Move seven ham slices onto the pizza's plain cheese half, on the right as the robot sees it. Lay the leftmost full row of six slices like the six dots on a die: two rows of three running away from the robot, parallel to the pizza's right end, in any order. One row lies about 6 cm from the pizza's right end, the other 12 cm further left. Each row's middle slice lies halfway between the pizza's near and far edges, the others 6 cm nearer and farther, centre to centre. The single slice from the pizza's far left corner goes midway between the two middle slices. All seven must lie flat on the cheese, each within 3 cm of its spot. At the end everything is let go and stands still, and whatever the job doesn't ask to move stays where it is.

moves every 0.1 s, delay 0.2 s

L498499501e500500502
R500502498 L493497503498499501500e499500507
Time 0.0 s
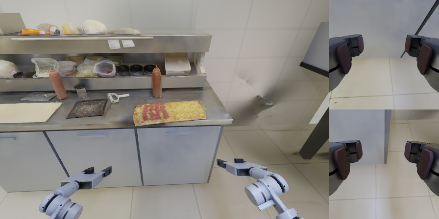C533 R603709414498567574600504499101e615651252 L399719408502564577600498499102e389653241 E500534

R500502498 L488492506497498501500e498499516
L485485510496498501500e498498522
L481481511495497502500e498496529
L481474513495497501500e498494534
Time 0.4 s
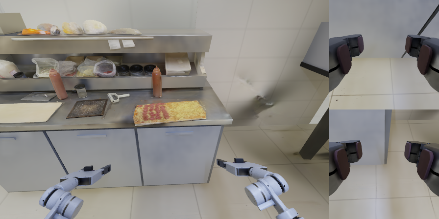C533 R603709414498567574600504499101e615651252 L395716410500568574600498502102e389653247 E500534

L483470510493498501500e498492538
L485466507492498500500e498489542
L489462504493499500500e498487542
L492460500493500500500e497485541
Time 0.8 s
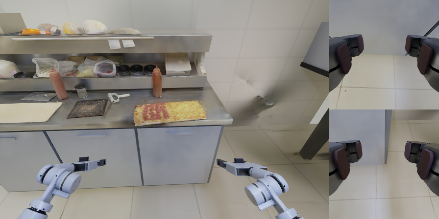C533 R603709414498567574600504499101e615651252 L389705413496575566600499507102e389649262 E500534

L495459495492501500500e497482541
L497458492492502500500e498481540
L499459490493503500500e498480536
L500462487494503500500e498481531
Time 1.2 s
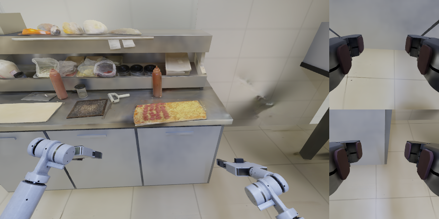C533 R603709414498567574600504499101e615651252 L387689410497583556600499506102e389643279 E500534

L501467487495503500500e498483526
L501473488496504500500e498485521
L500480491497503500500e498488515
L499488495e498493509
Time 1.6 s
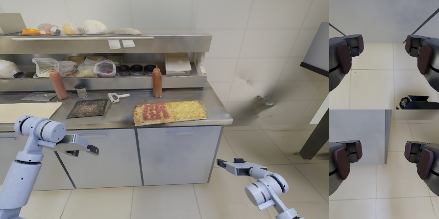C533 R603709414498567574600504499101e615651252 L388675404500587549600499501102e389636290 E500534

L498496498e498497503
L498501499
L498502499
L498502499
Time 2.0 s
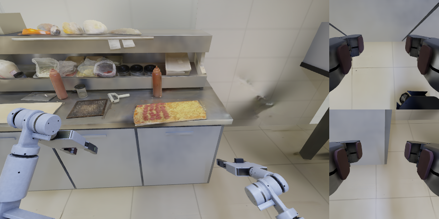C533 R603709414498567574600504499101e615651252 L388671403501588548600499500102e388633293 E500534

L499502499
L499502500
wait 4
L502492503e500495507
L507471510e503483521
L513443518502500499500e507467537
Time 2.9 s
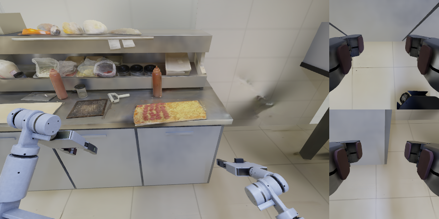C533 R603709414498567574600504499101e615651252 L388671402501588547600499500102e389630296 E500534

L517418522503500499500e511453547
L519404520504500499500e513440550
L518399514505501500500e513435545
L515406506504501501500e511436537
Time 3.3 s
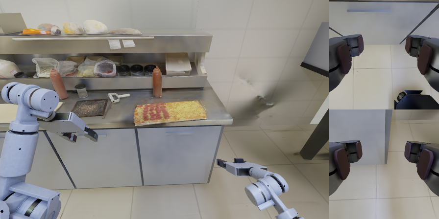C533 R603709414498567574600504499101e615651252 L394641409501587550600499500102e392615310 E500534

L511423501503500501500e509445527
L506451499e506465515
L503480499e503486505
L501496500
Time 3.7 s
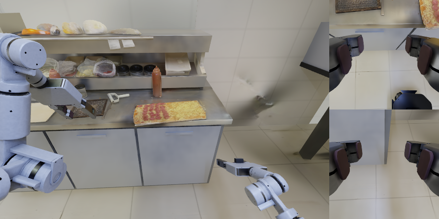C533 R603709414498567574600504499101e615651252 L398610410500585553600500499102e395595322 E500534

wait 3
B502495500
B504491501
B506486501
B508483501
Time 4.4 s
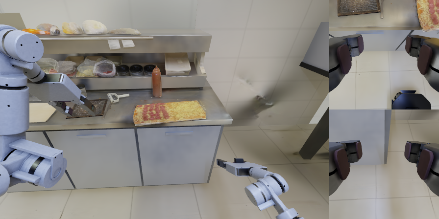C533 R603709414498567574600504499101e615651252 L399609410500585553600500499102e397592323 E500534

B509482501
B509482501
B509482502
B509482502
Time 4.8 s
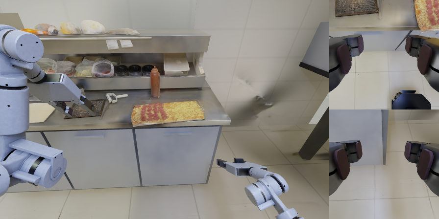C533 R604707416499567574600504497101e614649254 L400608415501585553600500498102e396591328 E500534

B510482502
B510482502
B510482502
B509482502
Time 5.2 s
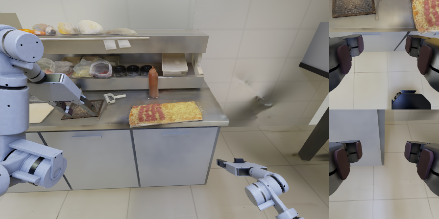C534 R604713417498567574600504500101e617655255 L400613411500585553600500500102e398597324 E500534

B509482502
B509482501
B509482501
B509482502
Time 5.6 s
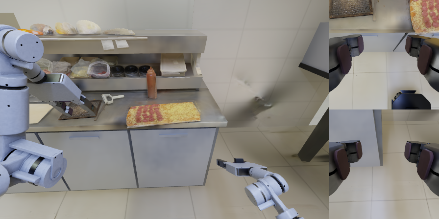C534 R603711415497567574600504500101e616653253 L399611409500585553600500500102e397594322 E500534

B509482502
B509483502
B509483502
B509483501
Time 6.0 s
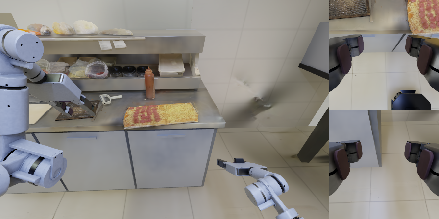C533 R603706415499567574600504498101e614648253 L399606412501585553600500499102e396590325 E500534

B509482501
B509482502
B510482502
B510482502
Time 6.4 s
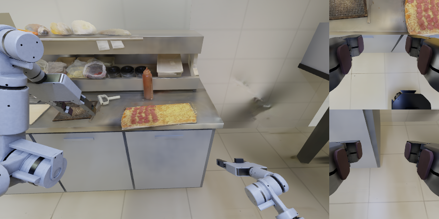C534 R602707414498567574600504500101e615649252 L398608408500585553600500500102e396591322 E500534

B510482502
B509482502
B509482501
B509482501
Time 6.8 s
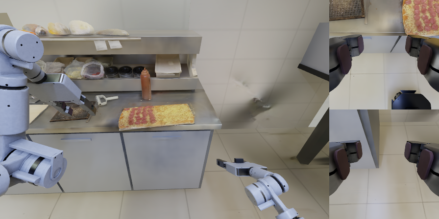C533 R603708416497567574600504500101e616650254 L398609410500585553600500500102e397592323 E500534

B509482502
B509482502
B509482502
B509482502
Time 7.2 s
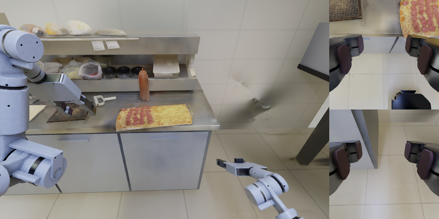C533 R602711419497567574600504501101e617653257 L398611410499585553600500502102e397594324 E500534

B509482502
B509482502
B509482501
B509482501
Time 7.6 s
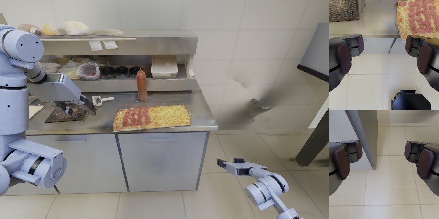C533 R605709417498567574600504499101e616651254 L400609413501585553600500499102e398592326 E500534

B509482501
B510482502
B510482502
B510482502
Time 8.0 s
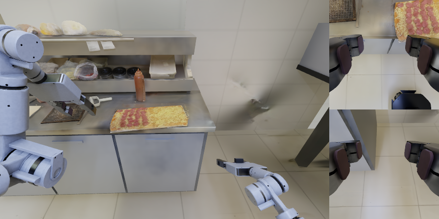C533 R603708416498567574600504499101e615650254 L399608411500585553600500500102e397592325 E500534

B509482502
B509482502
B509482502
B509482502
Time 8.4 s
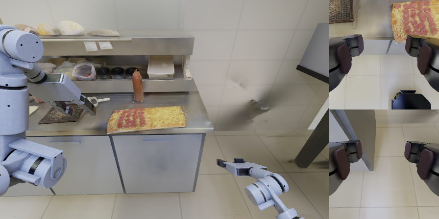C533 R601708417499567574600504498101e612650254 L397609413501585553600500499102e394592327 E500534

B509482501
B509482501
B509482501
B509482502
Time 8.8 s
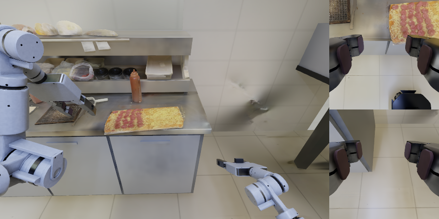C533 R604708415498567574600504498101e615650253 L400608412501585553600500499102e397592325 E500534

B509482502
B509482502
B509483502
B509483502
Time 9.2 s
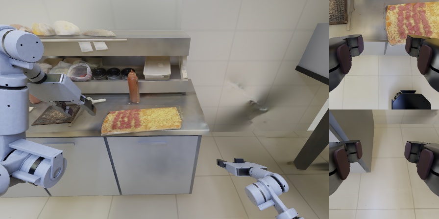C533 R602711416498567574600504499101e615653254 L398611411500585553600500500102e396594324 E500534

B509483502
B509482501
B510482502
B510482501
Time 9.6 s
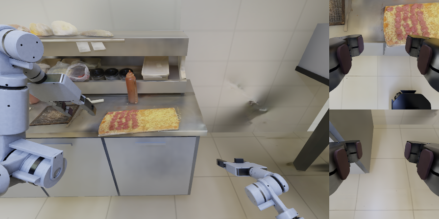C533 R603710417499567574600504498101e614652254 L399610414501585553600500499102e396594327 E500534

B510482501
B509482502
B509482502
B509482502
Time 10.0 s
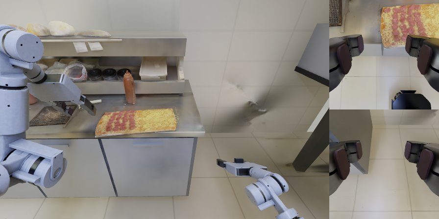C533 R598707419498567574600504499101e610649257 L394607414500585553600500500102e391590327 E500534

B509482502
B509482502
B509482502
B509482502
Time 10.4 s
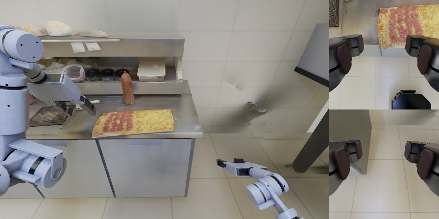C533 R603707417498567574600504499101e614649255 L398608413501585553600500499102e396591327 E500534

B509482502
B509482501
B509482501
B509482502
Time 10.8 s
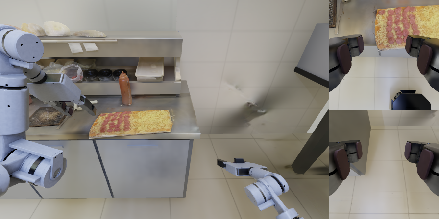C534 R602710414498567574600504499101e614652252 L398611410501585553600500499102e395594323 E500534

B509482502
B509482502
B509482502
B509482502
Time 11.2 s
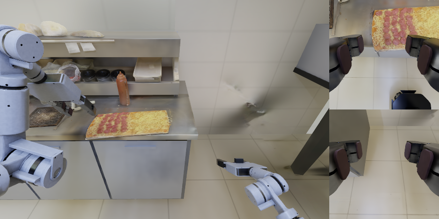C533 R605708416498567574600504500101e618650254 L401609410500585553600500500102e399592323 E500534

B510482501
B510482501
B510482502
B509482502
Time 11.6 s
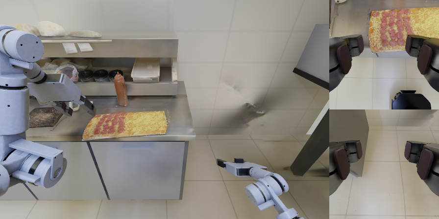C535 R606716410499567574600504498101e617658248 L402616407501585553600500499102e399599320 E500534

B509482502
B509482502
B507487501
B505491501
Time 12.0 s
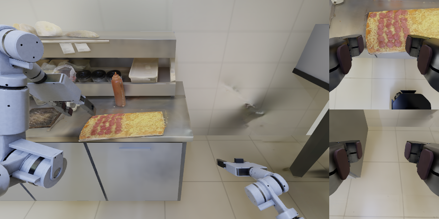C534 R601711411499567574600504498101e611653249 L397612409501585553600500498102e393595322 E500534

B503495500
hold
hold
hold
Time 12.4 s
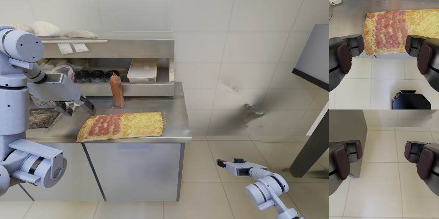C533 R605707411498567574600504499101e617649249 L401608407500585553600500499102e398591320 E500534

hold
L500501502e500502499
L499504507502498499500e501506498
L498508513503496498500e501513495
L496513518504494497500e502517493
L493517523505493497500e502522491
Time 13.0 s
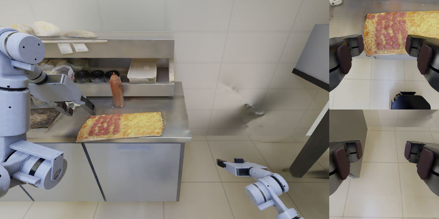C533 R605707411498567574600504499101e617649249 L400609409500583555600498502102e398594319 E500534

L491520526506492497500e503527488
L486523529508490497500e504531485
L482526530509489497500e504535481
L478527528509489498500e504536478
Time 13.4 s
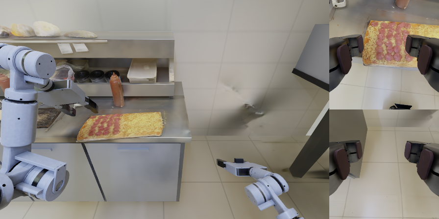C533 R605707411498567574600504499101e617649249 L396616421496577563599493515102e399604314 E500534

L474527527510489498500e504536475
L470527524511488499500e505538471
L467527519511488501500e506539467
L467525515512490502500e506538463
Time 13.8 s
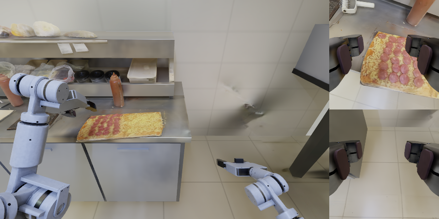C533 R605707411498567574600504499101e617649249 L385625434486566574594486530102e401619304 E500534

L467524510512492503500e505538459
L469521504512493505500e505536457
L474518499512494506500e506533454
L480516494512496507500e506530452
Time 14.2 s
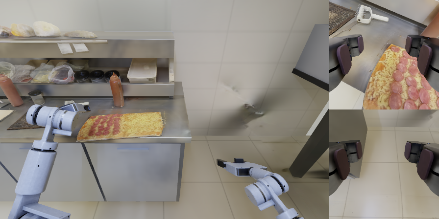C533 R605707411498567574600504499101e617649249 L371632440473549583590483539102e403634288 E500534

L487514490511499507500e506527450
L496513487510501508500e506523450
L504511485509503508500e506519451
L513512483508505508500e505516451
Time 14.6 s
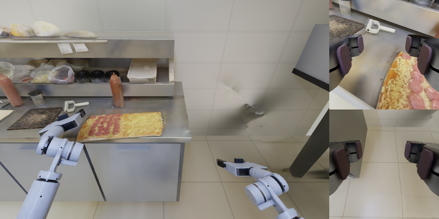C533 R605707411498567574600504499101e617649249 L365635437466530589591486539102e406645268 E500534

L519512481507506508500e505513452
L526514480505507508500e505509454
L531515480504508507500e505507457
L534516480503509506500e504504460
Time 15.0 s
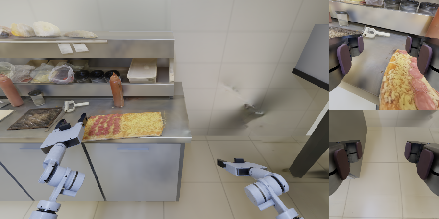C533 R605707411498567574600504499101e617649249 L373639430472515595595493529102e408650249 E500534

L535517480502509505500e504502464
L533517481502509504500e503501468
L530515483501508503500e503500473
L524515485500506503500e502499479
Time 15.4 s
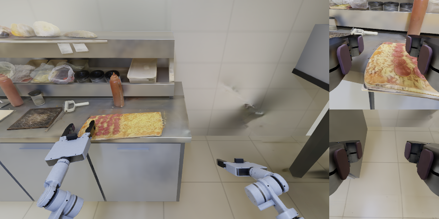C533 R605707411498567574600504499101e617649249 L388643423484509598599499516102e409652235 E500534

L518510489500504502500e502499485
L510507493e501500491
L504503497e500500496
hold
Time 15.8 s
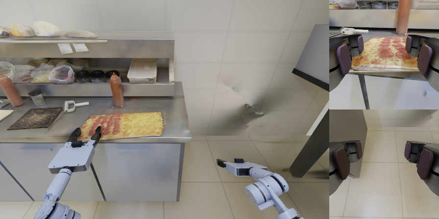C533 R605707411498567574600504499101e617649249 L395648418490509599599502510102e410652228 E500534

hold
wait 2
L500501501500501500460e492501500
L500501501500501500460e490501501
L500502501500500500495
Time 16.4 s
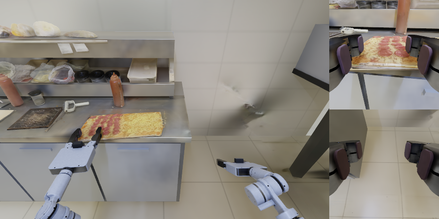C533 R605707411498567574600504499101e617649249 L395648418490508599600502509055e410652227 E500534

L501502502500500500487
L500503502e491501502
L500502501e487501501
L500502501
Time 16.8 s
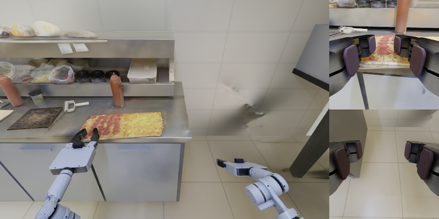C533 R605707411498567574600504499101e617649249 L396649418491508599600501509051e409652227 E500534

L500502502
L500502502
L499502502e490501501
L499502502e487501501
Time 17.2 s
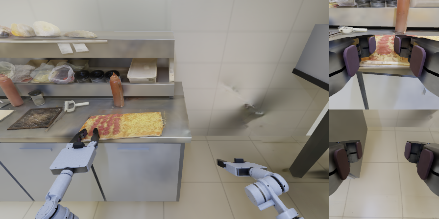C533 R605707411498567574600504499101e617649249 L396650419491508599600502509050e407652228 E500534

L500502501
hold
hold
hold
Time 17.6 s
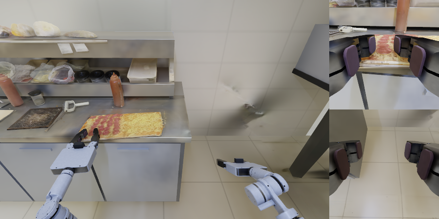C533 R605707411498567574600504499101e617649249 L396650419491508599600502509049e405652228 E500534

hold
hold
hold
hold
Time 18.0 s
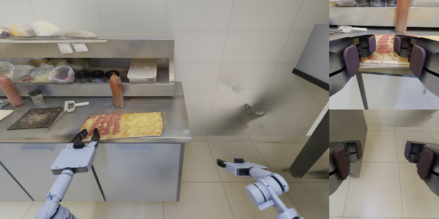C533 R605707411498567574600504499101e617649249 L396650419491508599600502509048e405652228 E500534

hold
hold
hold
hold
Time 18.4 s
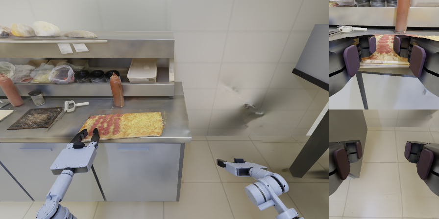C533 R605707411498567574600504499101e617649249 L396650419491508599600502509048e405652228 E500534

hold
hold
hold
hold
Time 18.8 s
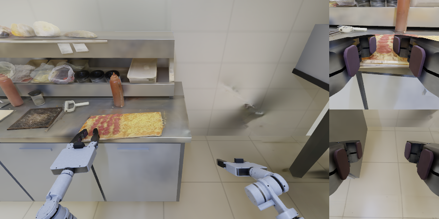C533 R605707411498567574600504499101e617649249 L396650419491508599600502509049e405652228 E500534

hold
hold
hold
L499500502
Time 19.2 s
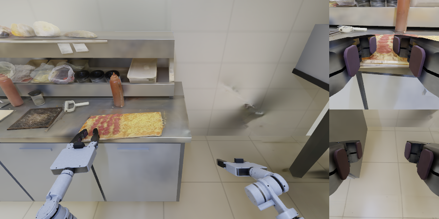C533 R605707411498567574600504499101e617649249 L396650419491508599600502509050e405652228 E500534

L499501503
L500501503
Le488501502
L499501500e486501501
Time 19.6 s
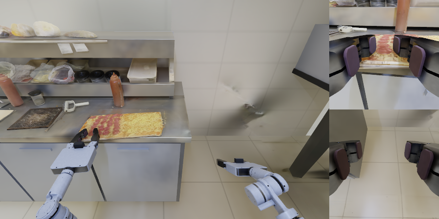C533 R605707411498567574600504499101e617649249 L396650420491508599600502509051e404652229 E500534

L500502500
L500503500
L500503500
L500503499e492500500
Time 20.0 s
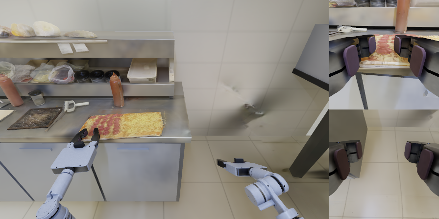C533 R605707411498567574600504499101e617649249 L395651420491508599600502509048e402652229 E500534

L500503499e488500500
L500503500
L500504500
L500504499
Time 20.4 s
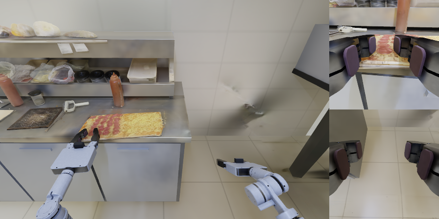C533 R605707411498567574600504499101e617649249 L395651420491508599600502509049e400652229 E500534

L499504499
L500504499e491500500
L501503500e491500500
L501502500
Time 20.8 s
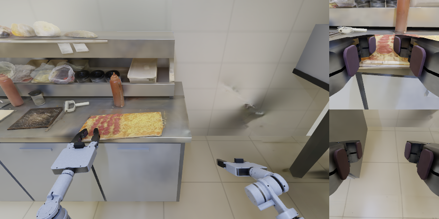C533 R605707411498567574600504499101e617649249 L396651420491507599600502509050e400652229 E500534

L500503499
L500503499
L500503500
L500502500
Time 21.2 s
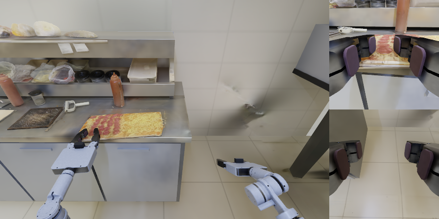C533 R605707411498567574600504499101e617649249 L396651420491507599600503509050e398652229 E500534

L500502499
L500503499
L500503500
L500503500
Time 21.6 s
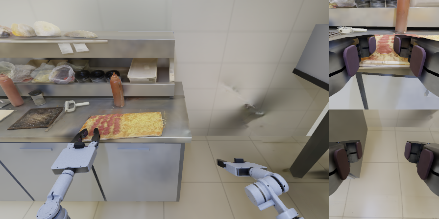C533 R605707411498567574600504499101e617649249 L396651420491507599600503509050e398652229 E500534

L500503500
L500502499
L500502499
L500503500
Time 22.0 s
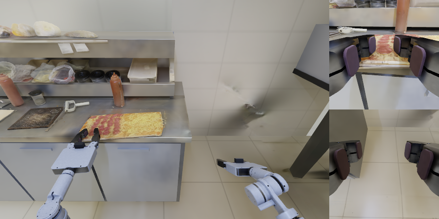C533 R605707411498567574600504499101e617649249 L396651421491507599600503509050e398652229 E500534

L500503500
L500503499
L500503499
L500503500
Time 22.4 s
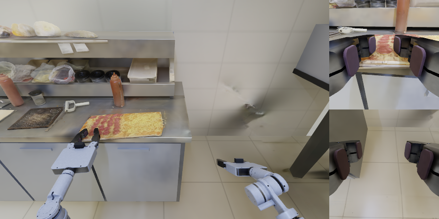C533 R605707411498567574600504499101e617649249 L396651421491507599600503509050e398652229 E500534

L500503500500500499484
L500502499500500499484
L500502499499500500509
L500503500499500500505
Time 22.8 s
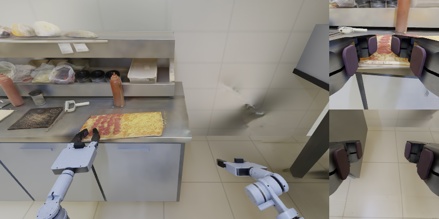C533 R605707411498567574600504499101e617649249 L396651421491507599600502509026e398652229 E500534

L501502500
L500503499
L500503499
L500503500
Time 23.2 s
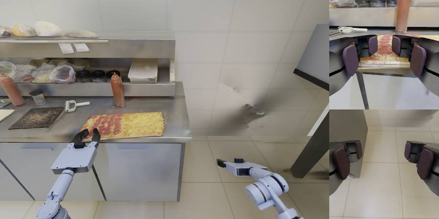C533 R605707411498567574600504499101e617649249 L396651421491507599600503509034e398652230 E500534

L500503500
L500500499
L500499499
L501496500
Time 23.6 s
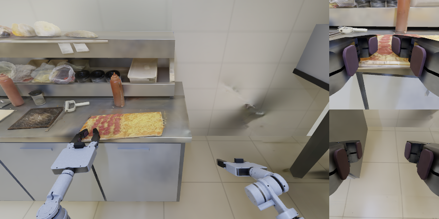C533 R605707411498567574600504499101e617649249 L396651421491508599600503509034e398652230 E500534

L501492500
L501491500
L501492500
L501493500
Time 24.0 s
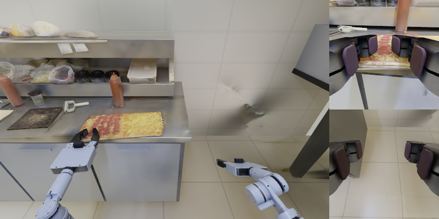C533 R605707411498567574600504499101e617649249 L395650420491509599600501509034e396652230 E500534

L501495500
L500497500
hold
hold
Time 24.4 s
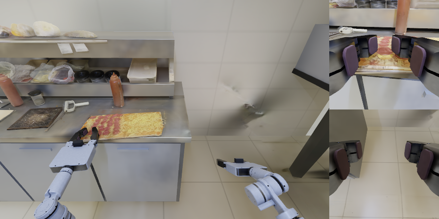C533 R605707411498567574600504499101e617649249 L395648420491509599600501509034e394652230 E500534

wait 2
L511500507500501499500e500500507
L539500523500506497500e496500525
L573499541500511495500e489497548
L594497552500513495500e483492568
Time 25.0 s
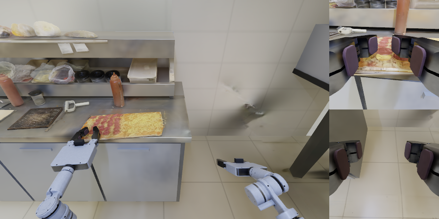C533 R604707411498567574600504499101e617649249 L402648424494509599600500506034e392651238 E500534

L600496555500514497500e481483579
L589498552499513501500e481475581
L566498547499511505500e481468576
L541498541500507506500e483465565
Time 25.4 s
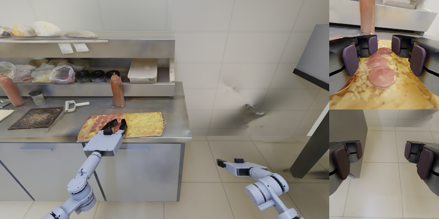C533 R605707411498567574600504499101e617649249 L443648445515510598599494486034e386646264 E500534

L519497533501503506500e487469549
L507497520501501505500e492479529
L501497508e496491511
L500499502
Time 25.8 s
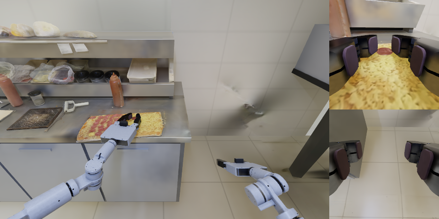C533 R605707411498567574600504499101e617649249 L454647459520511597598502480034e381635285 E500534

hold
hold
hold
hold
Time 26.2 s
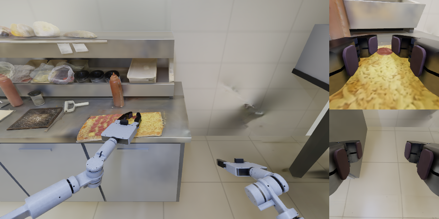C533 R605707411498567574600504499101e617649249 L454648459520512597598502480034e380633287 E500534

L500504500
L500508500
L500509500
L500506500
L500505499
L500506499
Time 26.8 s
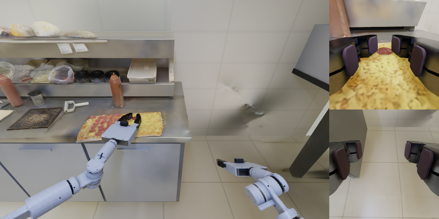C533 R605707411498567574600504499101e617649249 L454650459520511597598502480034e381634287 E500534

L500504499500501500516
L500502499500500500516
L499502500500500500508
hold
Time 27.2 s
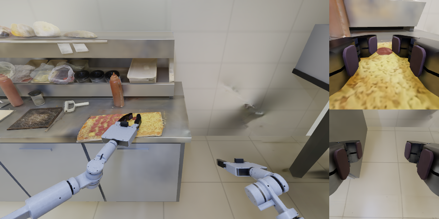C533 R605707411498567574600504499101e617649249 L454651459520511597598502480043e381634287 E500534

hold
hold
hold
L500497499
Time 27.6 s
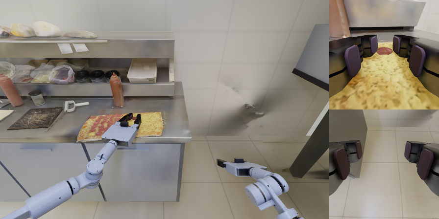C533 R605707411498567574600504499101e617649249 L454651459521510597598502479046e381634286 E500534

L500493498
L500490499
L500487500
L500486500
L501492500
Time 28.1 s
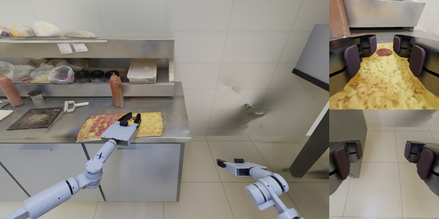C533 R605707411498567574600504499101e617649249 L454648458520512597598502479046e380634286 E500534

L501497500
hold
hold
hold
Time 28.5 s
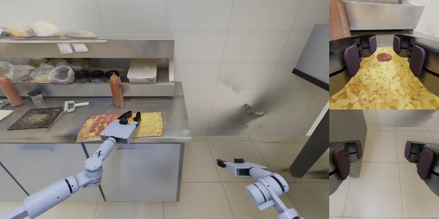C533 R605707411498567574600504499101e617649249 L454646458521511597598501479046e379633287 E500534

hold
hold
hold
hold
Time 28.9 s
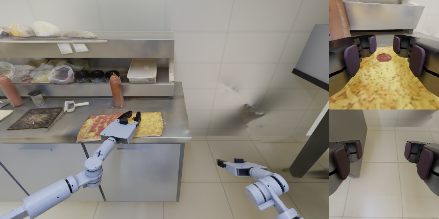C533 R605707411498567574600504499101e617649249 L454646458521511597598501479045e379633287 E500534

hold
hold
hold
hold
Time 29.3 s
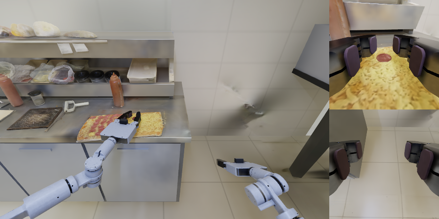C533 R605707411498567574600504499101e617649249 L454646458521511597598501479046e379633287 E500534

hold
hold
hold
hold
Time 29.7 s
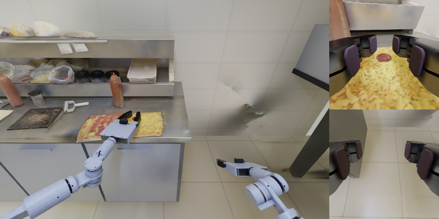C533 R605707411498567574600504499101e617649249 L454646458521511597598501479047e379633287 E500534

L500500499e501501499
L502499497499500499500e504505495
L504497494e510510489
L503495491499500497500e515515483
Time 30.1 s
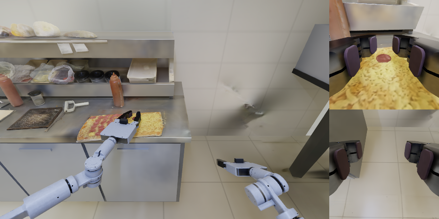C533 R605707411498567574600504499101e617649249 L454646458520512597598502479049e380635285 E500534

L500495489499500495500e519518477
L493494488500499495500e522520472
L484493487500497496500e526520468
L473495485500496496500e528520464
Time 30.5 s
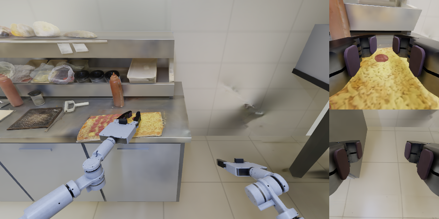C533 R605707411498567574600504499101e617649249 L453643454521511597598497479049e387641277 E500534

L463497483501495496500e529518461
L451500481501493498500e530516459
L442504478501492499500e531512458
L436507475501491500500e530509459
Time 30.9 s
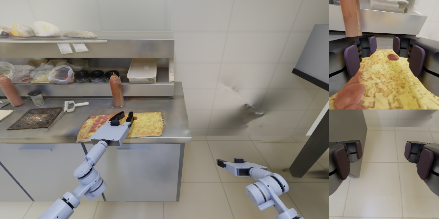C533 R605707411498567574600504499101e617649249 L438641447514509599599495486049e399648262 E500534

L432511472501490501500e529506461
L434512470500490502500e527503464
L439514470499490503500e523501469
L448511473500492503500e519499475
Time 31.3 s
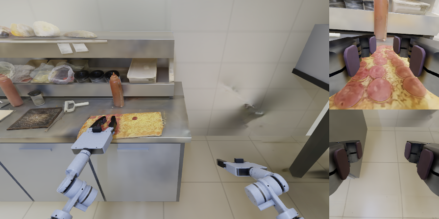C533 R605707411498567574600504499101e617649249 L411644436501508600600498500049e410651246 E500534

L461510478499494503500e514499481
L477507486499496501500e508499489
L492502494e503500495
L498501498
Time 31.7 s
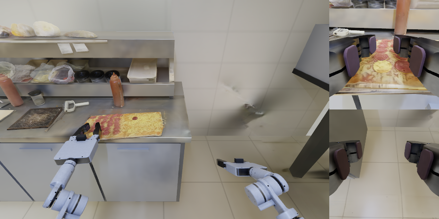C533 R605707411498567574600504499101e617649249 L395647428491509599600502509048e416651238 E500534

hold
hold
hold
hold
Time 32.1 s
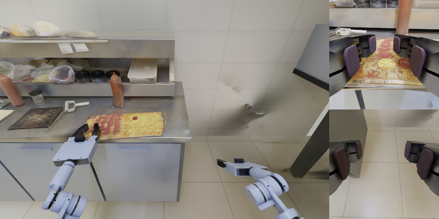C533 R605707411498567574600504499101e617649249 L395647427491509599600502509048e417651237 E500534

hold
hold
hold
hold
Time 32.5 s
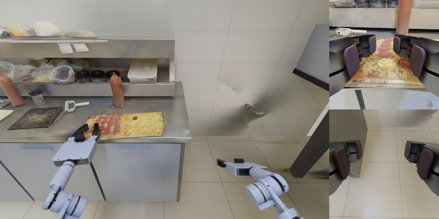C533 R605707411498567574600504499101e617649249 L395647427491509599600502509046e417651237 E500534

hold
hold
hold
hold
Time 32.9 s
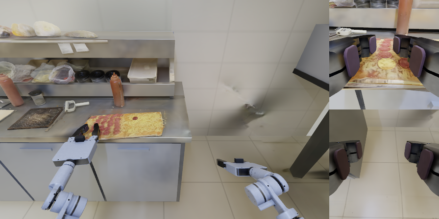C533 R605707411498567574600504499101e617649249 L395647427491509599600502509045e417651237 E500534

hold
hold
hold
hold
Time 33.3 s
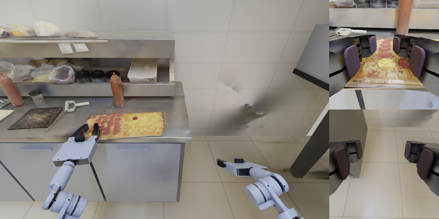C533 R605707411498567574600504499101e617649249 L395647427491509599600502509045e417651237 E500534

hold
hold
hold
hold
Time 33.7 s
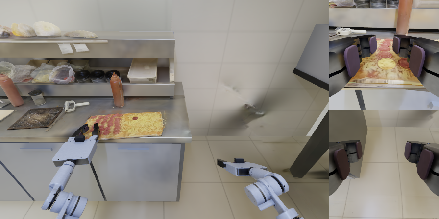C533 R605707411498567574600504499101e617649249 L395647427491509599600502509046e417651237 E500534

hold
hold
hold
hold
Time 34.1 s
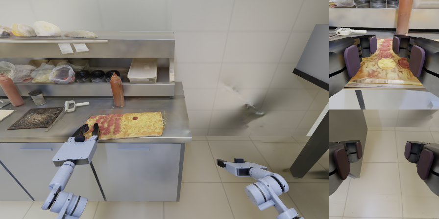C533 R605707411498567574600504499101e617649249 L395647427491509599600502509046e417651237 E500534

L500502501
L500504502
L500504501
L500503501
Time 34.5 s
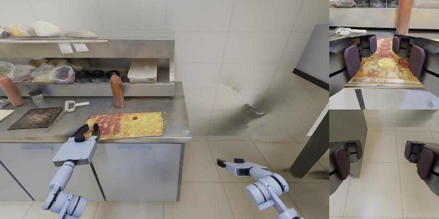C533 R605707411498567574600504499101e617649249 L394648428491509599600501509048e417651237 E500534

L500503501
L500503501
L500502501
L500503500e495501499
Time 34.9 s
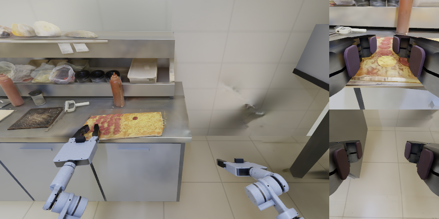C533 R605707411498567574600504499101e617649249 L395649428491509599600501509049e418650238 E500534

L500503499e495501498
L500503500
L500503500
L500503500
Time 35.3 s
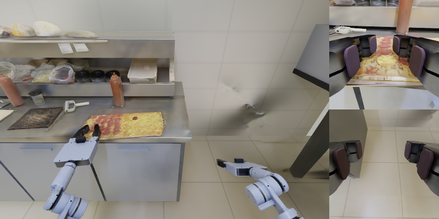C533 R605707411498567574600504499101e617649249 L395650428491509599600502509049e418650238 E500534

L500503499
L500502499
L500502500
L500503500
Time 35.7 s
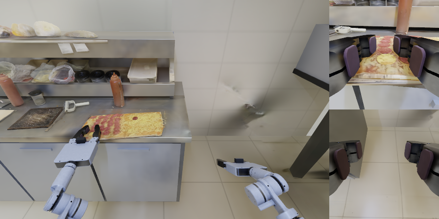C533 R605707411498567574600504499101e617649249 L395650428491508599600502509047e418650238 E500534

L500503500
hold
Le495501499
Le494501499
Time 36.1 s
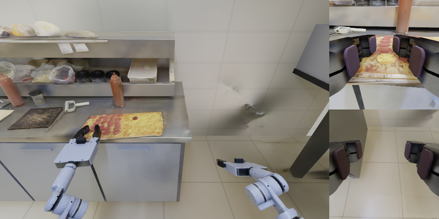C533 R605707411498567574600504499101e617649249 L395651428491508599600502509047e419650238 E500534

hold
hold
hold
L500501500500500500483
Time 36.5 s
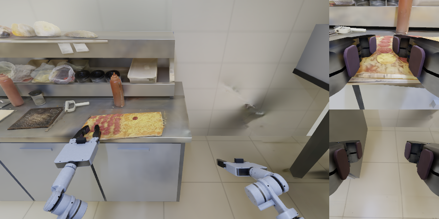C533 R605707411498567574600504499101e617649249 L395651428491508599600502509047e418650238 E500534

L500501500500500500483
L500502500500500500506
hold
hold
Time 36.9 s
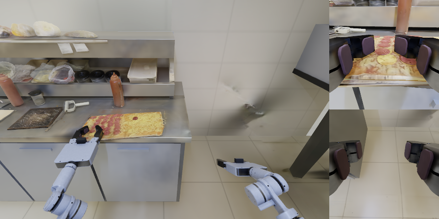C533 R605707411498567574600504499101e617649249 L395651428491508599600502509031e418650238 E500534

hold
hold
L500500499500500500506
hold
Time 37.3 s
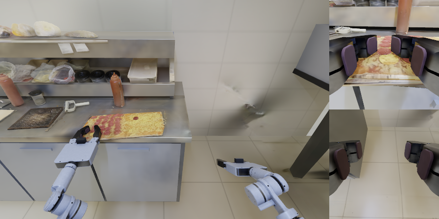C533 R605707411498567574600504499101e617649249 L395651428491508599600502509029e419650238 E500534

hold
L500501500500500500505
hold
hold
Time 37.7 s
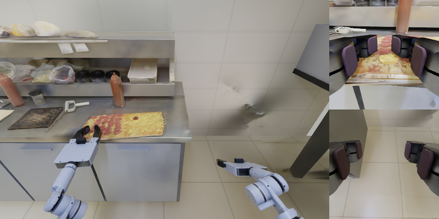C533 R605707411498567574600504499101e617649249 L395651428491508599600502509031e419650237 E500534

hold
hold
L499500500500500500505
hold
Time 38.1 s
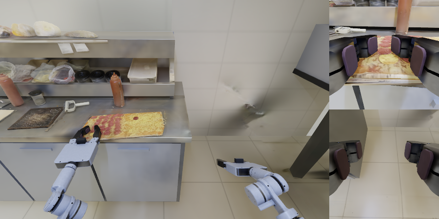C533 R605707411498567574600504499101e617649249 L395651428491508599600502509030e419650237 E500534

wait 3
L500499500
L500497500
L500493500
L500490500
L500490500
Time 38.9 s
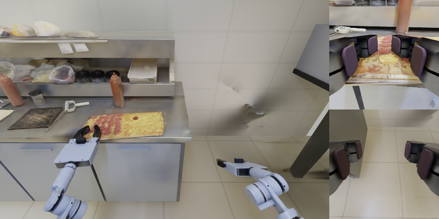C533 R605707411498567574600504499101e617649249 L395650428491508599600502509031e416651237 E500534

L500492500e479503500
L500493500e479503500
L501494500
L501496500
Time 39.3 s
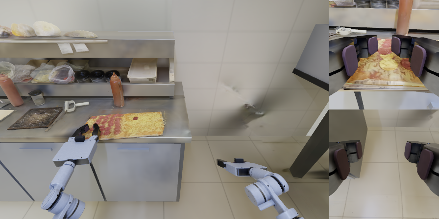C533 R605707411498567574600504499101e617649249 L394647428491508599600502509031e410652237 E500534

hold
hold
hold
L507501505500501500500e499500505
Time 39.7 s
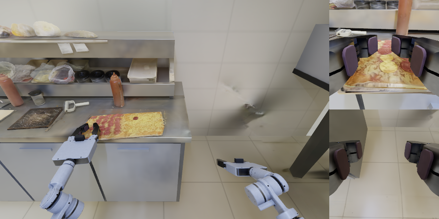C533 R605707411498567574600504499101e617649249 L395646428491508599600502509031e408652238 E500534

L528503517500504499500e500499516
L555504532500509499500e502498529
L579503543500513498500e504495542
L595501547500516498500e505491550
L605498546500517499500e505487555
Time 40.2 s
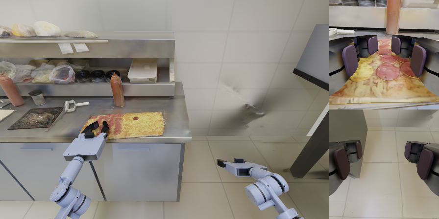C533 R605707411498567574600504499101e617649249 L415649439503509600600500497031e409650248 E500534

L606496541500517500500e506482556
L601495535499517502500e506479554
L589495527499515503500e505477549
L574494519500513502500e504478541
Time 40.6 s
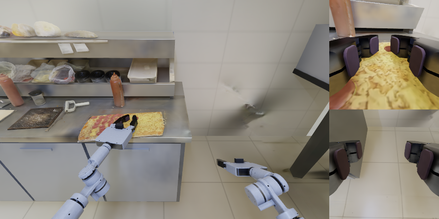C533 R605707411498567574600504499101e617649249 L460649456528510595596500472027e411644269 E500534

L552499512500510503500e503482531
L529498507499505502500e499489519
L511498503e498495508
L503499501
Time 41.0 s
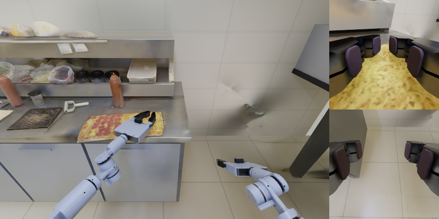C533 R605707411498567574600504499101e617649249 L484647461541512590591501458030e413638282 E500534

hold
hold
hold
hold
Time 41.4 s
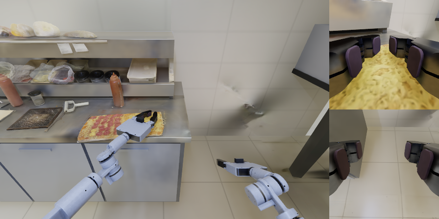C533 R605707411498567574600504499101e617649249 L484647461541512590591502458033e412637284 E500534

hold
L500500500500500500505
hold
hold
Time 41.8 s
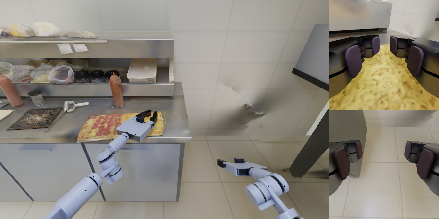C533 R605707411498567574600504499101e617649249 L484647461541512590591502458029e412637284 E500534

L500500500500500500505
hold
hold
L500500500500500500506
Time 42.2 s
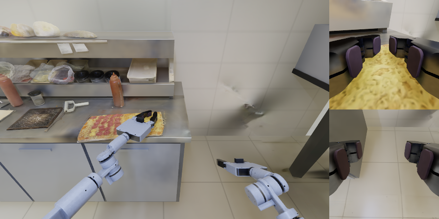C533 R605707411498567574600504499101e617649249 L484647461541512590591502458026e412637284 E500534

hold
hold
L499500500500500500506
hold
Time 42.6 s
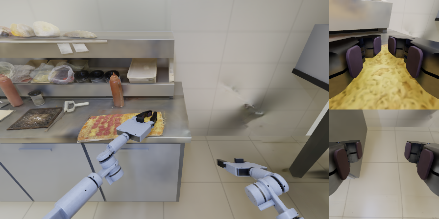C533 R605707411498567574600504499101e617649249 L484647461541512590591502458033e412637284 E500534

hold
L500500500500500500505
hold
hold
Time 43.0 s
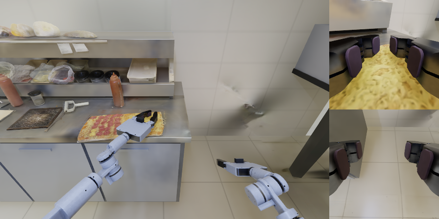C533 R605707411498567574600504499101e617649249 L484647461541512590591502458032e412637284 E500534

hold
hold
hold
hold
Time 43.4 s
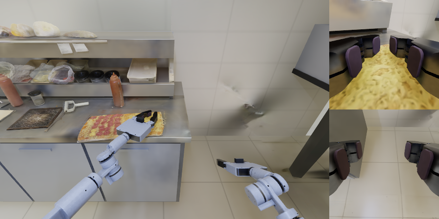C533 R605707411498567574600504499101e617649249 L484647461541512590591502458025e412637284 E500534

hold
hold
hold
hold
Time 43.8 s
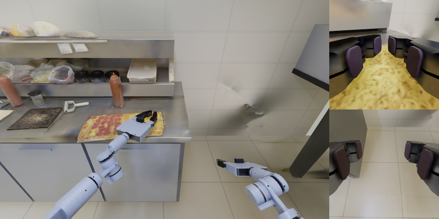C533 R605707411498567574600504499101e617649249 L484647461541512590591502458031e412637284 E500534

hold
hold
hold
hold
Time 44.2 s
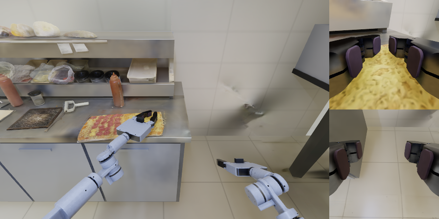C533 R605707411498567574600504499101e617649249 L484647461541512590591502458032e412637284 E500534

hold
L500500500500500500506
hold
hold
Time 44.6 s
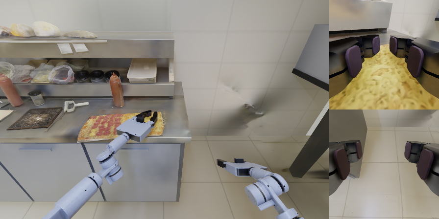C533 R605707411498567574600504499101e617649249 L484647461541512590591502458031e412637284 E500534

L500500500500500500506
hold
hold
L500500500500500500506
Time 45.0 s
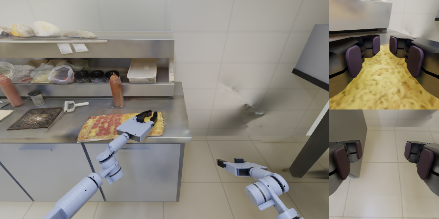C533 R605707411498567574600504499101e617649249 L484647461541512590591502458025e412637284 E500534

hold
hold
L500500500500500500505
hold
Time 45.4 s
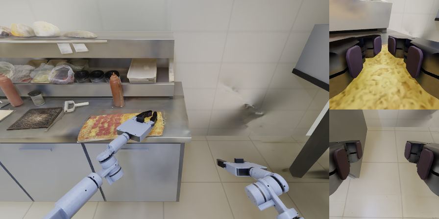C533 R605707411498567574600504499101e617649249 L484647461541512590591502458032e412637284 E500534

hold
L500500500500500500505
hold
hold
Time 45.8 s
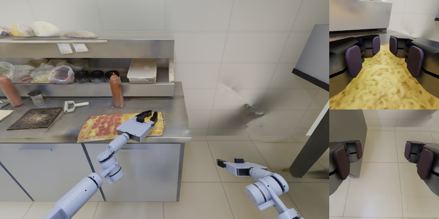C533 R605707411498567574600504499101e617649249 L484647461541512590591502458032e412637284 E500534

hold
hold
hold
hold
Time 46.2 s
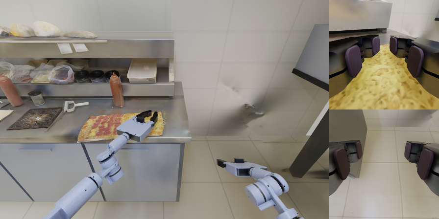C533 R605707411498567574600504499101e617649249 L484647461541512590591502458027e412637284 E500534

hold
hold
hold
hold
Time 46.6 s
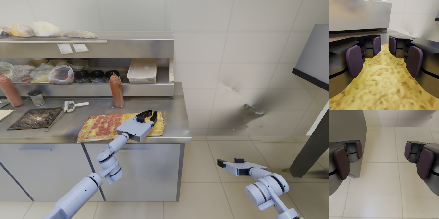C533 R605707411498567574600504499101e617649249 L484647461541512590591502458031e412637284 E500534

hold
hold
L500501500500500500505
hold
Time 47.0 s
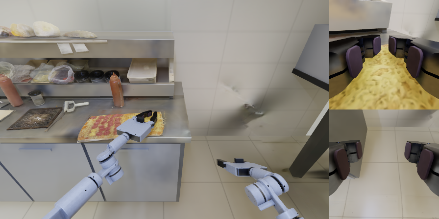C533 R605707411498567574600504499101e617649249 L484647461541512590591502458033e412637284 E500534

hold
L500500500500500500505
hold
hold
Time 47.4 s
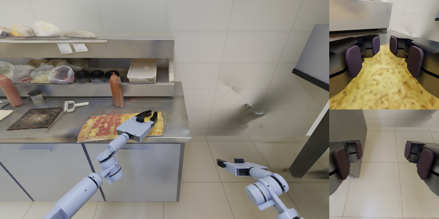C533 R605707411498567574600504499101e617649249 L484647461541512590591502458029e412637284 E500534

L500500500500500500506
hold
hold
L500500500500500500506
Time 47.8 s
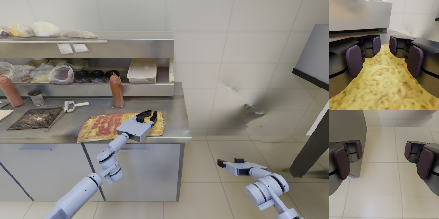C533 R605707411498567574600504499101e617649249 L484647461541512590591502458026e412637284 E500534

hold
hold
L500500500500500500505
hold
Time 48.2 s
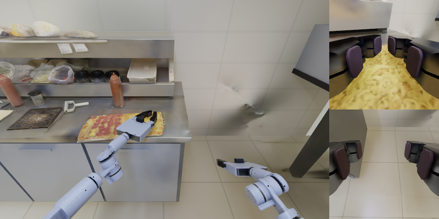C533 R605707411498567574600504499101e617649249 L484647461541512590591502458033e412637284 E500534

hold
L500500500500500500506
hold
hold
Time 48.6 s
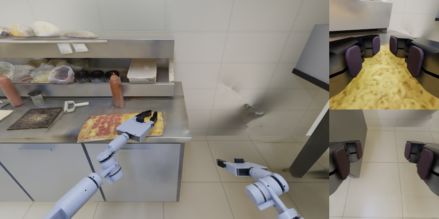C533 R605707411498567574600504499101e617649249 L484647461541512590591502458032e412637284 E500534

hold
hold
hold
hold
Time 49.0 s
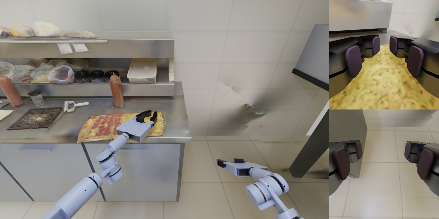C533 R605707411498567574600504499101e617649249 L484647461541512590591502458025e412637284 E500534

hold
hold
hold
hold
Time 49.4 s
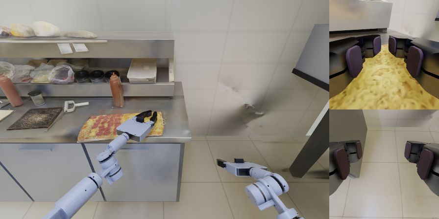C533 R605707411498567574600504499101e617649249 L484647461541512590591502458030e412637284 E500534

hold
hold
L500500500500500500505
hold
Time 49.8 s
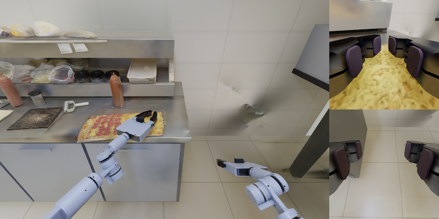C533 R605707411498567574600504499101e617649249 L484647461541512590591502458033e412637284 E500534

hold
L500500500500500500506
hold
hold
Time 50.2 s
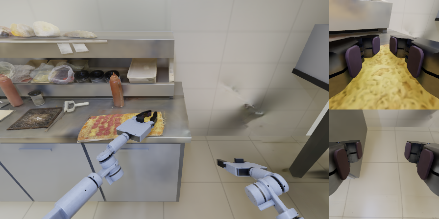C533 R605707411498567574600504499101e617649249 L484647461541512590591502458031e412637284 E500534

L500500500500500500505
hold
hold
hold
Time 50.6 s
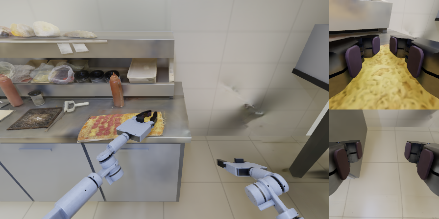C533 R605707411498567574600504499101e617649249 L484647461541512590591502458025e412637284 E500534

hold
hold
hold
hold
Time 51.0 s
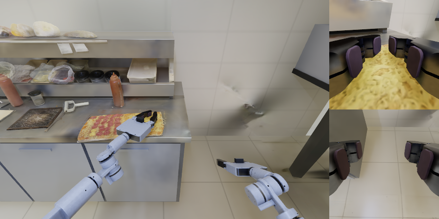C533 R605707411498567574600504499101e617649249 L484647461541512590591502458028e412637284 E500534

hold
hold
L500501500500500500505
hold
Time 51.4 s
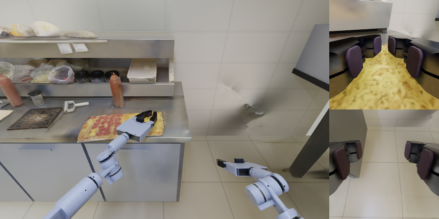C533 R605707411498567574600504499101e617649249 L484647461541512590591502458032e412637284 E500534

hold
L500500500500500500505
hold
hold
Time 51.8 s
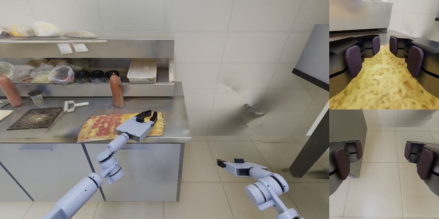C533 R605707411498567574600504499101e617649249 L484647461541512590591502458031e412637284 E500534

hold
hold
hold
hold
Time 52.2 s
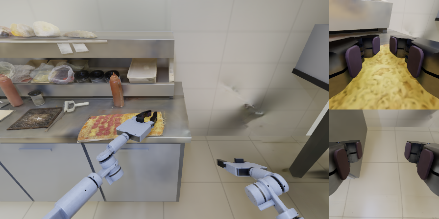C533 R605707411498567574600504499101e617649249 L484647461541512590591502458027e412637284 E500534

hold
hold
hold
L500500500500500500505
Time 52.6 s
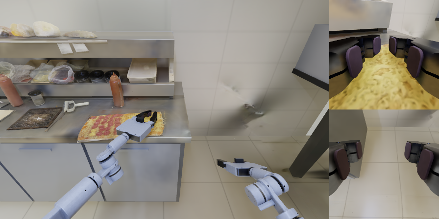C533 R605707411498567574600504499101e617649249 L484647461541512590591502458026e412637284 E500534

hold
hold
L500500500500500500506
hold
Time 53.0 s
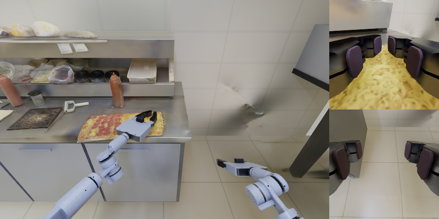C533 R605707411498567574600504499101e617649249 L484647461541512590591502458032e412637284 E500534

hold
L500500500500500500505
hold
hold
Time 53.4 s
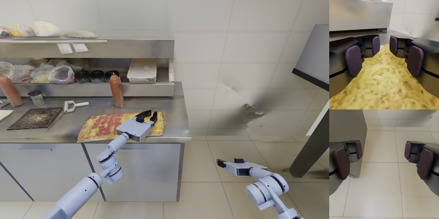C533 R605707411498567574600504499101e617649249 L484647461541512590591502458032e412637284 E500534

hold
hold
hold
hold
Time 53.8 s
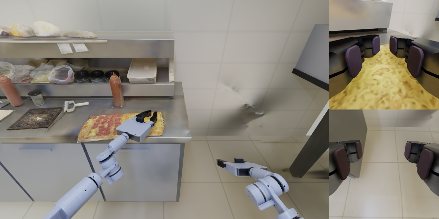C533 R605707411498567574600504499101e617649249 L484647461541512590591502458026e412637284 E500534

hold
hold
hold
L500500500500500500505
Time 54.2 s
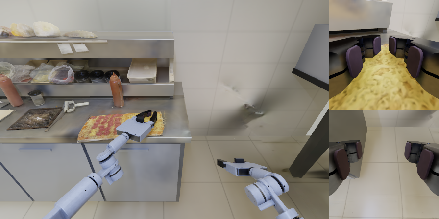C533 R605707411498567574600504499101e617649249 L484647461541512590591502458028e412637284 E500534

hold
hold
L500500500500500500505
hold
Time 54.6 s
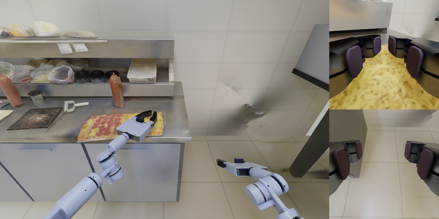C533 R605707411498567574600504499101e617649249 L484647461541512590591502458033e412637284 E500534

hold
L500500500500500500505
hold
hold
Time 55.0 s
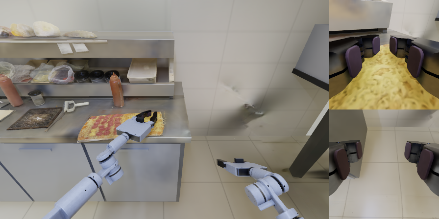C533 R605707411498567574600504499101e617649249 L484647461541512590591502458030e412637284 E500534

L500500500500500500506
hold
hold
L500500500500500500506
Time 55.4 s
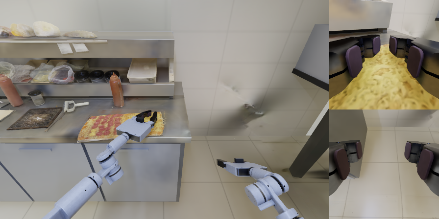C533 R605707411498567574600504499101e617649249 L484647461541512590591502458026e412637284 E500534

hold
hold
L500501500500500500505
hold
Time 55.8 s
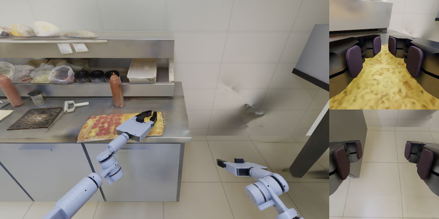C533 R605707411498567574600504499101e617649249 L484647461541512590591502458033e412637284 E500534

hold
L500500500500500500506
hold
hold
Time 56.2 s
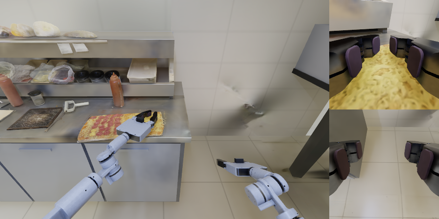C533 R605707411498567574600504499101e617649249 L484647461541512590591502458032e412637284 E500534

L500500500500500500505
hold
hold
L500500500500500500505
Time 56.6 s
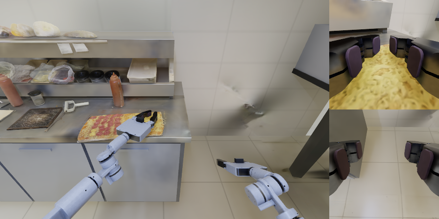C533 R605707411498567574600504499101e617649249 L484647461541512590591502458025e412637284 E500534

hold
hold
L500500500500500500505
hold
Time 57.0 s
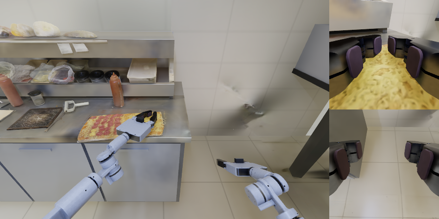C533 R605707411498567574600504499101e617649249 L484647461541512590591502458032e412637284 E500534

hold
hold
hold
hold
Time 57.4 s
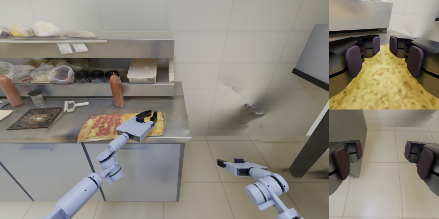C533 R605707411498567574600504499101e617649249 L484647461541512590591502458032e412637284 E500534

hold
hold
hold
hold
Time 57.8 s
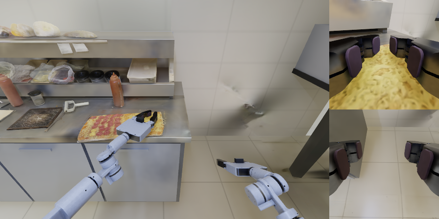C533 R605707411498567574600504499101e617649249 L484647461541512590591502458026e412637284 E500534

hold
hold
hold
hold
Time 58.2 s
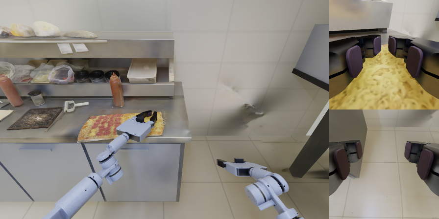C533 R605707411498567574600504499101e617649249 L484647461541512590591502458030e412637284 E500534

hold
hold
hold
L500497500e496500502
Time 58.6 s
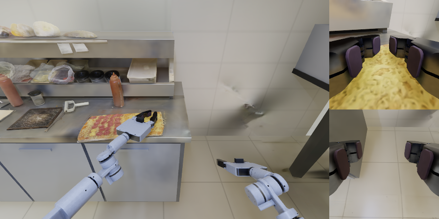C533 R605707411498567574600504499101e617649249 L484647461541512590591502458032e412637284 E500534

L500491500e488499505
L500491500e487499505
L500495500e494499503
hold
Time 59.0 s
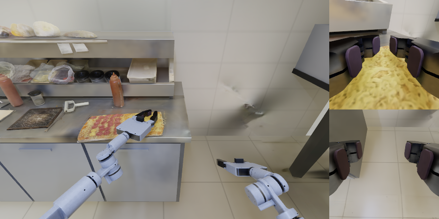C533 R605707411498567574600504499101e617649249 L484645461541512590591502458027e410637285 E500534

hold
hold
hold
L500500500500500500506
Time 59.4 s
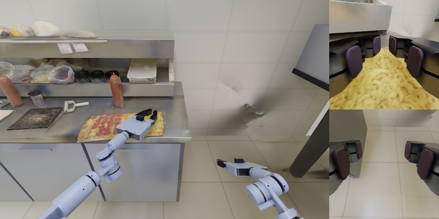C533 R605707411498567574600504499101e617649249 L484645461541512590591502458025e409636285 E500534

hold
hold
L500500500500500500506
hold
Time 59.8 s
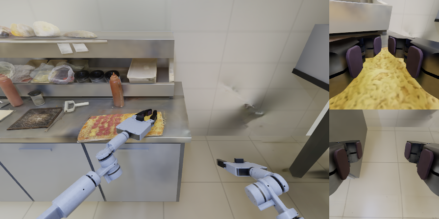C533 R605707411498567574600504499101e617649249 L484644461541512590591502458032e409636285 E500534

hold
L500500500500500500506
hold
hold
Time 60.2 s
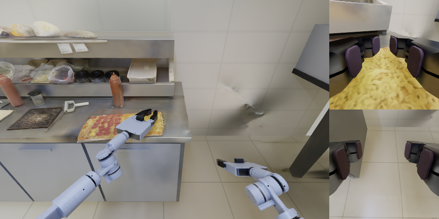C533 R605707411498567574600504499101e617649249 L484644461541512590591502458032e409636285 E500534

L500500500500500500505
hold
hold
hold
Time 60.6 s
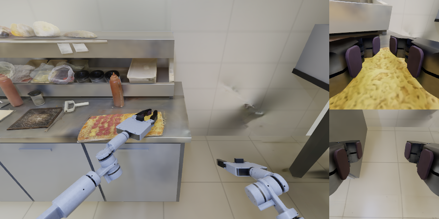C533 R605707411498567574600504499101e617649249 L484644461541512590591502458025e409636285 E500534

L497501499500499500500e501502497
L489500495500496500500e507507488
L477499490501491499500e515513476
L461499486501486497500e521516466
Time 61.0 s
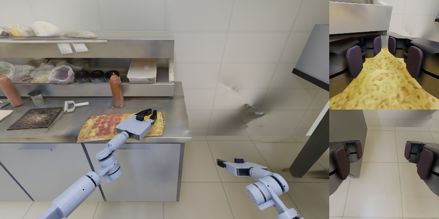C533 R605707411498567574600504499101e617649249 L482644461539512591592503461031e410638282 E500534

L442502482501482499500e524517459
L428502477501480499500e526515455
L419503472501479499500e526511455
L419505470500480500500e523508459
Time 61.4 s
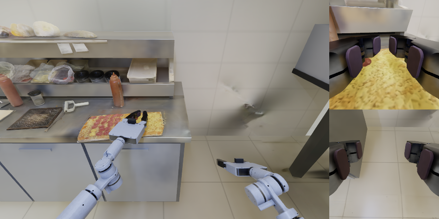C533 R597706411498567574600504499101e608648249 L450642455515509598599502484032e410643268 E500534

L433505472500484501500e518504468
L458503481500490500506e511502480
L484502492500496500500e504501492
L498501498
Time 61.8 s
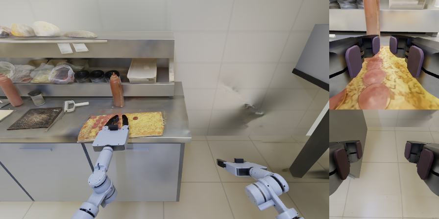C533 R596706411498567574600504499101e608648249 L422644444492509599600502508031e417645256 E500534

L500501500500500500506
hold
hold
L500500500500500500506
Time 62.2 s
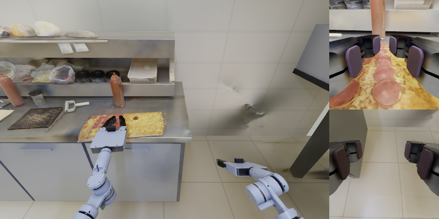C533 R597706411498567574600504499101e608648249 L422644444491508599600502509026e418646254 E500534

hold
hold
L500500500500500500505
hold
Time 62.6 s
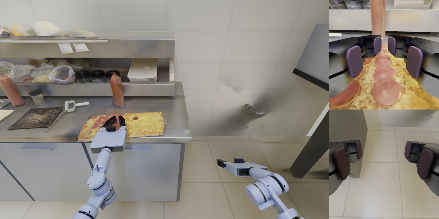C533 R597706411498567574600504499101e608648249 L422644444491508599600502509033e418646254 E500534

hold
L500500500500500500505
hold
hold
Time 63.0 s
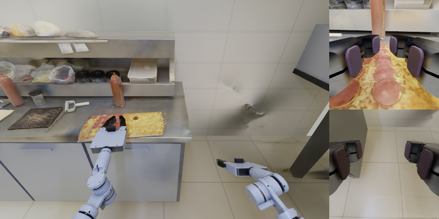C533 R597706411498567574600504499101e608648249 L422644444491508599600502509031e418646254 E500534

L500500500500500500505
L500502500e500500500
L500508500e500500499
L500510500e500500499
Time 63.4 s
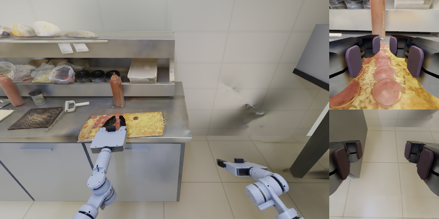C533 R597706411498567574600504499101e608648249 L422644444491508599600502509025e418646254 E500534

L500506500e500500499
hold
hold
hold
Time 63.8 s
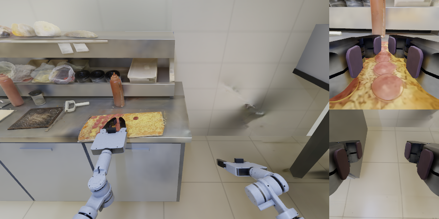C533 R597706411498567574600504499101e608648249 L422646444491508599600502509031e418646254 E500534

hold
hold
hold
hold
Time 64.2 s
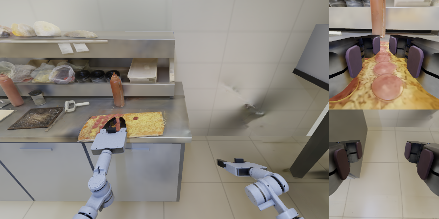C533 R597706411498567574600504499101e608648249 L422646444491508599600502509032e418646254 E500534

hold
hold
hold
hold
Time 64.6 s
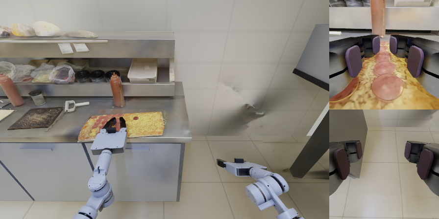C533 R597706411498567574600504499101e608648249 L422646444491508599600502509026e418646254 E500534

hold
hold
hold
L500500500500500500505
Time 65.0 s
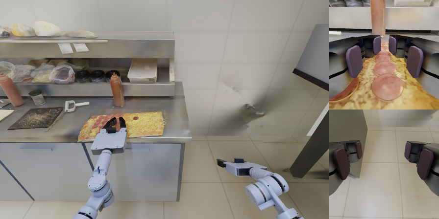C533 R597706411498567574600504499101e608648249 L422646444491508599600502509027e418646254 E500534

hold
hold
L500500500500500500506
hold
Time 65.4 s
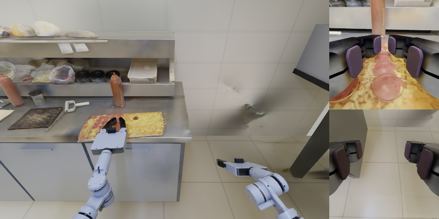C533 R597706411498567574600504499101e608648249 L422646444491508599600502509032e418646254 E500534

hold
L500500500500500500506
hold
hold
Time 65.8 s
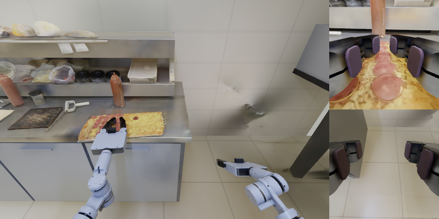C533 R597706411498567574600504499101e608648249 L422646444491508599600502509031e418646254 E500534

L500500500500500500505
hold
hold
L500500500500500500505
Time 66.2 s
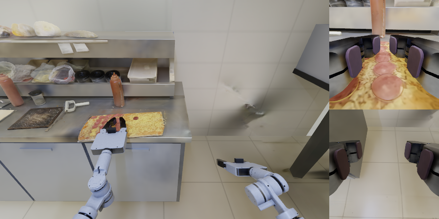C533 R597706411498567574600504499101e608648249 L422646444491508599600502509025e418646254 E500534

hold
hold
hold
hold
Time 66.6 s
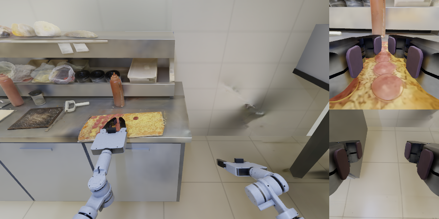C533 R597706411498567574600504499101e608648249 L422646444491508599600502509031e418646254 E500534

hold
hold
hold
hold
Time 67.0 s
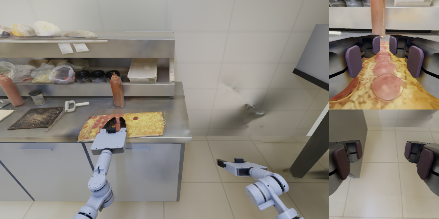C533 R597706411498567574600504499101e608648249 L422646444491508599600502509032e418646254 E500534

hold
hold
hold
hold
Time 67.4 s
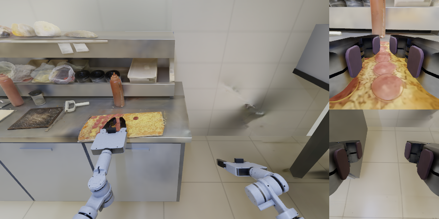C533 R597706411498567574600504499101e608648249 L422646444491508599600502509026e418646254 E500534

hold
hold
hold
L500500500500500500505
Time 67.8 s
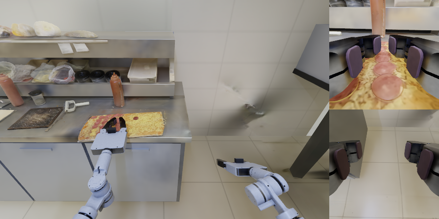C533 R597706411498567574600504499101e608648249 L422646444491508599600502509027e418646254 E500534

hold
hold
L500500500500500500506
hold
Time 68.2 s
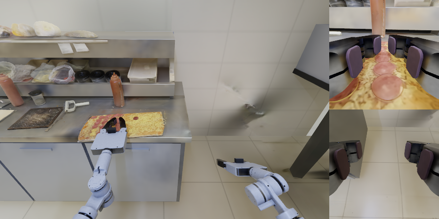C533 R597706411498567574600504499101e608648249 L422646444491508599600502509032e418646254 E500534

hold
L500500500500500500506
hold
hold
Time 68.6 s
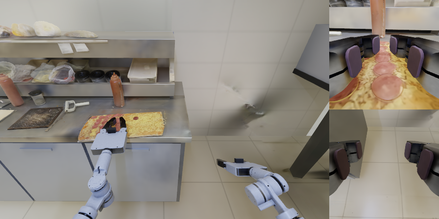C533 R597706411498567574600504499101e608648249 L422646444491508599600502509031e418646254 E500534

L500500500500500500506
hold
hold
L500500500500500500506
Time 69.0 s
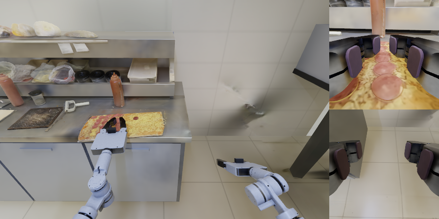C533 R597706411498567574600504499101e608648249 L422646444491508599600502509026e418646254 E500534

hold
hold
L500500500500500500506
hold
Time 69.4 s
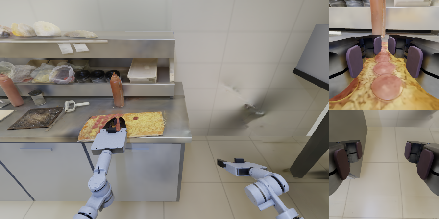C533 R597706411498567574600504499101e608648249 L422646444491508599600502509033e418646254 E500534

hold
L500500500500500500505
hold
hold
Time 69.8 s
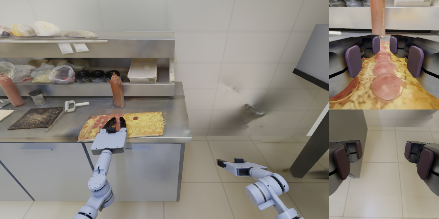C533 R597706411498567574600504499101e608648249 L422646444491508599600502509031e418646254 E500534

L500500500500500500506
hold
hold
L500501500500500500505
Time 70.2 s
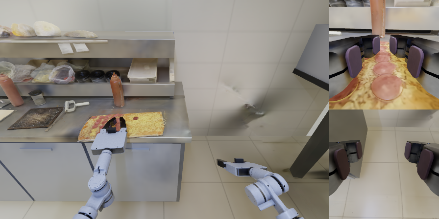C533 R597706411498567574600504499101e608648249 L422646444491508599600502509025e418646254 E500534

hold
hold
L500500500500500500505
L499502501500500500517
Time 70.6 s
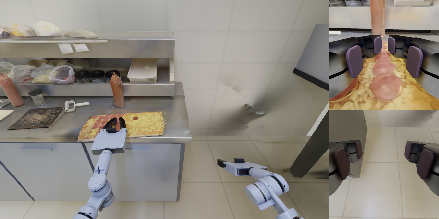C533 R597706411498567574600504499101e608648249 L422646444491508599600502509032e417646254 E500534

L499504503500500500517
L499504503500500500505e477504508
L500503503e473505509
L501503503
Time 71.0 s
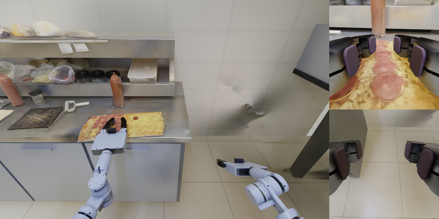C533 R597706411498567574600504499101e608648249 L421648445491509599600501509046e415646255 E500534

L500503503
L499503502e480502508
L499502502e476502509
L501501502
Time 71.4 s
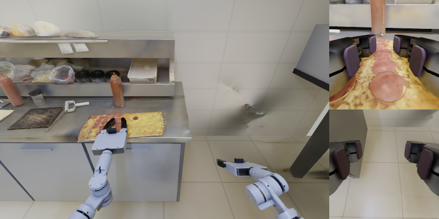C533 R597706411498567574600504499101e608648249 L421649446491509599600501509046e408647258 E500534

L501501501
L500502500e486500505
L500503500e482500506
L501503500
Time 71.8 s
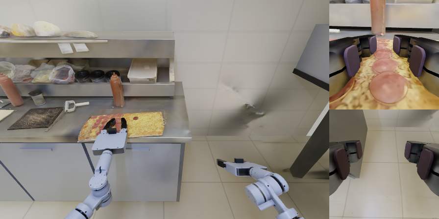C533 R597706411498567574600504499101e608648249 L421650446491508599600502509046e402648260 E500534

L501502500
L500502499
L500503499e488500505
L500503500e485499506
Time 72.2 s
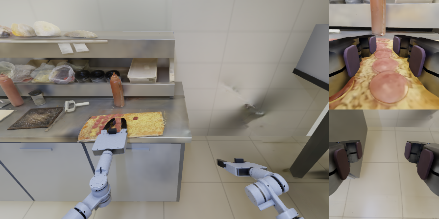C533 R597706411498567574600504499101e608648249 L421650446491508599600502509048e398648262 E500534

L501503500
L500503500
L500503500
L500502499
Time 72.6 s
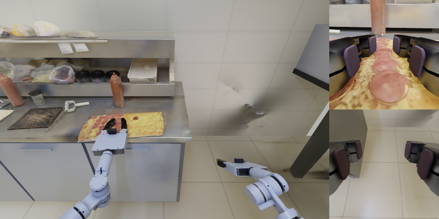C533 R597706411498567574600504499101e608648249 L421650446491508599600502509047e395647263 E500534

L500502499e495500502
L500502500e495499503
L500502500
L500502500
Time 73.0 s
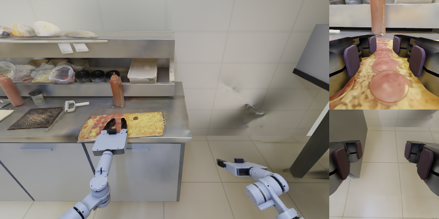C533 R597706411498567574600504499101e608648249 L421650446491507599600502509047e394647263 E500534

L500502500
L500502500
L500502500
L500502499
L500502499
L499502500
L499502500
L500503499
L500502500
L499499500
L498496499
L499495497
L500495495
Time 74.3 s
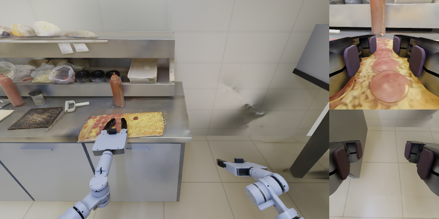C533 R597706411498567574600504499101e608648249 L421650446491508599600502508047e393647263 E500534

L500498496
L500501498e491499503
L500503499e490499504
L500502500
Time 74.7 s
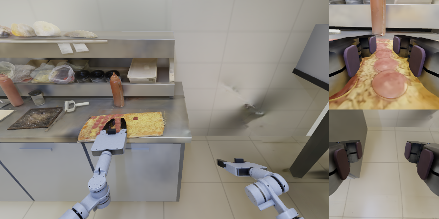C533 R597706411498567574600504499101e608648249 L421650444491509599600502509047e393648262 E500534

L500502500
L500502500
L500503499
L499502499
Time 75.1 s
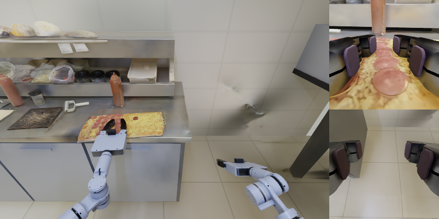C533 R597706411498567574600504499101e608648249 L421650444491508599600502509047e391648263 E500534

hold
hold
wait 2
L501501500500500500484
L500501500500500500484
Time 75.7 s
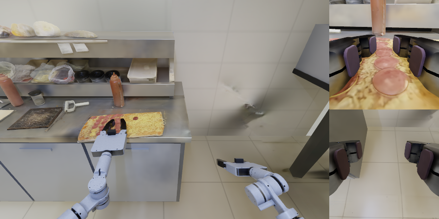C533 R597706411498567574600504499101e608648249 L421650444491508599600502509047e391648263 E500534

L500501500500500500506
hold
hold
hold
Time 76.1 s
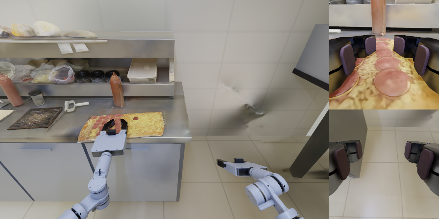C533 R597706411498567574600504499101e608648249 L420650444491508599600502509027e391648263 E500534

hold
L500500500500500500506
hold
hold
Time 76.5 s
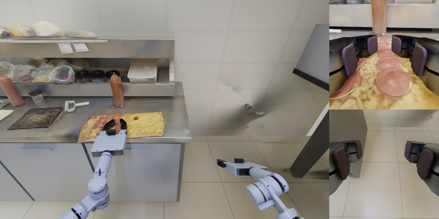C533 R597706411498567574600504499101e608648249 L421650444491508599600502509032e391648263 E500534

hold
hold
hold
hold
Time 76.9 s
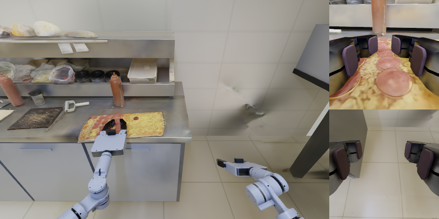C533 R597706411498567574600504499101e608648249 L421650444491508599600502509030e391648263 E500534

hold
L500498500
L500497500
L500493500
L500489500
L500489500
L500491500
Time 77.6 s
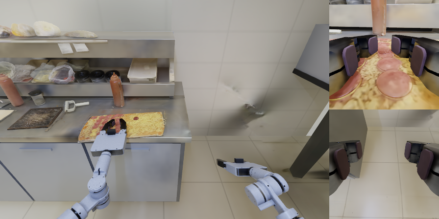C533 R597706411498567574600504499101e608648249 L420648444491508599600502509030e391648262 E500534

L500493500
L500494500e495499504
L500496500e494499504
L500498501
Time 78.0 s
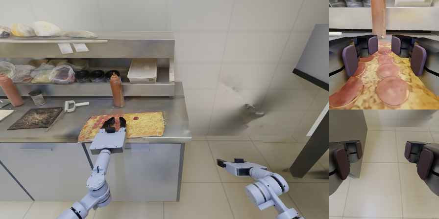C533 R597706411498567574600504499101e608648249 L421646444491509599600502509030e392648263 E500534

hold
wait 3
L516500505500502499500e503498507
L555501519499508498500e507491526
L595502531499514498500e511480547
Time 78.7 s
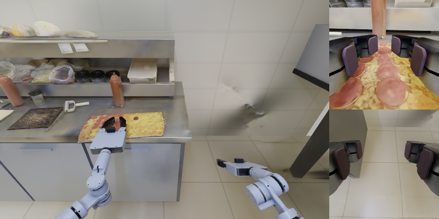C533 R596706411498567574600504499101e608648249 L422646445492509599600502508030e392646267 E500534

L613499535499517499500e514471559
L605498532499516501500e515465560
L581496526499512503500e513466550
L547496516500507503500e509476532
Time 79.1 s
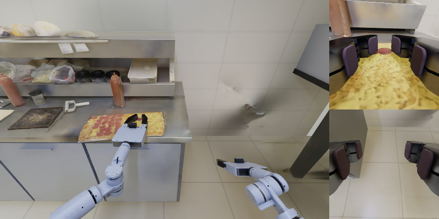C533 R597706411498567574600504499101e608648249 L466648457515511598599499485030e396638283 E500534

L517496507500503501500e503490512
L502499502
hold
hold
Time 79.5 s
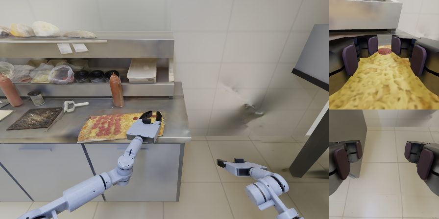C533 R597706411498567574600504499101e608648249 L478646461521512597598501479030e399630294 E500534

hold
L501504501
L501508503
L500509504
L500505503
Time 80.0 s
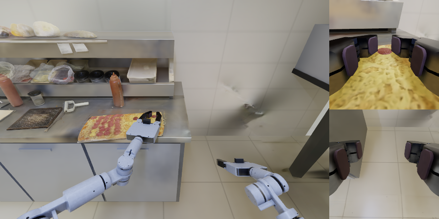C533 R597706411498567574600504499101e608648249 L477648462521512597598502479030e399630294 E500534

L500504500
L500505498
L500504499500500500522e496497504
L500502500500500500522e496496505
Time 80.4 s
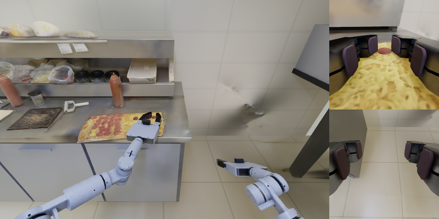C533 R597706411498567574600504499101e608648249 L477650462521512597598502479030e399629295 E500534

L500500500500500500507
hold
hold
hold
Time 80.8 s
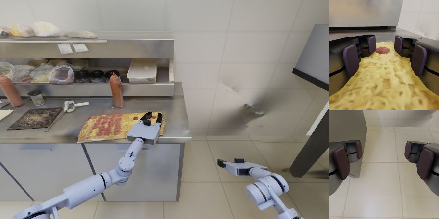C533 R597706411498567574600504499101e608648249 L479650462521512597598502478050e398628296 E500534

L500496500
L499492499
L499489499
L500487499
L500486500
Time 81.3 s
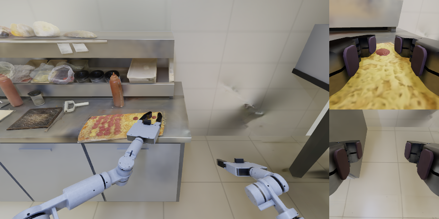C533 R597706411498567574600504499101e608648249 L478648462521512597598502479049e398629296 E500534

L500492500
L500498500e497497504
Le497497504
hold
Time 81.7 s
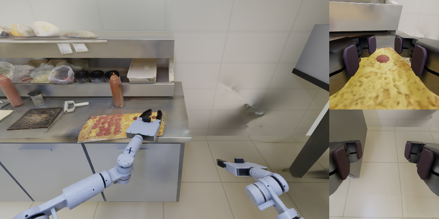C533 R597706411498567574600504499101e608648249 L478644462521512597598501479049e397629295 E500534

hold
hold
L499500499e501502498
L494502496499500498500e501508490
L484505493497499496500e502517479
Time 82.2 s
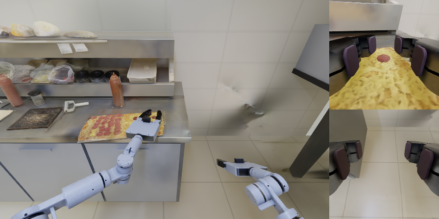C533 R597706411498567574600504499101e608648249 L477644462521512597598502479049e397630294 E500534

L469506491496498494500e504523468
L451505489497496494500e505527459
L430505487499494495500e506528452
L409504484500492496500e507526446
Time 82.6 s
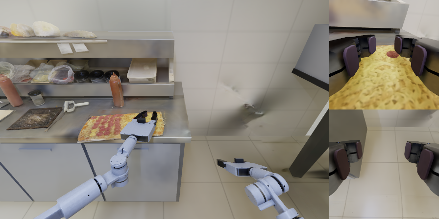C533 R597706411498567574600504499101e608648249 L465646459519515597598495482049e398637283 E500534

L390505478502489499500e507523444
L381504470503487502500e507518444
L381505464503487506500e508514448
L394502462502489506500e507509455
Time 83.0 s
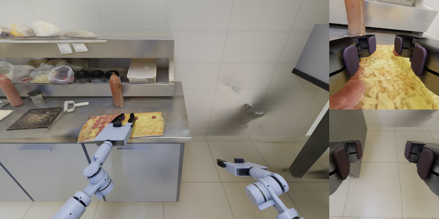C533 R597706411498567574600504499101e608648249 L422646450505512599600495495049e400647262 E500534

L417502465501491506500e506505465
L450499477501494504500e504503479
L480501490501497502500e501501491
L495500498
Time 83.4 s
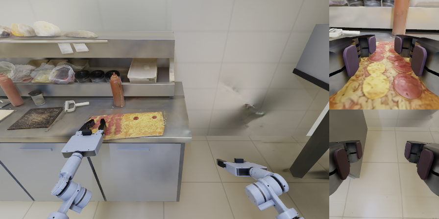C533 R596706411498567574600504499101e608648249 L387647437491509599600503509049e402650248 E500534

hold
hold
hold
hold
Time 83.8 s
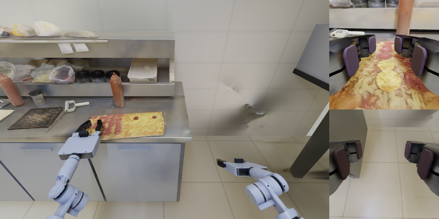C533 R597706411498567574600504499101e608648249 L387647437491508599600503509049e402650246 E500534

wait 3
L501501499e493501499
L501502499e493501498
L501504499
L501504499
L500504499
L500503499e495501499
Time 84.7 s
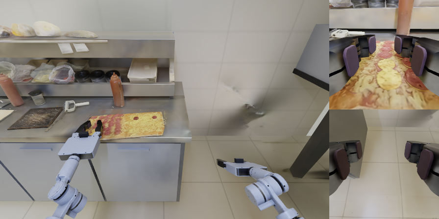C533 R597706411498567574600504499101e608648249 L387647437491508599600504509049e401650246 E500534

L500503499e492501499
L500503500
L500502500
L500502499
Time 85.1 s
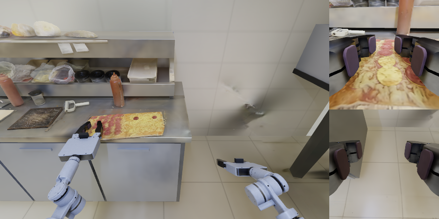C533 R597706411498567574600504499101e608648249 L387649436491508599600504509049e401650245 E500534

L500503499
L500503500e494501499
L500503500e490501499
L500502500
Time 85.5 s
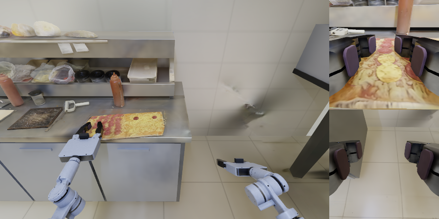C533 R597706411498567574600504499101e608648249 L387650436490508599600502509049e402650245 E500534

L500503499
L500502499
Le491501500
Le490501500
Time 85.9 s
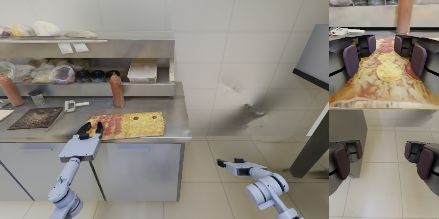C533 R597706411498567574600504499101e608648249 L387650436491508599600504509049e401650245 E500534

hold
hold
hold
hold
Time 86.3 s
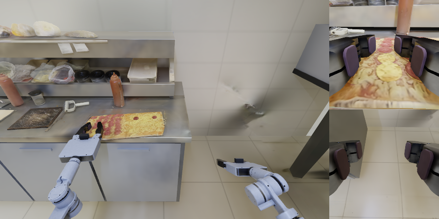C533 R597706411498567574600504499101e608648249 L387650436491508599600503509049e399650245 E500534

L500500501e487501501
Le484501501
L500500501500501501484
L500501501500500500484
L500500500500500500505
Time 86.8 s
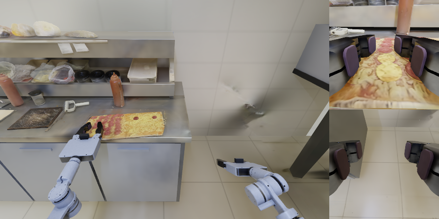C533 R597706411498567574600504499101e608648249 L387650436491508599600503509032e396651245 E500534

hold
hold
hold
hold
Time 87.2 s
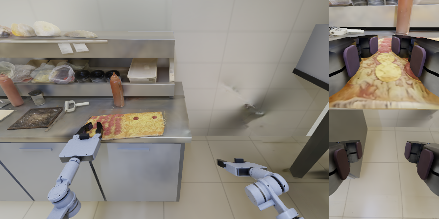C533 R597706411498567574600504499101e608648249 L387650436491508599600504509032e396651245 E500534

hold
hold
hold
hold
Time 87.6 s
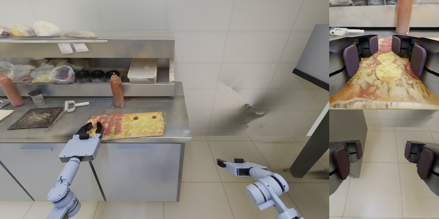C533 R597706411498567574600504499101e608648249 L387650436491508599600504509033e395651245 E500534

L500498500
L500496500
L500493500
L500490500
L501490500e481500503
L501491500e484500503
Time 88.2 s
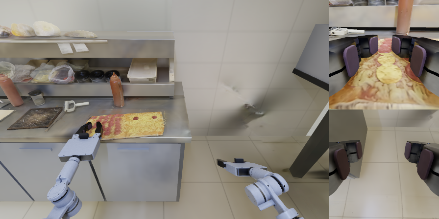C533 R597706411498567574600504499101e608648249 L387648436491508599600503509033e392651245 E500534

L501493501
L501494501
L501496500
L501498500
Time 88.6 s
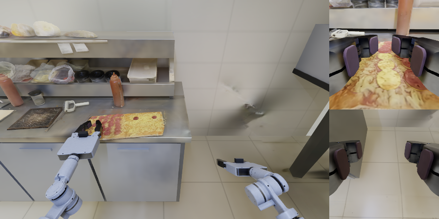C533 R597706411498567574600504499101e608648249 L387646436491508599600503509033e387651246 E500534

hold
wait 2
L514498505500502499500e496499506
L552496517500508498500e494497519
L599493528501516497500e495494535
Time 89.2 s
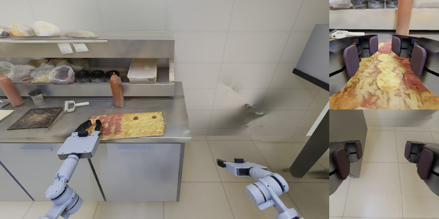C533 R596706411498567574600504499101e608648249 L389645437492508599600503508033e386650249 E500534

L632491529501521496500e495489547
L644493521500523498500e494485553
L638499510499523502500e494481553
L617505501498520504500e495480548
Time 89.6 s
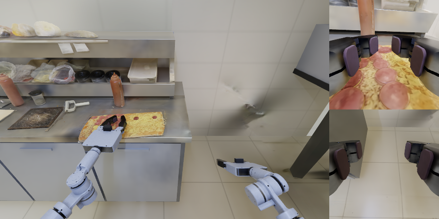C533 R597706411498567574600504499101e608648249 L440643447520508598598498480033e384646264 E500534

L586508496498515504500e496482538
L551506496499509503500e497488523
L518503498500503501500e499495509
L503500500
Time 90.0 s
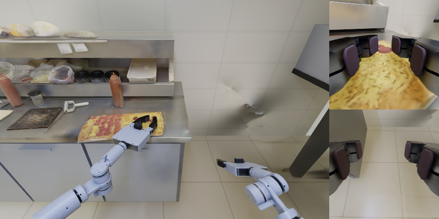C533 R597706411498567574600504499101e608648249 L478646446542512590591501458033e383640279 E500534

hold
hold
hold
L500504500
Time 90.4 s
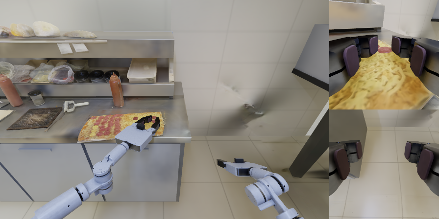C533 R597706411498567574600504499101e608648249 L479646446542512590591502458033e383639280 E500534

L500508500
L500510500
L499506500
L499505499
L499506499
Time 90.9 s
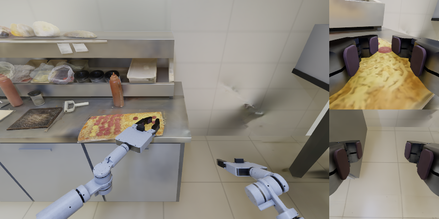C533 R597706411498567574600504499101e608648249 L478649446542512590591502458033e386641278 E500534

L499504499500500500520
L500501500500500500520
L500501500500500500507
hold
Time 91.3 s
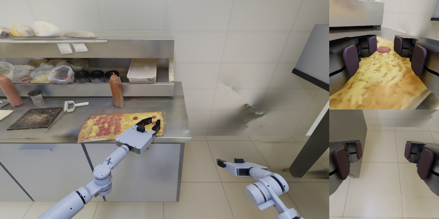C533 R597706411498567574600504499101e608648249 L479650445542511590590502457051e388642277 E500534

hold
hold
hold
hold
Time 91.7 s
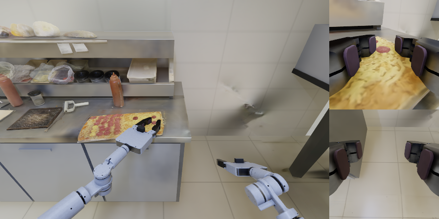C533 R597706411498567574600504499101e608648249 L479650445542511590591502458051e387641277 E500534

L500496499
L500492499
L499489499
L500485499
L501485500
L502491500
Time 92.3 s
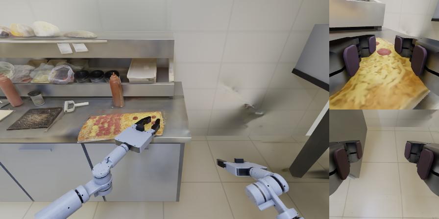C533 R597706411498567574600504499101e608648249 L478646445541512590591501458051e383640280 E500534

L501497500
hold
hold
L490498502500499500500e497501498
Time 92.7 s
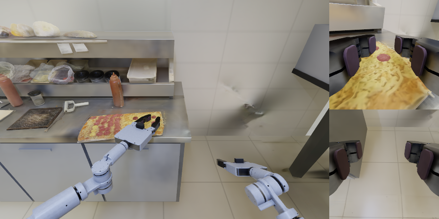C533 R597706411498567574600504499101e608648249 L478644445542511590591501458051e380639281 E500534

L462495508501494499500e497506489
L425495514502487497500e499512476
L391499513501481497500e501516466
L368504506501478499500e501517460
L359508495501477500500e502516457
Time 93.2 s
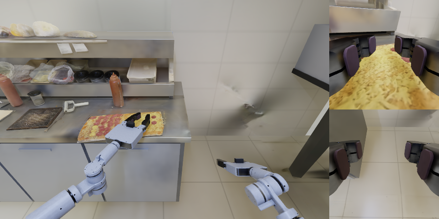C533 R597706411498567574600504499101e608648249 L449642450526509596597500474051e379642273 E500534

L364512485500478502500e503513460
L388511480499482503500e502509467
L431507484499489502500e501505479
L474503493500496501500e501502492
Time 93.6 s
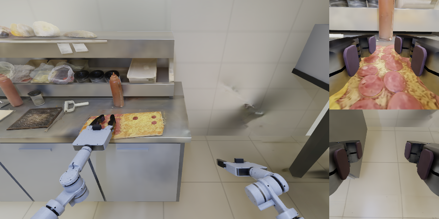C533 R596706411498567574600504499101e608648249 L393646446494508599600503506051e380648259 E500534

L495501499
hold
hold
hold
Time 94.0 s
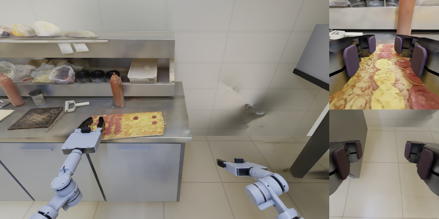C533 R597706411498567574600504499101e608648249 L387646445491508599600504509051e380649255 E500534

L501502500
L501503501
L500504502
L500503502
L500503501
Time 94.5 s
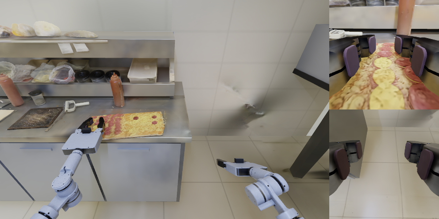C533 R597706411498567574600504499101e608648249 L387648445491509599600504509051e381649255 E500534

L500503501
L500503501
L500503500
L500503500
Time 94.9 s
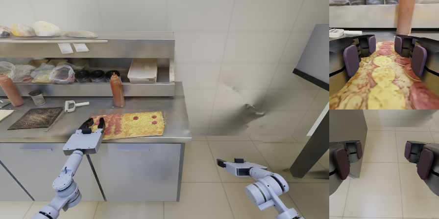C533 R597706411498567574600504499101e608648249 L387649445491509599600504509051e381649255 E500534

L500502500
L500502500
L500503500
L500502500
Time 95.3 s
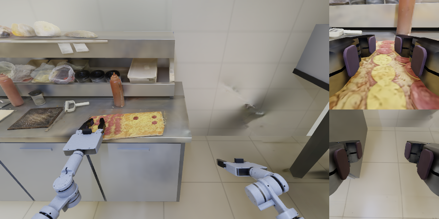C533 R597706411498567574600504499101e608648249 L387650445491508599600504509051e381649255 E500534

L500502499
L500503499
L500503500
L500503500
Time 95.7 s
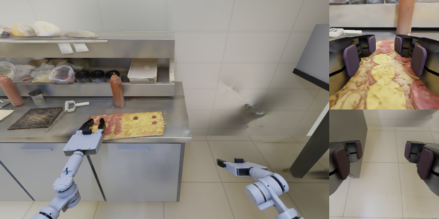C533 R597706411498567574600504499101e608648249 L387650445491508599600504509051e382649255 E500534

L500502500
hold
hold
hold
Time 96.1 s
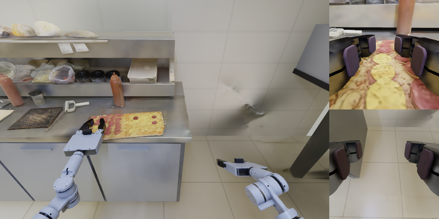C533 R597706411498567574600504499101e608648249 L387650445491508599600503509051e382649255 E500534

hold
hold
L500501499500500500484
L500502499500500500484
L500502500500500500508
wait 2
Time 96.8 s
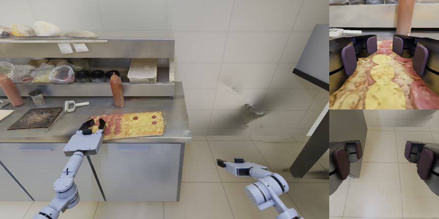C533 R597706411498567574600504499101e608648249 L387650445491507599600503509034e381649255 E500534

hold
hold
hold
hold
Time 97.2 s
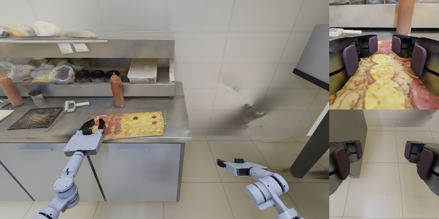C533 R597706411498567574600504499101e608648249 L388650445491507599600503509034e382649255 E500534

hold
L500499500
L500497500
L500494500
L500491500
L500491500
L501492500
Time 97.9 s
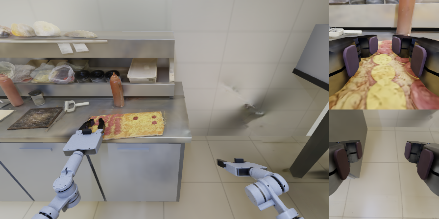C533 R597706411498567574600504499101e608648249 L387649445491508599600503509034e382649255 E500534

L500493500
L500494500
L500497500
hold
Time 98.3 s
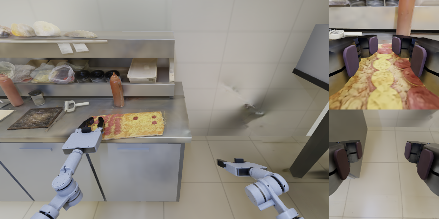C533 R597706411498567574600504499101e608648249 L387646445491508599600503509034e381649256 E500534

hold
hold
L514499501500502500500e499499502
L550496505500508499500e498498509
L595493506500515498500e496496517
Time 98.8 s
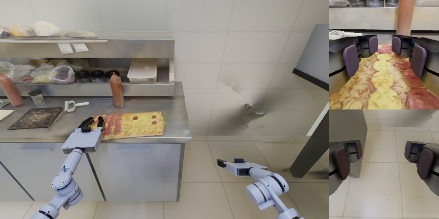C533 R596706411498567574600504499101e608648249 L389646445492508599600503508034e380648257 E500534

L627492501500520499500e494493524
L642496489500522500500e494492526
L640502476499522500500e494491526
L624508468498521501500e495491523
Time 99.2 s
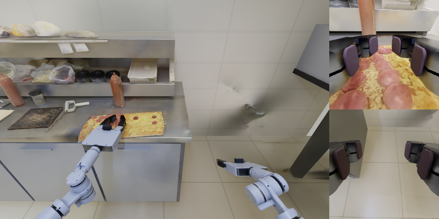C533 R597706411498567574600504499101e608648249 L438643444519508598598501481034e379646264 E500534

L595510468498517502500e496493518
L556508477498510502500e498495511
L521503491499504501500e499498504
L504500499
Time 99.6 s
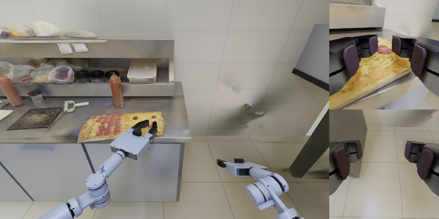C533 R597706411498567574600504499101e608648249 L479647432542512590591502458034e377643272 E500534

hold
hold
hold
L500505500
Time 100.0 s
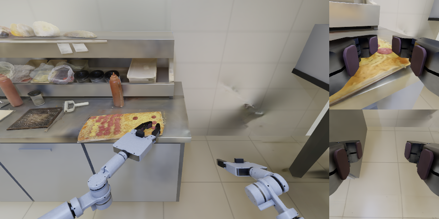C533 R597706411498567574600504499101e608648249 L480647432542512590590502457034e378643272 E500534

L500508500
L499510499
L499506500
L499505500
L499505499
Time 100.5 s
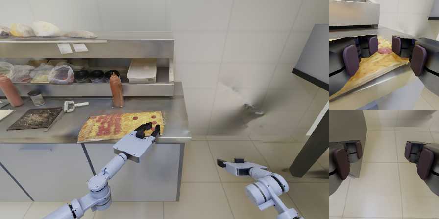C533 R597706411498567574600504499101e608648249 L479650432542512590590503457034e379644270 E500534

L499504499500500499515
L500502499500500499515
L500502500500499500506
hold
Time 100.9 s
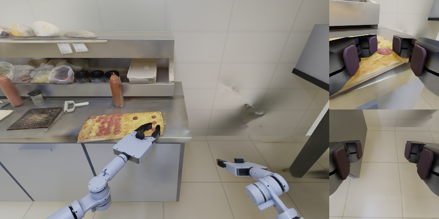C533 R597706411498567574600504499101e608648249 L480650431543511590590502457044e381645269 E500534

hold
hold
L499497499
L499493498
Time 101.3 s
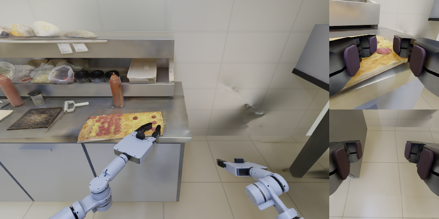C533 R597706411498567574600504499101e608648249 L480650431542511590591502458046e381645269 E500534

L500489499
L500486500
L500486500
L501492499
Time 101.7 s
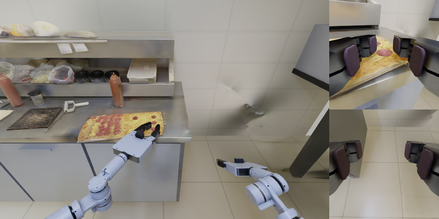C533 R597706411498567574600504499101e608648249 L479647431541512590591502458046e378644270 E500534

L501497500
hold
hold
hold
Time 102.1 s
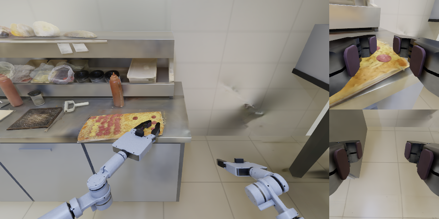C533 R597706411498567574600504499101e608648249 L479644431542511590591502458046e377643272 E500534

hold
L491498505500499500500e498500500
L465493519501494500500e500501497
L432489534503488499500e504503493
L403489541503483499500e507505489
L382495539502480500500e510506487
L372501531502480500500e511506485
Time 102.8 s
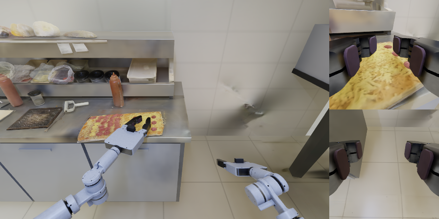C533 R597706411498567574600504499101e608648249 L453641444527508596596502473046e378644270 E500534

L373510519500480500500e511506485
L385516507499482500500e511505487
L411516500499486500500e509504489
L444513497499491500500e506502494
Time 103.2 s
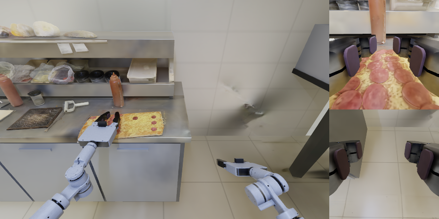C533 R597706411498567574600504499101e608648249 L401643453499507600600503501046e382646264 E500534

L479505498499497500500e502501498
L496501500
hold
hold
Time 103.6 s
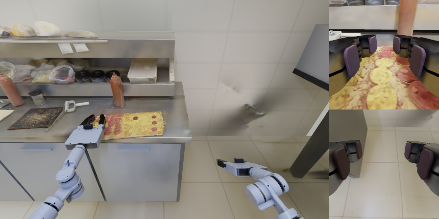C533 R597706411498567574600504499101e608648249 L387647452491509599600503509046e384647262 E500534

hold
L501502501
L501503501
L500504501
L500503501
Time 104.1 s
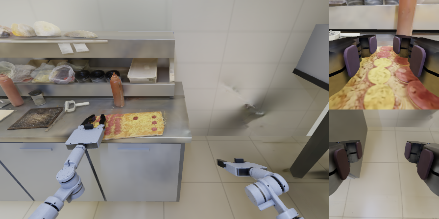C533 R597706411498567574600504499101e608648249 L388647453491509599600504508046e384647262 E500534

L500503501
L500503501
L499502501
L500502500
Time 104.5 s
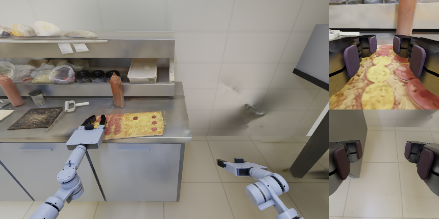C533 R597706411498567574600504499101e608648249 L388649453491509599600504508046e384647262 E500534

L500503500
L500503500
L500502500
L500502499
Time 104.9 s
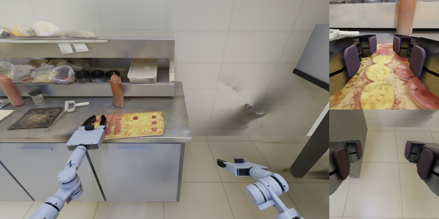C533 R597706411498567574600504499101e608648249 L388649453491509599600504508046e384647263 E500534

L500502499
L500503500
L499503500
L499503500
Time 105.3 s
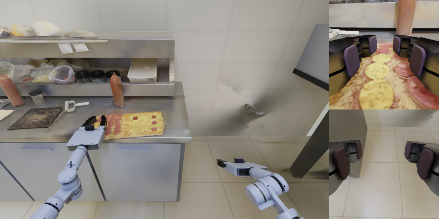C533 R597706411498567574600504499101e608648249 L388650453491508599600503508046e384647262 E500534

L500502500
hold
hold
hold
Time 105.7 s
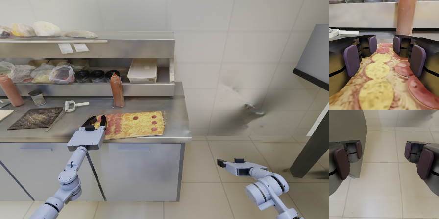C533 R597706411498567574600504499101e608648249 L388650453491508599600503508046e384647263 E500534

hold
L500501500500500500484
L500502499500500500484
L500501499500500500506
hold
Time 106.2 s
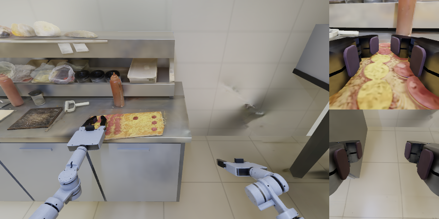C533 R597706411498567574600504499101e608648249 L388650453491508599600503508026e384647263 E500534

hold
hold
hold
hold
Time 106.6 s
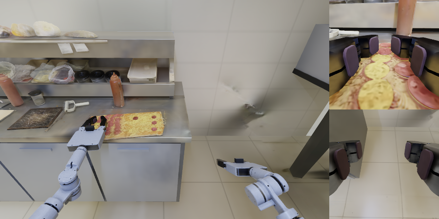C533 R597706411498567574600504499101e608648249 L388650453491508599600503508030e384647262 E500534

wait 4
L500499500
L500497500
L500493500
L500490500
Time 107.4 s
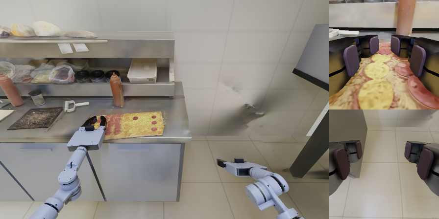C533 R597706411498567574600504499101e608648249 L388650453492508599600503508029e384647262 E500534

L500490500
L500491500
L501493500
L501494500
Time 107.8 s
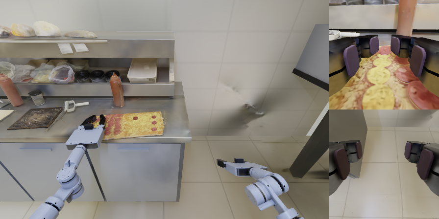C533 R597706411498567574600504499101e608648249 L388647453491509599600503508029e385647262 E500534

L500496501
L500498501
hold
hold
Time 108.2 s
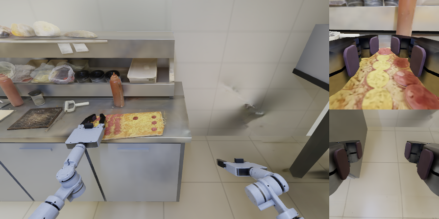C533 R597706411498567574600504499101e608648249 L388645453491509599600503508029e384647263 E500534

hold
L505499501e501500502
L520496504500501498500e500498507
L540494507500502497500e498495514
L557493508500503497500e497493521
L568494506499503497500e496491526
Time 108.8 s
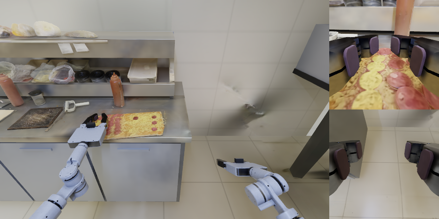C533 R597706411498567574600504499101e608648249 L396644454493509599600501507029e384646266 E500534

L573496501499503497500e496488529
L573498495499504499500e496487529
L567502489498503501500e497486528
L558504485499502502500e498486527
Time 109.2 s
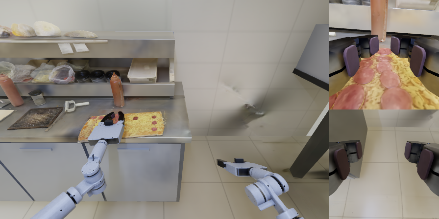C533 R597706411498567574600504499101e608648249 L425643454497511599600497503029e383641276 E500534

L548505483500502503500e499487523
L535506483500501503500e499489519
L524504486500500503500e500491514
L514502492e500494508
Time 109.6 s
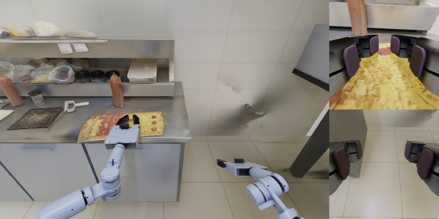C533 R597706411498567574600504499101e608648249 L445646447498512599600500502029e382637285 E500534

L506500497e499498503
hold
hold
hold
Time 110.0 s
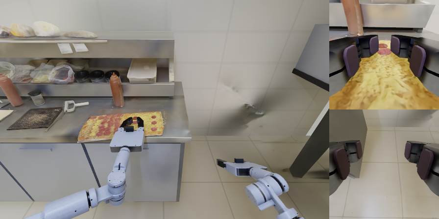C533 R597706411498567574600504499101e608648249 L448647445498512599600502502029e382635288 E500534

hold
L500504500
L500508500
L499509500e509510486
L500506500e511512483
L499508498
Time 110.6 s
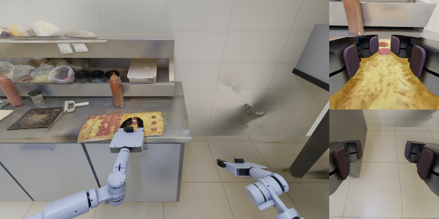C533 R597706411498567574600504499101e608648249 L448648445498511599600502502029e383635287 E500534

L500506498
L500504499500500500524
L500502500500500500524e503504494
L499501500500500500510e503504494
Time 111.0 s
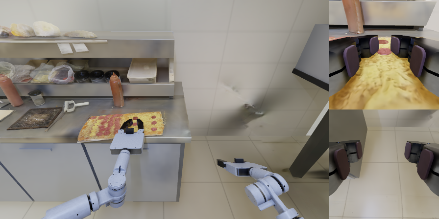C533 R597706411498567574600504499101e608648249 L448650445498511599600502502040e385638284 E500534

L498502500
hold
hold
L500497499
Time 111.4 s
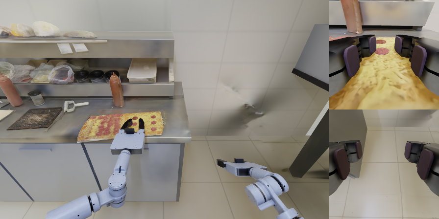C533 R597706411498567574600504499101e608648249 L449650445499511599600502501051e386639283 E500534

L500493498
L499489498
L500486499e504504494
L500486500e506504494
L500493500
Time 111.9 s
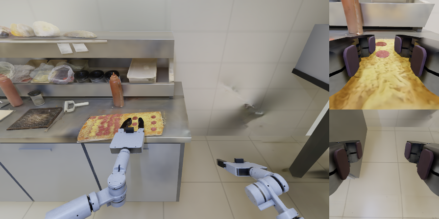C533 R597706411498567574600504499101e608648249 L447646444498512599600502502051e386639282 E500534

hold
hold
hold
hold
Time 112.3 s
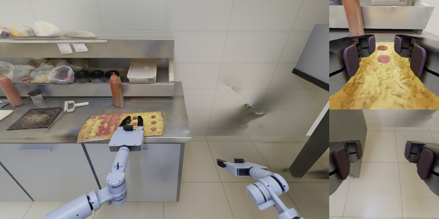C533 R597706411498567574600504499101e608648249 L447644444498512599600502502050e387640281 E500534

hold
hold
hold
hold
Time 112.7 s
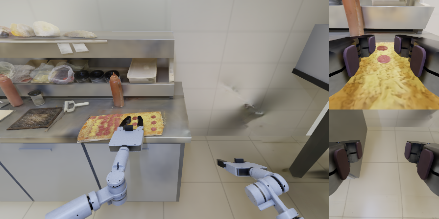C533 R597706411498567574600504499101e608648249 L447644444498512599600502502049e387640281 E500534

hold
hold
hold
hold
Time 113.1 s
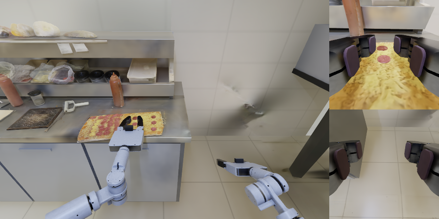C533 R597706411498567574600504499101e608648249 L447644444498512599600502502050e387640281 E500534

hold
hold
hold
hold
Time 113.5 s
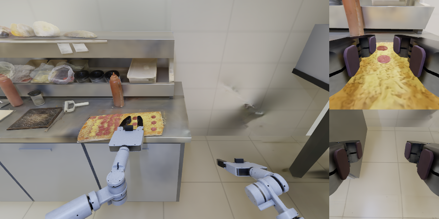C533 R597706411498567574600504499101e608648249 L447644444498512599600502502051e387640281 E500534

hold
hold
hold
hold
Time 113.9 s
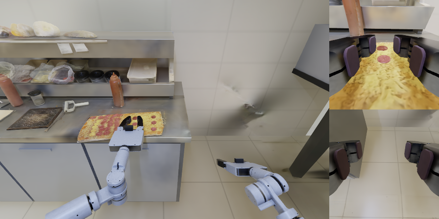C533 R597706411498567574600504499101e608648249 L447644444498512599600502502053e387640281 E500534

hold
hold
hold
hold
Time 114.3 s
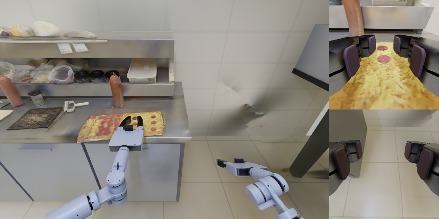C533 R597706411498567574600504499101e608648249 L447644444498512599600502502053e387640281 E500534

hold
L493499504500498500500e501499501
L474496514501494501500e507497506
L452493525503488501500e515493511
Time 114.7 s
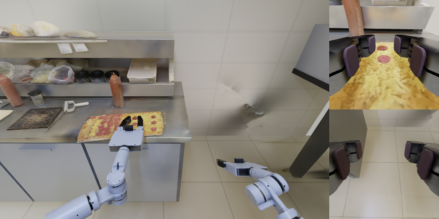C533 R597706411498567574600504499101e608648249 L447644445497512599600502503053e389639282 E500534

L433491529503482501500e523489516
L426492527503480501500e528486519
L426495521502479500500e531483520
L432501512501480500500e533481520
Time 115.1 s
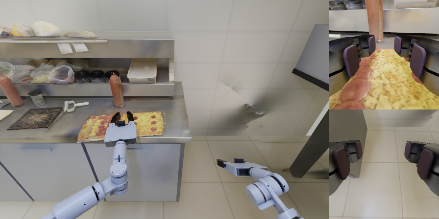C533 R597706411498567574600504499101e608648249 L421642456474507596596503526052e396635287 E500534

L447505504500482500500e532480518
L460511497499485500500e530479516
L476510495499489499500e526482512
L487510494499492499500e520486508
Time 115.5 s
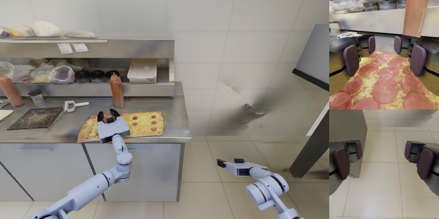C533 R597706411498567574600504499101e608648249 L396644458449507586586503551051e408628294 E500534

L496506496499496499500e512491505
L499502498e504497501
hold
hold
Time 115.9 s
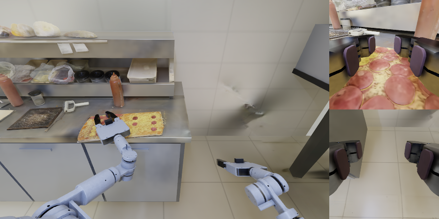C533 R597706411498567574600504499101e608648249 L393646457443509582582503557050e415624296 E500534

hold
hold
hold
hold
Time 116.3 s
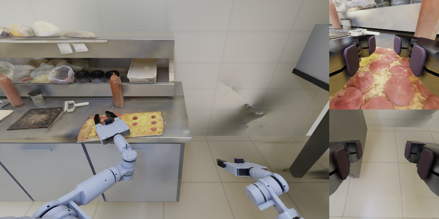C533 R597706411498567574600504499101e608648249 L393646457443509582582503557049e415624296 E500534

hold
hold
hold
hold
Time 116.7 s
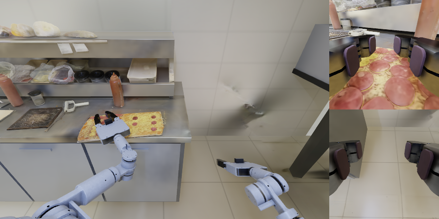C533 R597706411498567574600504499101e608648249 L393646457443509582582503557049e415624296 E500534

hold
hold
hold
hold
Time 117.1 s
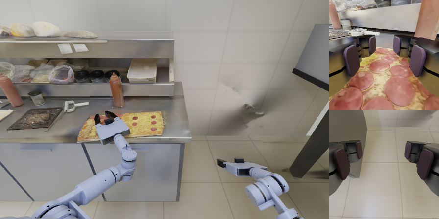C533 R597706411498567574600504499101e608648249 L393646457443509582582503557050e415624296 E500534

hold
hold
hold
hold
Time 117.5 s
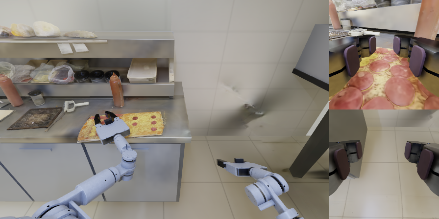C533 R597706411498567574600504499101e608648249 L393646457443509582582503557052e415624296 E500534

L495502506e498495506
L484505515e493487515
L481503517e492486516
L488500508e496492509
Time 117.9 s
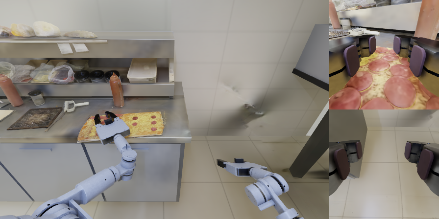C533 R597706411498567574600504499101e608648249 L391648459443509582582503557053e414622298 E500534

L497499502
hold
hold
hold
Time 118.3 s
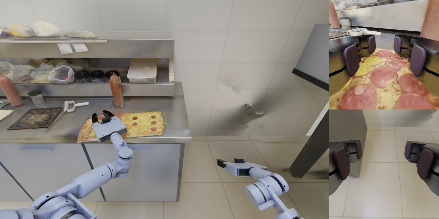C533 R597706411498567574600504499101e608648249 L387648461443509582582503557053e412620301 E500534

hold
hold
hold
hold
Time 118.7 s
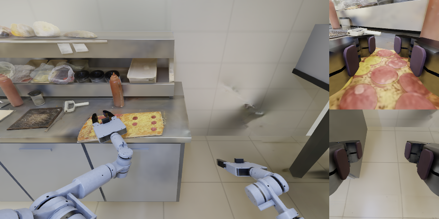C533 R597706411498567574600504499101e608648249 L387648461443509582582503557052e412620301 E500534

hold
hold
hold
hold
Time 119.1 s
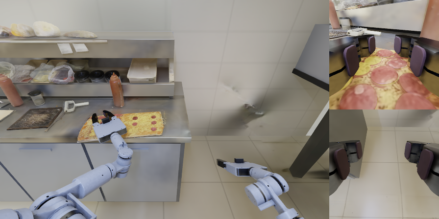C533 R597706411498567574600504499101e608648249 L387648461443509582582503557051e412620301 E500534

hold
hold
hold
hold
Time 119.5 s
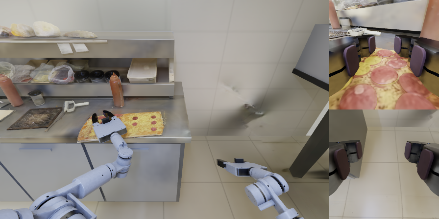C533 R597706411498567574600504499101e608648249 L387648461443509582582503557049e412620301 E500534

hold
hold
hold
hold
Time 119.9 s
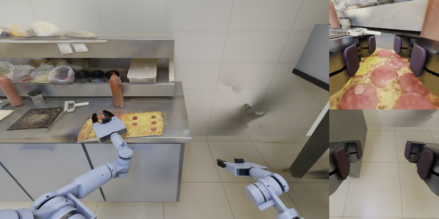C533 R597706411498567574600504499101e608648249 L387648461443509582582503557049e412620301 E500534

hold
hold
hold
L500501500
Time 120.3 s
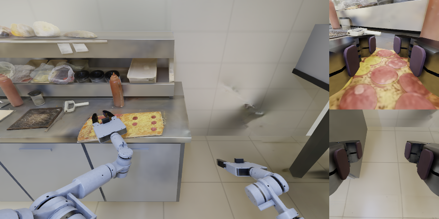C533 R597706411498567574600504499101e608648249 L387648461443509582582503557050e412620301 E500534

L501502500
hold
L501501500
L500502500
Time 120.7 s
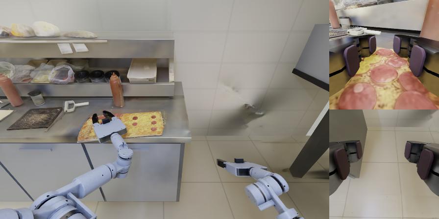C533 R597706411498567574600504499101e608648249 L387649461443509582582503557052e412620301 E500534

L500503500e496496505
L500503500e495496506
hold
L500501500
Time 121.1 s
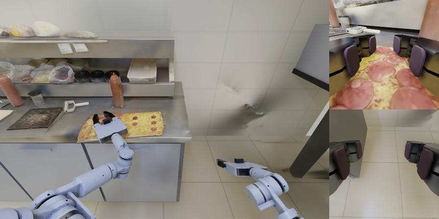C533 R597706411498567574600504499101e608648249 L388650461443509582582503557053e412619302 E500534

L500503500
L500503500
L500503499
L500503499
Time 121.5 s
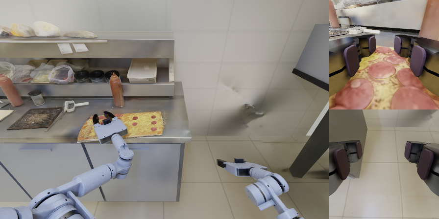C533 R597706411498567574600504499101e608648249 L388650462443509582582503557051e411618303 E500534

Le497496505
Le497496505
hold
hold
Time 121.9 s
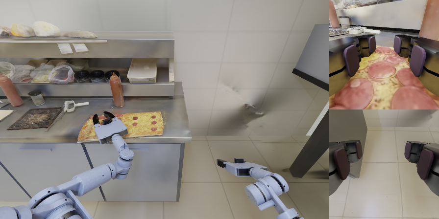C533 R597706411498567574600504499101e608648249 L388650461443508582582503557051e410618303 E500534

hold
L500501500500500500484
L500500500500500500484
L500500500500500500508
hold
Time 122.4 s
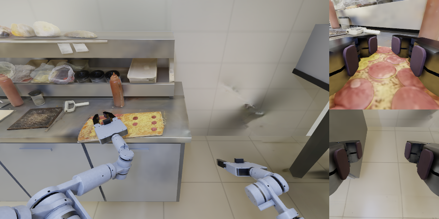C533 R597706411498567574600504499101e608648249 L388650462443508582582503557032e410618304 E500534

hold
hold
hold
hold
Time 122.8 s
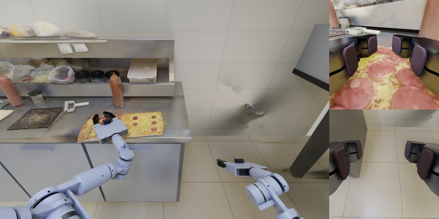C533 R597706411498567574600504499101e608648249 L388650461443508582582503557035e410618303 E500534

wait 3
L500498500
L500496500
L500493500
L500490500
L500491500
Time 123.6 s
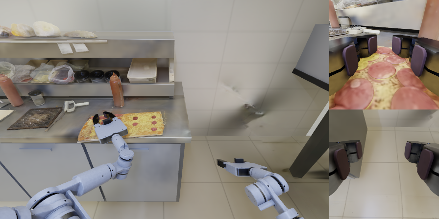C533 R597706411498567574600504499101e608648249 L389649461443509582582503557035e410619303 E500534

L500492500
L500493500e494499503
L500494500e493498504
L501495501
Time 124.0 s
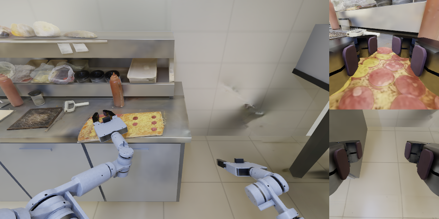C533 R597706411498567574600504499101e608648249 L388647461443509582582502557035e409620303 E500534

L500497501
hold
hold
hold
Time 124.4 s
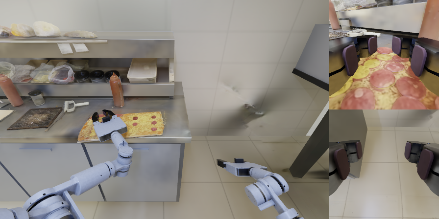C533 R597706411498567574600504499101e608648249 L388646461443509582582503557035e407620303 E500534

hold
L502499500e500500500
L507497500501502501500e496505497
L514494500501505501500e489511492
L522495497501508501500e483517488
L532495494501510501500e479519485
L540498489501512501500e478520482
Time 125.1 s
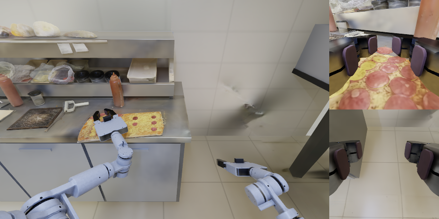C533 R597706411498567574600504499101e608648249 L394643461449507586586503551035e403623300 E500534

L549499483501514501500e475522479
L555503476499515500500e474521477
L561506469498516500500e474520475
L562507462498517499500e474518474
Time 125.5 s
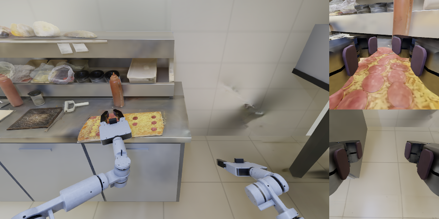C533 R597706411498567574600504499101e608648249 L414642454466506594594504534035e393632292 E500534

L559510458498516498500e475516475
L554510458497514498500e479513477
L545509462497512499500e483510481
L533506469498509499500e486507485
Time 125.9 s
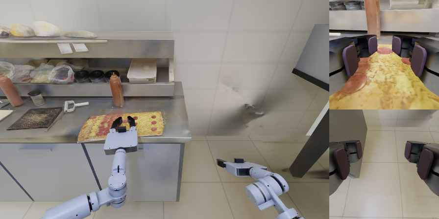C533 R597706411498567574600504499101e608648249 L439645438489510599599503511035e383638283 E500534

L519505481498505499500e492504491
L508502493e497502496
L501500498
hold
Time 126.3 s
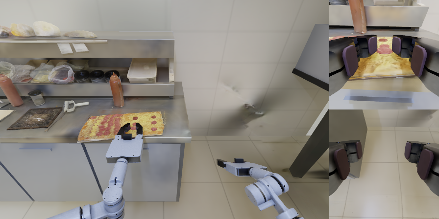C533 R597706411498567574600504499101e608648249 L448646429498512599600501502035e380641278 E500534

hold
hold
L500505500
L500508500
L500509500e509510483
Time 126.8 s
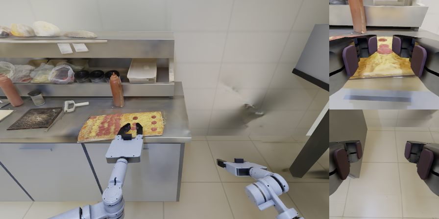C533 R597706411498567574600504499101e608648249 L448647429498512599600502502035e380641277 E500534

L500506500e512512479
L499508498
L499507498
L500504499500500500519e504504491
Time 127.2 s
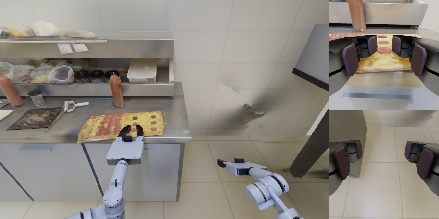C533 R597706411498567574600504499101e608648249 L448650429498512599600502502035e383644273 E500534

L500501500500500500519e505504492
L498502500500500500508
hold
hold
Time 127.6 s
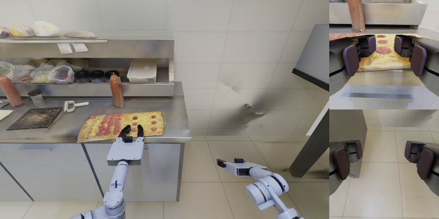C533 R597706411498567574600504499101e608648249 L449650429498511599600502501050e384645271 E500534

hold
L500497499
L500493498
L500489499
L500486500e510504491
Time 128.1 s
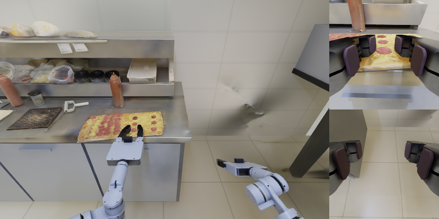C533 R597706411498567574600504499101e608648249 L448649429498512599600502502052e384645270 E500534

L500485500e512505489
L499493499
hold
hold
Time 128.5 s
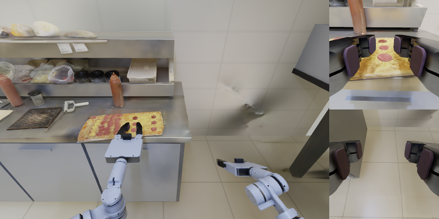C533 R597706411498567574600504499101e608648249 L448644428498512599600502502053e386646268 E500534

hold
hold
hold
hold
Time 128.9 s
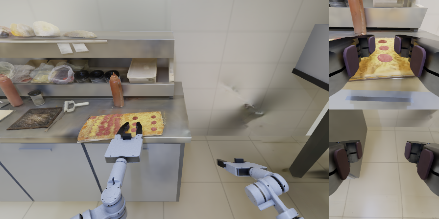C533 R597706411498567574600504499101e608648249 L448644428498512599600502502053e387646268 E500534

hold
hold
hold
hold
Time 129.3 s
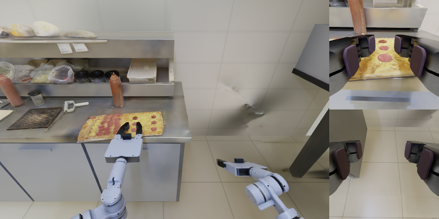C533 R597706411498567574600504499101e608648249 L448644428498512599600502502053e387646268 E500534

hold
hold
hold
hold
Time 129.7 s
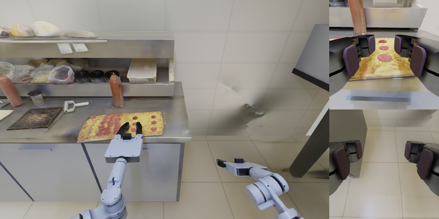C533 R597706411498567574600504499101e608648249 L448644428498512599600502502051e387646268 E500534

hold
hold
hold
hold
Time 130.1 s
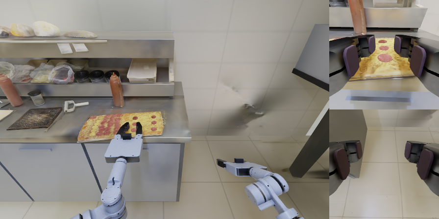C533 R597706411498567574600504499101e608648249 L448644428498512599600502502050e387646268 E500534

hold
hold
hold
hold
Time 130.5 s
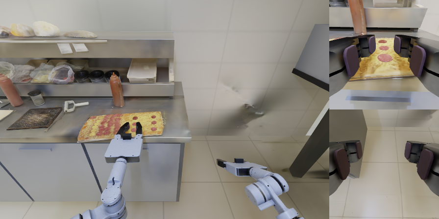C533 R597706411498567574600504499101e608648249 L448644428498512599600502502050e387646268 E500534

hold
hold
hold
L496499504e500500501
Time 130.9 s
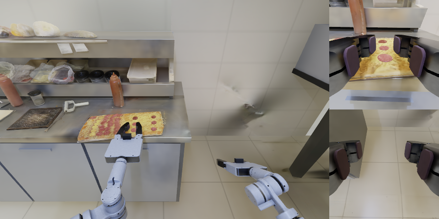C533 R597706411498567574600504499101e608648249 L448644428498512599600502502051e386646268 E500534

L484496515502499500500e497499501
L467493527503498500500e494498502
L451492537504498501500e491497503
L437492542504498502500e488497503
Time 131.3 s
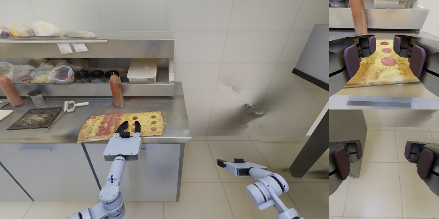C533 R597706411498567574600504499101e608648249 L442643434497510600600502502053e385646268 E500534

L425496542503497502500e488496503
L419499539502497501500e488496503
L416504534500497501500e488496503
L417508527499497501500e489496503
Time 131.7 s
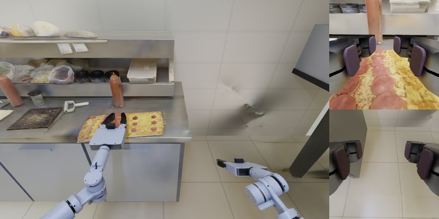C533 R597706411498567574600504499101e608648249 L414641452495505600600503505053e381644269 E500534

L424511519498498500500e491497501
L434512512497498499500e493497501
L449510506e495498501
L471507502e497499500
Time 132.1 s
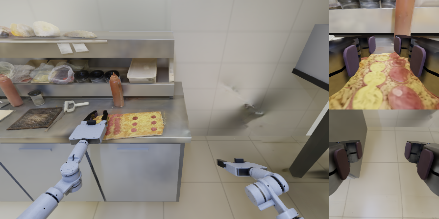C533 R597706411498567574600504499101e608648249 L383645461492508599600503508053e377643270 E500534

L487504501e499499500
L497500501
hold
hold
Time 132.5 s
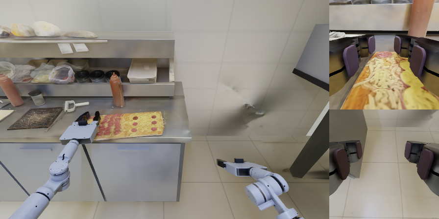C533 R597706411498567574600504499101e608648249 L375647462491508599600503508053e376643270 E500534

hold
hold
hold
hold
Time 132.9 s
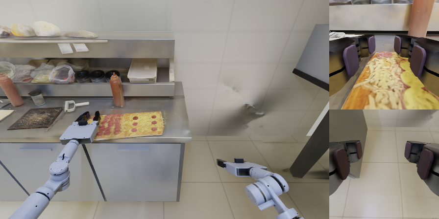C533 R597706411498567574600504499101e608648249 L375647462491508599600504508051e376643270 E500534

hold
hold
hold
hold
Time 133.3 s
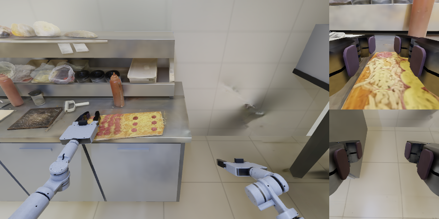C533 R597706411498567574600504499101e608648249 L375647462491508599600504508050e376643270 E500534

hold
hold
hold
hold
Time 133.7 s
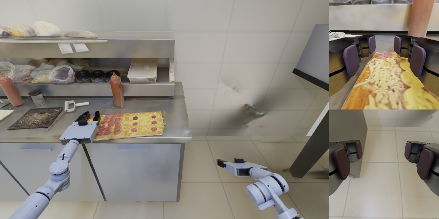C533 R597706411498567574600504499101e608648249 L375647462491508599600504508050e376643270 E500534

hold
hold
hold
L499502500e504501500
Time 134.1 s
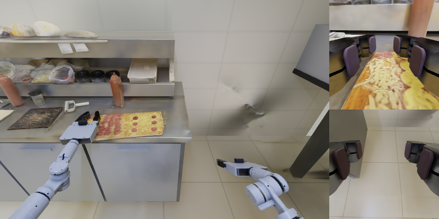C533 R597706411498567574600504499101e608648249 L375647462491508599600504508051e376643270 E500534

L499503500e502500500
L499504500
L500504501
L499503501
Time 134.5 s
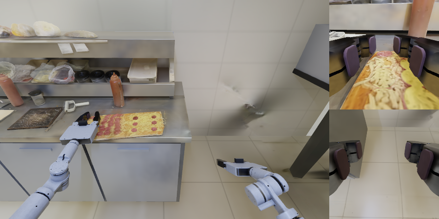C533 R597706411498567574600504499101e608648249 L375648462491508599600503508052e377643270 E500534

hold
L500502500
L500503499
L500502499
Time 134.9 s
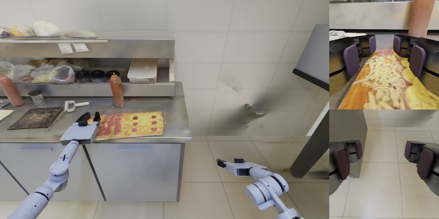C533 R597706411498567574600504499101e608648249 L375649462491508599600503508053e375642271 E500534

L500502500
L500503500
L500503500
L500503499
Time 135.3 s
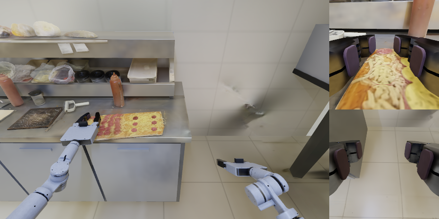C533 R597706411498567574600504499101e608648249 L375650462491508599600503508053e374642271 E500534

L500503499
L500502500
L500503500
L500503500
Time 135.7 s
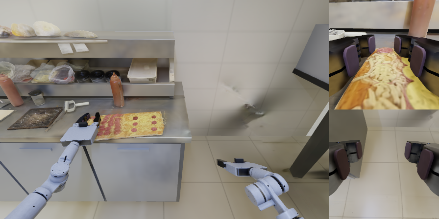C533 R597706411498567574600504499101e608648249 L375650462491507599600503509050e372642271 E500534

hold
hold
hold
hold
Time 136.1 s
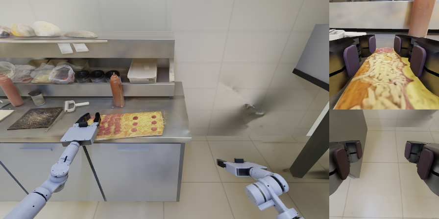C533 R597706411498567574600504499101e608648249 L375650462491507599600503509052e372641271 E500534

hold
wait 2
L500501499499500500482e508502499
L500501499499500500482e508502499
L500501500500500499508
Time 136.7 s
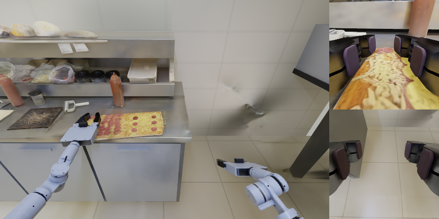C533 R597706411498567574600504499101e608648249 L375650462491508599600504508033e372641271 E500534

hold
hold
hold
hold
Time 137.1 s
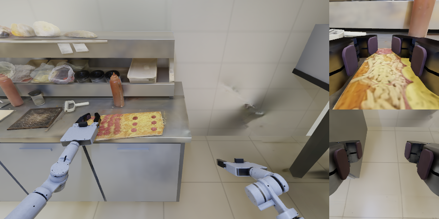C533 R597706411498567574600504499101e608648249 L375650462491508599600502509033e373642271 E500534

hold
hold
hold
hold
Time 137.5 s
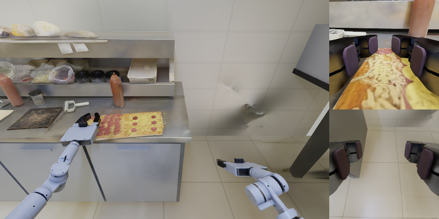C533 R597706411498567574600504499101e608648249 L375650462491508599600503509033e373642271 E500534

hold
L500499499
L501497499
L501494500
L500491500
L500490500
L500491500
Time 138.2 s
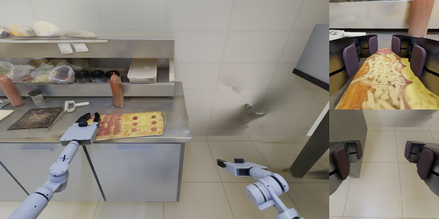C533 R597706411498567574600504499101e608648249 L375648462492508599600504508033e376643270 E500534

L500493500
L500495500
L500497500
hold
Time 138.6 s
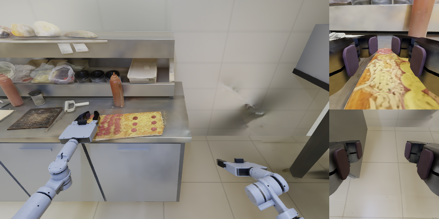C533 R597706411498567574600504499101e608648249 L374646462491508599600503508033e380643270 E500534

hold
hold
L505500501e501500501
L518499504e502499505
L537498507500501498500e504497509
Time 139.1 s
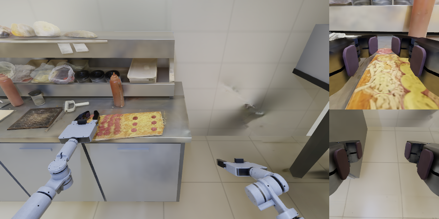C533 R597706411498567574600504499101e608648249 L375645462491508599600503508033e380643271 E500534

L554497508500502496500e505496513
L568497507499503496500e507494516
L577498504499503497500e509493519
L584499499499503497500e511492520
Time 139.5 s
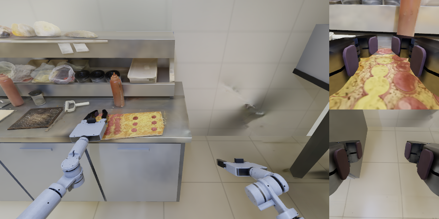C533 R597706411498567574600504499101e608648249 L395645464493509599600499507033e382641275 E500534

L586501493499503498500e512491521
L584501487499502499500e513490521
L578502481498502501500e514490520
L571502477499503502500e513490518
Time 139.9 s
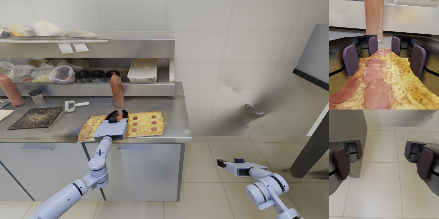C533 R597706411498567574600504499101e608648249 L429646461496511599600496504033e387638283 E500534

L561502475500502503500e512491515
L549502476500501503500e512491514
L539500479500501503500e510492511
L527500484e508494508
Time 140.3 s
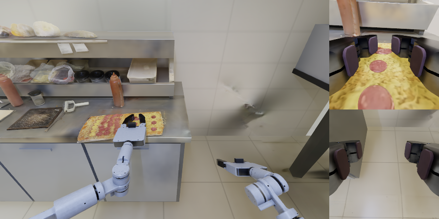C533 R597706411498567574600504499101e608648249 L455647451498512599600499502033e392634290 E500534

L516500490e504497505
L506499496e501499502
hold
hold
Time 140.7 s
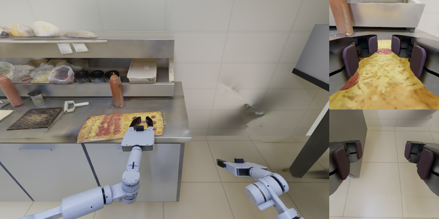C533 R597706411498567574600504499101e608648249 L462647446498512599600501502033e394632292 E500534

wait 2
L500506500
L500511500
L499510500e509509487
L500506499e511512484
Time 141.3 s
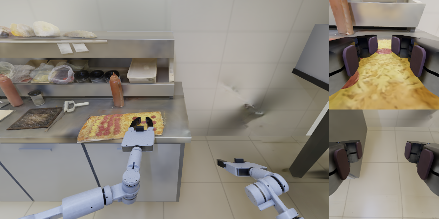C533 R597706411498567574600504499101e608648249 L461649446498512599600501502033e395633291 E500534

L499509498
L499505499500500501514
L500502500500500501514
L500502500500500500506e503502496
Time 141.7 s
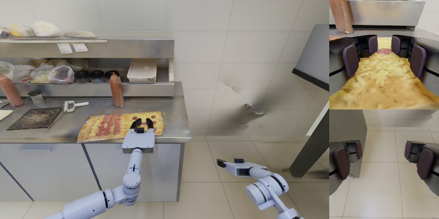C533 R597706411498567574600504499101e608648249 L462650446498511599600502501040e397635288 E500534

Le503502496
L499502499
hold
L500497499
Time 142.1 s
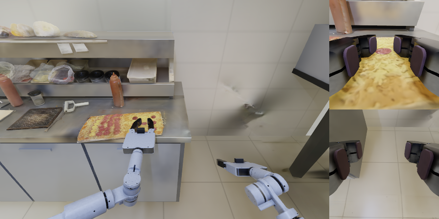C533 R597706411498567574600504499101e608648249 L463650446499511599600502501045e398636287 E500534

L500493498
L500489499
L500487500e506504493
L500486500e507504493
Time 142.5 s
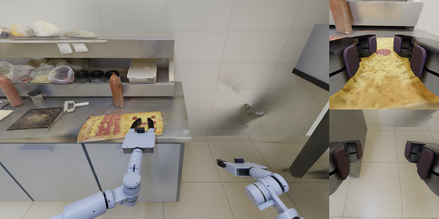C533 R597706411498567574600504499101e608648249 L463648445499512599600502501045e398636286 E500534

L500487499500500499540
L500486500500500500540
L500489500500500500530
L500495500500500500517
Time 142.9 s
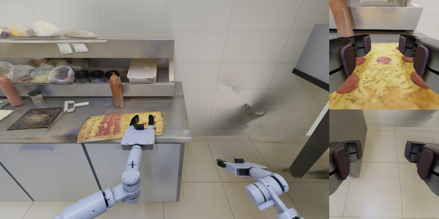C533 R597706411498567574600504499101e608648249 L462642445499512599600502501085e399637285 E500534

L500499500500500500506
hold
hold
hold
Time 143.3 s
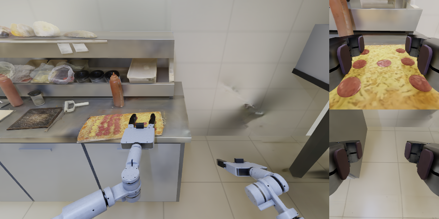C533 R597706411498567574600504499101e608648249 L462641445499512599600502501101e399637285 E500534

hold
hold
hold
hold
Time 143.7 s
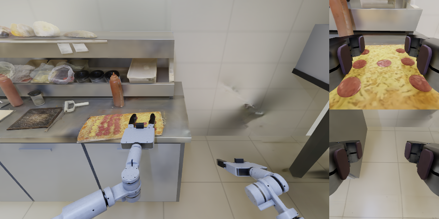C533 R597706411498567574600504499101e608648249 L462641445499512599600502501102e399637285 E500534

hold
hold
hold
hold
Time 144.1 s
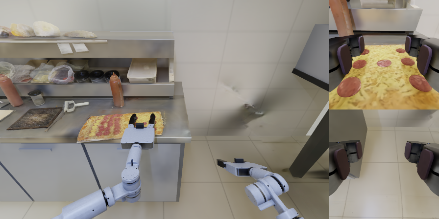C533 R597706411498567574600504499101e608648249 L462641445499512599600502501101e399637285 E500534

hold
hold
hold
hold
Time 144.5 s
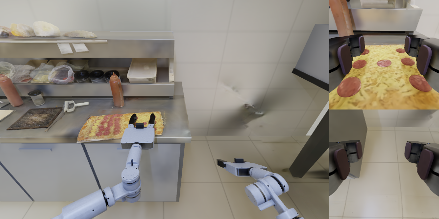C533 R597706411498567574600504499101e608648249 L462641445499512599600502501102e399637285 E500534

hold
hold
hold
hold
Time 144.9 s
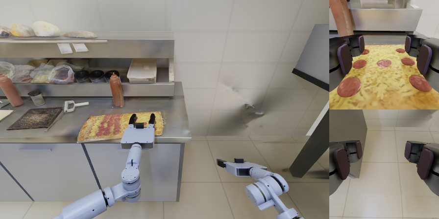C533 R597706411498567574600504499101e608648249 L462641445499512599600502501101e399637285 E500534

hold
hold
hold
hold
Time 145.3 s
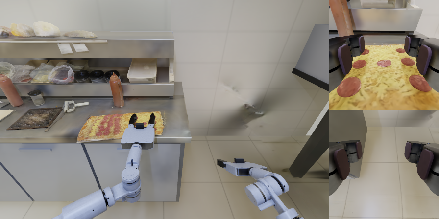C533 R597706411498567574600504499101e608648249 L462641445499512599600502501102e399637285 E500534

hold
hold
hold
hold
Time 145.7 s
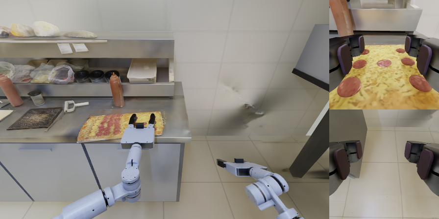C533 R597706411498567574600504499101e608648249 L462641445499512599600502501101e399637285 E500534

hold
L497499500e497500500
L490495501502501499500e485501500
L481491500505503499500e470502499
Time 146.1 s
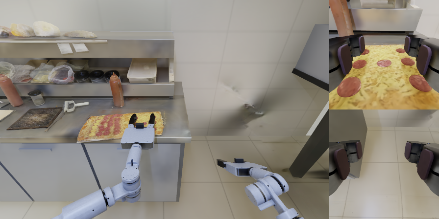C533 R597706411498567574600504499101e608648249 L462641445499512599600502501102e396637285 E500534

L473489498506504499500e455501498
L469488495507506499500e444497497
L468485491507508500500e435493495
L468487485506509501500e429486492
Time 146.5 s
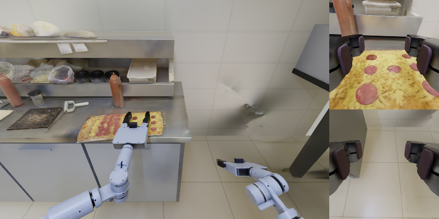C533 R597706411498567574600504499101e608648249 L452635445505503600600499495100e380636284 E500534

L473488479504511500500e427479490
L477491473502512501500e427472488
L480495469501512502500e430466487
L483499466499512502500e436462486
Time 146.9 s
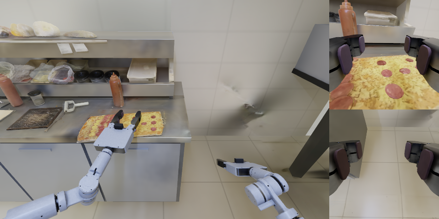C533 R597706411498567574600504499101e608648249 L441630436521496598598499479102e352628281 E500534

L486503465497512502500e444460485
L489505466496510502500e454462486
L491507471495508502500e465466489
L495506477496506502500e475473492
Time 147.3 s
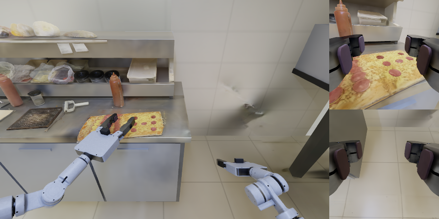C533 R596706411498567574600504499101e608648249 L436630422537500593593499463100e329614276 E500534

L495503487498503502500e486484495
L498502495e495494498
hold
hold
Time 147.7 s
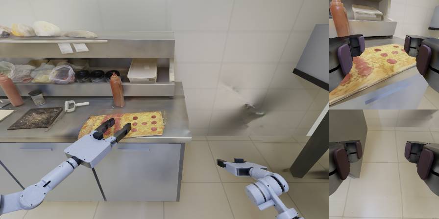C533 R597706411498567574600504499101e608648249 L435632416542505590591500458102e321606273 E500534

hold
hold
hold
hold
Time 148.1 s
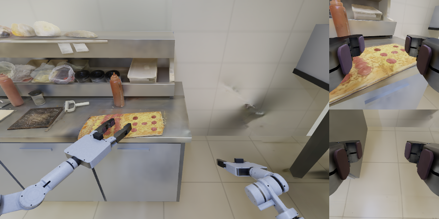C533 R597706411498567574600504499101e608648249 L435632416542505590591500458100e321606273 E500534

hold
hold
hold
hold
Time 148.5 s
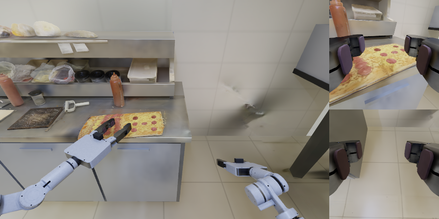C533 R597706411498567574600504499101e608648249 L435632416542505590591500458102e321606273 E500534

hold
hold
hold
hold
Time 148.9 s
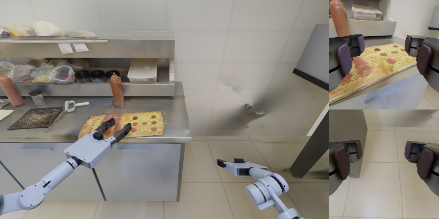C533 R597706411498567574600504499101e608648249 L435632416542505590591500458100e321606273 E500534

hold
hold
hold
hold
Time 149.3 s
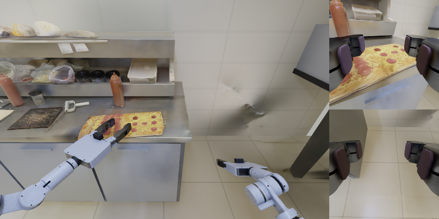C533 R597706411498567574600504499101e608648249 L435632416542505590591500458102e321606273 E500534

hold
hold
hold
hold
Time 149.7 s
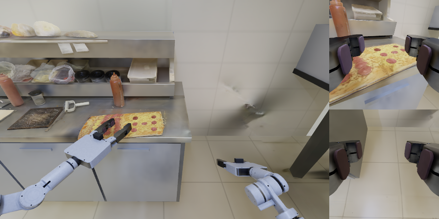C533 R597706411498567574600504499101e608648249 L435632416542505590591500458100e321606273 E500534

hold
hold
hold
hold
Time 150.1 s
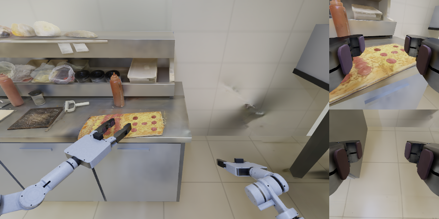C533 R597706411498567574600504499101e608648249 L435632416542505590591500458102e321606273 E500534

hold
hold
hold
hold
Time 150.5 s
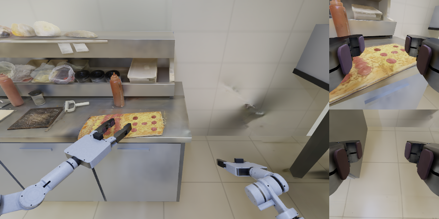C533 R597706411498567574600504499101e608648249 L435632416542505590591500458100e321606273 E500534

hold
hold
hold
hold
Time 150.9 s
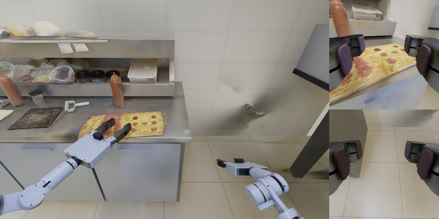C533 R597706411498567574600504499101e608648249 L435632416542505590591500458102e321606273 E500534

hold
hold
hold
hold
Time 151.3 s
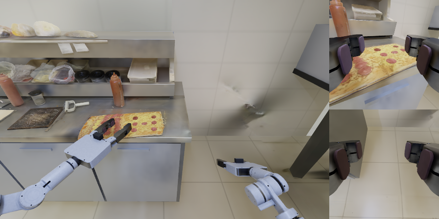C533 R597706411498567574600504499101e608648249 L435632416542505590591500458100e321606273 E500534

hold
hold
hold
hold
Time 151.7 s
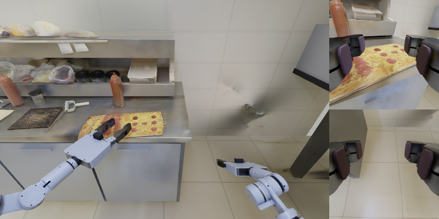C533 R597706411498567574600504499101e608648249 L435632416542505590591500458102e321606273 E500534

hold
hold
hold
hold
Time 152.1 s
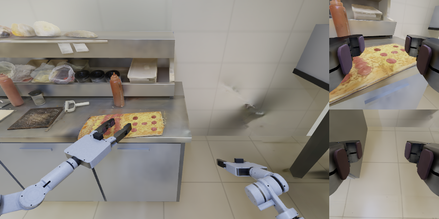C533 R597706411498567574600504499101e608648249 L435632416542505590591500458100e321606273 E500534

hold
hold
hold
hold
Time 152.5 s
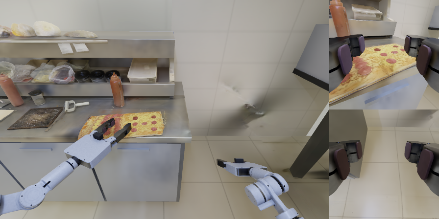C533 R597706411498567574600504499101e608648249 L435632416542505590591500458102e321606273 E500534

hold
hold
hold
hold
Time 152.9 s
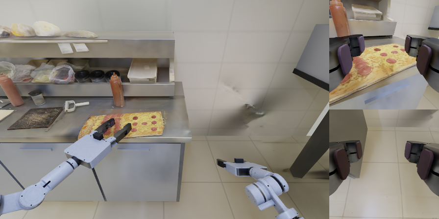C533 R597706411498567574600504499101e608648249 L435632416542505590591500458100e321606273 E500534

hold
hold
hold
hold
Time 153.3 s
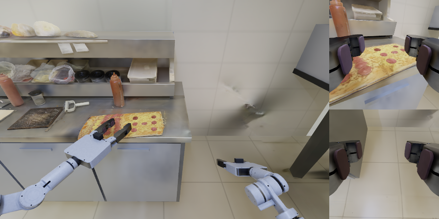C533 R597706411498567574600504499101e608648249 L435632416542505590591500458102e321606273 E500534

hold
hold
hold
hold
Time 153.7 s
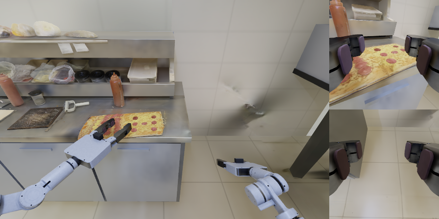C533 R597706411498567574600504499101e608648249 L435632416542505590591500458100e321606273 E500534

hold
hold
hold
hold
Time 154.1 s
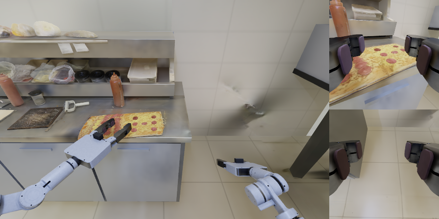C533 R597706411498567574600504499101e608648249 L435632416542505590591500458102e321606273 E500534

hold
hold
hold
hold
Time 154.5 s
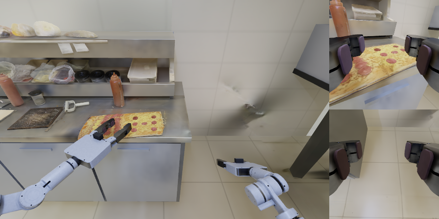C533 R597706411498567574600504499101e608648249 L435632416542505590591500458101e321606273 E500534

hold
hold
hold
hold
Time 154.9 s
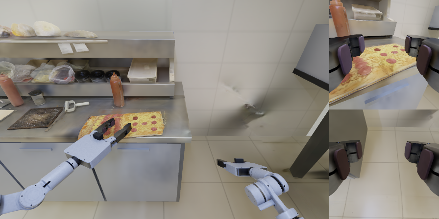C533 R597706411498567574600504499101e608648249 L435632416542505590591500458102e321606273 E500534

hold
hold
hold
hold
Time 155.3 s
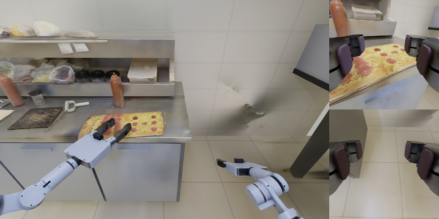C533 R597706411498567574600504499101e608648249 L435632416542505590591500458101e321606273 E500534

hold
hold
hold
hold
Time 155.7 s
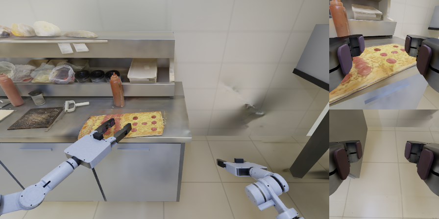C533 R597706411498567574600504499101e608648249 L435632416542505590591500458102e321606273 E500534

hold
hold
hold
hold
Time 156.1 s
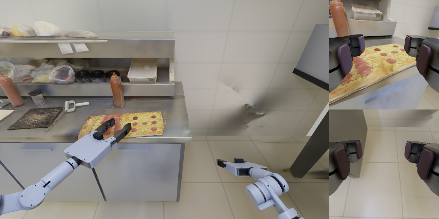C533 R597706411498567574600504499101e608648249 L435632416542505590591500458101e321606273 E500534

hold
hold
hold
hold
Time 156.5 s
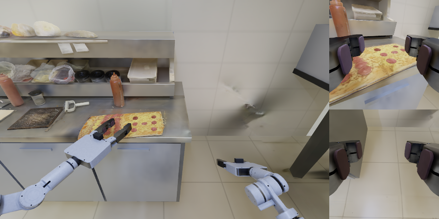C533 R597706411498567574600504499101e608648249 L435632416542505590591500458101e321606273 E500534

hold
hold
hold
hold
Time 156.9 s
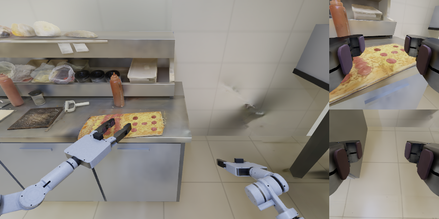C533 R597706411498567574600504499101e608648249 L435632416542505590591500458102e321606273 E500534

hold
hold
hold
hold
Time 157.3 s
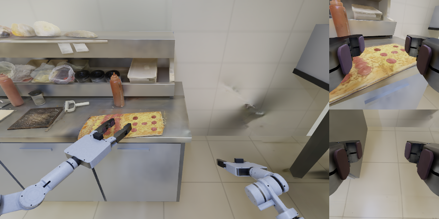C533 R597706411498567574600504499101e608648249 L435632416542505590591500458101e321606273 E500534

hold
hold
hold
hold
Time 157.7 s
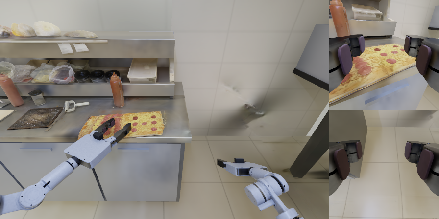C533 R597706411498567574600504499101e608648249 L435632416542505590591500458102e321606273 E500534

hold
hold
hold
hold
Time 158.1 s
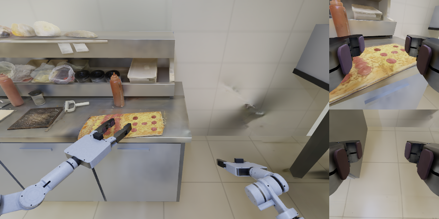C533 R597706411498567574600504499101e608648249 L435632416542505590591500458101e321606273 E500534

hold
hold
hold
hold
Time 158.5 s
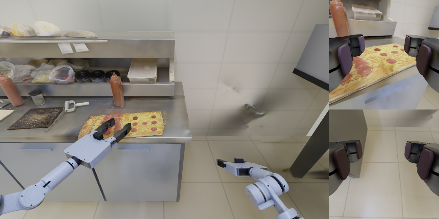C533 R597706411498567574600504499101e608648249 L435632416542505590591500458102e321606273 E500534

hold
hold
hold
hold
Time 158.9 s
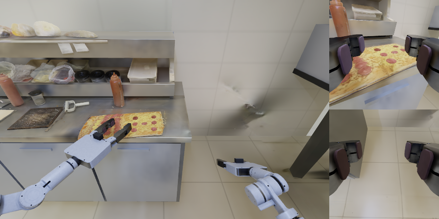C533 R597706411498567574600504499101e608648249 L435632416542505590591500458101e321606273 E500534

hold
hold
hold
hold
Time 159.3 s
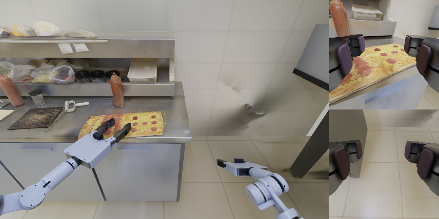C533 R597706411498567574600504499101e608648249 L435632416542505590591500458102e321606273 E500534

hold
hold
hold
hold
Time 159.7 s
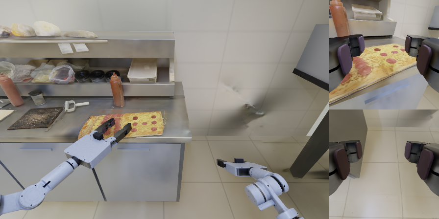C533 R597706411498567574600504499101e608648249 L435632416542505590591500458101e321606273 E500534

hold
hold
hold
hold
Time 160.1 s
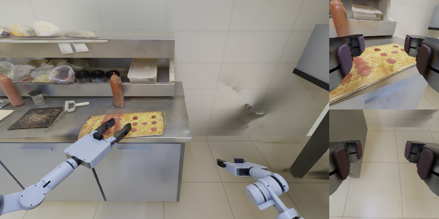C533 R597706411498567574600504499101e608648249 L435632416542505590591500458102e321606273 E500534

hold
hold
hold
hold
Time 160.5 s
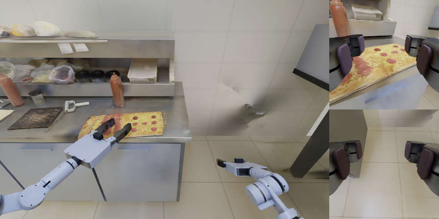C533 R597706411498567574600504499101e608648249 L435632416542505590591500458101e321606273 E500534

hold
hold
hold
hold
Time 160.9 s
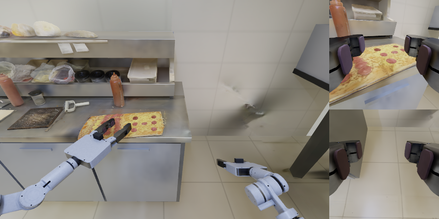C533 R597706411498567574600504499101e608648249 L435632416542505590591500458102e321606273 E500534

hold
hold
hold
hold
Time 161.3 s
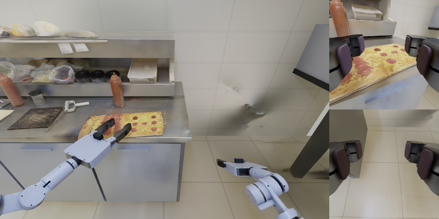C533 R597706411498567574600504499101e608648249 L435632416542505590591500458101e321606273 E500534

hold
hold
hold
hold
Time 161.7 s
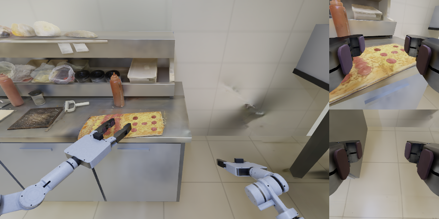C533 R597706411498567574600504499101e608648249 L435632416542505590591500458102e321606273 E500534

hold
hold
hold
hold
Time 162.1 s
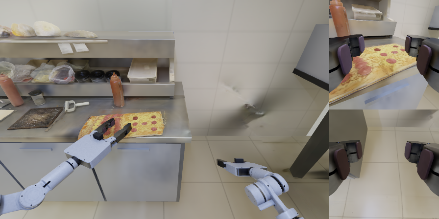C533 R597706411498567574600504499101e608648249 L435632416542505590591500458100e321606273 E500534

hold
hold
hold
hold
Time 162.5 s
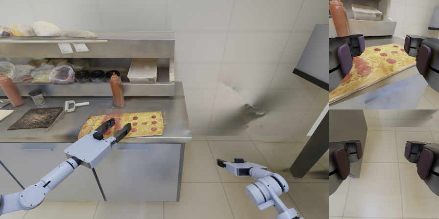C533 R597706411498567574600504499101e608648249 L435632416542505590591500458102e321606273 E500534

hold
hold
hold
hold
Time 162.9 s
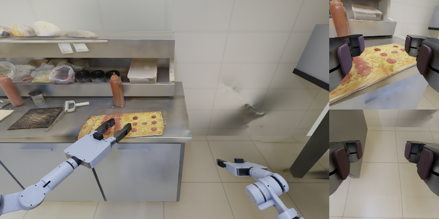C533 R597706411498567574600504499101e608648249 L435632416542505590591500458100e321606273 E500534

hold
hold
hold
hold
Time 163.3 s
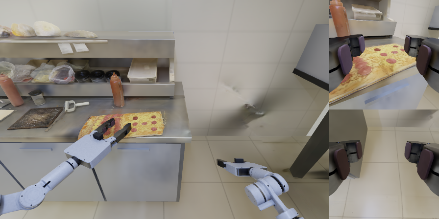C533 R597706411498567574600504499101e608648249 L435632416542505590591500458102e321606273 E500534

hold
hold
hold
hold
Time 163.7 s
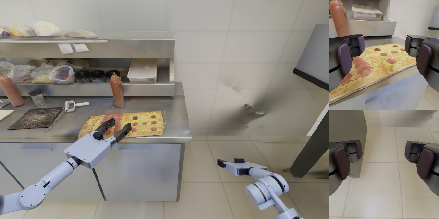C533 R597706411498567574600504499101e608648249 L435632416542505590591500458100e321606273 E500534

hold
hold
hold
hold
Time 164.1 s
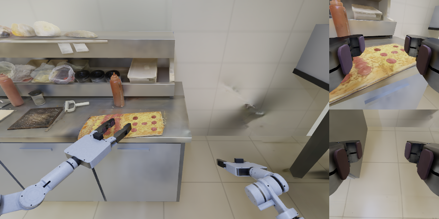C533 R597706411498567574600504499101e608648249 L435632416542505590591500458102e321606273 E500534

hold
hold
hold
hold
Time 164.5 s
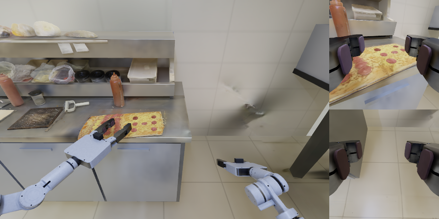C533 R597706411498567574600504499101e608648249 L435632416542505590591500458100e321606273 E500534

hold
hold
hold
hold
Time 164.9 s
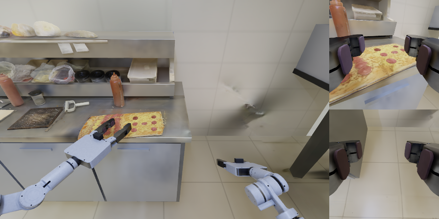C533 R597706411498567574600504499101e608648249 L435632416542505590591500458102e321606273 E500534

hold
hold
hold
hold
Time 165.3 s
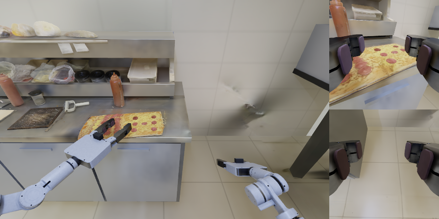C533 R597706411498567574600504499101e608648249 L435632416542505590591500458100e321606273 E500534

hold
hold
hold
hold
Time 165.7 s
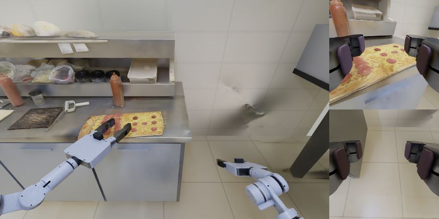C533 R597706411498567574600504499101e608648249 L435632416542505590591500458102e321606273 E500534

hold
hold
hold
hold
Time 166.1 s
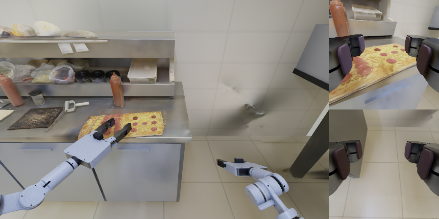C533 R597706411498567574600504499101e608648249 L435632416542505590591500458100e321606273 E500534

hold
hold
hold
hold
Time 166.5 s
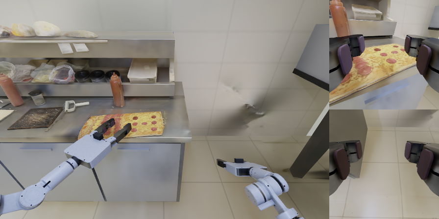C533 R597706411498567574600504499101e608648249 L435632416542505590591500458102e321606273 E500534

hold
hold
hold
hold
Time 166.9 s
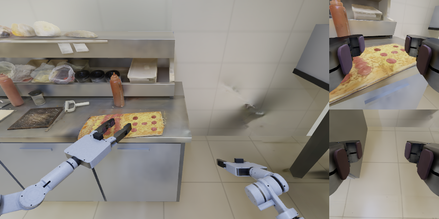C533 R597706411498567574600504499101e608648249 L435632416542505590591500458100e321606273 E500534

hold
hold
hold
hold
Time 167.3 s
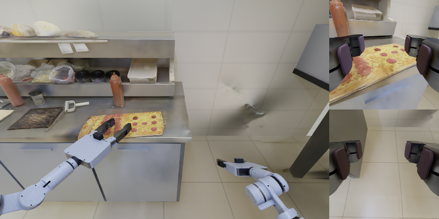C533 R597706411498567574600504499101e608648249 L435632416542505590591500458102e321606273 E500534

hold
hold
hold
hold
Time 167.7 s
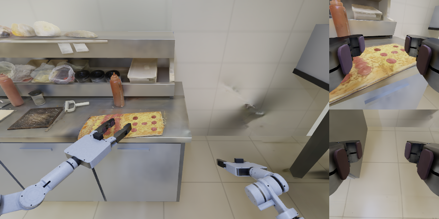C533 R597706411498567574600504499101e608648249 L435632416542505590591500458101e321606273 E500534

hold
hold
hold
hold
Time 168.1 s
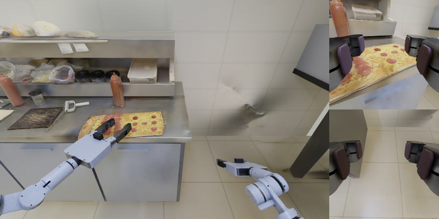C533 R597706411498567574600504499101e608648249 L435632416542505590591500458102e321606273 E500534

hold
hold
hold
hold
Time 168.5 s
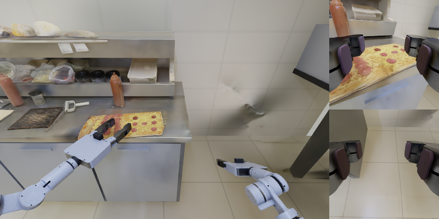C533 R597706411498567574600504499101e608648249 L435632416542505590591500458101e321606273 E500534

hold
hold
hold
hold
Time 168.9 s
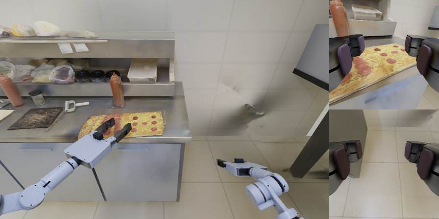C533 R597706411498567574600504499101e608648249 L435632416542505590591500458101e321606273 E500534

hold
hold
hold
hold
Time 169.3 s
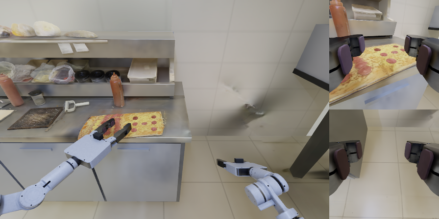C533 R597706411498567574600504499101e608648249 L435632416542505590591500458101e321606273 E500534

hold
hold
hold
hold
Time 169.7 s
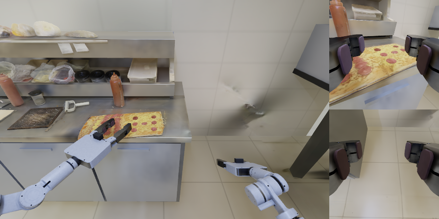C533 R597706411498567574600504499101e608648249 L435632416542505590591500458101e321606273 E500534

hold
hold
hold
hold
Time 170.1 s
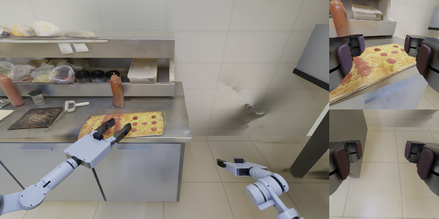C533 R597706411498567574600504499101e608648249 L435632416542505590591500458102e321606273 E500534

hold
hold
hold
hold
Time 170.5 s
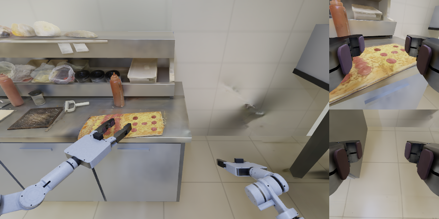C533 R597706411498567574600504499101e608648249 L435632416542505590591500458101e321606273 E500534

hold
hold
hold
hold
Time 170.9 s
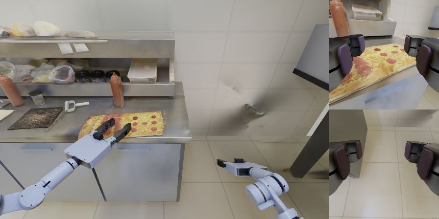C533 R597706411498567574600504499101e608648249 L435632416542505590591500458102e321606273 E500534

hold
hold
hold
hold
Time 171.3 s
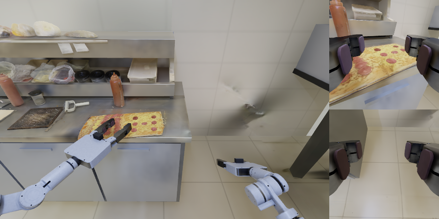C533 R597706411498567574600504499101e608648249 L435632416542505590591500458101e321606273 E500534

hold
hold
hold
hold
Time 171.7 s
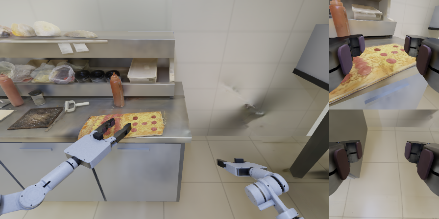C533 R597706411498567574600504499101e608648249 L435632416542505590591500458102e321606273 E500534

hold
hold
hold
hold
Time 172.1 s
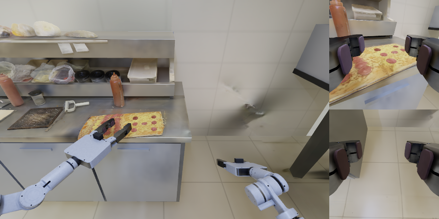C533 R597706411498567574600504499101e608648249 L435632416542505590591500458101e321606273 E500534

hold
hold
hold
hold
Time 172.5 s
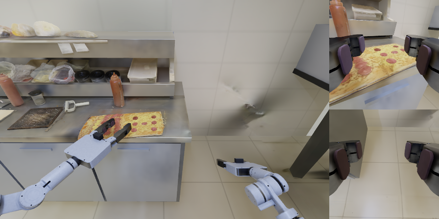C533 R597706411498567574600504499101e608648249 L435632416542505590591500458102e321606273 E500534

hold
hold
hold
hold
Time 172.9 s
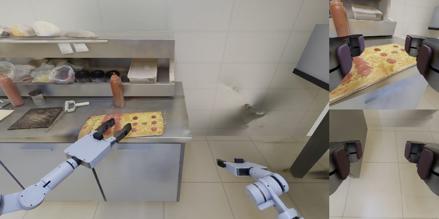C533 R597706411498567574600504499101e608648249 L435632416542505590591500458100e321606273 E500534

hold
hold
hold
hold
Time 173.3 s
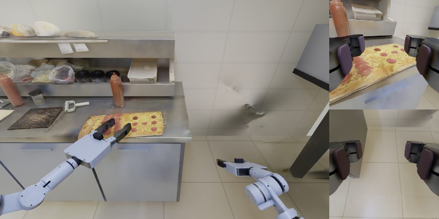C533 R597706411498567574600504499101e608648249 L435632416542505590591500458102e321606273 E500534

hold
hold
hold
hold
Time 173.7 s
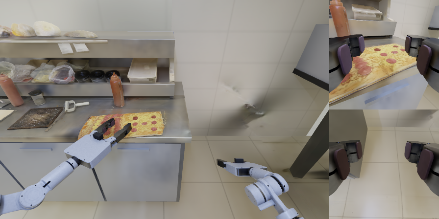C533 R597706411498567574600504499101e608648249 L435632416542505590591500458100e321606273 E500534

hold
hold
hold
hold
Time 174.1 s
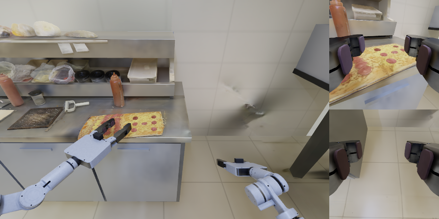C533 R597706411498567574600504499101e608648249 L435632416542505590591500458102e321606273 E500534

hold
hold
hold
hold
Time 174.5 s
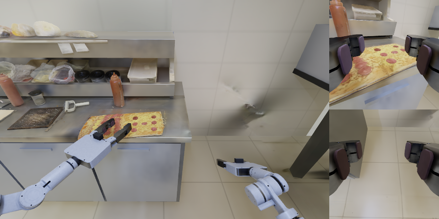C533 R597706411498567574600504499101e608648249 L435632416542505590591500458100e321606273 E500534

hold
hold
hold
hold
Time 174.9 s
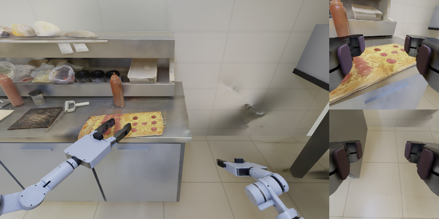C533 R597706411498567574600504499101e608648249 L435632416542505590591500458102e321606273 E500534

hold
hold
hold
hold
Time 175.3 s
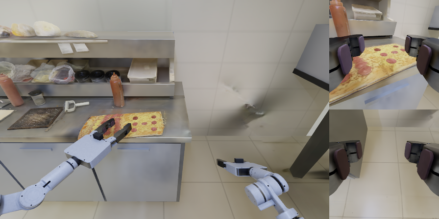C533 R597706411498567574600504499101e608648249 L435632416542505590591500458100e321606273 E500534

hold
hold
hold
L500500500500500500491
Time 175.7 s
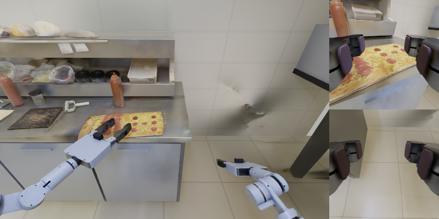C533 R597706411498567574600504499101e608648249 L435632416542505590591500458102e321606273 E500534

L500500500500500500492
L500500499500500500505
hold
hold
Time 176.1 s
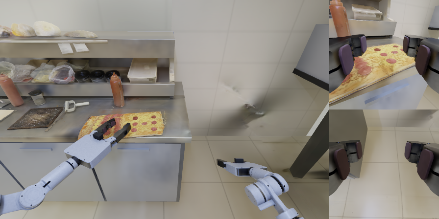C533 R597706411498567574600504499101e608648249 L435632416542505590591500458091e321606273 E500534

hold
hold
hold
hold
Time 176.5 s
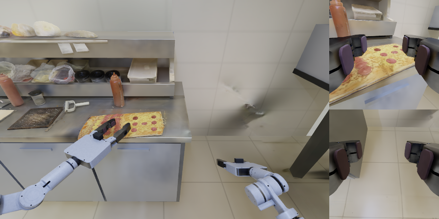C533 R597706411498567574600504499101e608648249 L435632416542505590591500458092e321606273 E500534

hold
hold
hold
hold
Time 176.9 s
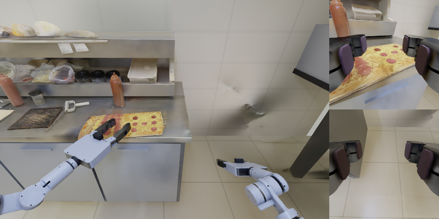C533 R597706411498567574600504499101e608648249 L435632416542505590591500458093e321606273 E500534

hold
hold
hold
hold
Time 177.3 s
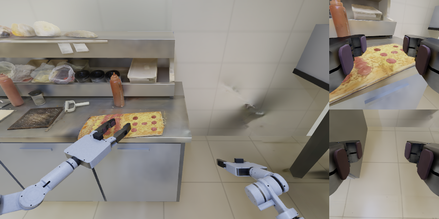C533 R597706411498567574600504499101e608648249 L435632416542505590591500458091e321606273 E500534

hold
hold
hold
hold
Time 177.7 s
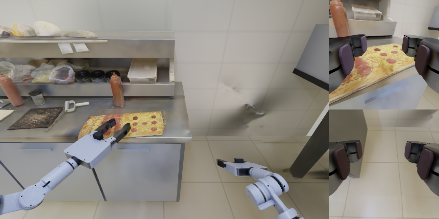C533 R597706411498567574600504499101e608648249 L435632416542505590591500458092e321606273 E500534

hold
hold
hold
hold
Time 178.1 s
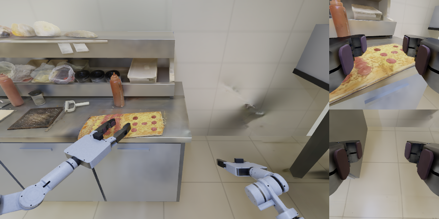C533 R597706411498567574600504499101e608648249 L435632416542505590591500458093e321606273 E500534

hold
hold
hold
hold
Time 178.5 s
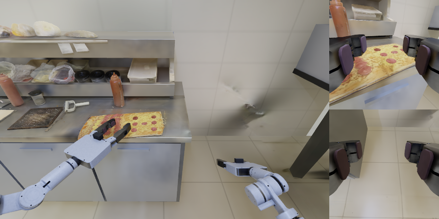C533 R597706411498567574600504499101e608648249 L435632416542505590591500458091e321606273 E500534

hold
hold
hold
hold
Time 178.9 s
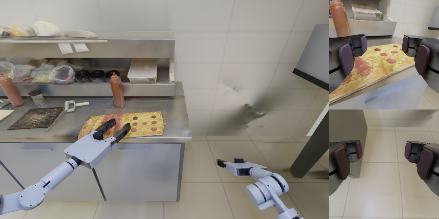C533 R597706411498567574600504499101e608648249 L435632416542505590591500458093e321606273 E500534

hold
hold
hold
hold
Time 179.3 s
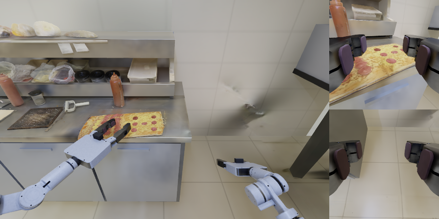C533 R597706411498567574600504499101e608648249 L435632416542505590591500458093e321606273 E500534

hold
hold
hold
hold
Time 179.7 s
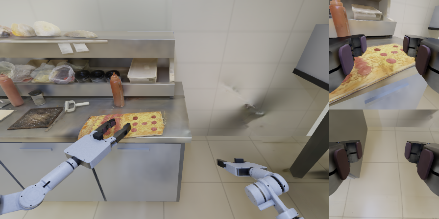C533 R597706411498567574600504499101e608648249 L435632416542505590591500458091e321606273 E500534

hold
L500500501500500500509
L500500500500500500511
hold
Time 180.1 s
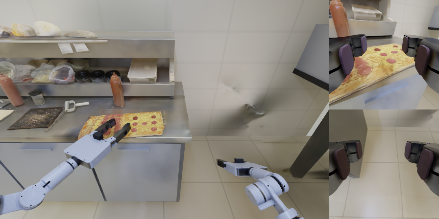C533 R597706411498567574600504499101e608648249 L435632416542505590591500458098e321606273 E500534

hold
hold
hold
hold
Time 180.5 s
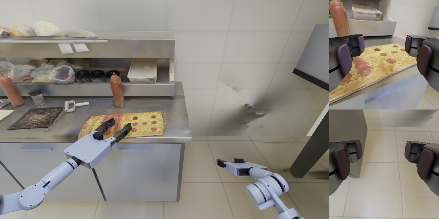C533 R597706411498567574600504499101e608648249 L435632416542505590591500458101e321606273 E500534

hold
hold
hold
hold
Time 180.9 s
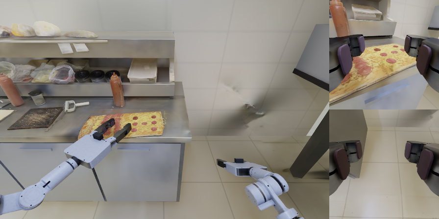C533 R597706411498567574600504499101e608648249 L435632416542505590591500458102e321606273 E500534

hold
hold
hold
hold
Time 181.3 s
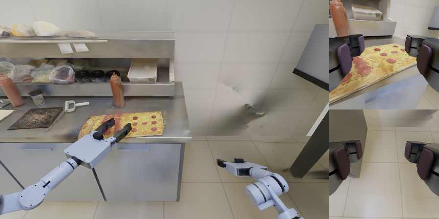C533 R597706411498567574600504499101e608648249 L435632416542505590591500458101e321606273 E500534

hold
hold
hold
hold
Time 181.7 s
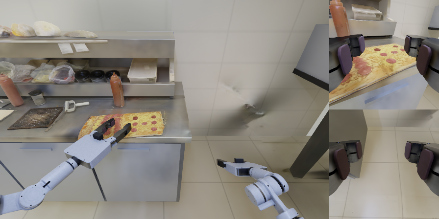C533 R597706411498567574600504499101e608648249 L435632416542505590591500458102e321606273 E500534

hold
hold
hold
hold
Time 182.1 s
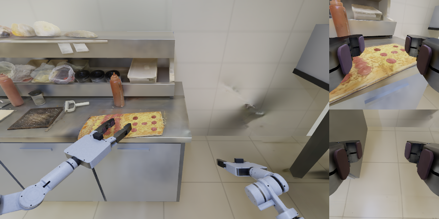C533 R597706411498567574600504499101e608648249 L435632416542505590591500458101e321606273 E500534

hold
hold
hold
hold
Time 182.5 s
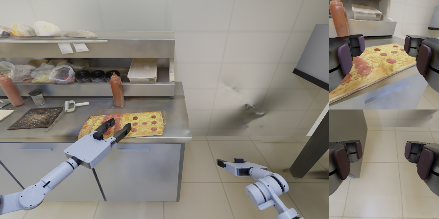C533 R597706411498567574600504499101e608648249 L435632416542505590591500458102e321606273 E500534

hold
hold
hold
hold
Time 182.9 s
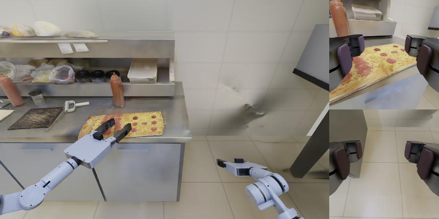C533 R597706411498567574600504499101e608648249 L435632416542505590591500458101e321606273 E500534

hold
hold
hold
hold
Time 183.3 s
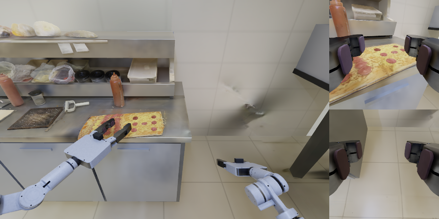C533 R597706411498567574600504499101e608648249 L435632416542505590591500458101e321606273 E500534

hold
hold
hold
hold
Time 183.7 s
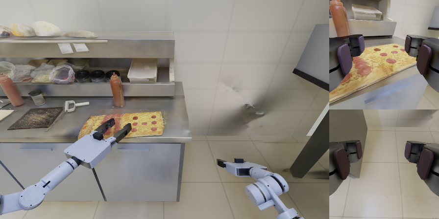C533 R597706411498567574600504499101e608648249 L435632416542505590591500458102e321606273 E500534

hold
hold
hold
hold
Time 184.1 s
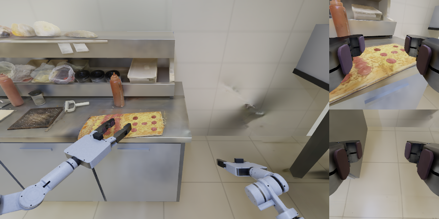C533 R597706411498567574600504499101e608648249 L435632416542505590591500458101e321606273 E500534

hold
hold
hold
hold
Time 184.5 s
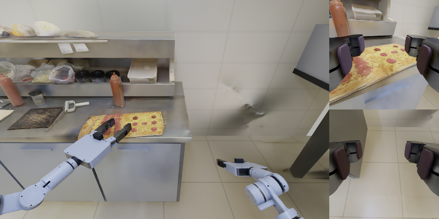C533 R597706411498567574600504499101e608648249 L435632416542505590591500458101e321606273 E500534

hold
hold
hold
hold
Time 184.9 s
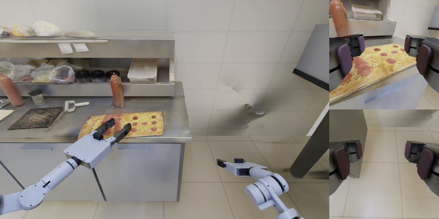C533 R597706411498567574600504499101e608648249 L435632416542505590591500458101e321606273 E500534

hold
hold
hold
hold
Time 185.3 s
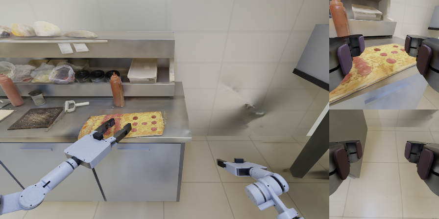C533 R597706411498567574600504499101e608648249 L435632416542505590591500458102e321606273 E500534

hold
hold
hold
hold
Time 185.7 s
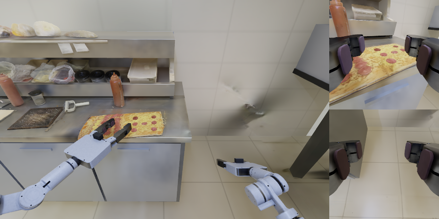C533 R597706411498567574600504499101e608648249 L435632416542505590591500458100e321606273 E500534

hold
hold
hold
hold
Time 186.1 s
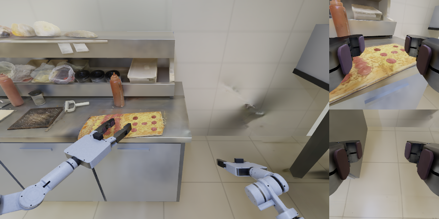C533 R597706411498567574600504499101e608648249 L435632416542505590591500458102e321606273 E500534

hold
hold
hold
hold
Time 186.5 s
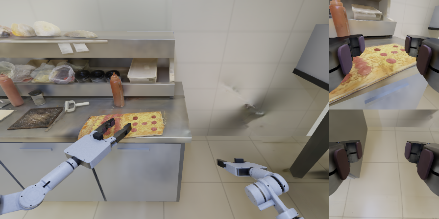C533 R597706411498567574600504499101e608648249 L435632416542505590591500458100e321606273 E500534

hold
hold
hold
hold
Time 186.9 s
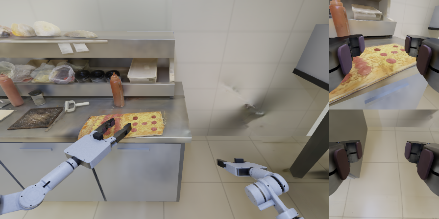C533 R597706411498567574600504499101e608648249 L435632416542505590591500458102e321606273 E500534

hold
hold
hold
hold
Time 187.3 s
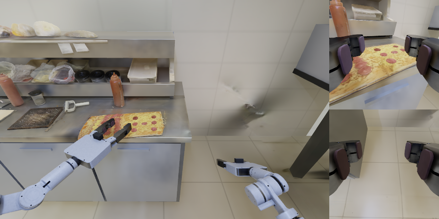C533 R597706411498567574600504499101e608648249 L435632416542505590591500458101e321606273 E500534

hold
hold
hold
hold
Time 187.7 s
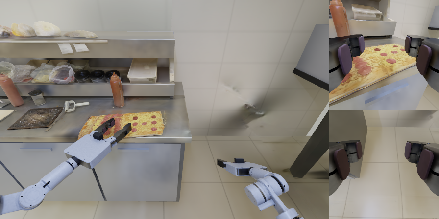C533 R597706411498567574600504499101e608648249 L435632416542505590591500458102e321606273 E500534

hold
hold
hold
hold
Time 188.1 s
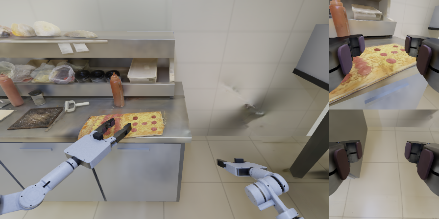C533 R597706411498567574600504499101e608648249 L435632416542505590591500458100e321606273 E500534

hold
hold
hold
hold
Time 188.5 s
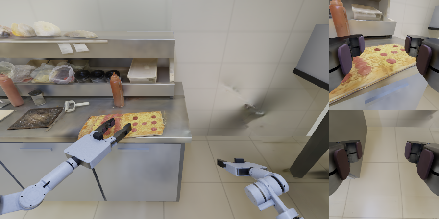C533 R597706411498567574600504499101e608648249 L435632416542505590591500458102e321606273 E500534

hold
hold
hold
hold
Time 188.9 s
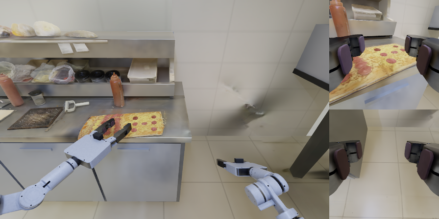C533 R597706411498567574600504499101e608648249 L435632416542505590591500458100e321606273 E500534

hold
hold
hold
hold
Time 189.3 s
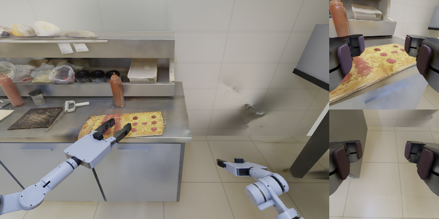C533 R597706411498567574600504499101e608648249 L435632416542505590591500458102e321606273 E500534

hold
hold
hold
hold
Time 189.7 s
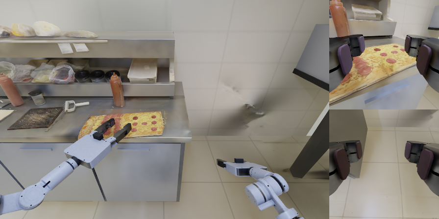C533 R597706411498567574600504499101e608648249 L435632416542505590591500458101e321606273 E500534

hold
hold
hold
hold
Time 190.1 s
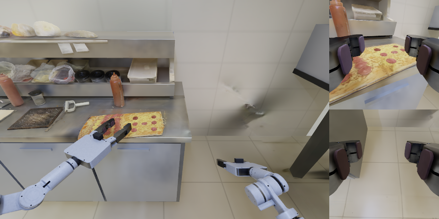C533 R597706411498567574600504499101e608648249 L435632416542505590591500458102e321606273 E500534

hold
hold
hold
L498497500500501501500e497495500
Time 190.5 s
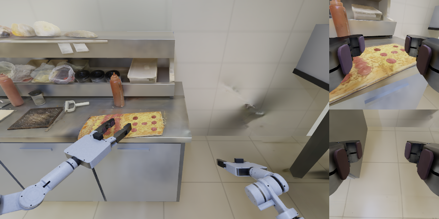C533 R597706411498567574600504499101e608648249 L435632416542505590591500458101e320605273 E500534

L493490499501504506500e487479498
L484483498502507513500e476459496
L474479495502509518500e470442491
L466478492501509522500e469431486
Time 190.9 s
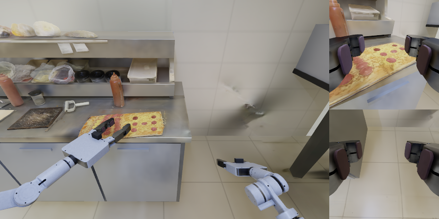C533 R597707411498567574600504499101e608648249 L433629414547508588587508452102e315596271 E500534

L458482490500507524500e474428482
L456486489499505522500e481433479
L461490490499503519500e488446481
L473493494500501512500e494467487
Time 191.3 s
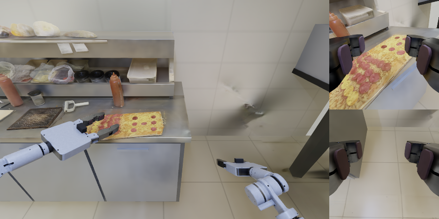C533 R597707411498567574600504499101e608648249 L417623410552525582574534442100e305572266 E500534

L489496498500500504500e498487494
L497499500
hold
hold
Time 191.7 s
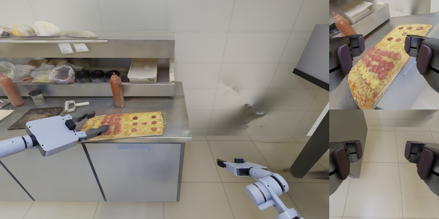C533 R597707411498567574600504499101e608648249 L410621408550530581570542442102e303561262 E500534

hold
hold
hold
hold
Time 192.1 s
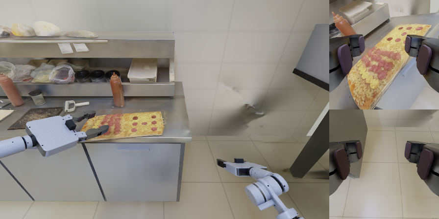C533 R597707411498567574600504499101e608648249 L410621408550530581570542442100e303561262 E500534

hold
hold
hold
hold
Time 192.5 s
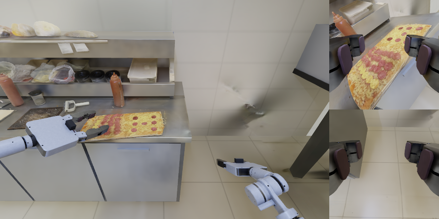C533 R597707411498567574600504499101e608648249 L410621408550530581570542442102e303561262 E500534

hold
hold
hold
hold
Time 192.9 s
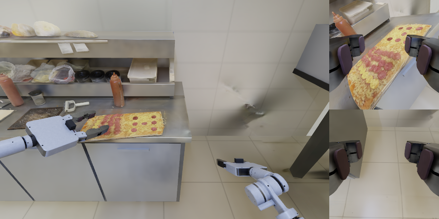C533 R597707411498567574600504499101e608648249 L410621408550530581570542442100e303561262 E500534

hold
hold
hold
hold
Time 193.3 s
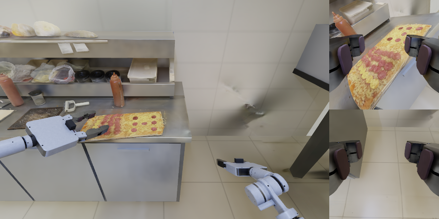C533 R597707411498567574600504499101e608648249 L410621408550530581570542442102e303561262 E500534

hold
hold
hold
hold
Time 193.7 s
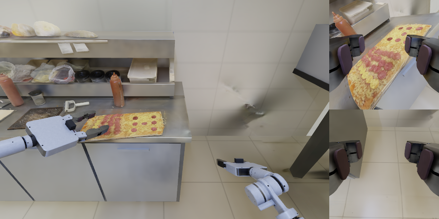C533 R597707411498567574600504499101e608648249 L410621408550530581570542442100e303561262 E500534

hold
hold
hold
hold
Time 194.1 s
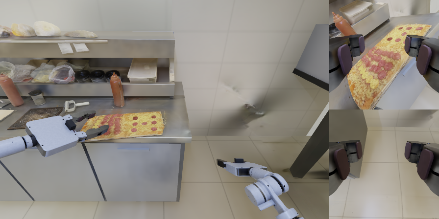C533 R597707411498567574600504499101e608648249 L410621408550530581570542442102e303561262 E500534

hold
hold
hold
hold
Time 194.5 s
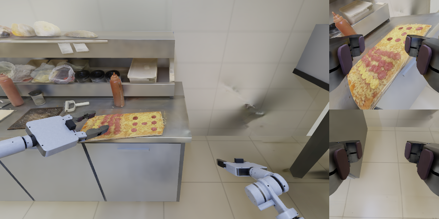C533 R597707411498567574600504499101e608648249 L410621408550530581570542442100e303561262 E500534

hold
hold
hold
hold
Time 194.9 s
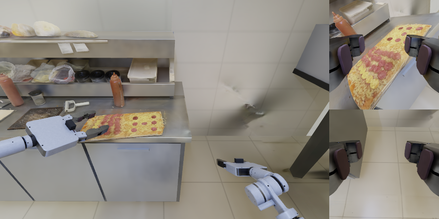C533 R597707411498567574600504499101e608648249 L410621408550530581570542442102e303561262 E500534

hold
hold
hold
hold
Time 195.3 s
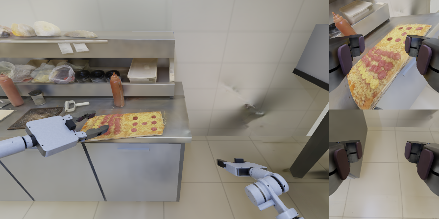C533 R597707411498567574600504499101e608648249 L410621408550530581570542442100e303561262 E500534

hold
hold
hold
hold
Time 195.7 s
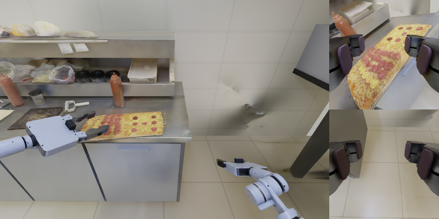C533 R597707411498567574600504499101e608648249 L410621408550530581570542442102e303561262 E500534

hold
hold
hold
hold
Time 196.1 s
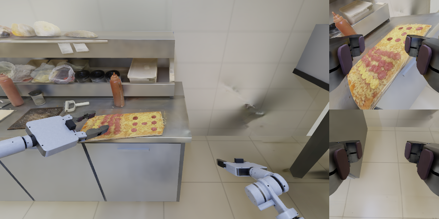C533 R597707411498567574600504499101e608648249 L410621408550530581570542442100e303561262 E500534

hold
hold
hold
hold
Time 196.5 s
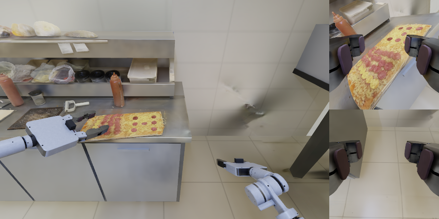C533 R597707411498567574600504499101e608648249 L410621408550530581570542442102e303561262 E500534

hold
hold
hold
hold
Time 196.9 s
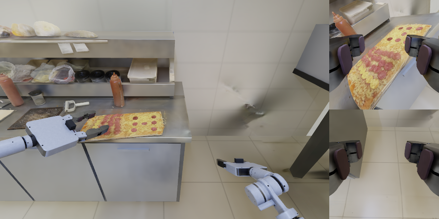C533 R597707411498567574600504499101e608648249 L410621408550530581570542442100e303561262 E500534

hold
hold
hold
hold
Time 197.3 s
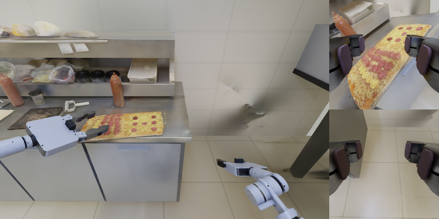C533 R597707411498567574600504499101e608648249 L410621408550530581570542442102e303561262 E500534

hold
hold
hold
hold
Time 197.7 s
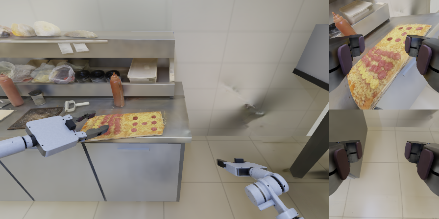C533 R597707411498567574600504499101e608648249 L410621408550530581570542442100e303561262 E500534

hold
hold
L500500500500500500460
L501500500500500500460
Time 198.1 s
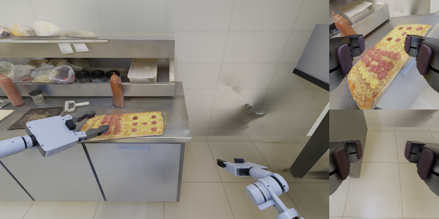C533 R597707411498567574600504499101e608648249 L410621408550530581570542442102e303561262 E500534

L500500499500500500460
L500500500500500500460
L500501500500500500490
L501500500500500500481
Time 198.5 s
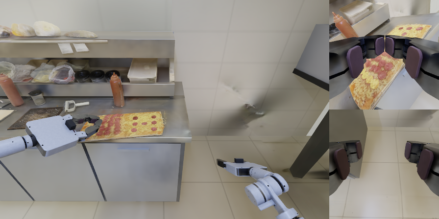C533 R597707411498567574600504499101e608648249 L411621408550530581570542442019e303561262 E500534

L500500500500500500495
hold
hold
hold
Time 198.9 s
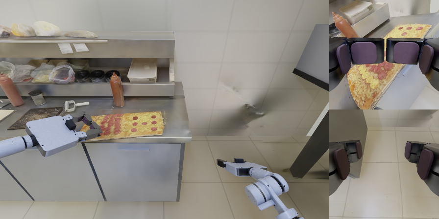C533 R597707411498567574600504499101e608648249 L410621408550530581570542442001e303561262 E500534

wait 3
L500500500500500500540
L500500500500500500540
L500500500500500500540
L500500500500500500540
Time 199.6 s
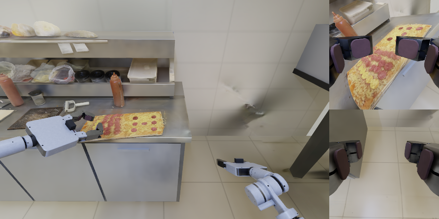C533 R597707411498567574600504499101e608648249 L410621408550530581570542442042e303561262 E500534

L500500500500500500540
L500500500500500500530
L500500500500500500514
hold
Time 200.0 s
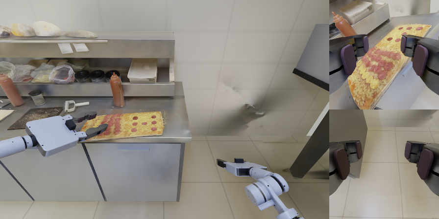C533 R597707411498567574600504499101e608648249 L410621408550530581570542442098e303561262 E500534

hold
hold
hold
hold
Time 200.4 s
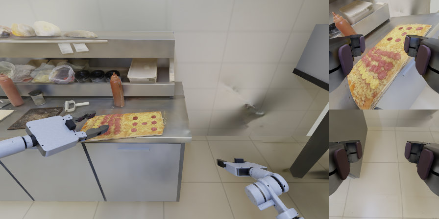C533 R597707411498567574600504499101e608648249 L410621408550530581570542442101e303561262 E500534

hold
hold
hold
hold
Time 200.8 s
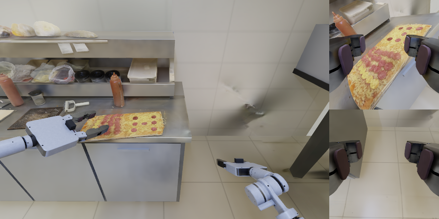C533 R597707411498567574600504499101e608648249 L410621408550530581570542442100e303561262 E500534

hold
hold
hold
hold
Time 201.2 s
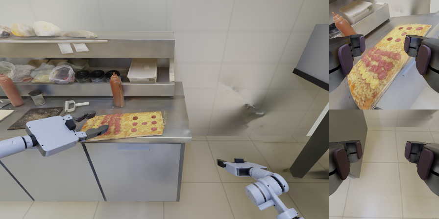C533 R597707411498567574600504499101e608648249 L410621408550530581570542442102e303561262 E500534

hold
hold
hold
hold
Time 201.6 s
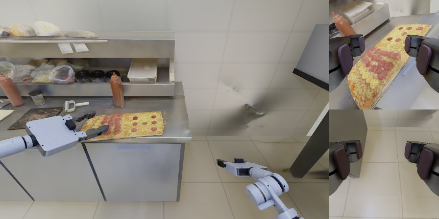C533 R597707411498567574600504499101e608648249 L410621408550530581570542442100e303561262 E500534

hold
hold
hold
hold
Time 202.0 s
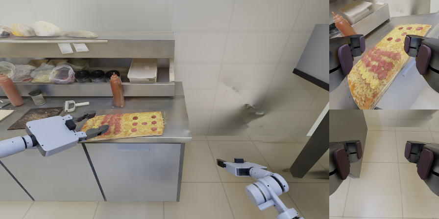C533 R597707411498567574600504499101e608648249 L410621408550530581570542442101e303561262 E500534

hold
hold
hold
hold
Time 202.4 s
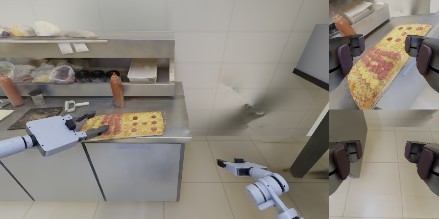C533 R597707411498567574600504499101e608648249 L410621408550530581570542442101e303561262 E500534

hold
hold
hold
hold
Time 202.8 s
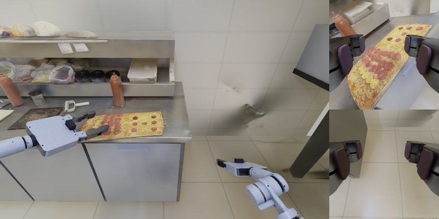C533 R597707411498567574600504499101e608648249 L410621408550530581570542442100e303561262 E500534

hold
hold
hold
hold
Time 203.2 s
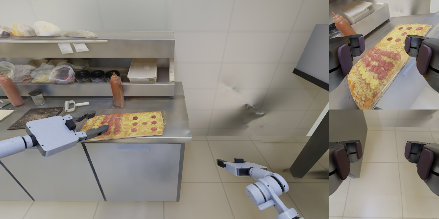C533 R597707411498567574600504499101e608648249 L410621408550530581570542442101e303561262 E500534

hold
hold
hold
hold
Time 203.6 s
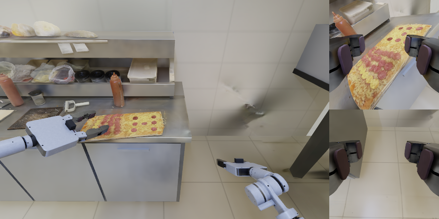C533 R597707411498567574600504499101e608648249 L410621408550530581570542442100e303561262 E500534

hold
hold
hold
hold
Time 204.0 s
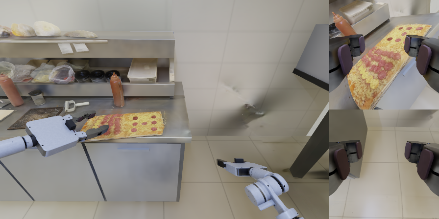C533 R597707411498567574600504499101e608648249 L410621408550530581570542442102e303561262 E500534

hold
hold
hold
hold
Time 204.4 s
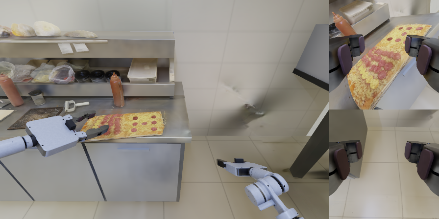C533 R597707411498567574600504499101e608648249 L410621408550530581570542442100e303561262 E500534

hold
hold
hold
hold
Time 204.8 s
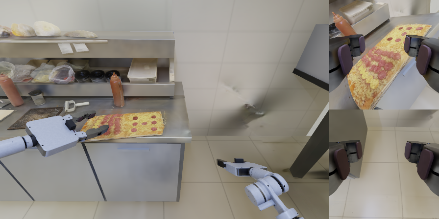C533 R597707411498567574600504499101e608648249 L410621408550530581570542442102e303561262 E500534

hold
hold
hold
hold
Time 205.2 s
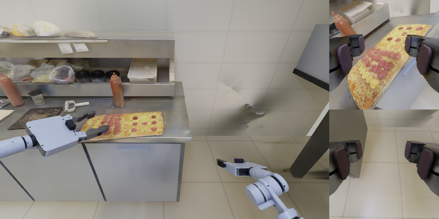C533 R597707411498567574600504499101e608648249 L410621408550530581570542442100e303561262 E500534

hold
hold
hold
hold
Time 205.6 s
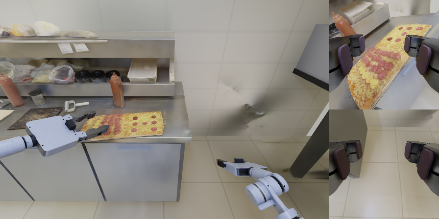C533 R597707411498567574600504499101e608648249 L410621408550530581570542442101e303561262 E500534

hold
hold
hold
hold
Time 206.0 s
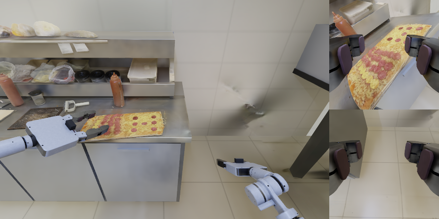C533 R597707411498567574600504499101e608648249 L410621408550530581570542442101e303561262 E500534

hold
hold
hold
hold
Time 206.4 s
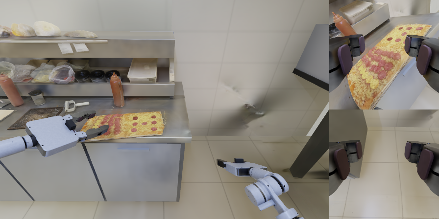C533 R597707411498567574600504499101e608648249 L410621408550530581570542442100e303561262 E500534

hold
hold
hold
hold
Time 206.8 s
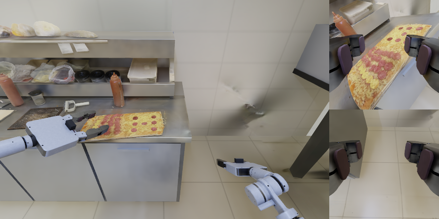C533 R597707411498567574600504499101e608648249 L410621408550530581570542442102e303561262 E500534

hold
hold
hold
hold
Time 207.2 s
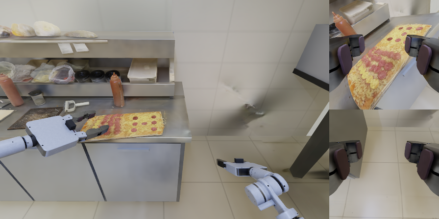C533 R597707411498567574600504499101e608648249 L410621408550530581570542442100e303561262 E500534

hold
hold
hold
hold
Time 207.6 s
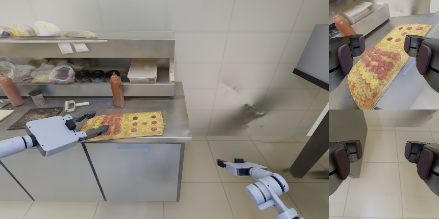C533 R597707411498567574600504499101e608648249 L410621408550530581570542442102e303561262 E500534

hold
hold
hold
hold
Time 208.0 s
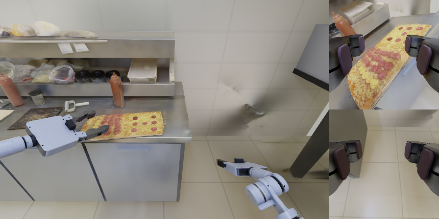C533 R597707411498567574600504499101e608648249 L410621408550530581570542442100e303561262 E500534

hold
hold
hold
hold
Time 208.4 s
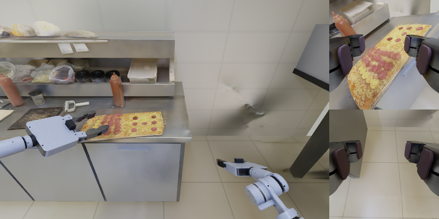C533 R597707411498567574600504499101e608648249 L410621408550530581570542442101e303561262 E500534

hold
hold
hold
hold
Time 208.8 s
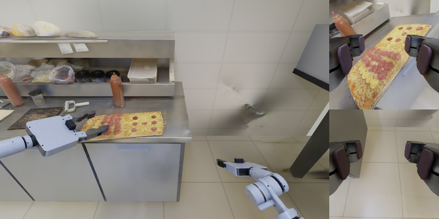C533 R597707411498567574600504499101e608648249 L410621408550530581570542442101e303561262 E500534

hold
hold
hold
hold
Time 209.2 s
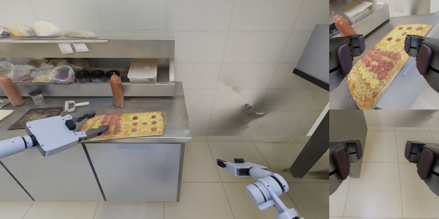C533 R597707411498567574600504499101e608648249 L410621408550530581570542442101e303561262 E500534

hold
hold
hold
hold
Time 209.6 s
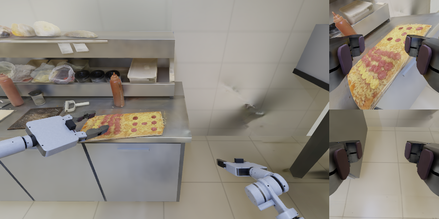C533 R597707411498567574600504499101e608648249 L410621408550530581570542442101e303561262 E500534

hold
hold
hold
hold
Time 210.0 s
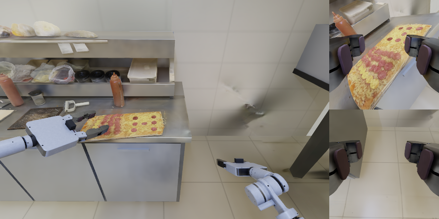C533 R597707411498567574600504499101e608648249 L410621408550530581570542442100e303561262 E500534

hold
hold
hold
hold
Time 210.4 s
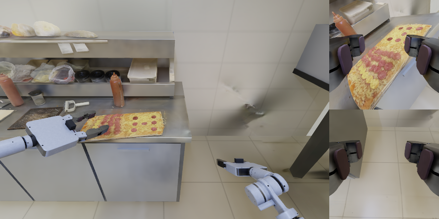C533 R597707411498567574600504499101e608648249 L410621408550530581570542442102e303561262 E500534

hold
hold
hold
hold
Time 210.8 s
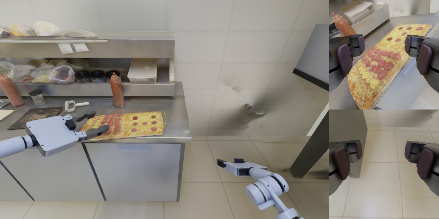C533 R597707411498567574600504499101e608648249 L410621408550530581570542442100e303561262 E500534

hold
hold
hold
hold
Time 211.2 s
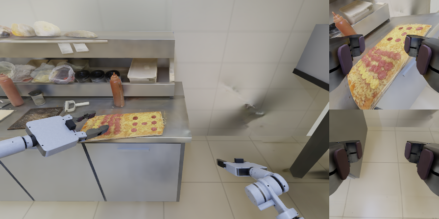C533 R597707411498567574600504499101e608648249 L410621408550530581570542442102e303561262 E500534

hold
hold
hold
hold
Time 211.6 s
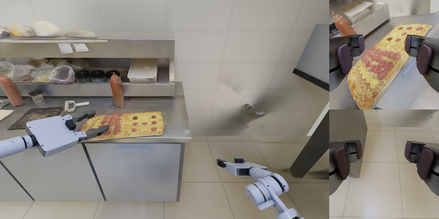C533 R597707411498567574600504499101e608648249 L410621408550530581570542442100e303561262 E500534

hold
hold
hold
hold
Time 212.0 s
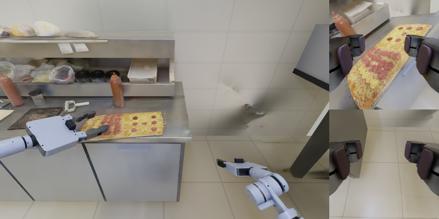C533 R597707411498567574600504499101e608648249 L410621408550530581570542442102e303561262 E500534

hold
hold
hold
hold
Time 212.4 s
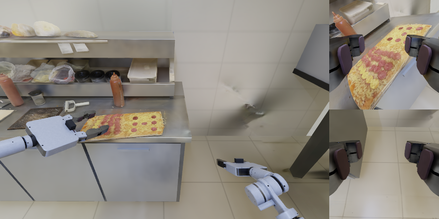C533 R597707411498567574600504499101e608648249 L410621408550530581570542442100e303561262 E500534

hold
hold
hold
hold
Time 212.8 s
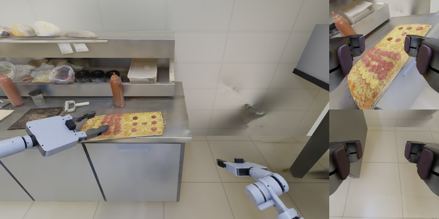C533 R597707411498567574600504499101e608648249 L410621408550530581570542442101e303561262 E500534

hold
hold
hold
hold
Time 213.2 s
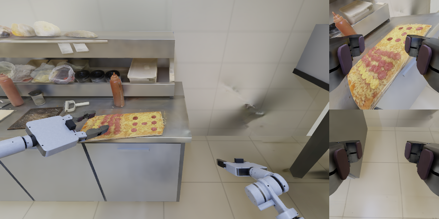C533 R597707411498567574600504499101e608648249 L410621408550530581570542442101e303561262 E500534

hold
hold
hold
hold
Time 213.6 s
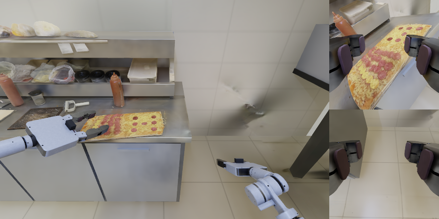C533 R597707411498567574600504499101e608648249 L410621408550530581570542442101e303561262 E500534

hold
hold
hold
hold
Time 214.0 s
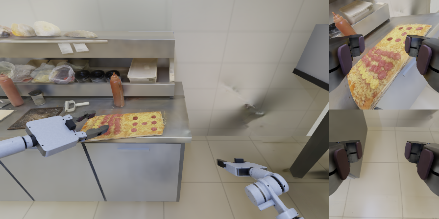C533 R597707411498567574600504499101e608648249 L410621408550530581570542442101e303561262 E500534

hold
hold
hold
hold
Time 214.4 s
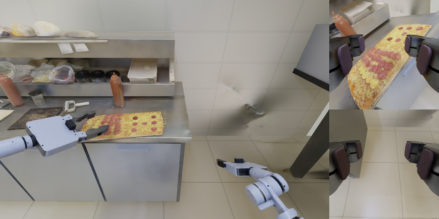C533 R597707411498567574600504499101e608648249 L410621408550530581570542442100e303561262 E500534

hold
hold
hold
hold
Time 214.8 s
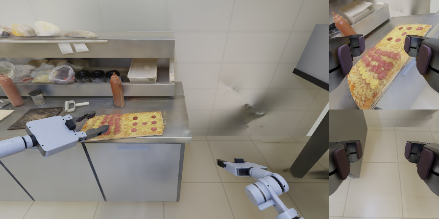C533 R597707411498567574600504499101e608648249 L410621408550530581570542442102e303561262 E500534

hold
hold
hold
hold
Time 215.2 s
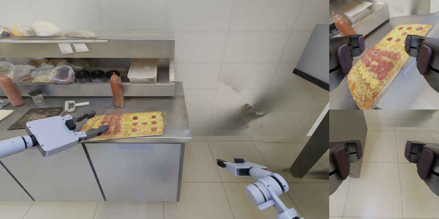C533 R597707411498567574600504499101e608648249 L410621408550530581570542442100e303561262 E500534

hold
hold
hold
hold
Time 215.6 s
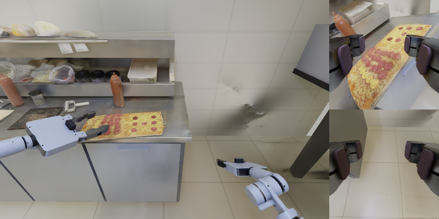C533 R597707411498567574600504499101e608648249 L410621408550530581570542442102e303561262 E500534

hold
L500500500500500500460
L500500500500500500460
L500500500500500500460
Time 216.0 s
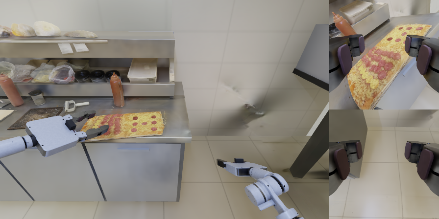C533 R597707411498567574600504499101e608648249 L410621408550530581570542442054e303561262 E500534

L500500500500500500460
L500500500500500500490
L500500500500500500481
L500500500500500500495
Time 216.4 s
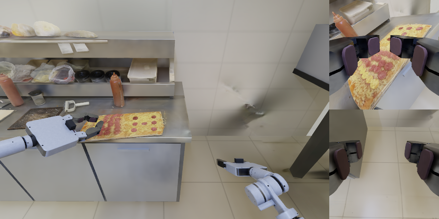C533 R597707411498567574600504499101e608648249 L410621408550530581570542442006e303561262 E500534

hold
hold
hold
hold
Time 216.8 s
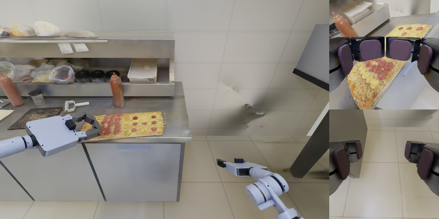C533 R597707411498567574600504499101e608648249 L410621409550530581570542442000e303561262 E500534

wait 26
L500500500500500500540
L500500500500500500540
L500500500500500500540
L500500500500500500540
L500500500500500501540
L500499500500500500530
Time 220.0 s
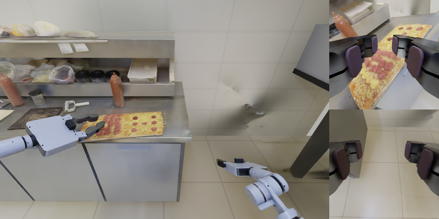C533 R597707411498567574600504499101e608648249 L410621409550530581570542442071e303561262 E500534

L500500500500500500515
hold
hold
hold
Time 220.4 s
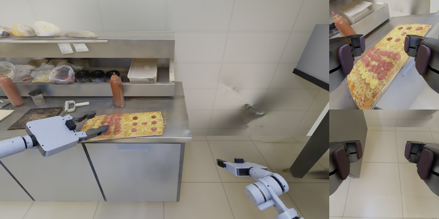C533 R597707411498567574600504499101e608648249 L411621408550531581570542442102e303561262 E500534

hold
hold
hold
hold
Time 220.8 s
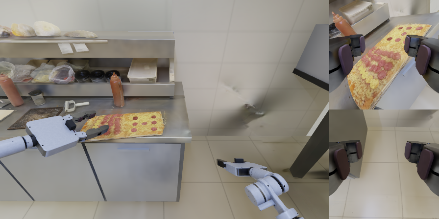C533 R597707411498567574600504499101e608648249 L411621408550531581570542442101e303561262 E500534

hold
hold
hold
hold
hold
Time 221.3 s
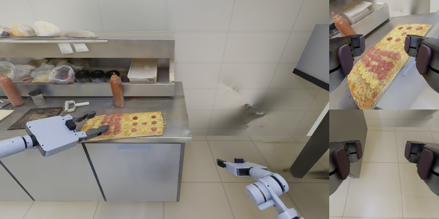C533 R597707411498567574600504499101e608648249 L411621408550531581570542442101e303561262 E500534

hold
hold
hold
hold
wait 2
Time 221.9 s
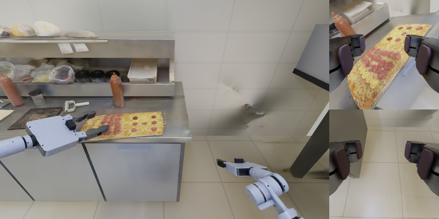C533 R597707411498567574600504499101e608648249 L411621408550531581570542442102e303561262 E500534

hold
hold
hold
hold
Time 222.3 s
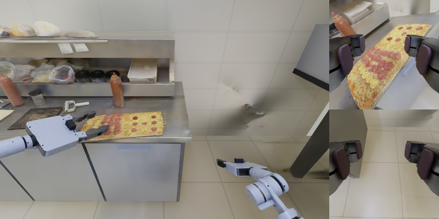C533 R597707411498567574600504499101e608648249 L411621408550531581570542442102e303561262 E500534

hold
hold
hold
hold
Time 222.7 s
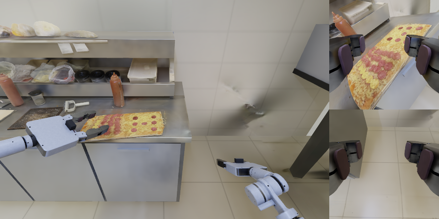C533 R597707411498567574600504499101e608648249 L411621408550531581570542442101e303561262 E500534

done
